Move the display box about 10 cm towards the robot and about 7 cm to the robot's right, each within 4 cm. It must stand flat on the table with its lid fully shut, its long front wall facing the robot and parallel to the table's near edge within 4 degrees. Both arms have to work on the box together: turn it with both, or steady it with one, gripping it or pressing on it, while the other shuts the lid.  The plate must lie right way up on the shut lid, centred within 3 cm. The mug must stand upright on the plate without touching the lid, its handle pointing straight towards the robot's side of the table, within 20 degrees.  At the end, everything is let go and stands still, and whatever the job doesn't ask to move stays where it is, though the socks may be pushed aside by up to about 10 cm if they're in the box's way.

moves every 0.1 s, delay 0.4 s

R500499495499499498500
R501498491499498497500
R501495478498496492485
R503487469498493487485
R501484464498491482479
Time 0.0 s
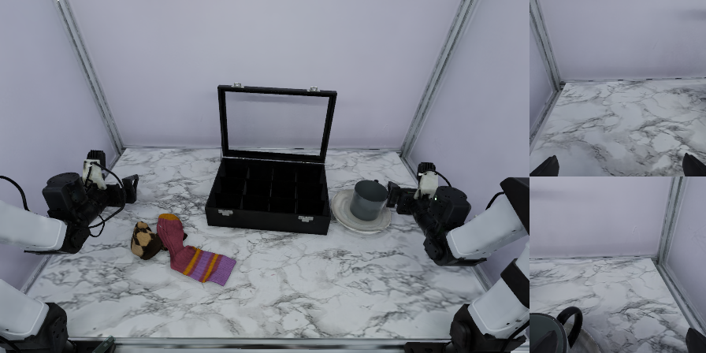C540 R602630396507514599600497493094 L398625398507517598600497493095

R497486465496488479488
R490499472492487477486
R487510478488486476492
R485517483487486476489
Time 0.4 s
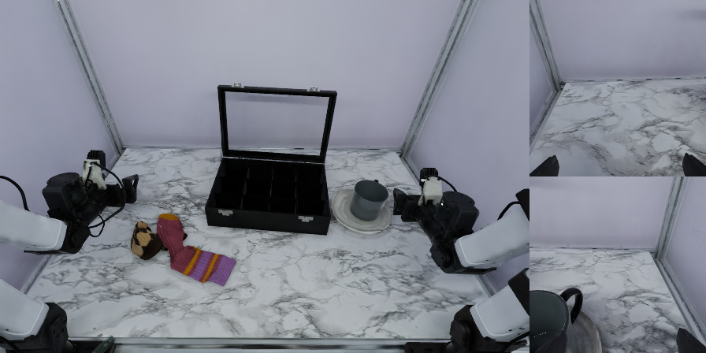C540 R603630390506517598600491496078 L398625398507517598600497493095

R485519484486486476493
R486515485488487476490
R485510486490486476493
R485505488491486476489
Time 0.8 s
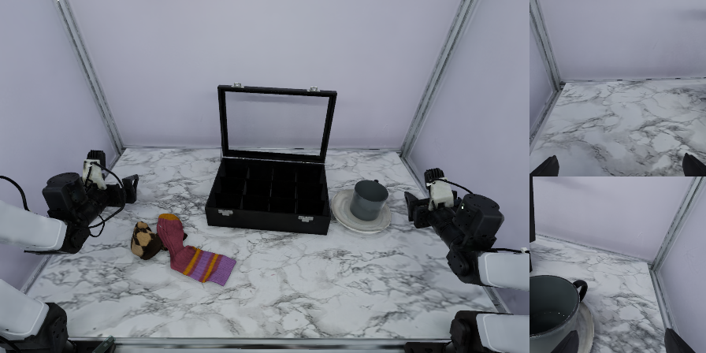C540 R601624381499518598596472506061 L398625398507517598600497493095

R484502489492486476493
R483498490493485475490
R484496490494485475493
R485498490493486475490
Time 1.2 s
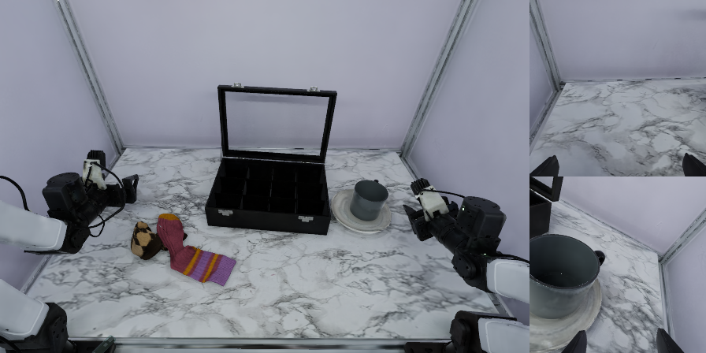C540 R598629376494531595586454521049 L398625398507517598600497493095

R486499491493487475494
R487503493493487475495
R489505495494488475500
R491507498495489475500
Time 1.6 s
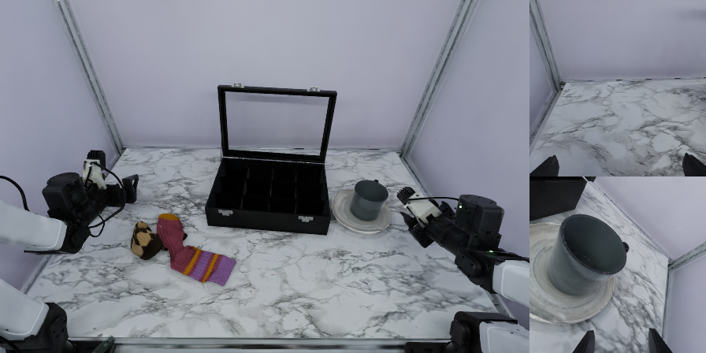C540 R594631373488540591570439536037 L398625398507517598600497493095

R490508501495489475500
R490508503495489475500
R491506504495489476500
R492504505497489477500
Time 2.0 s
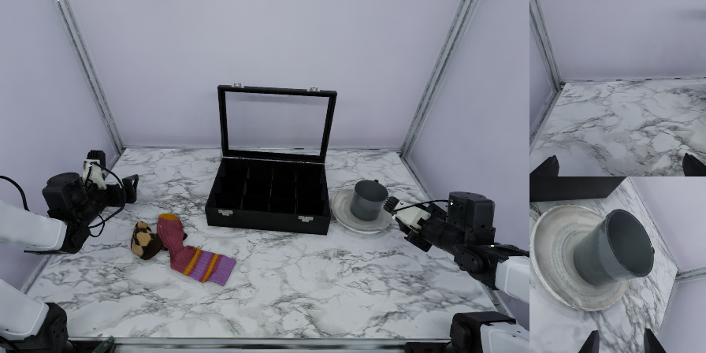C540 R589634370485550585550429550032 L398625398507517598600497493095

R493502505498491479500
R494501505498492482500
R497496505500495487500
R498494506501496489500
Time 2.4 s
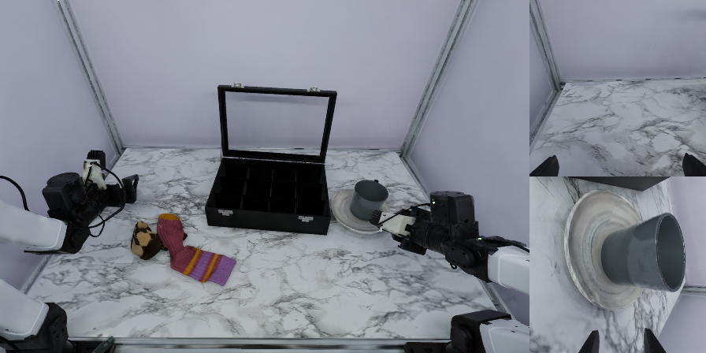C540 R585639369487561578526426562032 L398625398507517598600497493095

R498495506501496490500
R495497506500495489500
R495496506500496491500
R496494506500496492500
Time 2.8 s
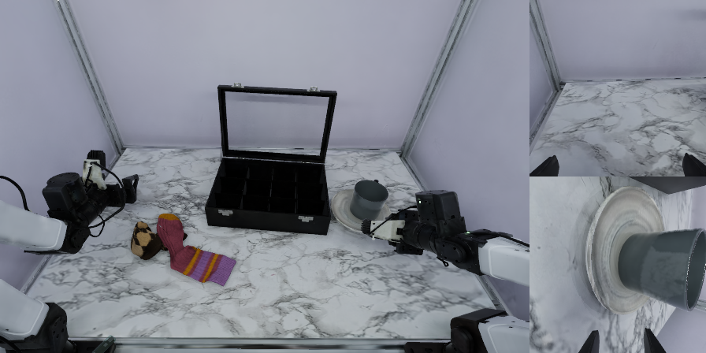C540 R583643369490566575509426567032 L398625398507517598600497493095

R497493507501497493500
R498492507501498494500
R498492506502499496500
R498491506502499497500
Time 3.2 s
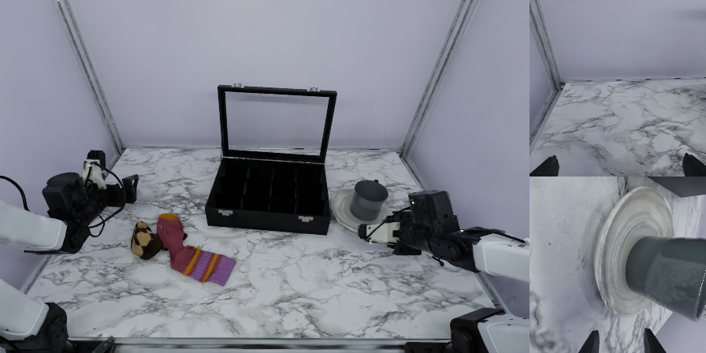C540 R582645369492568572500427569032 L398625398507517598600497493095

R498490506
R498490506
R498490506
R498491505
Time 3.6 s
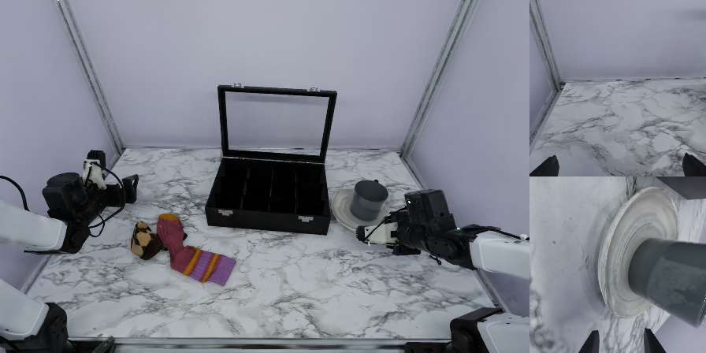C540 R581645369494570572495428569032 L398625398507517598600497493095

R499495503
hold
hold
hold
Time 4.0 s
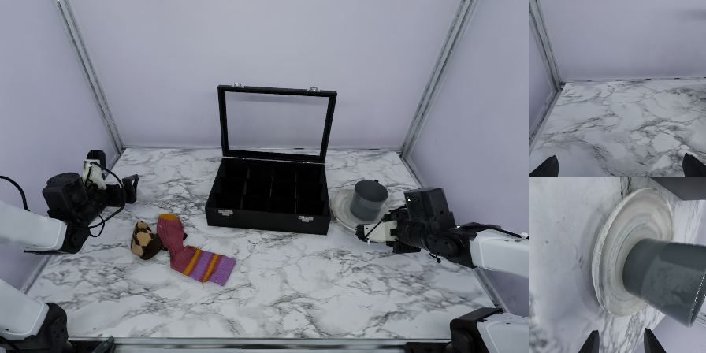C540 R581643370494568573494427568032 L398625398507517598600497493095

hold
hold
hold
R499507500
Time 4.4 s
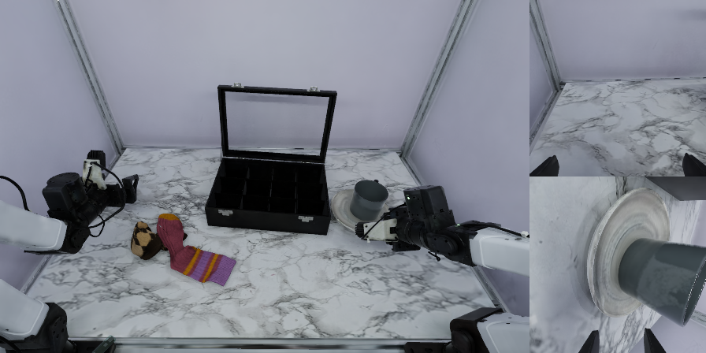C540 R581643370495568573493427568032 L398625398507517598600497493095

R497514499
R496522499
R496527498
R498528497
R499521499502502502500
R499514501503502503500
R499511502504502503500
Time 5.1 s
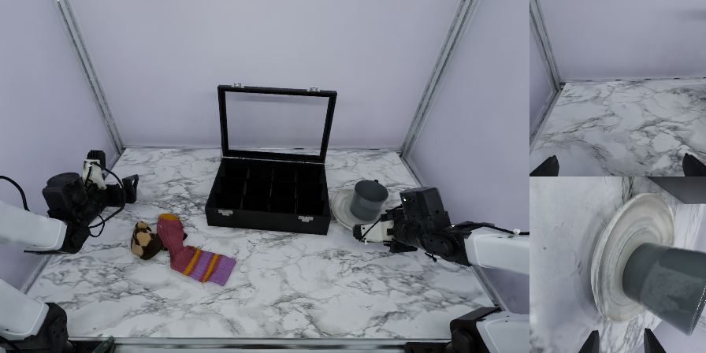C540 R580646371494569572492428569032 L398625398507517598600497493095

R500512501503502503500
R500513500502502503500
R500510500501502503500
R501509500502502503500
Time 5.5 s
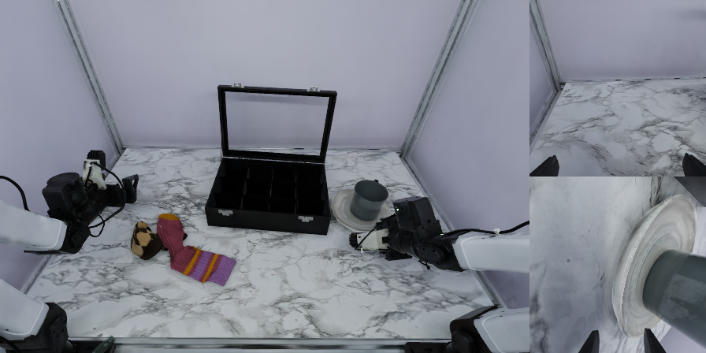C540 R579652370495570571490429569032 L398625398507517598600497493095

R501510500501502503500
R501509499501502502500
R502508497500502502500
R502505496501502502500
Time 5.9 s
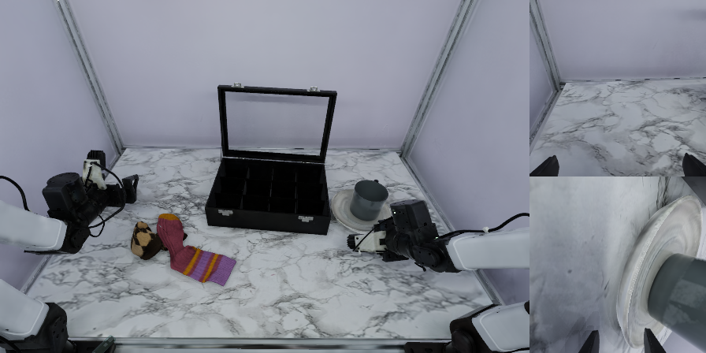C540 R578655371494569572491428569032 L398625398507517598600497493095

R503504496501502502500
R503505495501502502500
R503506494500502502500
R503505495
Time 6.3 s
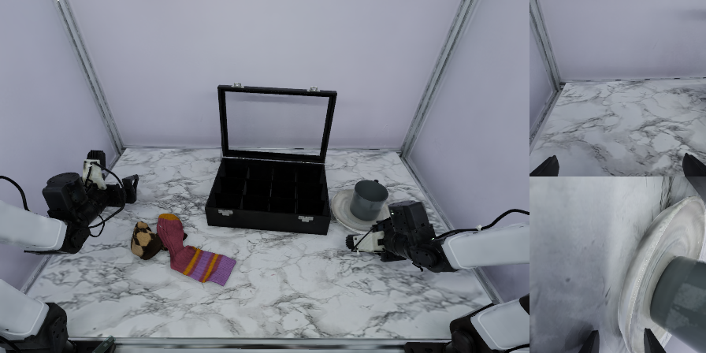C540 R578656372494569572491428568032 L398625398507517598600497493095

R501502498
R501502498
R501502498
R501502498
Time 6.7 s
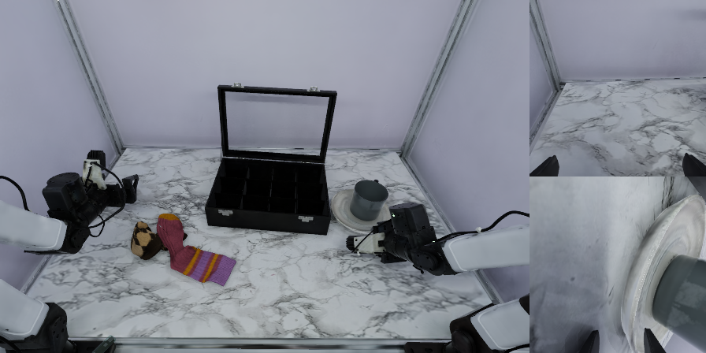C540 R578657372494568573492427568032 L398625398507517598600497493095

R501502498
R501502498
R501502498
R501502498
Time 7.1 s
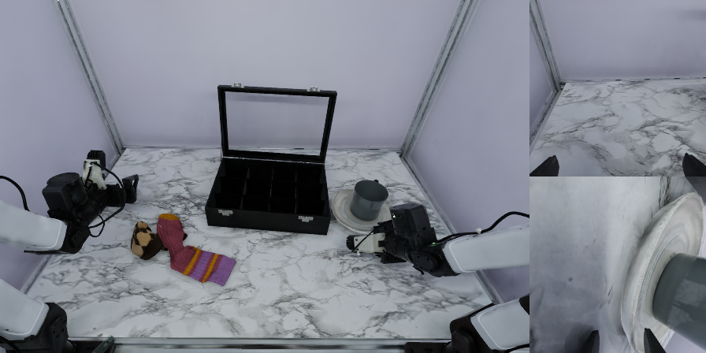C540 R579657372494567574494426567032 L398625398507517598600497493095

R501502498
R501502498
R501502498
R501502498
R501502498
R500502498
R500502498
R500502498
R501502498
R501502498
R501502499
R500502501
R499502504
R498502508
R498502513
R497502516499499500494
R498503516499500500494
R498503514
R497503513499499500495
R497505512499499500495
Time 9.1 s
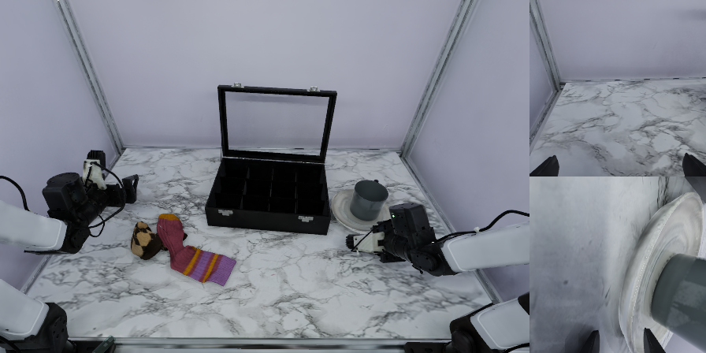C540 R578657373494567574494426567030 L398625398507517598600497493095

R498505511
R498506509
R498507507
R499507506
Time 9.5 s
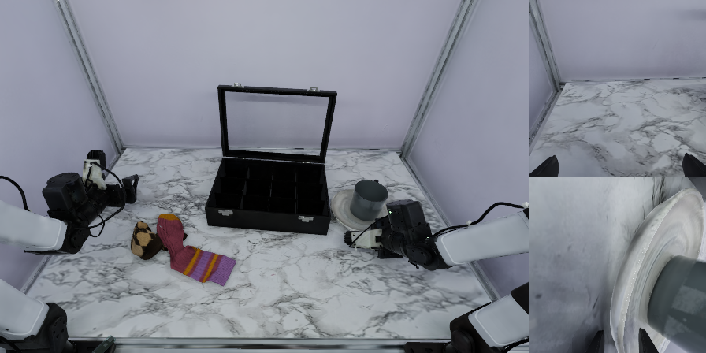C540 R578658376495568574495426567023 L398625398507517598600497493095

R499507504
R499507503497498499500
R499507503497498499500
R499507503497498499500
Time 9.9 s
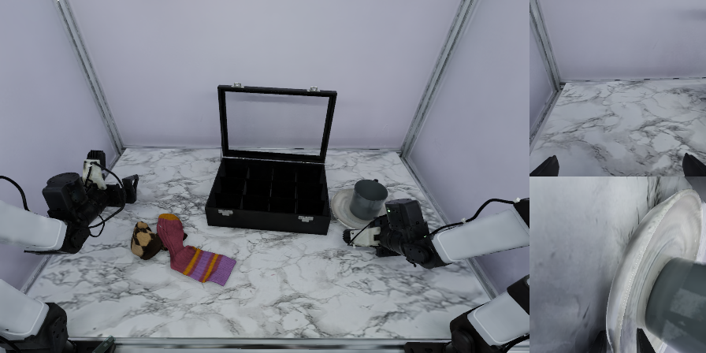C540 R578658378495566575495425566021 L398625398507517598600497493095

R499507502497499499500
R500507502497499499500
R500507502497499499500
R500507502497499499480
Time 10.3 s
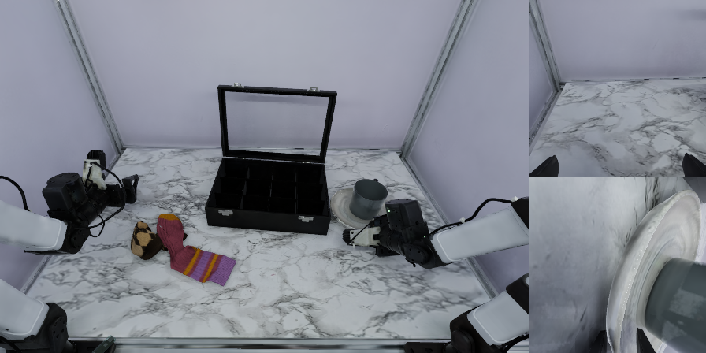C540 R578658378495566575495425566021 L398625398507517598600497493095

R500507502497499499480
R499504504498499500489
R499504504498499500489
R499504504498499500489
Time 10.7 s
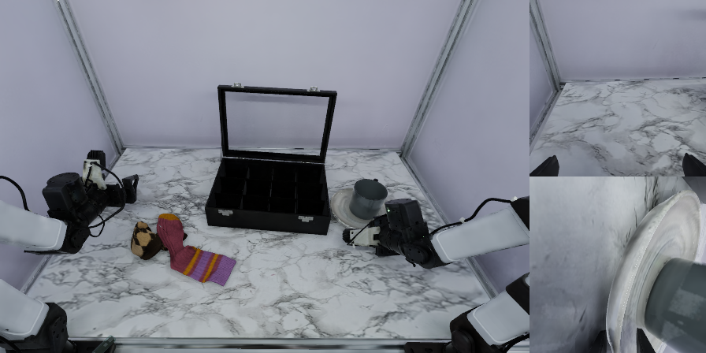C540 R578658378495566575494425566017 L398625398507517598600497493095

R499504504
R499504504
R499504504
R499504503
R499504504
R499504504
R499504504
R499504504
R499503501498500500490
R498502499498501500490
R496500494498504500490
R494498488498507500490
R493497479498512500490
R492497473498515501490
R491497468500519502490
R491497466501522502490
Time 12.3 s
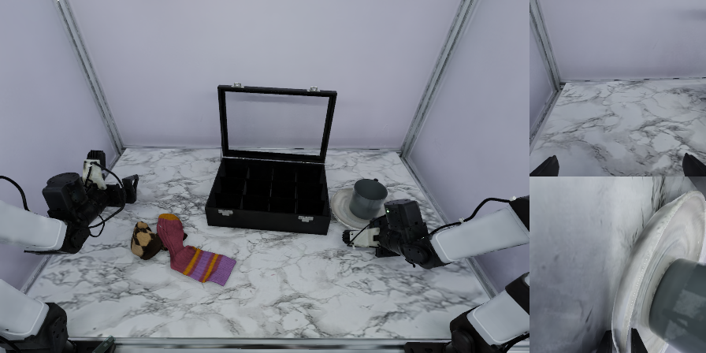C540 R578659377496567574494426567013 L398625398507517598600497493095

R492497465501525502490
R494496464502527502490
R494496464501528502490
R493496464502529502490
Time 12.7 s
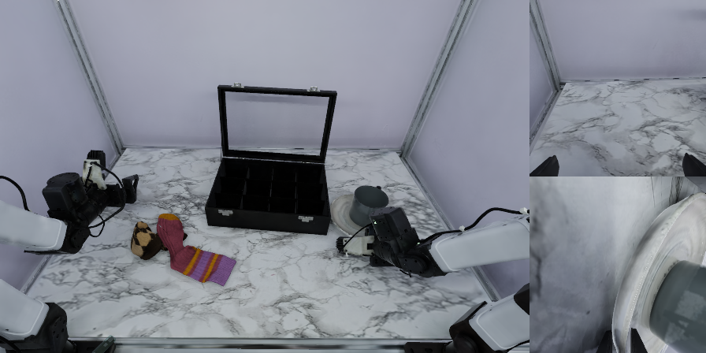C540 R573659368504569572499428569012 L398625398507517598600497493095

R491496465503529502490
R490495464503529502490
R490495463504528502490
R489495463504528502490
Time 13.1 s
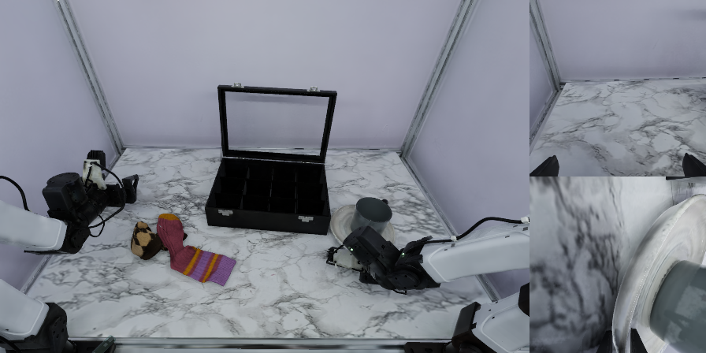C540 R568658356517569570510428568012 L398625398507517598600497493094

R487495463504527502490
R484495464504527503490
R481495463503526503490
R478495463503525504490
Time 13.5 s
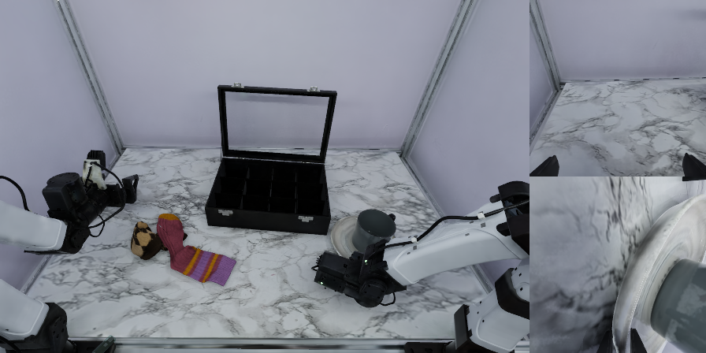C540 R562658345532568566523427564012 L398625398507517598600497493094

R476495464503524503490
R477495466502522503490
R483495475502518502490
R486495478502515502490
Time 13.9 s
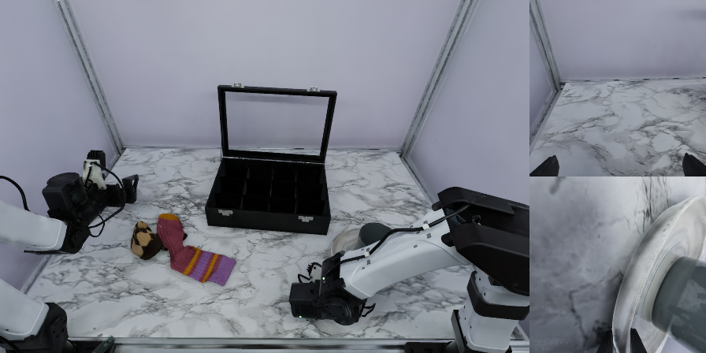C540 R556658335545567560535426557012 L398625398507517598600497493094

R487495481502513502490
R486495482502512501490
R488496486502510501490
R489496488502508501490
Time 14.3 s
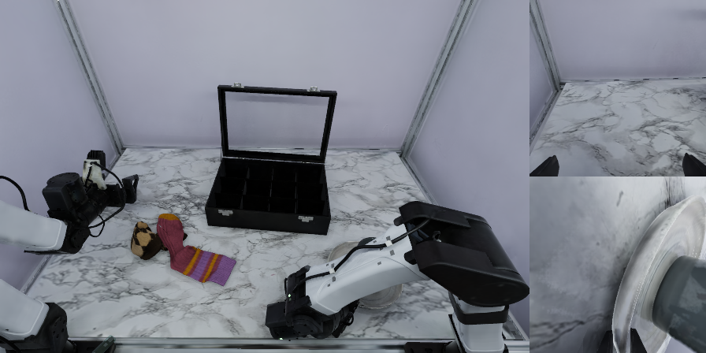C540 R549658327553567552544426550012 L398625398507517598600497493094

R490496490502507501490
R489496490502507501490
R488496490502506501490
R490496491502505501490
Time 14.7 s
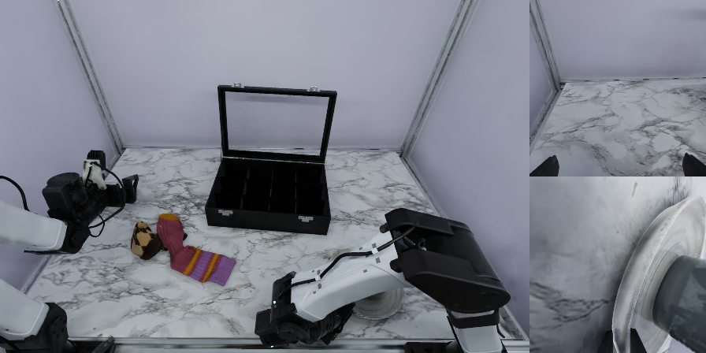C540 R545658322557567547549426546011 L398625398507517598600497493094

R490496491502505500490
R490496491502505500490
R491496493502504500490
R493496495502503501490
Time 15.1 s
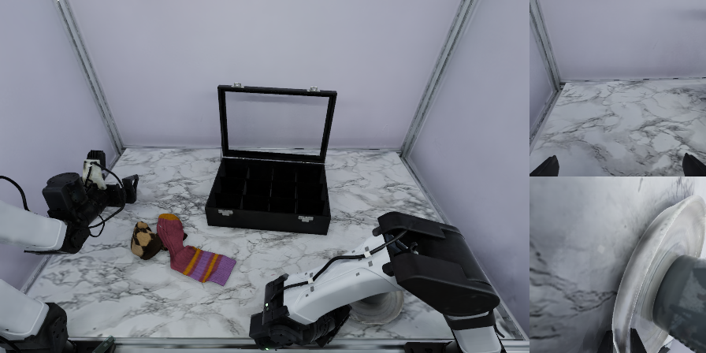C540 R544658320559567545551426543011 L398625398507517598600497493094

R495496496
R495496497
R495496497
R495496497
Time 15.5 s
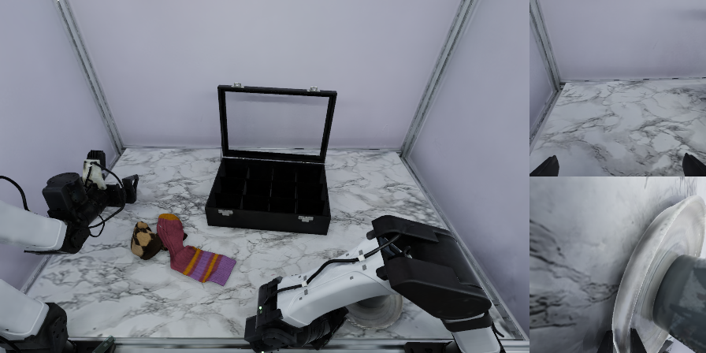C540 R542658319561567543552426542011 L398625398507517598600497493094

R495496498
R496496499
R498497501
R500497502
R501498502
R501498502
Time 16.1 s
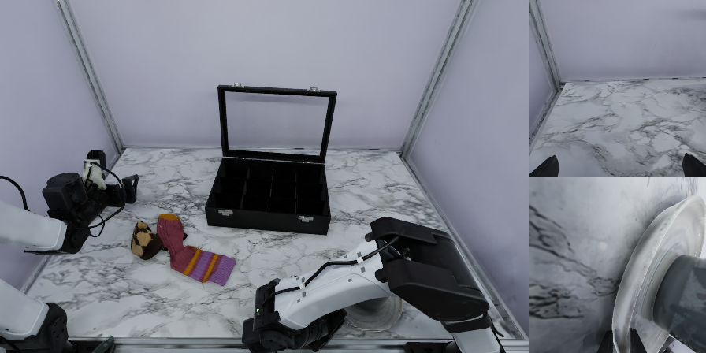C540 R541658318561567542554426540011 L398625398507517598600497493094

R501498502
R501498502
R501498502
R501498502
R501498502
R501498501
R501498501
R501498502
R501498502
R501498501
R501498501
R501498501
R501499501
R501498501500499499514
R501498501
R499498500500499499514
R495503496
R492499493498499503500
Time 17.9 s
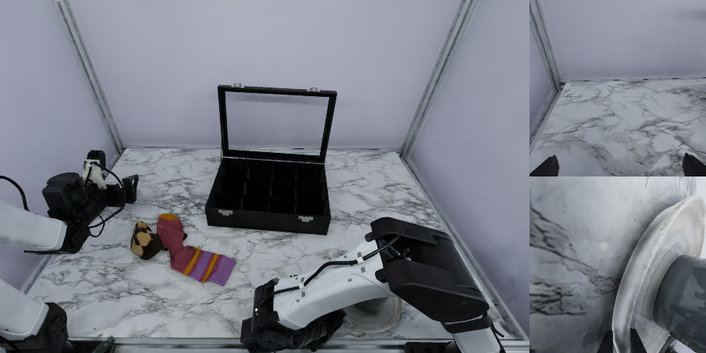C540 R540658318561567542555426539011 L398625398507517598600497493094

R489497491497499504500
R486489489495496509500
R482482489493494514500
R479472495493490520508 L505500500498500500495
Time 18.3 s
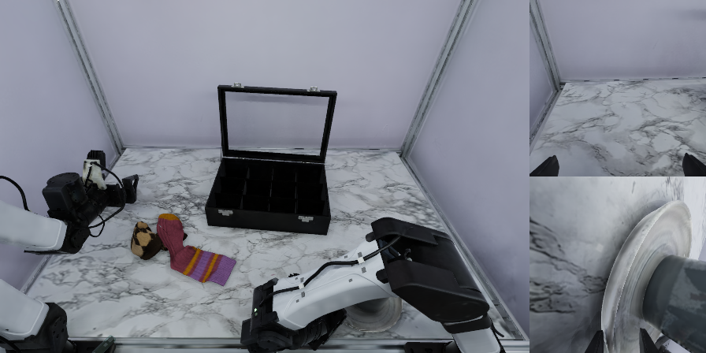C540 R541656318561565545552424539025 L398625398507517598600497493094

R475464501493487524508 L511499501496500500495
R474464511495486525512 L524498502491500501484
R474469519497485524508 L535493504488501502487
R476483518498488519505 L531489505490500501492
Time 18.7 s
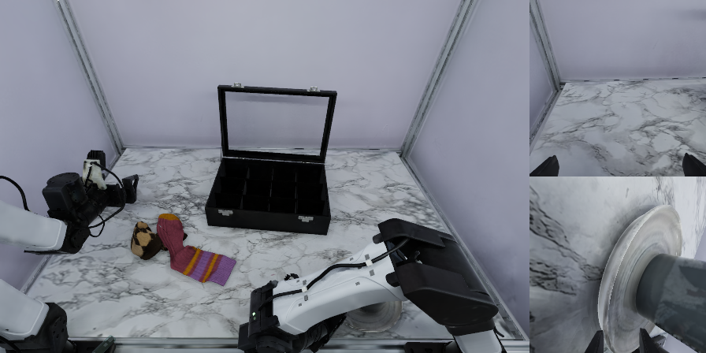C540 R539651317558566548552425541026 L398625398507517598600497493094

R479491523499492518506 L530494504486498501483
R481494527499495518505 L530503501482496502483
R482495529499496519500 L534505501480497502489
R485494536499500521500 L538502500480497502487
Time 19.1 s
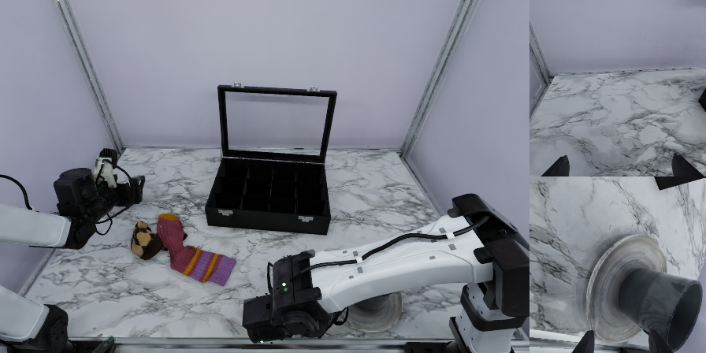C540 R534637320538576553560436549039 L406624399510524596599498490078

R487496540500504522500 L535504499478496503487
R489499541499506521500 L534508499478496503492
R490502544500507520500 L534515498476496504500
R490502545500508520500 L533520496476496504500
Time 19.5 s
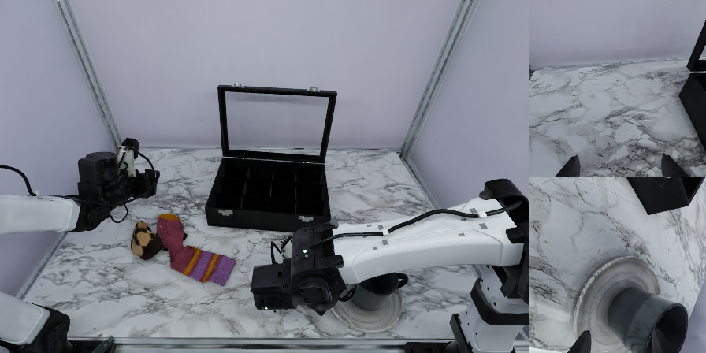C540 R534632328529578555564441549044 L418622400511537592599498488060

R490502545500508521500 L533520495476496505500
R490501547500509522500 L535517495477497504500
R489500547501509523500 L535515495477497505500
R488499547501509524500 L535515495478497505500
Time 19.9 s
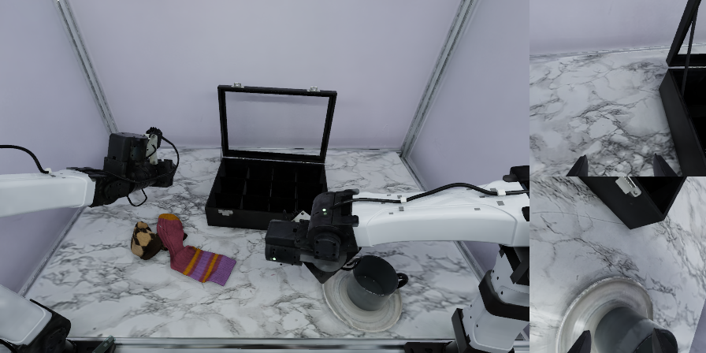C540 R537630340527580553574447541044 L432620402511551585599498488050

R485497548501509525500 L532517495478497505500
R483496550502509526500 L528520495478497505500
R481494553503509527500 L525522496479497505500
R480495555503508526500 L519524498481497505500
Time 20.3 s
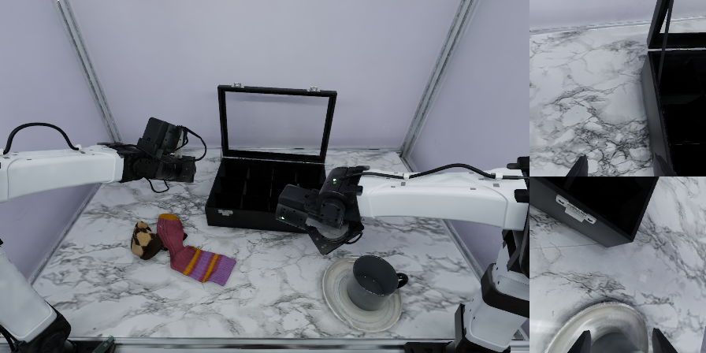C540 R543630353529581550583452529044 L445622403511567574599498488050

R480498556503508525500 L515525499483498504500
R480500557503508524500 L511526499484499504500
R481503558504508524500 L506522500488500503500
R481503557505507524500 L503518499490500502500
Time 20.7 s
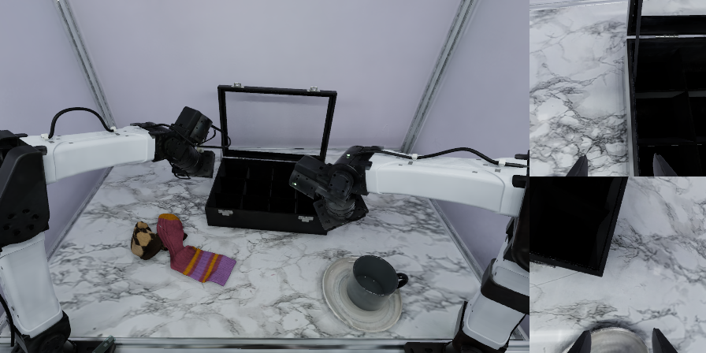C540 R547629366527584547592463515044 L456625406508578562599498489050

R480503555506506523500 L500514498493500502500
R477502544506503521500 L501508498495500501500
R475503540507501520500 L500505499496500501500
R475505537508500519500 L499504498497500501500
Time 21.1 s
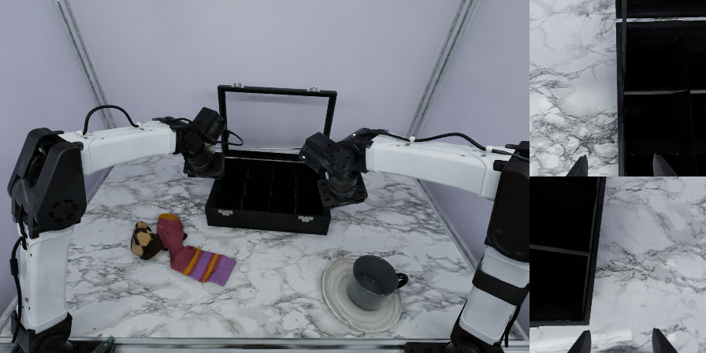C540 R550629378525587543596472501044 L460631408505585553599500490050

R476505537508500519500 L499503498497499501500
R477505537508500518500 L498504498497499501500
R476503535508500518500 L499504498497499501500
R475501533509499517500 L499504499
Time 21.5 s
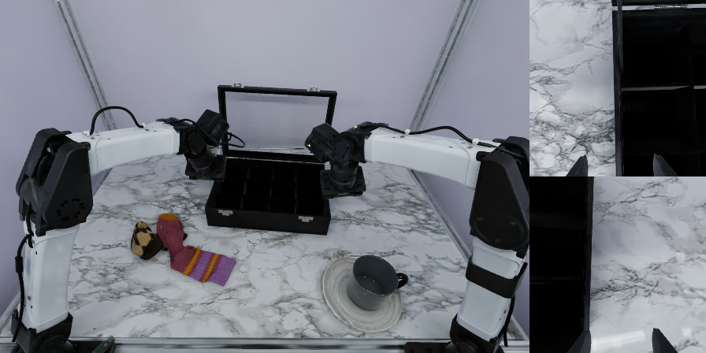C540 R552631386522589541598479494044 L461633408505586550599500489050

R475500532509499517500 L499503499
R476501531509499517500 L499502499
R477502531509499516500
R477503530509499516500
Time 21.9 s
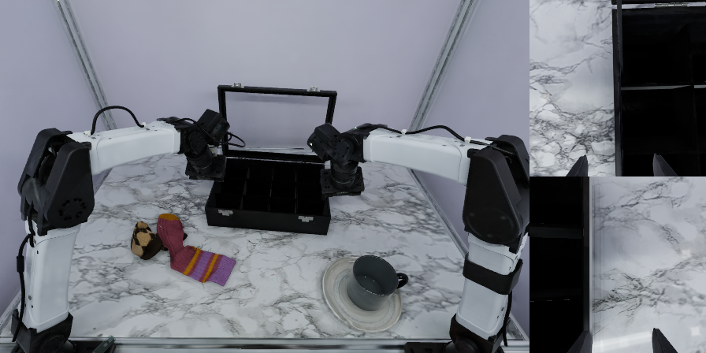C540 R552634390520589540598482491044 L461633408505587549599500490050

R477502527508498515500
R477500524508497514500
R478500523507497513500
R479500522507497513500
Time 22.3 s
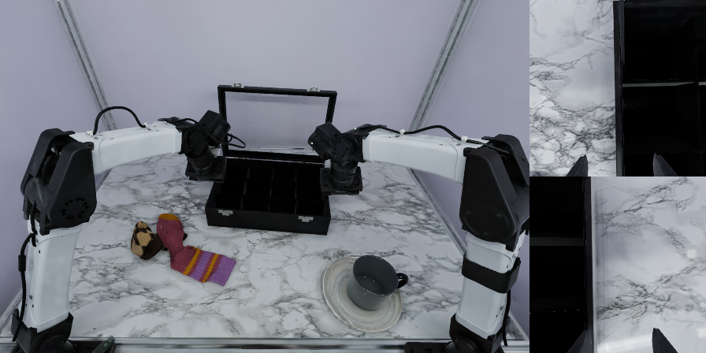C540 R552635392518589541598485489044 L461634407504588547599501490050

R479500522507497513500
R480499521507497512500
R482497518507497510500
R485497515507498508500
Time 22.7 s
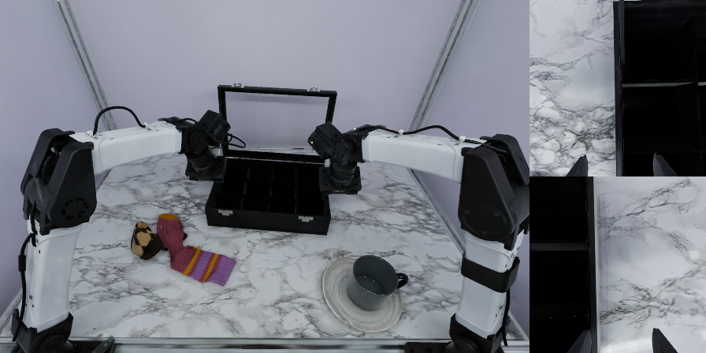C540 R551635393516589542599487489044 L461634407504588547600501490050

R488497512506498505500
R492497510505499503500
R495496508504499502500
R497497505503500501500
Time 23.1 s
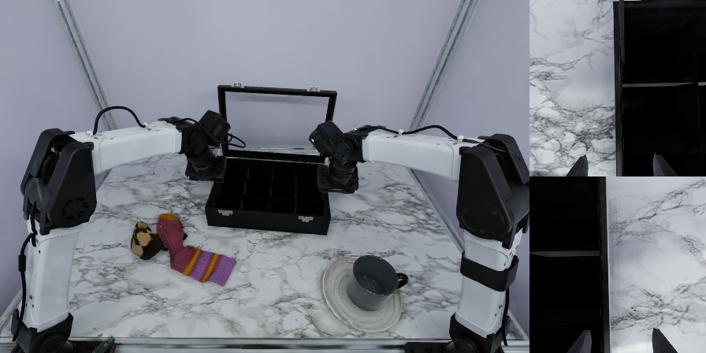C540 R549636396510590543599494489044 L461634407504588547600501490050

R499498503
hold
hold
R502500499
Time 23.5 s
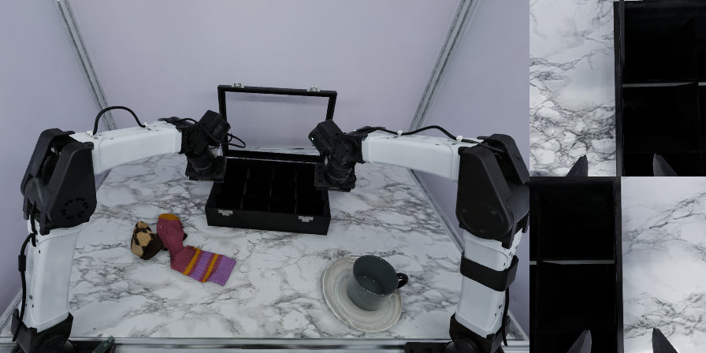C540 R546636398506588547600499490044 L461634407504588547600501490050

R502500499
R502500499
R502500499
R502500499
R502500499
R502500499
R502500499
R502500499
R501500499
R501506501 L500505503500500500492
R501511504 L501510506500500500492
R501520509500500500491 L501519511500500500487
R500524514500501500491 L502526513500501500492
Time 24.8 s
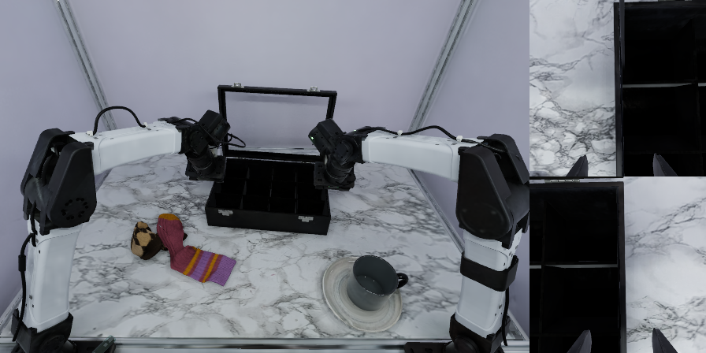C540 R546635399505587548600499490044 L461634407504588548600501490050

R500520516501500501494 L502524511499501500495
R498516516 L502521509
R497510516503499502500 L502518507
R496509515503499503500 L503516507
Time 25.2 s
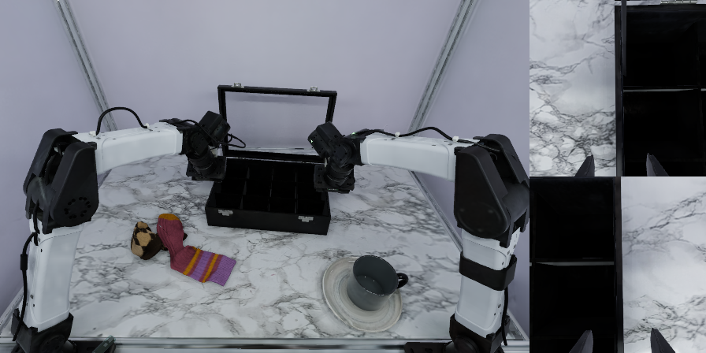C540 R547639399507588546599498490039 L461636409504587548600500491037

R496510513503499502500 L502515506
R497508511502499502500 L502513505
R497507511502499502495 L502510505500502501495
R497506511502499502495 L502509505500502501495
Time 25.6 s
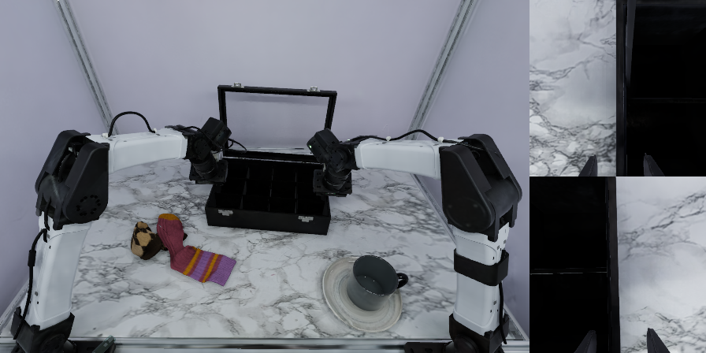C540 R548645402508589546599496489036 L461642412504588548600499492035

R497507511502499503500 L502509505
R496506511502499503500 L501509505
R496503509502499503500 L501507503
R495502507502499503500 L501505502
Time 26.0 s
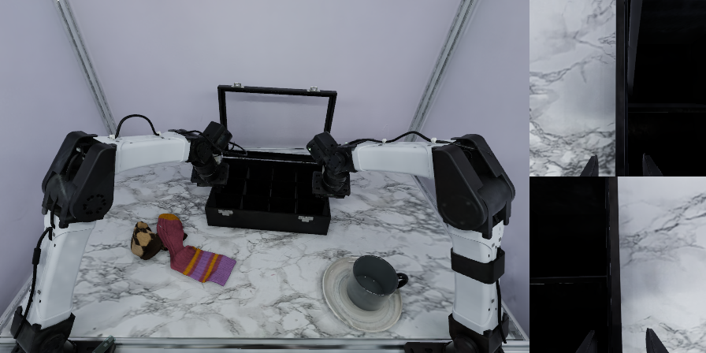C540 R548648403508588546599496489033 L461646414504588548600499492032

R495500506502499503500 L501502501
R495500505501499503500 L501502501
R496500504 L501502500
R496501504 L501502500
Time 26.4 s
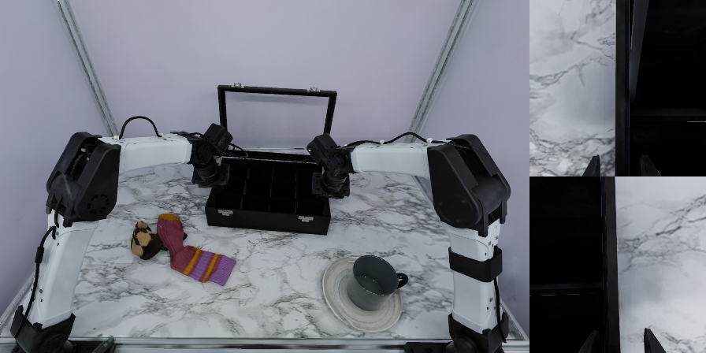C540 R548650405509588546599496488032 L461648415504588548600500492031

R496500504 L501502500
R497500503 L501502500
R497499502
R498499501
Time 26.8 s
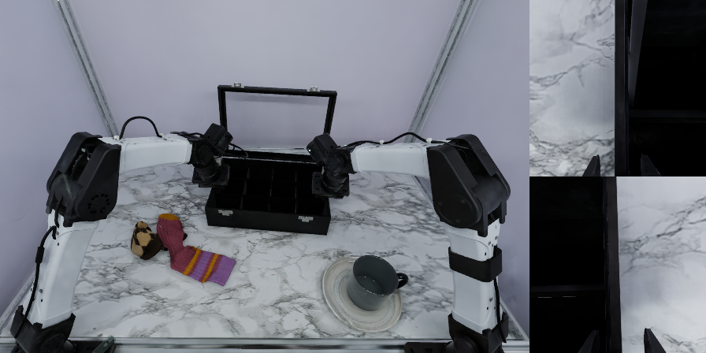C540 R548650405508588547599497488032 L461648415504588548600500492031

R498499501
hold
hold
R500499501501500499469 L500500500500500500469
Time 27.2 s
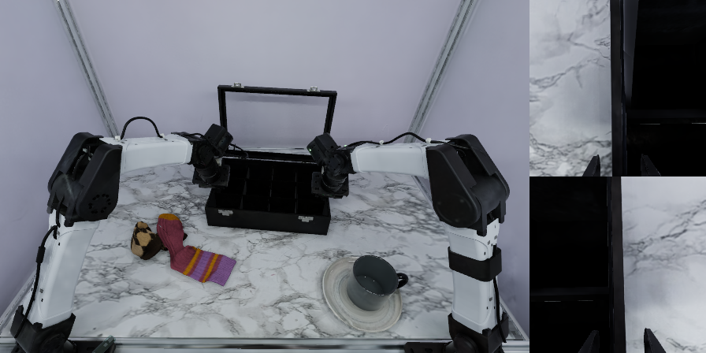C540 R548650406506588547599499489032 L461648415504588548600500490031

R500498501501500499469 L500499500500500500469
R500498501501500500484 L500499500500500500484
R500498501501500500494 L501499499501500500493
R500498501501500500493 L501500499501500500493
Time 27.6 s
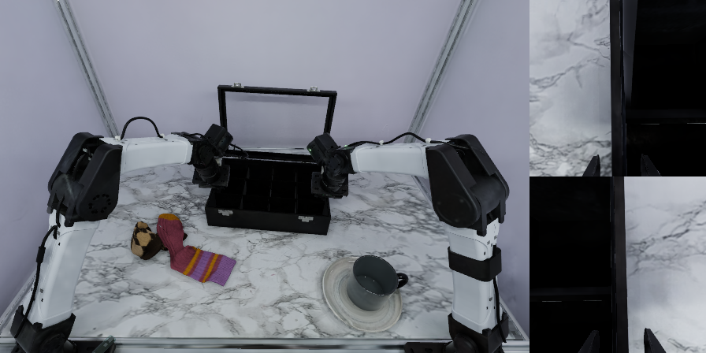C540 R547650406506588547599499489024 L461648415504588547600500490024

R500498501501500500493 L501500499501500500493
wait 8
R500497500 L499498500
R500496500 L500497500
R501493499 L501493498
R502489498500500500493 L502490497
R505488496500499500493 L505488493500499500493
R508486493 L508486489
R512486489500497500493 L512486482500498500493
R517486485500497500493 L517485476500497500493
R523486481500496499494 L522486468500496500493
R526486477499496499494 L525486463500496500493
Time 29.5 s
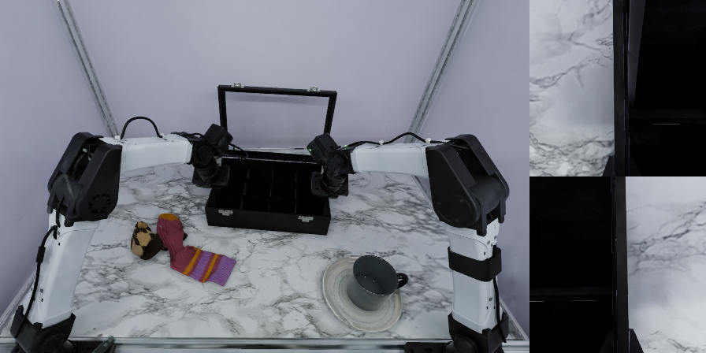C540 R547650406506588547599499490008 L461648415504588547600500491008

R527486474499496499494 L526486460500496500493
R526486473499496499494 L526486460500496499492
R525486473499496499494 L525485461500496500492
R524486473499496499494 L524485461500496499493
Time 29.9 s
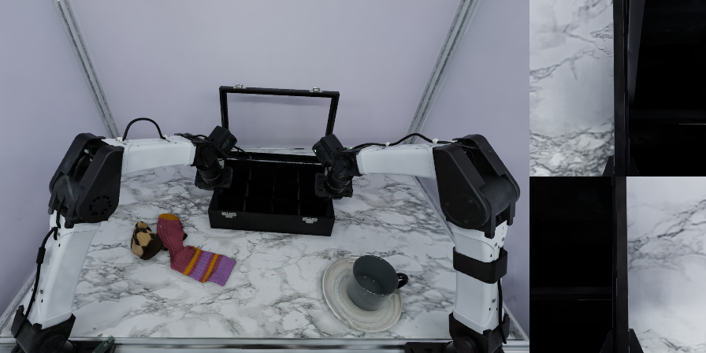C540 R550650404504588548600500493008 L464648412503588547600501493008

R524486473499497499493 L523486463500497500492
R522486474 L522486466
R518486478 L517486472
R516487480 L515486475
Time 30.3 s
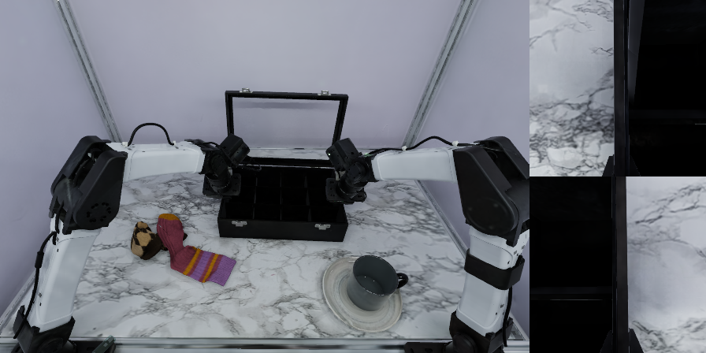C540 R557650399502588548600500496008 L470648404500588547600501497008

R514487482 L514487479
R514487482 L514487480
R512487484 L512487483
R510489486 L510489485
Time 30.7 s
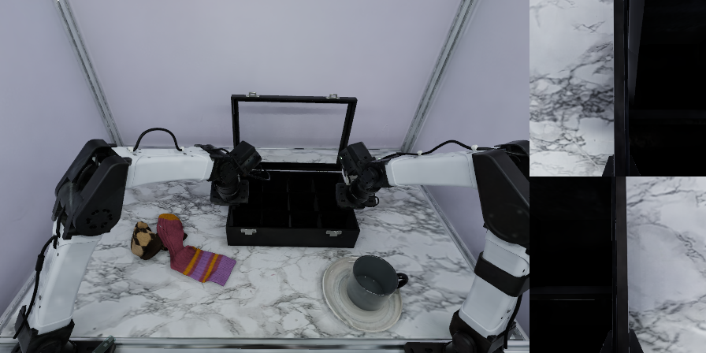C540 R562650395501588547600500498008 L476648397499588547600501499008

R508492488 L508491487
R507495489 L507494488
R506497489 L506497489
R506497489 L506497489
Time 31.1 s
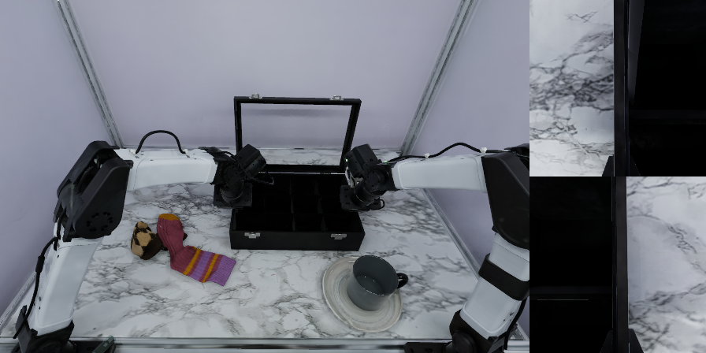C540 R564650392501588547600500499008 L478648395499588547600501500008

R506498489 L506498489
R505499489 L505499489
R505499489 L505499489
R506499489 L505499489
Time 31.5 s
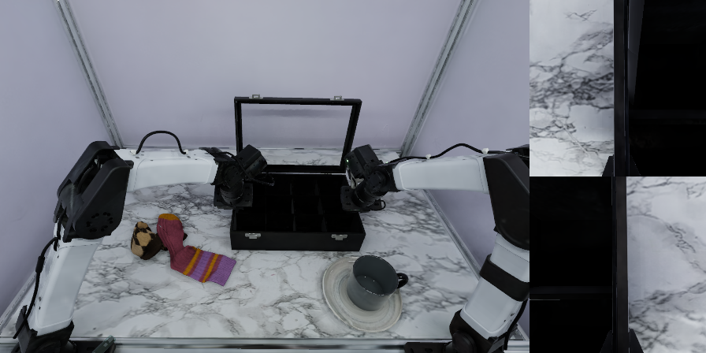C540 R565650392500588548600500499008 L478649394499588547600501500008

R506499489 L505499489
R506499489 L505499489
R506499489 L505499489
R506499489 L505499489
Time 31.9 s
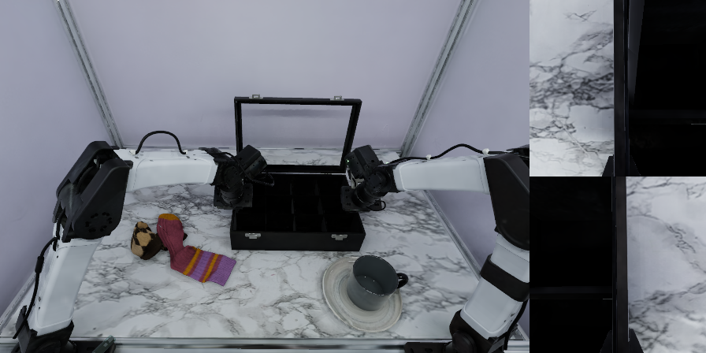C540 R565650392500588548600500499008 L478648394499588547600501500008

R505499489 L505499489
R506499489 L505499489
R505499491499500499514 L504499491500500500514
R504500492499500499505 L503499493500500500506
R502500496500500500527 L502500496500500500528
R499497501501500500519 L497500500499499501519
R499495501501500500520 L496495498499499500518
R499493501501500500506 L495491495
R499483496 L496476487
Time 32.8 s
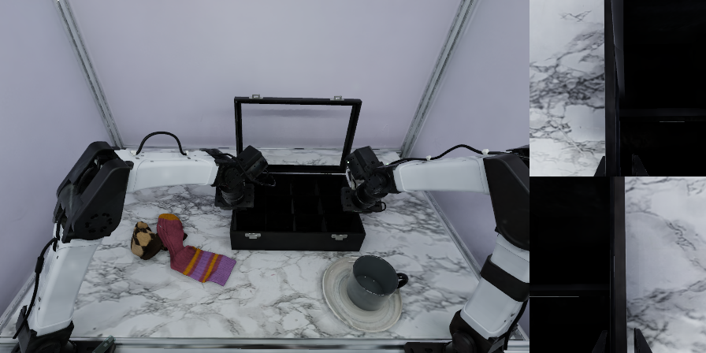C540 R565651391501588548600500499019 L479648394500588548600501499019

R499472491 L496462480
R499458486 L493448482500502499500
R499443483503500502500 L494434485503504497500
R500435485507496503495 L491430499508509494509
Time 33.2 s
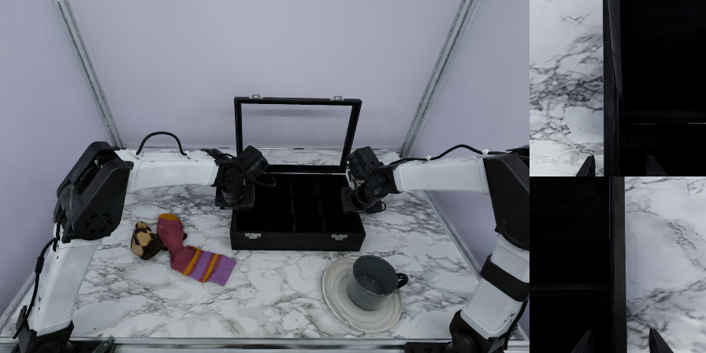C540 R565651391501588547600500499040 L479648394500587549600500499039

R501437486509493504495 L487435510510513492509
R504443489510489505490 L484445518512517492512
R505447493511486506493 L480454525512518492507
R506451496512484507489 L482459527513520492509
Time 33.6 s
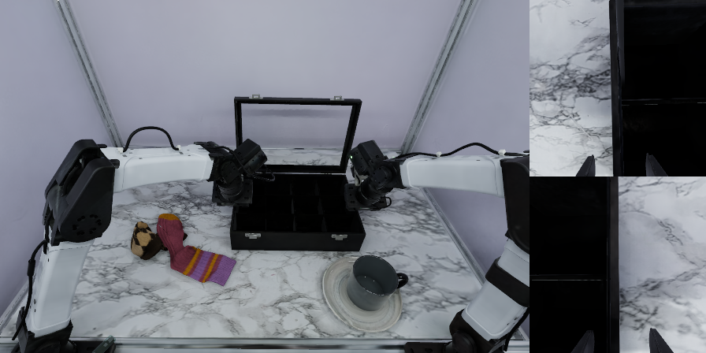C540 R566643389501588547600500499039 L479639392502587550600500497040

R506454497513483507493 L488459527514522491506
R503470496514481507491 L493461522515524490507
R501485497515480508495 L497462518516524489500
R500504497516479508494 L499465514517524488505
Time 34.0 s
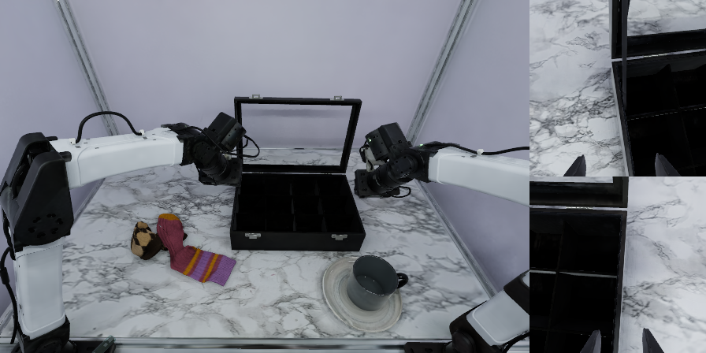C540 R567627387492582556600505508028 L474624398516580558598492484054

R498511500517479508500 L501467512517525488500
R496510503519479509494 L502467512517525487500
R494505505522478510500 L502466512518525487500
R494501507524478511495 L502465511519525487505
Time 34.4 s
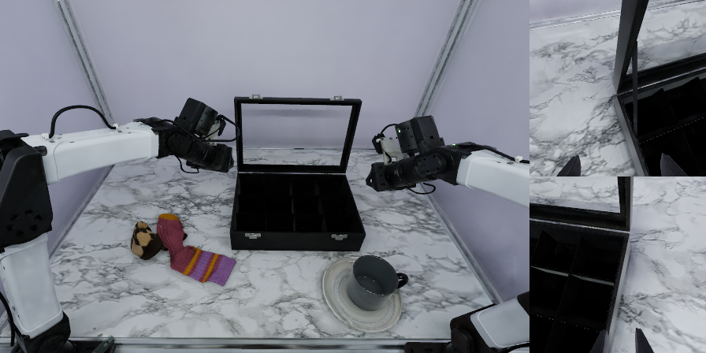C540 R571621387479575562597509522019 L469617406533571563593487465061

R494501507525478511500 L502464508519525487505
R494502507525478510500 L502463507519525486505
R494506506523477510500 L502465507519525486500
R494508504523477509500 L501470507518525487500
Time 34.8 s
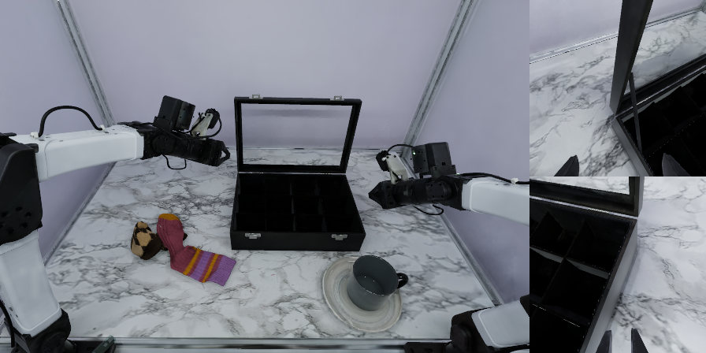C540 R574632386464568564592513537012 L467613412551559563583484447064

R494507503524477509500 L502476507517526488500
R492506502524477509491 L505483509515526489505
R491505501524477509491 L508484511515526489505
R490495500521481507500 L509481507512520491500
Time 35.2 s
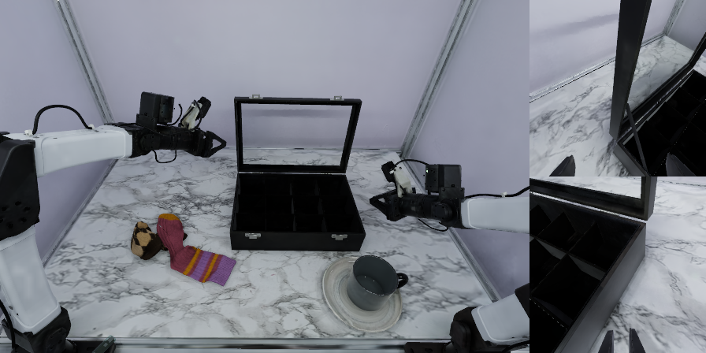C540 R576639387449554567584514552010 L465604416569541560570485430069

R488492500519484506500 L511475505512517492500
R486489500517486505500 L512475503510514494500
R486493500514488505500 L513476506510513494500
R488497499511489504500 L510484507507511495500
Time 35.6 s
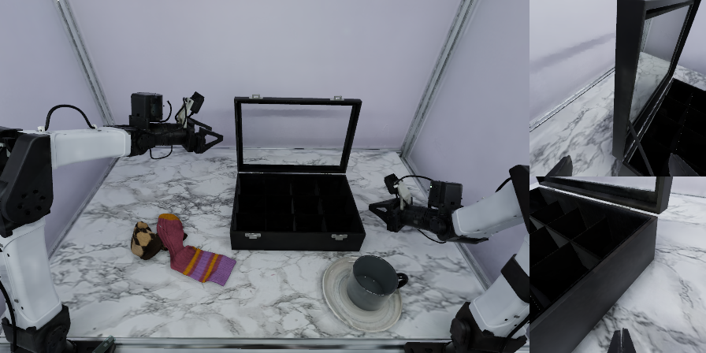C540 R577647389435540564574513567000 L465603421583527549554488416074

R490495500510491504500 L508491506505509496500
R491492500509492503500 L505494504503507497500
R492492501508493503500 L504492504503506497500
R492492502507493503500 L504490504502506497500
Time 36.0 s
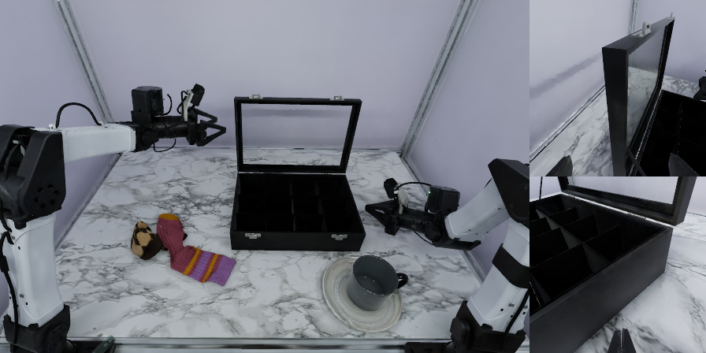C540 R575648390427530561566508575000 L468596424589517542543494410074

R491493503507493503500 L505490506503507497500
R492494503506494503500 L504492505501506497500
R492493501505495502500 L502496503500505498500
R494491500504495502500 L500498500499503499500
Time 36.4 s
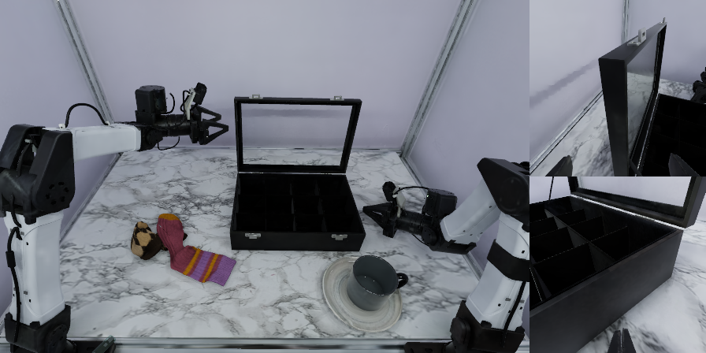C540 R573650390424526559562505578000 L470596425592513538538497408074

R495490500503496502500 L499497500498503499500
R495491500502496502500 L499497500
R495492500502497502500 L499497500
R496493500502497501500
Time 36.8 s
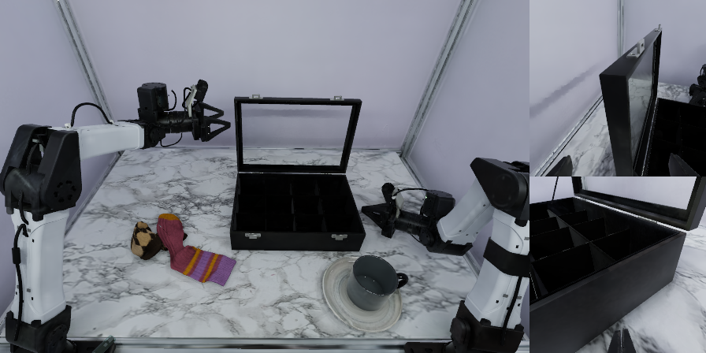C540 R573650391422523559561503579000 L472594427593510535535500406074

R497495500 L498502501
R497497499 L499504501497500500500
R498498499 L500504500
R498499499 L500503500
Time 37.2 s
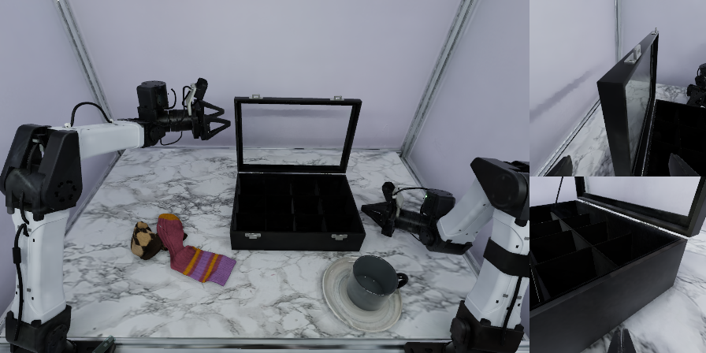C540 R573649391421522558559501581000 L472592426594509533533501406074

L500502500
hold
hold
hold
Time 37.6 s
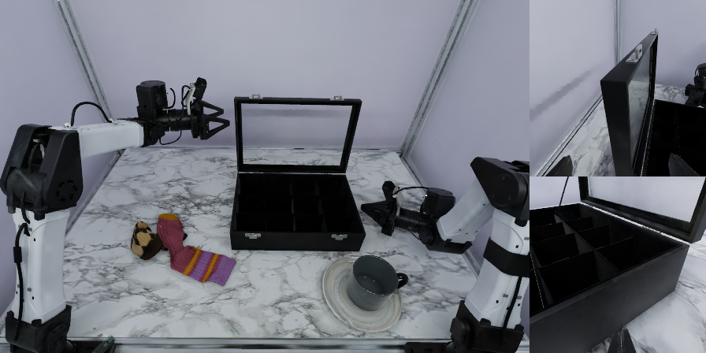C540 R572648391420520557558501581000 L472593427594509532533499405074

hold
R498499500 L505501501
R495499501 L510501503
R489500501 L522502506
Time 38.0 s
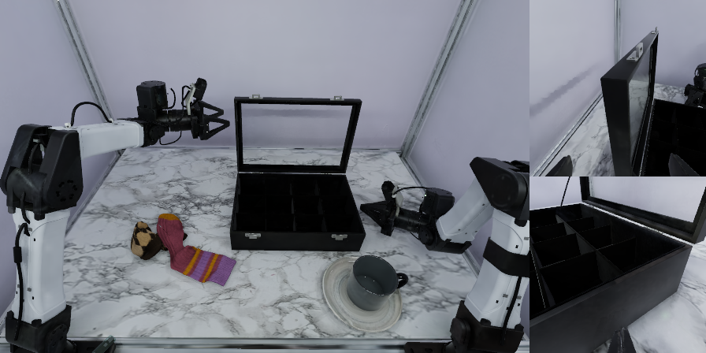C540 R572648391420520556558501582000 L472593427594510532533498406074

R484500502 L531502510
R484500503 L540502507
R486500504501503500500 L542503505501500501500
R491501504501504500500 L531501497505499502488
R488502502 L520499491509499503488
R489502500 L509498481515499505482
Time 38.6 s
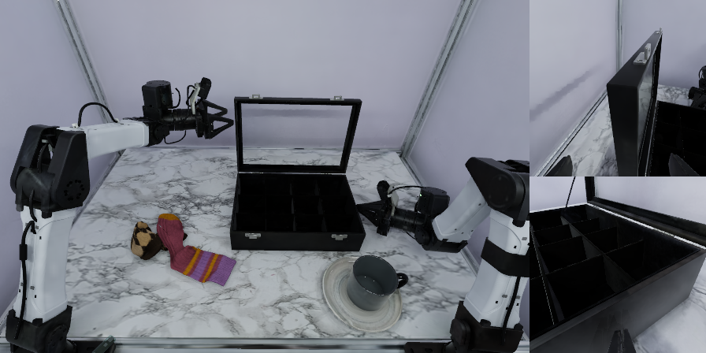C540 R567648390418521554556502583000 L476594429594510533533498406074

R488503499 L504498472520500507489
R489503498 L502490460527501508487
R489503497 L503475452534503507493
R490503497 L506470447538505507495
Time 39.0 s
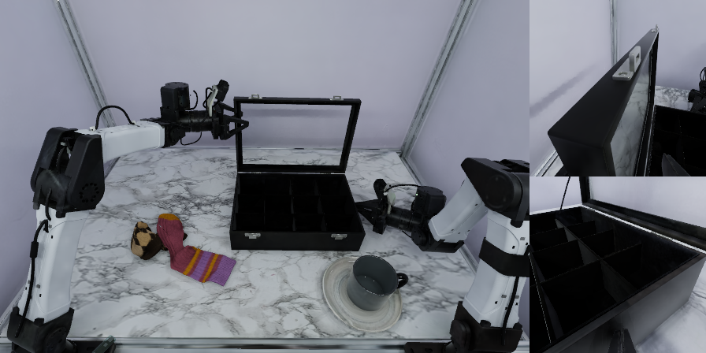C540 R566648392421521557559503581000 L485596429594511531532500405061

R490503497 L508474447540505507500
R490503497 L506481451540505507500
R489503497 L503489455540504508500
R489503497 L501493458539503508500
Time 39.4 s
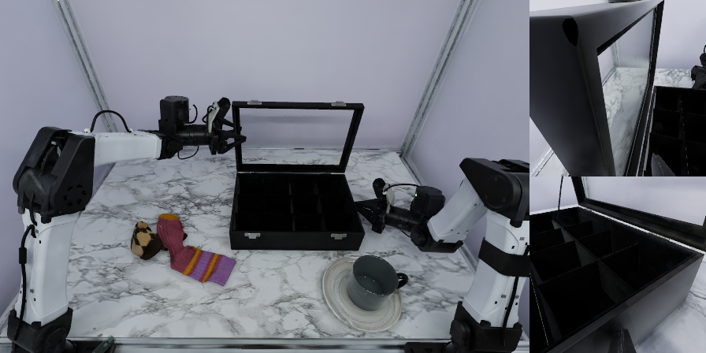C540 R566647392421521558560503580000 L484603420593516533531514406047

R490503497 L500494461540502507500
R490503496 L499493464541501506500
R490503496 L499492466542502506500
R490503497 L499491468543502505500
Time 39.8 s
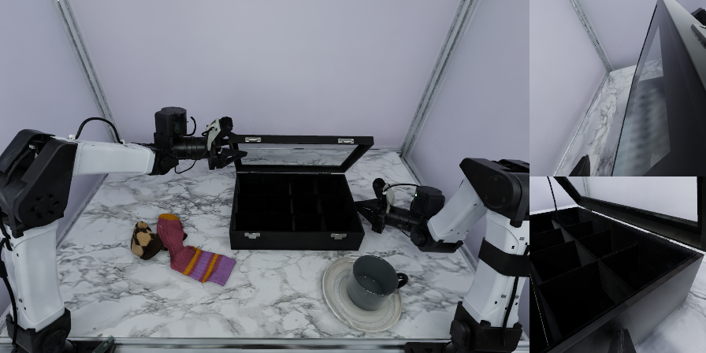C540 R566647392422521558560503580000 L486605405594516530521541411046

R490503496 L499490470543502504500
R490503496 L499490471544503503500
R490503496501497499500 L500490473544503503500
R490503496 L501489476544504502500
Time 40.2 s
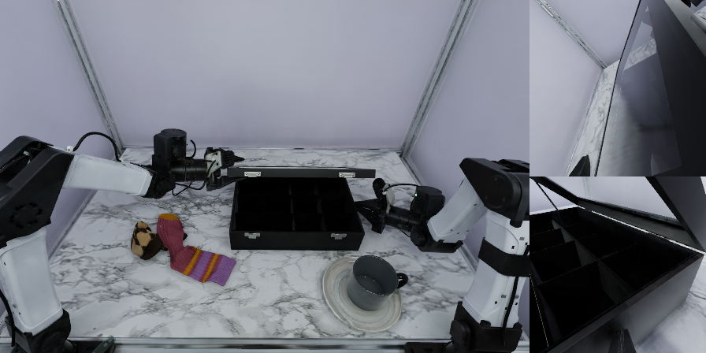C540 R566647392422521558560503580000 L486615393593520530512563423046

R490503496 L503490478543504502500
R490503496 L504490481539504501500
R490503496 L505494483535504500500
R490503496501497499500 L503497486530504500500
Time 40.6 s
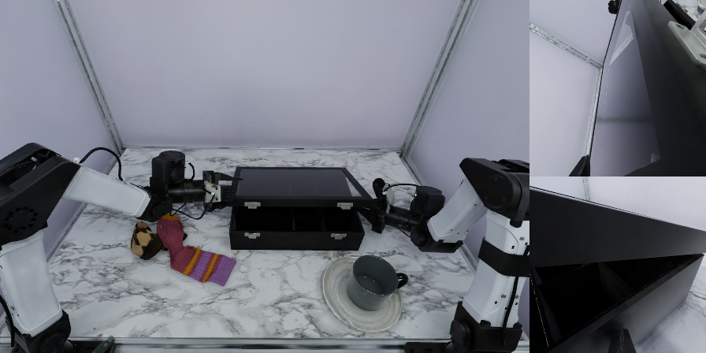C540 R566647392422521558560503580000 L485625385593521531501581442046

R490503496 L501499487526504499500
R490503496 L493494489521503498495
R490503496 L487489492517503497495
R490503496 L482483492514502496500
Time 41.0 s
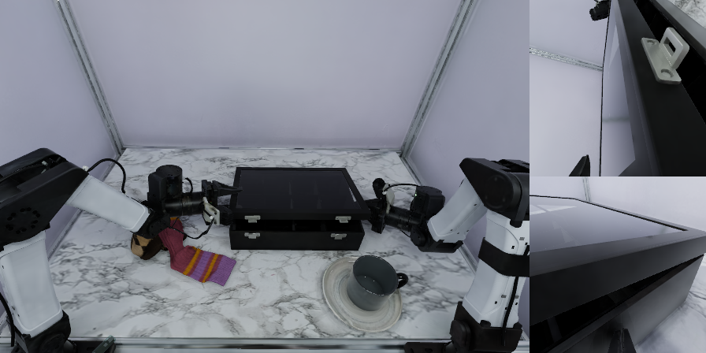C540 R566647392422521558560503580000 L484630380592518534494594465046

R490504496 L480481492512502496500
R490503496 L479480492510502496500
R490503496 L481479492509502496500
R490503496501497499500 L484479493508502496500
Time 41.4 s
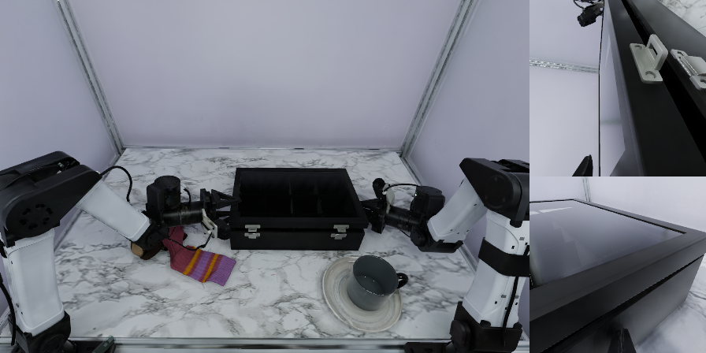C540 R566647392422521558560503580000 L482634378593517533491597476042

R490503496 L488478493509502496500
R490503496 L491475492510502496500
R490503496 L491480489508502497500
R490504496 L489484489507502498500
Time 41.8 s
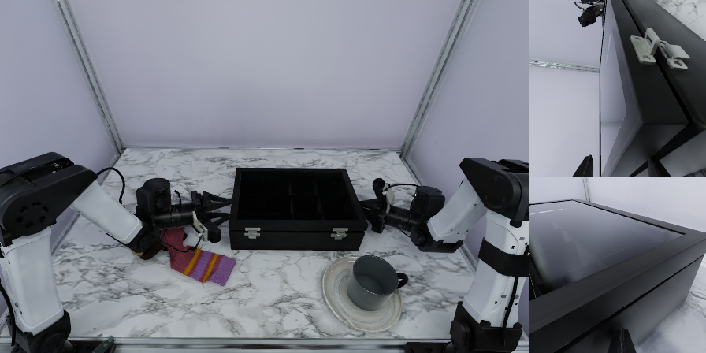C540 R566647392422521558560503580000 L477635377593517533491597477042

R490503496501497499500 L490486491506501498500
R490503496 L493486492506501498500
R490503496 L497487493506501498500
R490504496 L498487493506502498500
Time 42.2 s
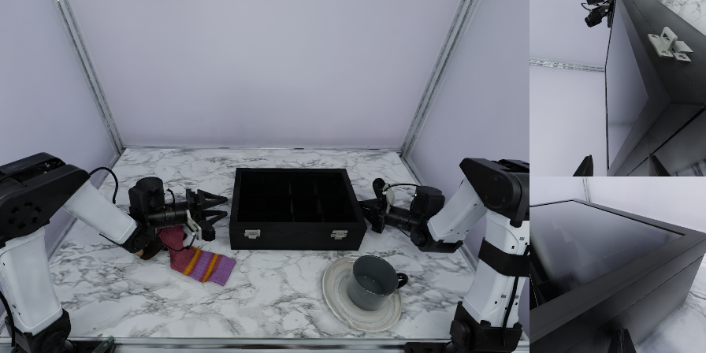C540 R566647392422521558560503580000 L474632376593514533493598480042

R490503496 L498488493506502498500
R490503496501497499500 L498488493506502499500
R490503496501497499500 L498489495505501499500
R490504496 L498491497504500499500
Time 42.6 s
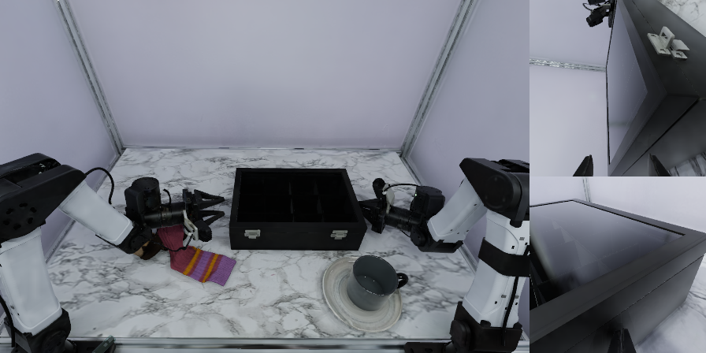C540 R566647392422521558560503580000 L473632376593513534493598480042

R490503496 L499497499
R490503496 L499503500
R490503496 L500504501
R490504496 L500503501
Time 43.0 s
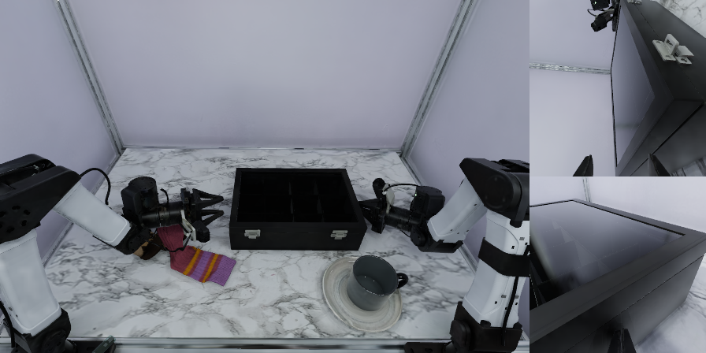C540 R566647392422521558560503580000 L472629374594511533494599484042

R490503496 L500504501
R490503496 L500504501
R490504496 L500504501
R490503496 L500504501
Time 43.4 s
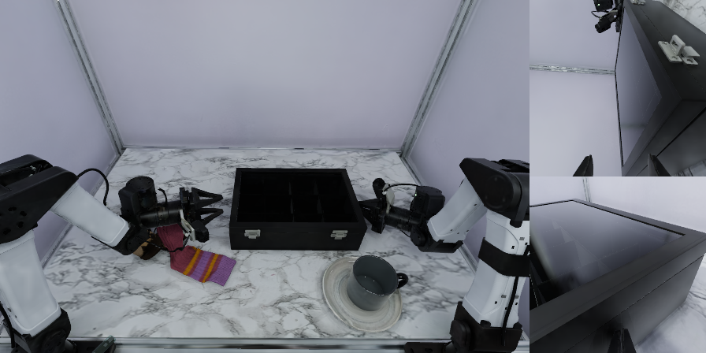C540 R566647392422521558560503580000 L472628374594509533495599486042

R490503496 L500503501
R490503496 L500503501
R490503496501497499500 L500503501
R490503496501497499500 L500503501
R490503496501497499500 L500503501
R490503496501497499500 L500503501
R490503496 L500502501
R490503496
R490503496
R490503496
R494502494501497499500 L500500495500501502500
R499500491501497499500 L500500489500501503500
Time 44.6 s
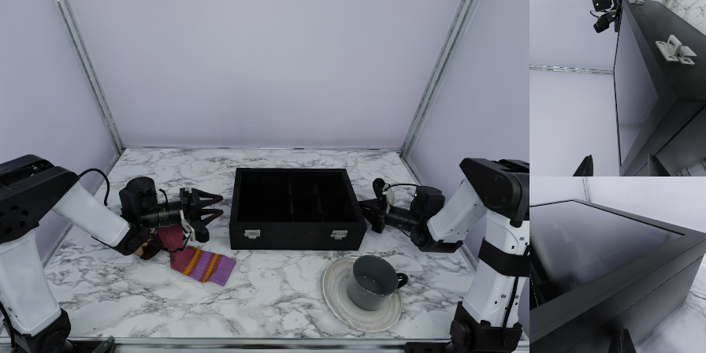C540 R566647392422521558560503580000 L472628374594510533495599485042

R507491484500496497500 L499498475499502507495
R516482476500494495500 L498494461499503510495
R519473469499493493514 L500488451500504513492
R521473467498492491505 L501490448500505514495
R515488468494493492500 L500502455498504514500
R510497464490490489500 L505513457495503516500
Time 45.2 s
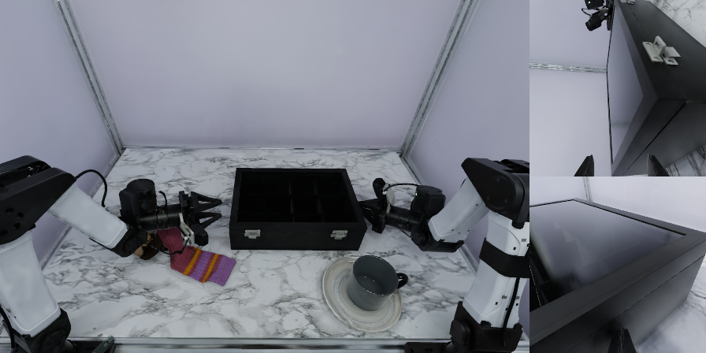C540 R566646391421522557559503581000 L471631372593515533490598483039

R509499463488489487506 L510519457494503518500
R507501468490490489506 L510516465495502515500
R506500465490489488508 L517511472497501513500
R505506461489489487506 L525507480498499511500
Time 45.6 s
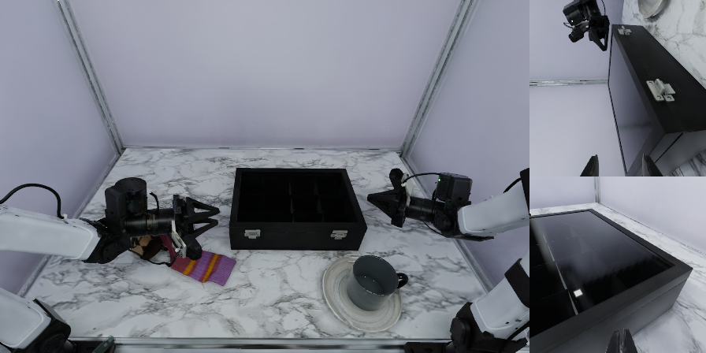C540 R572633384420525554555494583002 L472623358593522530481597487033

R505506464489490488500 L528502484499499509500
R508502464491490486505 L535496486500500508500
R509501464491489484505 L536497490499498507500
R509501466492490485500 L535498491498498507500
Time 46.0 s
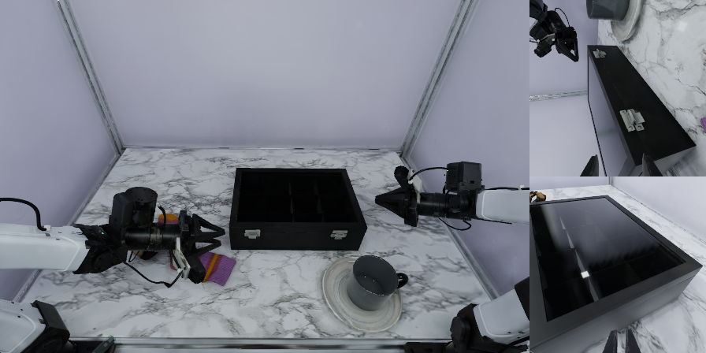C540 R574629377419538546546492588007 L476629347590537525466593483033

R509500464492489484500 L539498486498498506500
R510500462491489484500 L539498486498498506500
R510499465492490485500 L537496487498498505500
R510499463492490484511 L539495487498498506500
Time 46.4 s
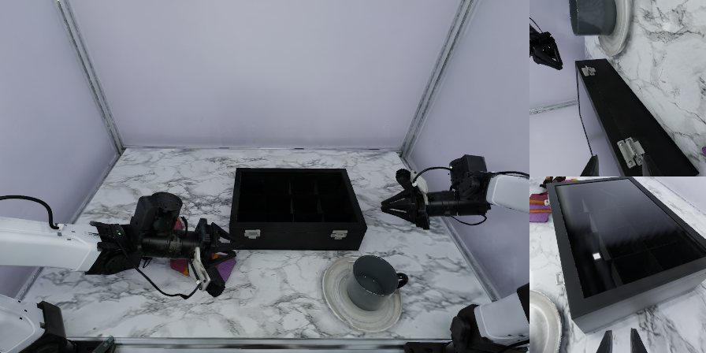C540 R575626370421550535537492593012 L486630341586546522457589485033

R510501459491489484511 L539495486498498506500
R509502461491490485507 L537495486498498505500
R508505456491489484512 L538500484498499506500
R507510451491488483512 L537504485497499507500
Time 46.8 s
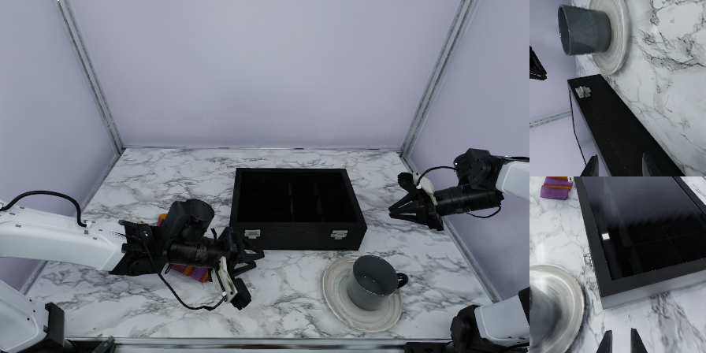C540 R576624362426562526527491596014 L498632336582553521449585485033

R506510455492489485507 L533503488498499506500
R503513452491489485509 L531506488498500505500
R502518453489490486509 L526508490498500504500
R500521454488490487506 L526508491498500503500
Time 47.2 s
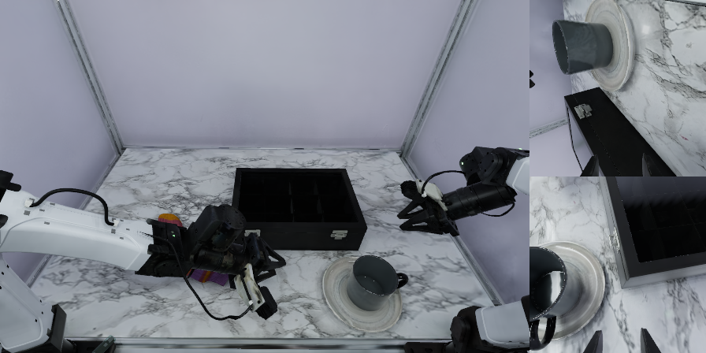C540 R579623353434573518518492598030 L509633331578559520443581485033

R501518465489493491500 L521504492
R502515472490495492500 L518501493499501501500
R502514477490496494500 L517499493
R501513478491496494500 L519498494499501500500
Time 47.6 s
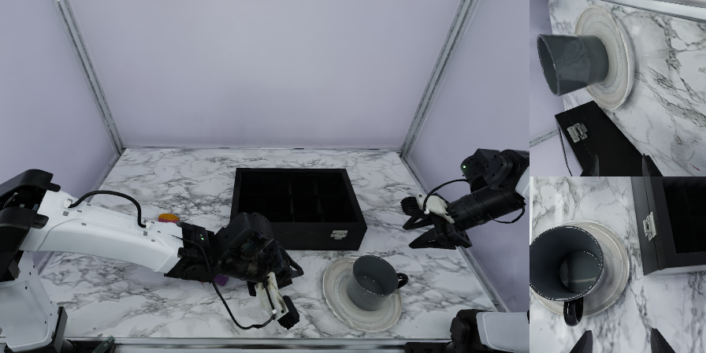C540 R579623342444582512508491599042 L518638329574564519437576485033

R501512480491497495500 L517499493
R501512481491498495500 L516499493
R502511483491499496500 L513496493499501499500
R502511484490500497500 L513496493
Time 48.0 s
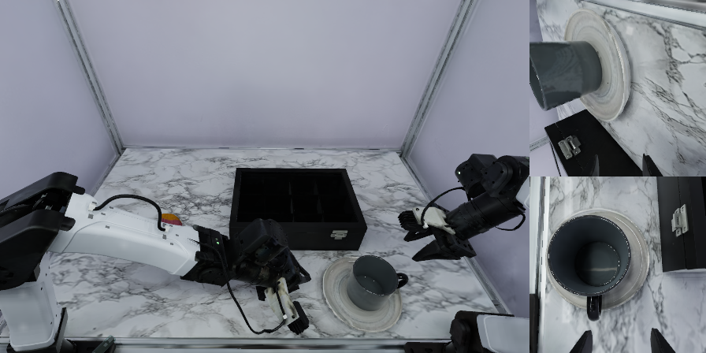C540 R578625337449586507501492600042 L522642328572567518434574485033

R502510486491500498500 L514495493499501499500
R502510487491500498500 L514496493
R502510487491500498500 L512495493
R502510488491500498500 L510493494
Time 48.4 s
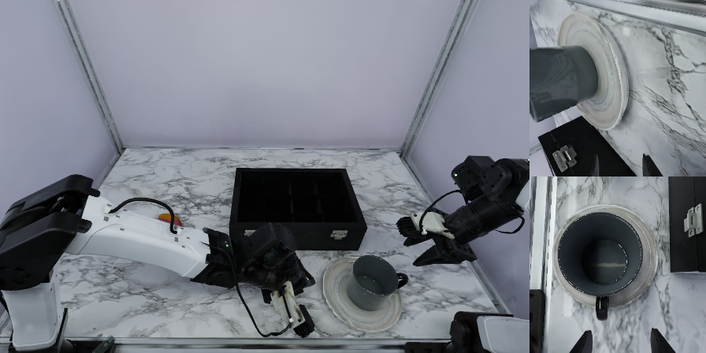C540 R578626334452588505498493600042 L524644328570569518433572485033

R502509488492500498500 L508491494
R501508490493500499500 L509490494
R501505493495500499500 L508490494
R500503497496500500500 L508490494
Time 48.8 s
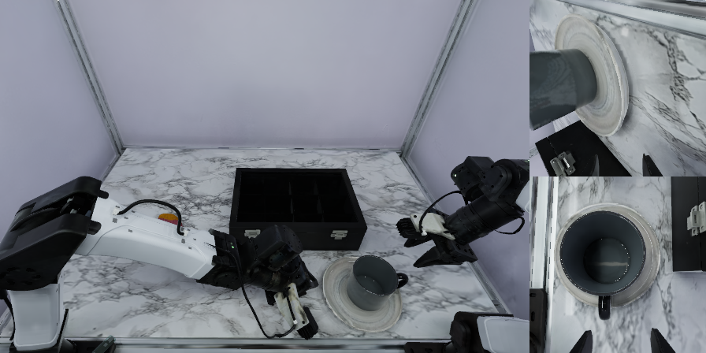C540 R578626334453588505498494600042 L526646327570570517432572485033

R500502499 L508491495
L505495497
L502498499
hold
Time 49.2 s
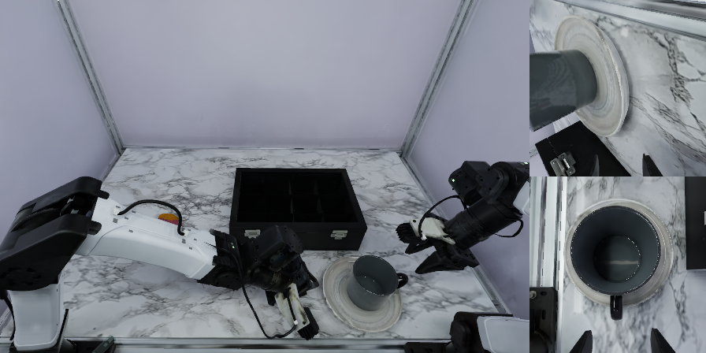C540 R578628331454589500498499600042 L526645327570570517432572485033

hold
hold
R502507501
R504514500
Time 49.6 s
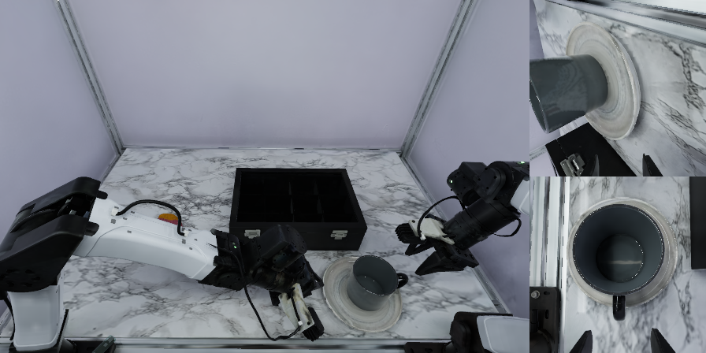C540 R578628331454589498498502600042 L528643326571568517434573485033

R506528501501501500500
R507537504503501500500
R502537508505501500500
R497532511507500500500
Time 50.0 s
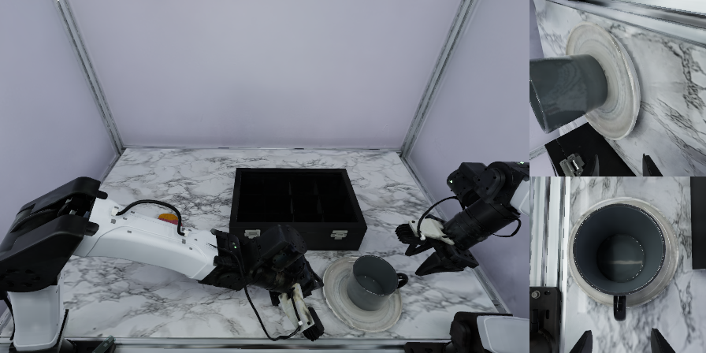C540 R578629330454589496498503600042 L528643326571568517434573485033

R493525514508499500495
R491521514507500500495
R493513513506501500467
R496507512505501500470
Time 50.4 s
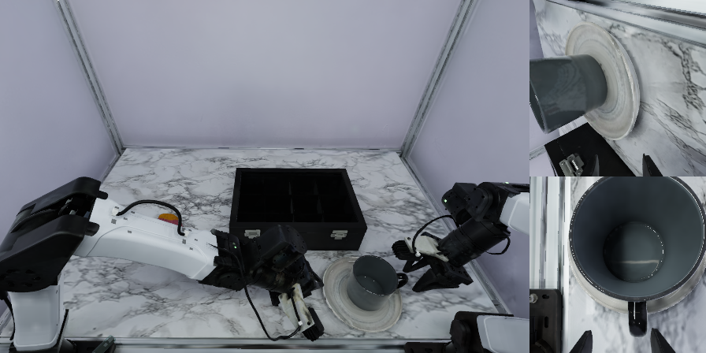C540 R579640327454588493500508600042 L528643326571568517434573485033

R498502510504502500475
R499501507503501500487
R499501507503501500487
R500501507503501500487
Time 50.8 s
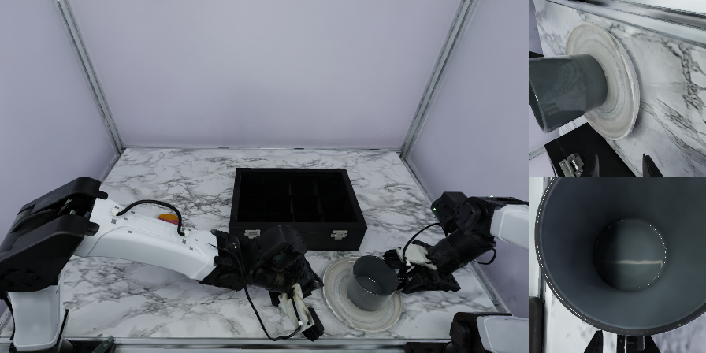C540 R577646328454589496499504600020 L528643326571568517434573485033

R500501507503501500490
R500498507503501500490 L500502500
R500495507503500500490 L501504500
R500483506 L504515499
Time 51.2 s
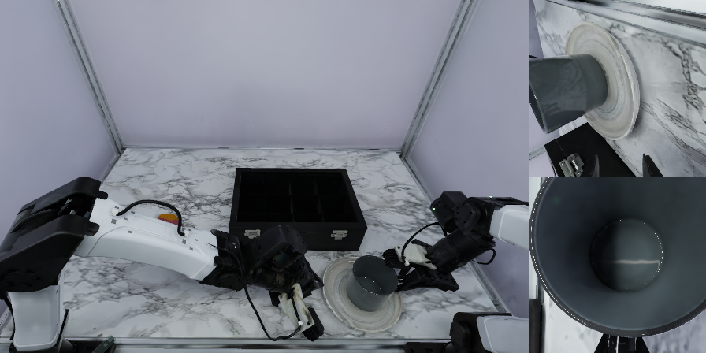C540 R577646328454589496499504600014 L528643326571568517434573485033

R500471506503500500490 L507524498
R505462508503504500490 L510530498
R509456508503507501490 L513530497
R518461508502514503490 L514521498501501497500
R526467507500520503490 L515513500501500496500
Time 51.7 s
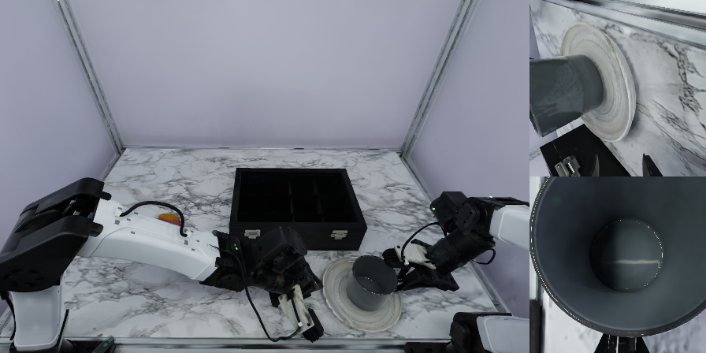C540 R577646329454589497500504600014 L528646326570569516432572484033

R531472508500522504490 L518503503501500495500
R531472509501522503490 L518503503501500497500
R529472511503521503490 L518504503500500499492
R528472513503520503490 L517506503500500500492
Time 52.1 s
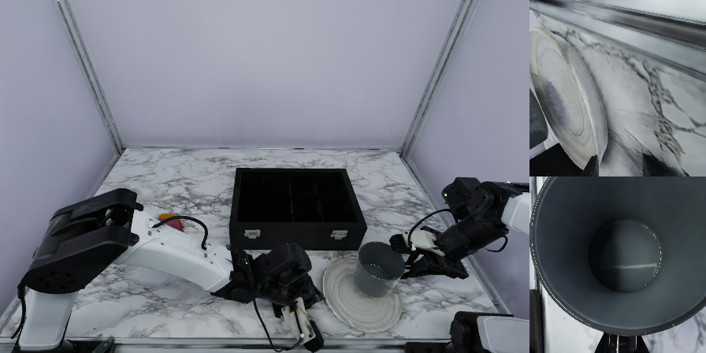C540 R582638332457590503510501600014 L530657325569571515431570485033

R521474517503520504490 L515507502500500501490
R515475520502520504490 L511508501500500501494
R507478518502516504490 L506508500
R505479519503515503490 L503508499
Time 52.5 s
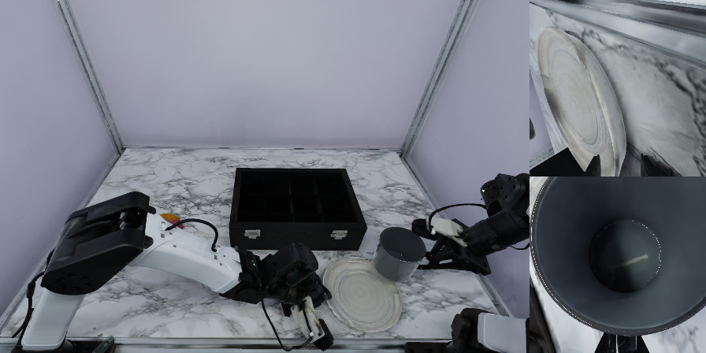C540 R593634335460591514536502593014 L536657326572568516434573486028

R504480520504514503490 L501508499
R504480521505513502490 L501509499
R504480521506512502490 L500510499
R504480520506510501490 L500510499
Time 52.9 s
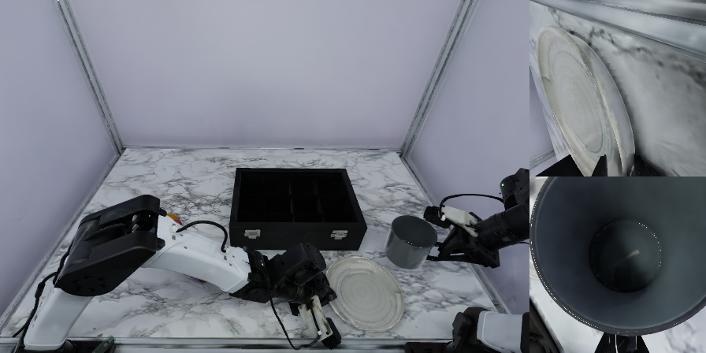C540 R598631338462591519552504585014 L539658327572567516434574486020

R503480520506509501490 L499510499
R504480520506508501490 L499510499
R504479521507508501490 L499510499
R503480518507505501490 L499510499
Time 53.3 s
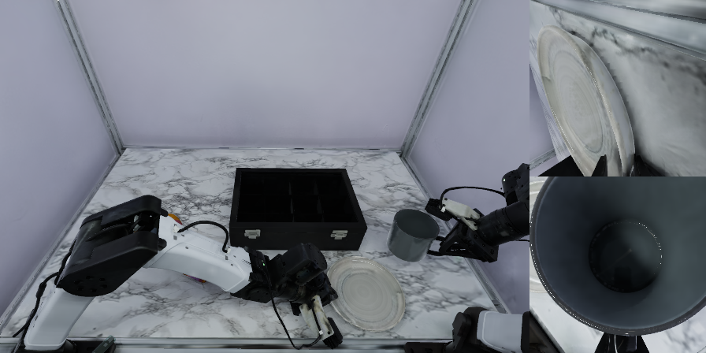C540 R600630341465591523563505577014 L540658327572567516435574486020

R502481516508503501490 L498510498
R501482514508501501490 L497510498
R500483513508500501490 L496510498
R500483513508499500490 L495510498499499503500
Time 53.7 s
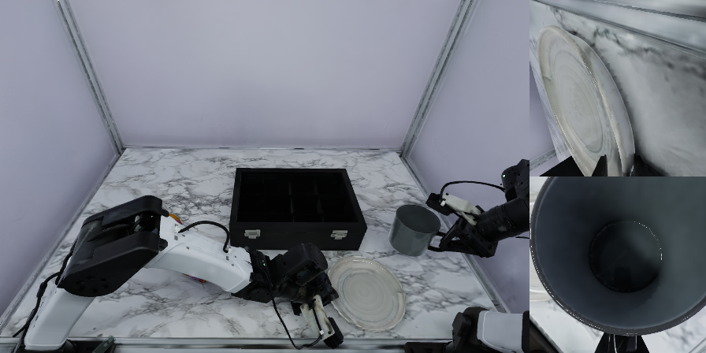C540 R601629343467591525570506572014 L541658328573567516435574486020

R500483513508499500490 L495510498499499503500
R500484512507499501490 L495510498499499503500
R498489509506499501490 L495510498499500503500
R497494505503499502490 L495510498499500503500
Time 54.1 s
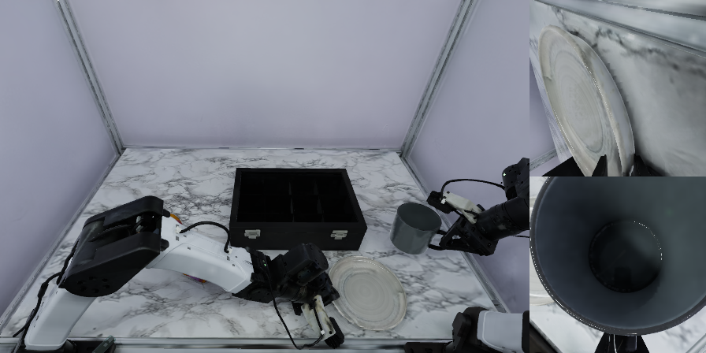C540 R601629344467591526571506570014 L541658328573566516435575486020

R496497502502499502490 L495510498499500503500
R496498501 L495510498499500503500
R497498501 L495510498499500503500
R498499500 L495510498499500503500
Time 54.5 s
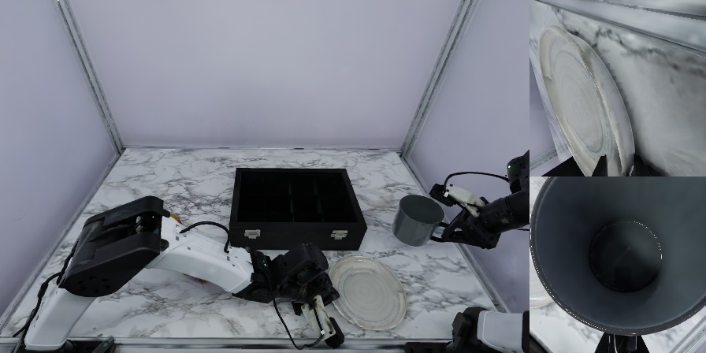C540 R602625347469590530571501570014 L541658328573566516435575486020

L495510498499500503500
L495510498499500503500
L495510498499500503500
L495510498499500503480
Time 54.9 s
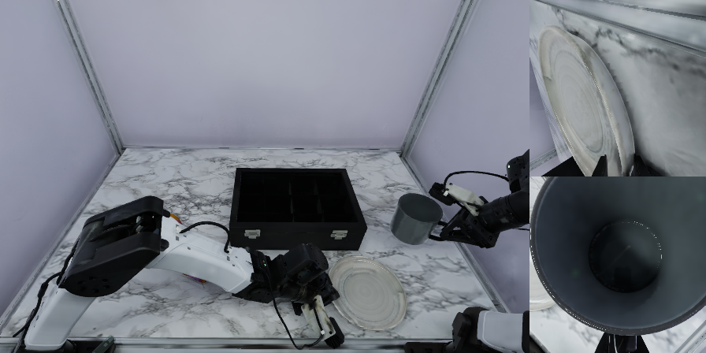C540 R601625347467589531571501571014 L541658328573566516435575486020

L495510498499500503480
L496506498499500502490
L496506498499500502490
L496507498499500502490
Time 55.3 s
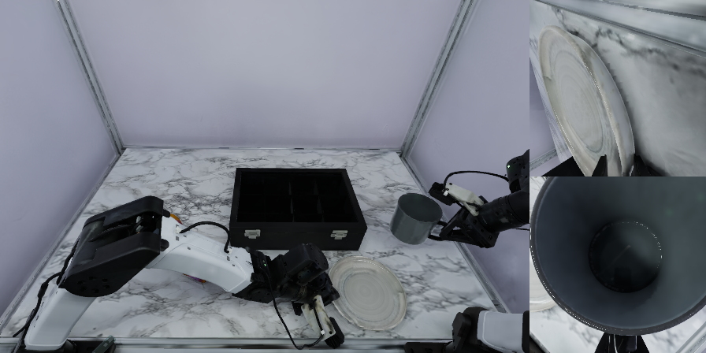C540 R601625347467589531571502571014 L541658328573567516435575486015

L496506498
L496506498
L496506498
L496506498
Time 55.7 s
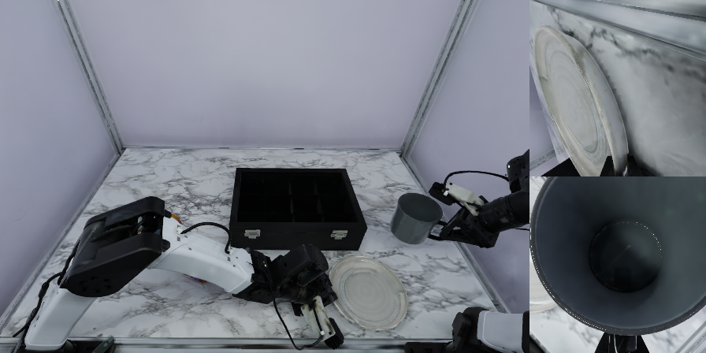C540 R601625347467589531571501571014 L541659328573567516435574486011

L496506498
L496506499
L496506498
L496506498
R499499502499503500490 L496503498
R498496505500505500490 L497499498
R495491511500511500490 L497491498
R494486516500517500490 L498482497
R495481522500522499490 L496471497
R498478525500526498490 L496458497
R501478527501528497490 L493444497
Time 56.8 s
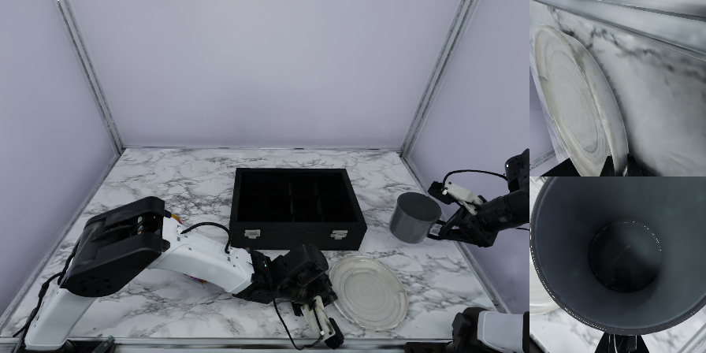C540 R600624348467589532572502570014 L541659328573567516435574486011

R503480527501529496490 L493430497
R506485522501525496490 L497427498502501496490
R509487521501521496490 L502416499503501492490
R513492517502516495490 L508420501504501489490
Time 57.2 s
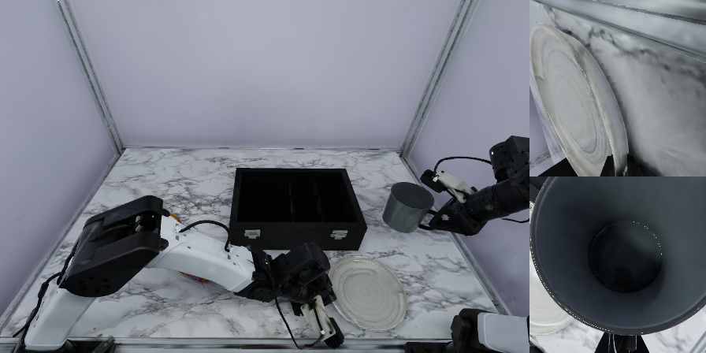C540 R595620352469589535580504560014 L540658327569570515432571483010

R513494515502512495490 L513424503505501486490
R513496513503508494490 L518427504505501484491
R512496513503506494490 L521428505505501482490
R511496513503504494490 L521429505505501482491
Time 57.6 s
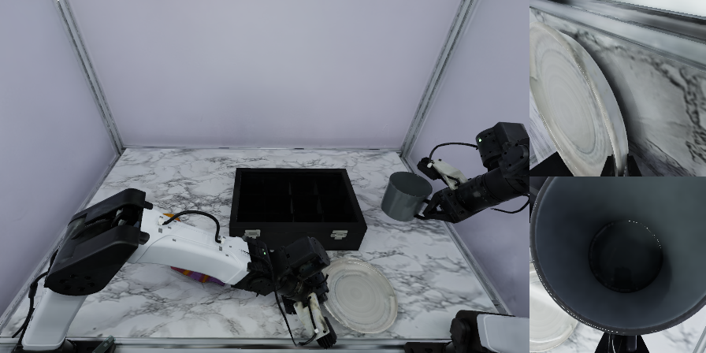C540 R592616355475589538589506544014 L534655326561578514424562482010

R511496513504504494490 L521429505506501482491
R510496512504503495490 L522430505505501481491
R508496509503502496490 L523432506505501481491
R504495508502503497490 L520427505505501482491
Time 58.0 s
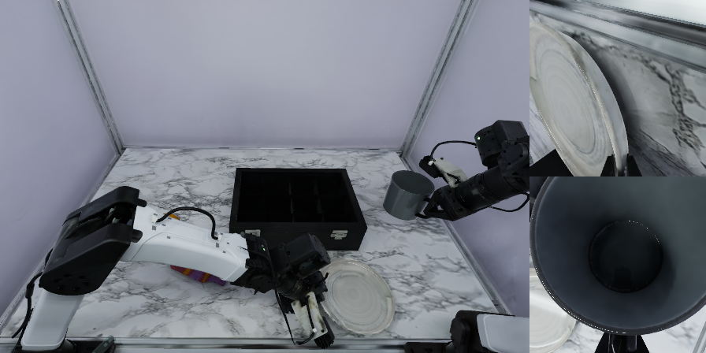C540 R593616356478590538592506539014 L532654325559580513422560481010

R501496506501504499490 L514435504504500485491
R499498504501503500490 L507446503503500490491
L500464502501500495491
L496480501
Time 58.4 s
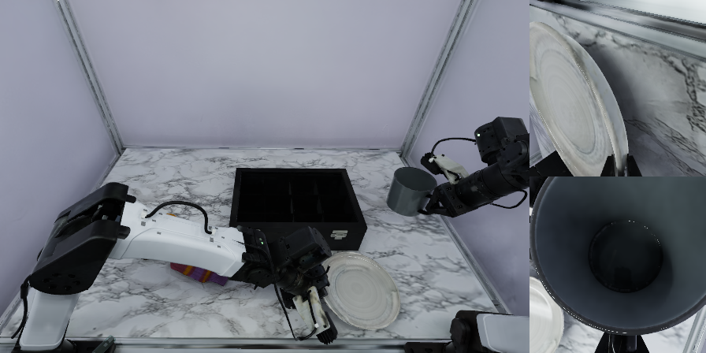C540 R595615358482590541593501537014 L534646325562577514425564482010

L494490501
L495492501
L497490502
L499485502
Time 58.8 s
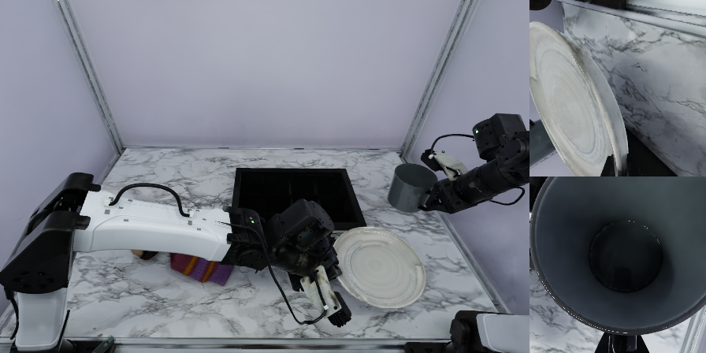C540 R595614360484589542594500534014 L537628326572568516434573485010

L501482503501500497491
L501481502501500497491
L501481503501500497491
L501485503501499497491
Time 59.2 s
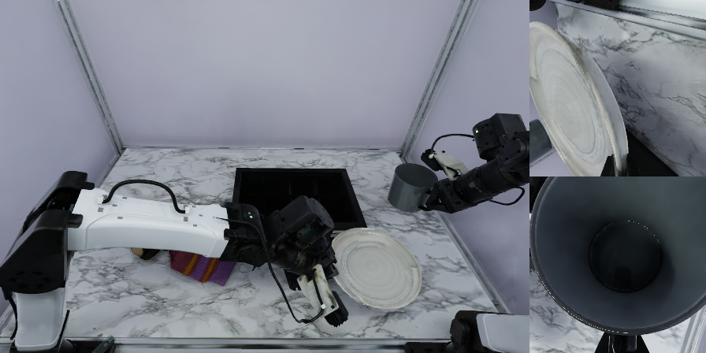C540 R595614360485589542594500534014 L535627325569571515431570484010

L501489503
L501493503
L502494503
L502494503
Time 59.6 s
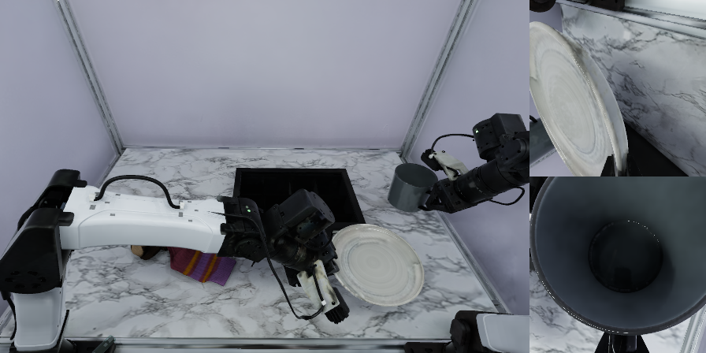C540 R595614360485589542594500534014 L535623325569571515431571485010

L503494503501499497491
L503494503501499497491
L503494503500500497491
L503494503500500497491
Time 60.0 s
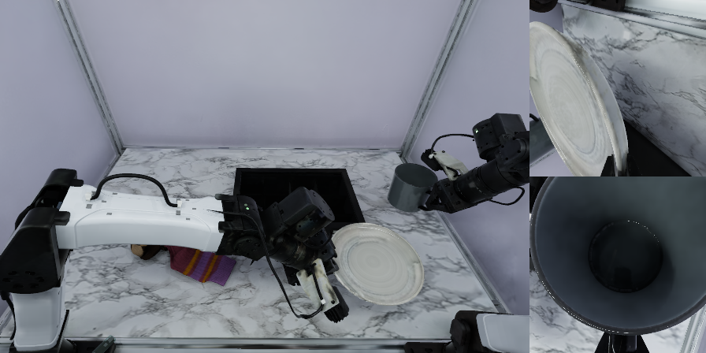C540 R595614360485589542594500534014 L534623325569571515431570485010

L503495502
L503496500
L503498500
L502499500
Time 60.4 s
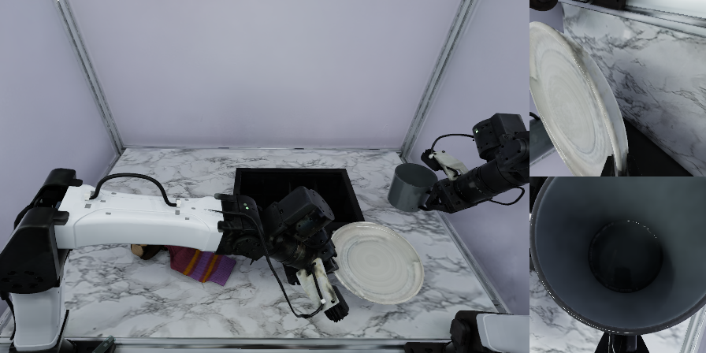C540 R595614360485589542594500534014 L534622325569571516431571485010

hold
hold
hold
hold
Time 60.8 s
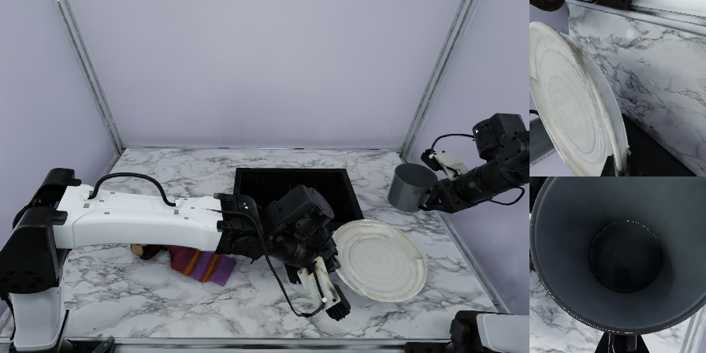C540 R595614360485589542594500534014 L535621326570569516433572485010

hold
hold
L499502500
hold
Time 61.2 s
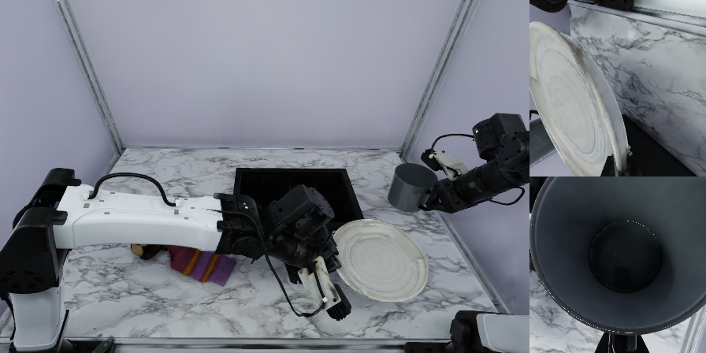C540 R595614360484589542594500534014 L535621325571569516433573485010

L499502501
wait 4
L497501505
L494500509
L487499521500498501491
L480498532500497501491
L481499526500497501491
L477503528500496502491
L476508527500495504491
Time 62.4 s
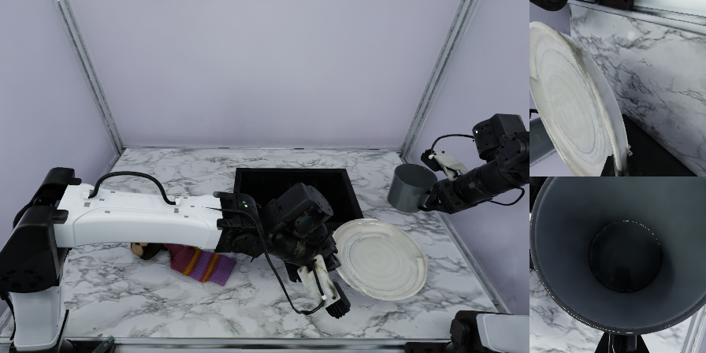C540 R595614360484589542594501534014 L535621327571569515433573484010

L476513527499495505491
L474514531498493505491
L471514535498492505491
L470514534498492505491
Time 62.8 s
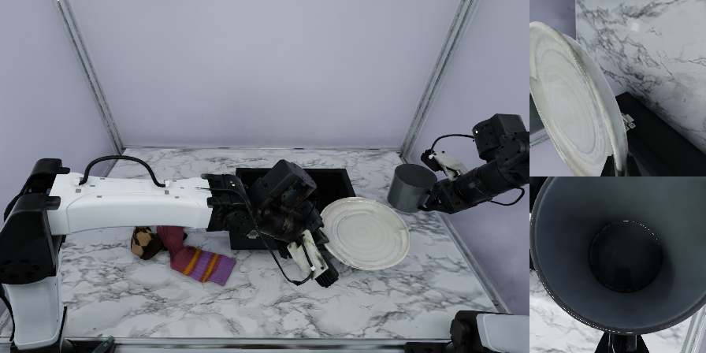C540 R595614360484589542594501534014 L530617338571567520436574481010

R497499501500502500490 L470513533498492505491
R494498502500504500490 L471513532498493506491
R492498503500505500490 L472513530497493506491
R491497505500509499490 L471514530497493506491
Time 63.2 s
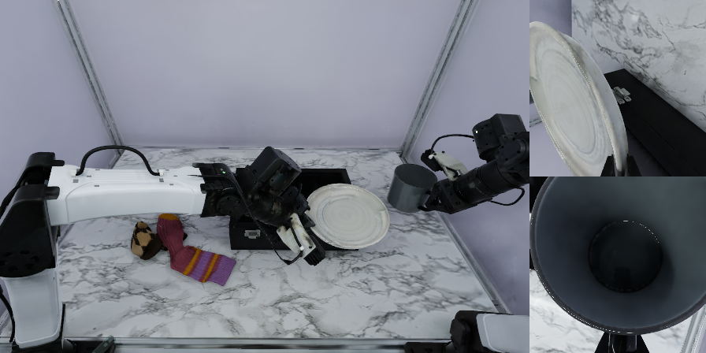C540 R595614360484589542594501534014 L524617350569567526437574475010

R492496507500513498490 L470514531496492506491
R492495508500515498490 L472513530496493506491
R491493511501517498490 L473516531496493506491
R491491514501519497490 L474518532497494505491
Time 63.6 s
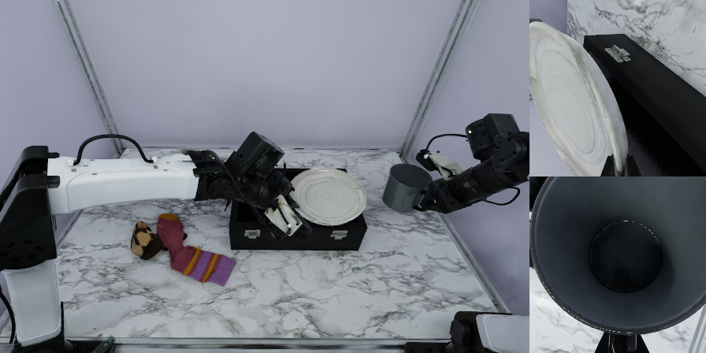C540 R592614360483589542594502535014 L517617363566568533440574469010

R494491515502518497490 L482518525497496505491
R493489518502519497490 L487526519497498504491
R494488518503520497490 L493533513497500504491
R496488518503519496490 L497536507497502504491
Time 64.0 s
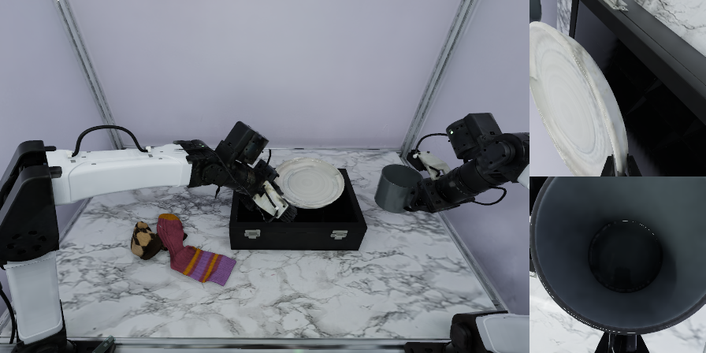C540 R586614359485590541596503528014 L508618374561569539442572462010

R496488517503518496490 L500543504496502504491
R498489516503518496490 L500549501495502505491
R500490515503517495490 L499552499494502506491
R504491512503514495490 L499552498494502506491
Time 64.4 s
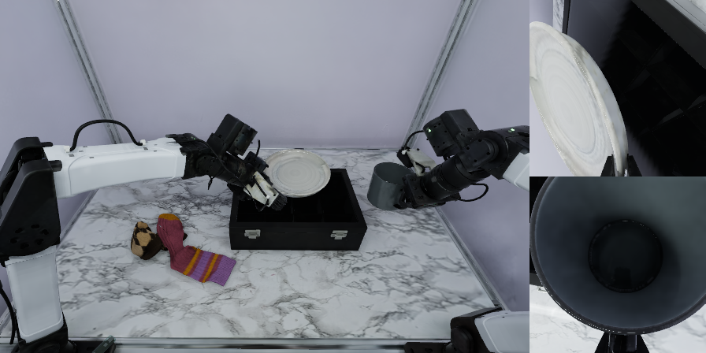C540 R579613361489590541598503518014 L503617382559569543444573460010

R508492510503512495490 L499550498495502506491
R511492510503511494490 L500547498495502506491
R511492510503509494490 L500545498495502505491
R510492509503507494490 L500545498495501505491
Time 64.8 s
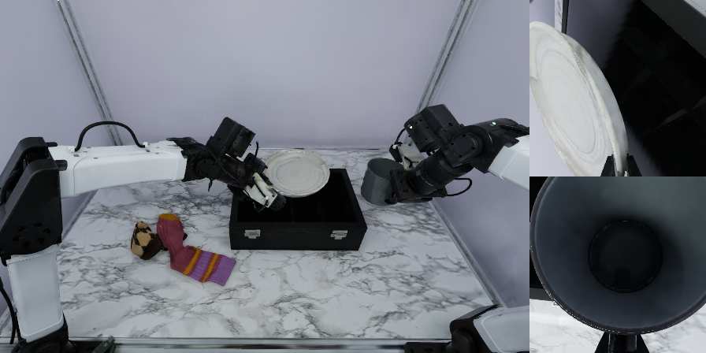C540 R574612364492590542600504509014 L503620383560568543445574461010

R511493508502506494490 L499545497495501505491
R511493508502506493490 L499543497495501506491
R511493508502506493490 L498541497494501506491
R511494508502506493490 L498539497494501506491
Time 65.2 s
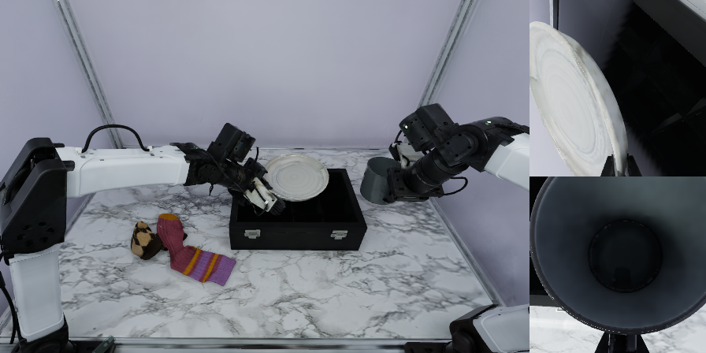C540 R574612364494590543600505504014 L503623383560568543444574461010

R511495507502505494490 L498538496495501506491
R510497504502504495490 L498538496495501506491
R508499501501503496490 L498537496495501506491
R506500500500502497490 L498535496494501506491
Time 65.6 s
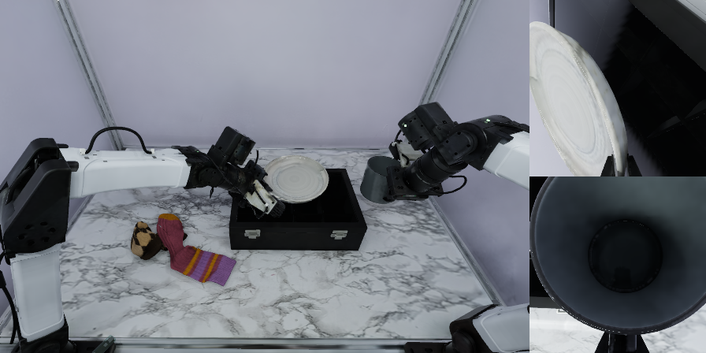C540 R574611365495590543600504502014 L503625383560568543444574462010

R503500500 L497527495495501505491
L498512496497501503491
L498502496
L498502496
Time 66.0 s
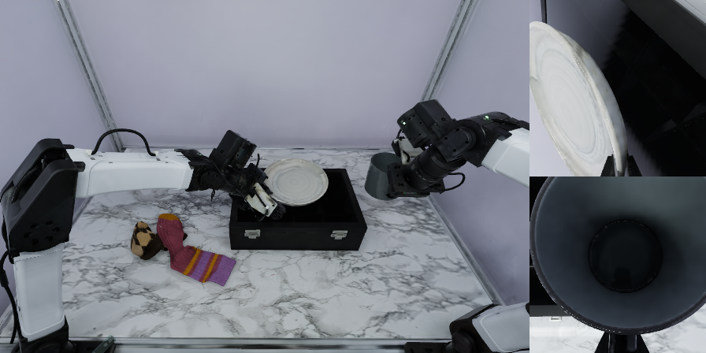C540 R576610366500589545600500499014 L503629384559569542443572461010

L499501497
L498502496499500501514
L498501496499500501505
R497500501 L496501495499500501518
R494500501 L491504492498500503509
R480499502 L487500489498500503508
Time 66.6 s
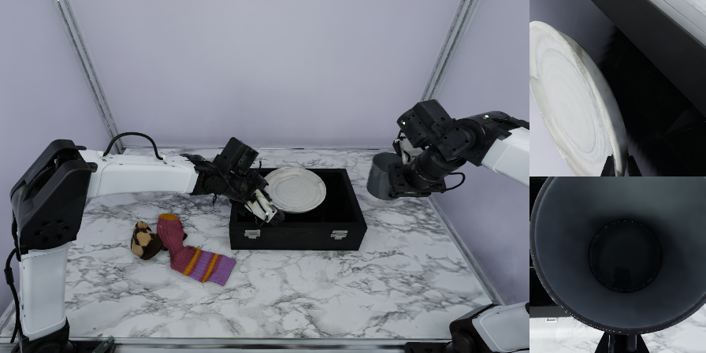C540 R577610366502590545600499498014 L503634383557572540441570459010

R467499504 L481498485496500504500
R457499505 L476488483496499504500
R455499506 L473480483496498504500
R467499505501503500490 L472484484495497505500
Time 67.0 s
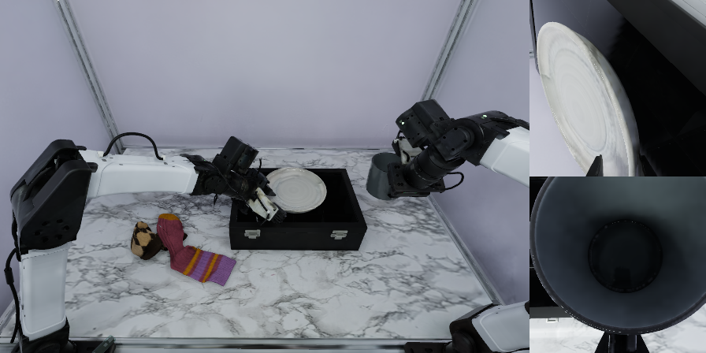C540 R576610366502590544600499498014 L504632384560569541443573461027

R469498505501504500490 L463492483493493505500
R469498505501504499490 L455503483491490504500
R471498505501504499490 L454511483489489505500
R467499504501503498490 L450509487489485502500
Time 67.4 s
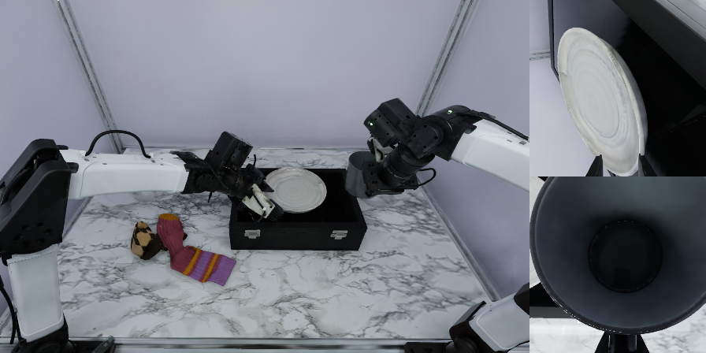C540 R561610368499590544600500503014 L502625382563565543446576464027

R468500503501504498490 L450506489490482499500
R473499504501504497490 L451510489490482499500
R470499504501504498490 L450507491491480497500
R470500504500504497490 L451504494492479496500
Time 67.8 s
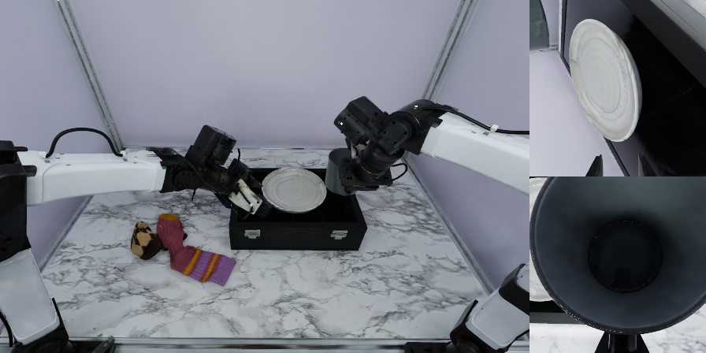C540 R549610370498590544600501502014 L494619379563564545449577461027

R476499503501503497490 L454507494492480497500
R474503503501503496490 L451507494491479496500
R476507501500503496490 L449506494491478495500
R483506502500503496490 L454510494491480496500
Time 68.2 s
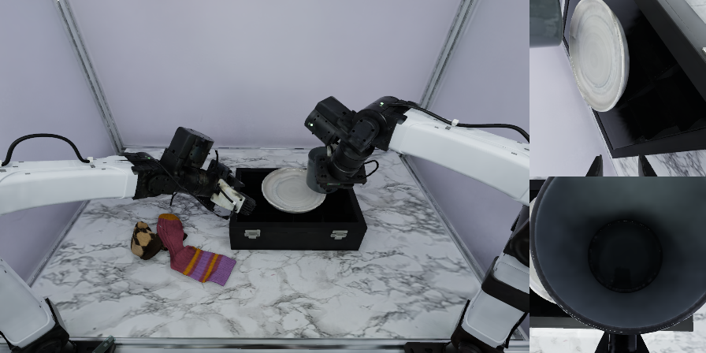C540 R536610372498589545600502501014 L483617377561562550459578453027

R489512502500503496490 L455509494491480496500
R498515500500502495490 L459510493491482497500
R500514501501502495490 L459514493491482498500
R501511501502502496490 L465516494491485499500
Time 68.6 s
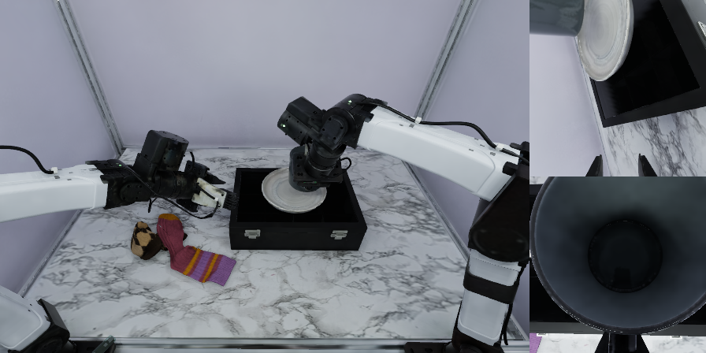C540 R524611374497589545600502501014 L471615376557558558474580446027

R501513501502502496490 L469517494491487500500
R503515501502501497490 L472519494490488501500
R505517502502501496490 L473520494490488501500
R507517501501501495490 L478519494491490502500
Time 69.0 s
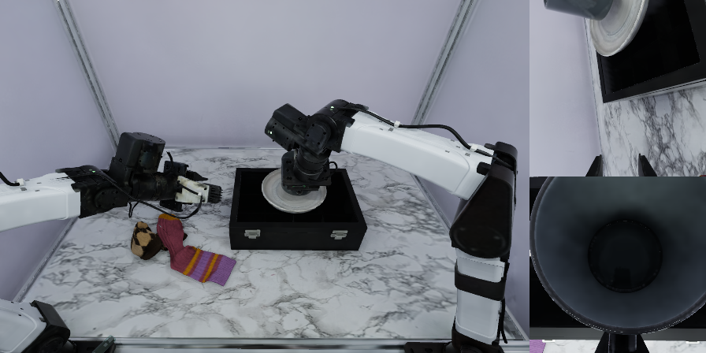C540 R520614374499590543600501500014 L462611375555554564487581443027

R507512500501501496490 L481521494491492503500
R506512501502501497490 L485523494491493504500
R507515500502501496490 L485524495491494505500
R508514499501501496490 L486523495491494505500
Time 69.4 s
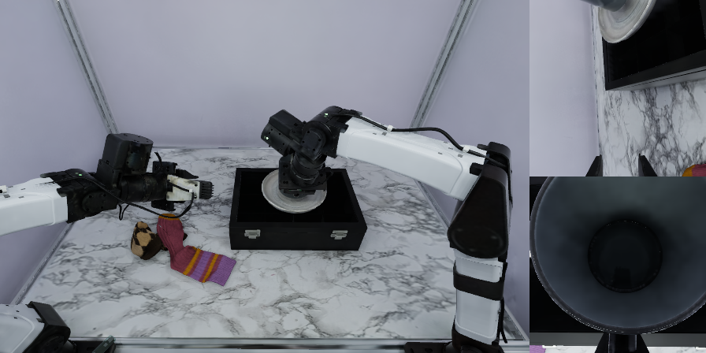C540 R519617374499590544600501500014 L457610375553552567495581441027

R508510500502501496490 L486522495491494505500
R508508500502501497490 L487522494491495505500
R508508499502501496490 L490519494492496504500
R509507498501501496490 L493514495494498504500
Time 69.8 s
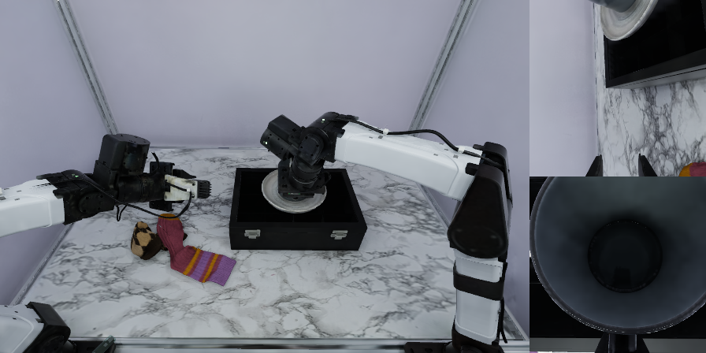C540 R519620374499590544600501500014 L456610375552552568497581441027

R510507496500501496490 L496508497497499502500
R510507496500501496490 L499503498
R510507496500500496490
R511506495499500496490
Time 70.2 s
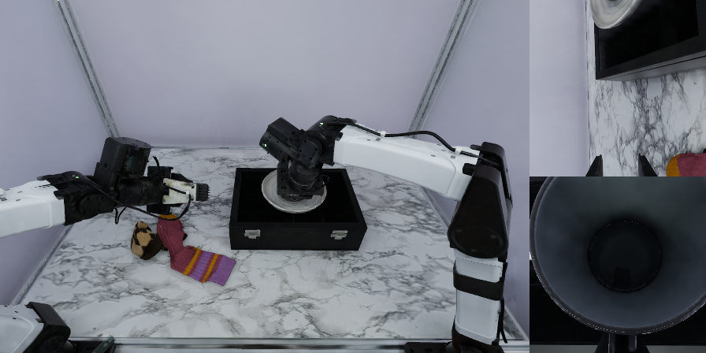C540 R518621375499589545600502499014 L454614374548557567497577436027

R511505494498500496490 L502498500
R510504493497500496490 L502498500
R510504493497500496490 L502498500
R510504493497500496490 L501498501
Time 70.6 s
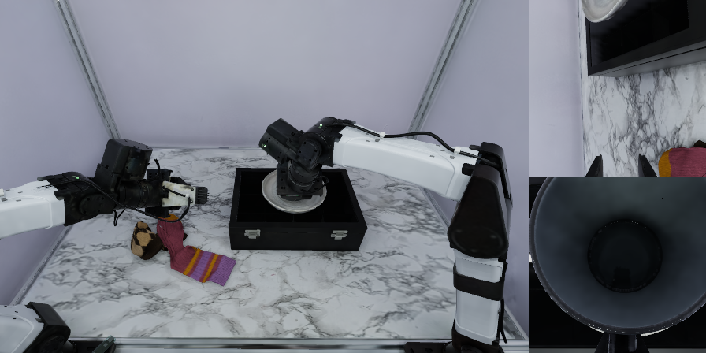C540 R518622376499588547600502499014 L453616373546559566497575434027

R509504494497500496490 L501498501
R507504495497500496490 L501498501
R505504496497499497490 L501498501
R504504497498499497490 L501498501
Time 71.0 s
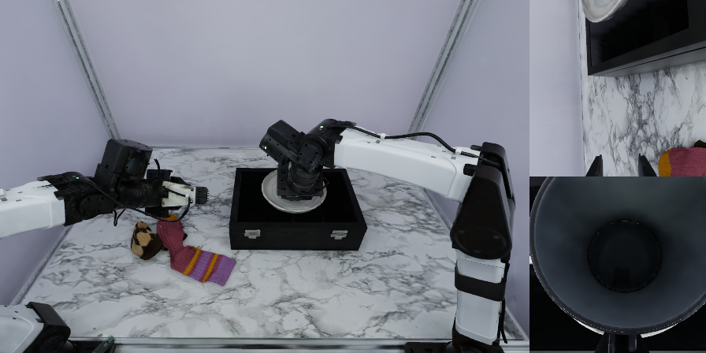C540 R519622376499588548600502498014 L453616373546559566497575434027

R504503497498499498490 L501498501
R502504497498499498490 L501498501
R502504497 L501498501
R501504497
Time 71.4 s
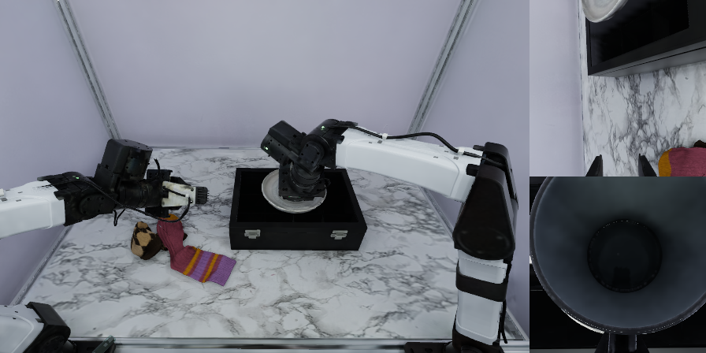C540 R520622375500588548600501498014 L453616373546559566497575434027

R501503498
R501503498
R501503498
R500503498498500499514
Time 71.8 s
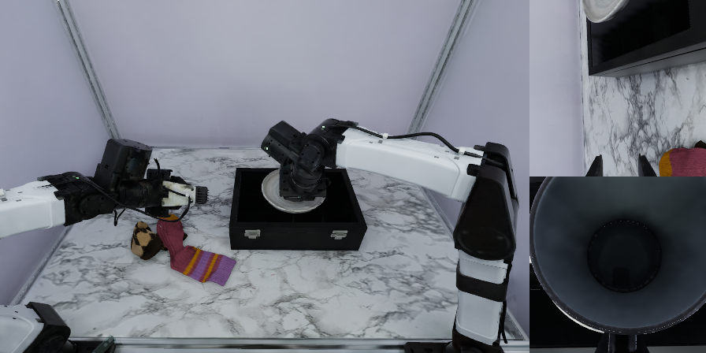C540 R520622375501588547600500498014 L453616373546559566497576435027

R500502499499500499507
R499501500500500500534
R491497507503500504525
R487494509505501507520
R485490509506501508500
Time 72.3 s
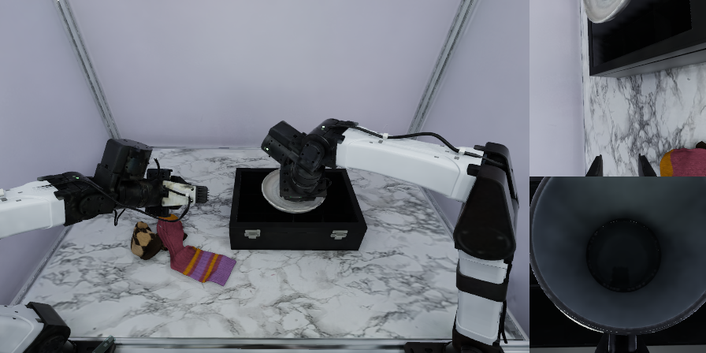C540 R522622374503589546600498498019 L453615373546559566497576435027

R484481502506501508500
R484472495506501508500
R485461488506501509500
R486450485508502511500
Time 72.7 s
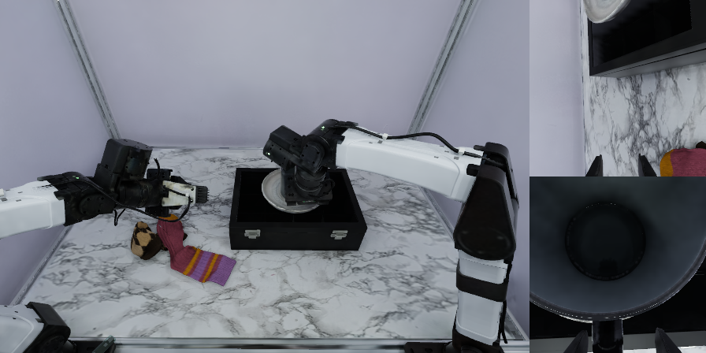C540 R524623372507590542600492499049 L453615373546559566497576435027

R500448488509503512500
R514451490509504513500
R514460497509504512500
R520470499508504511500
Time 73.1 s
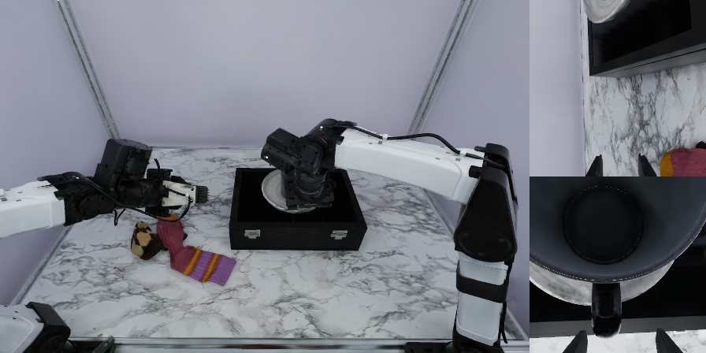C540 R525622367510591540599488502050 L453615373546559566497576435027

R522479502507504509500
R525485504506504508500
R522481505507503509500
R516480506508502510500
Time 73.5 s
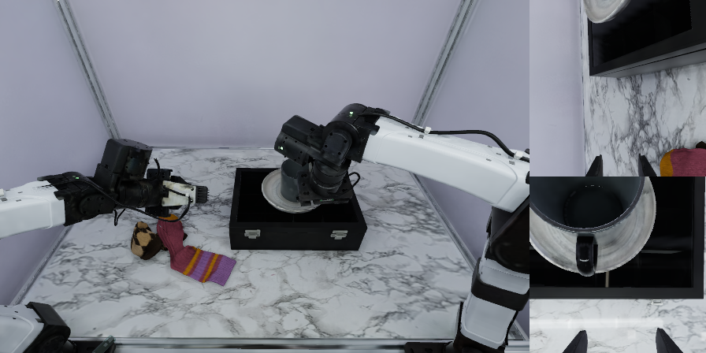C540 R531611360506591542600492503050 L453615373546559566497576435027

R510482507507501510500
R506485508507501509500
R501487509506501509500
R497489509506500509500
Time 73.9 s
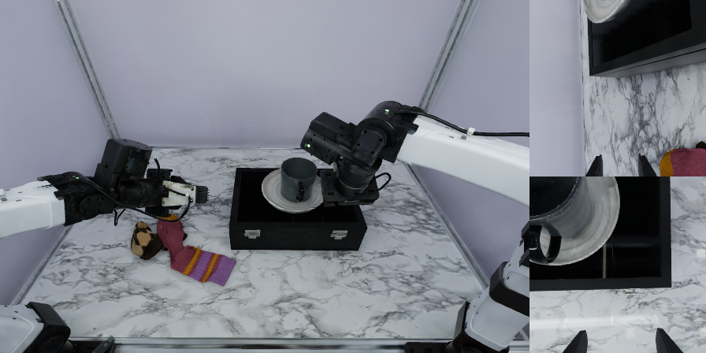C540 R542608357508591541600491500050 L453615373546559566497576435027

R495489510506500509500
R494488510506501509500
R494488510506501510500
R494488510506501510500
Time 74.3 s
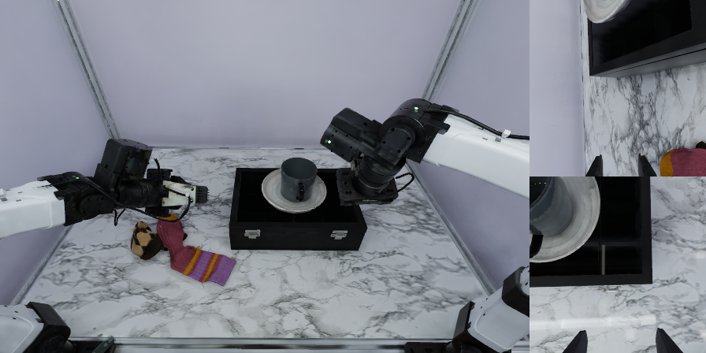C540 R549606355508590542600491499050 L453615373546559566497576435027

R495489510506501510500
R492488511506501510500
R489490511506501510500
R486491512506501509500
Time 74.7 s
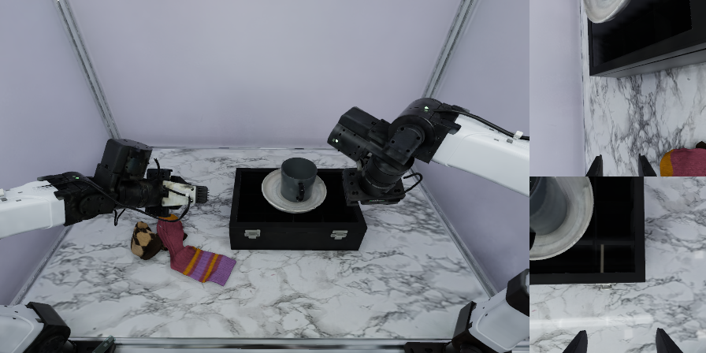C540 R551605355508590542600491500050 L453615373546559566497576435027

R485491512506501509500
R485490513506501510500
R485490513506501510500
R485490513507501509500
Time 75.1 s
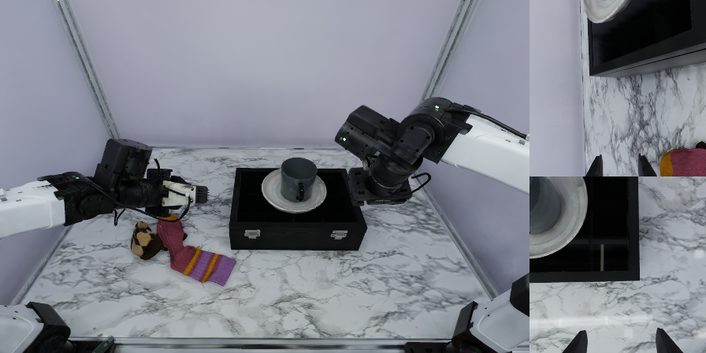C540 R554605354508590542600491500050 L453615373546559566497576435027

R486490512507501509500
R488491510506501507500
R490492508505501506500
R493494505503500504500
R496496503502500503500
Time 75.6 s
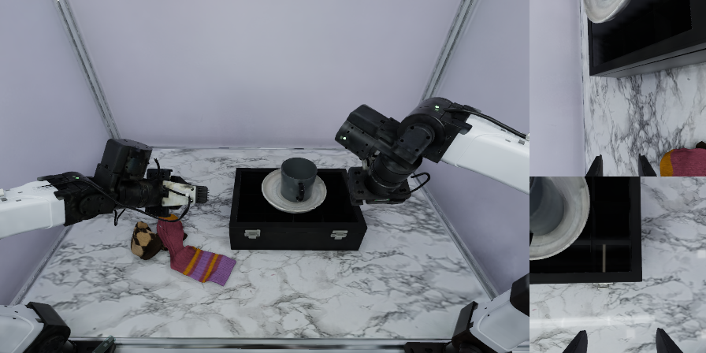C540 R553605355506590543600494499050 L453615373546559566497576435027

R498497502
R499498500
hold
hold
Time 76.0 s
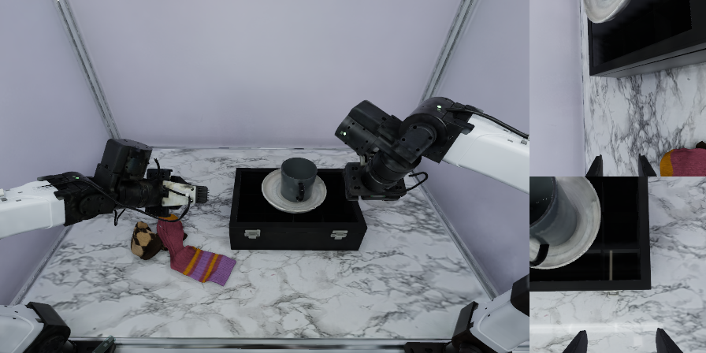C540 R550603357502589546600498499050 L453615373546559566497576435027

hold
hold
hold
hold
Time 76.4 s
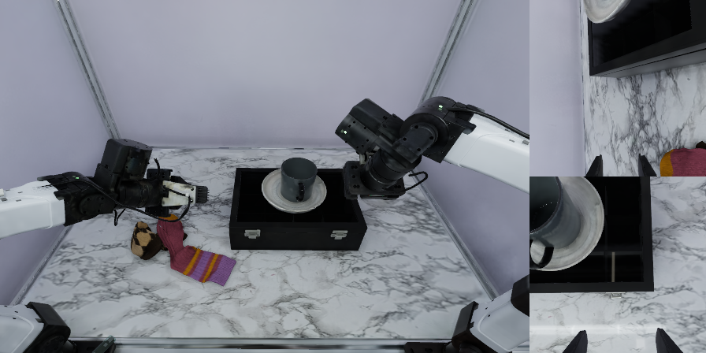C540 R550603357501588547600500499050 L453615373546559566497576435027

hold
hold
hold
hold
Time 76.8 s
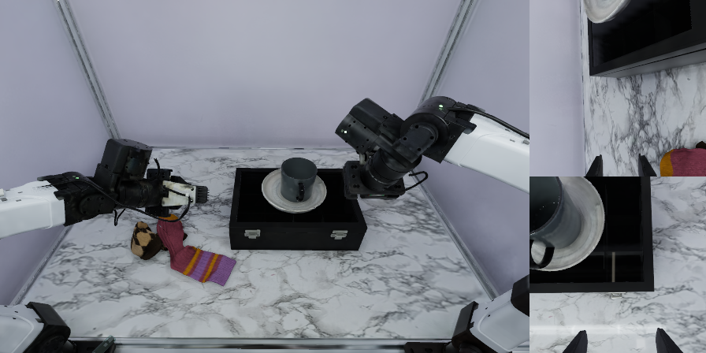C540 R550603357500588547600500499050 L453615373546559566497576435027

hold
hold
hold
hold
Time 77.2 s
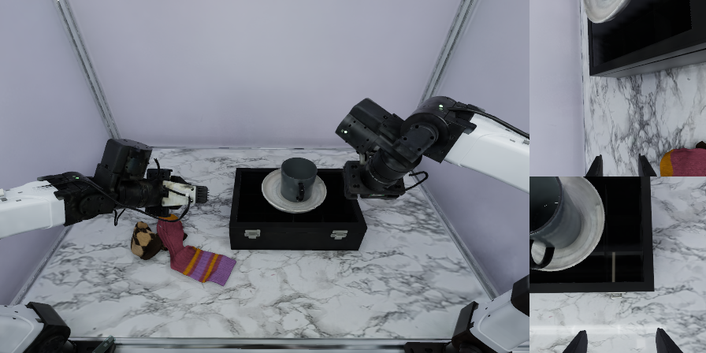C540 R550603357500588547600500499050 L453615373546559566497576435027

done
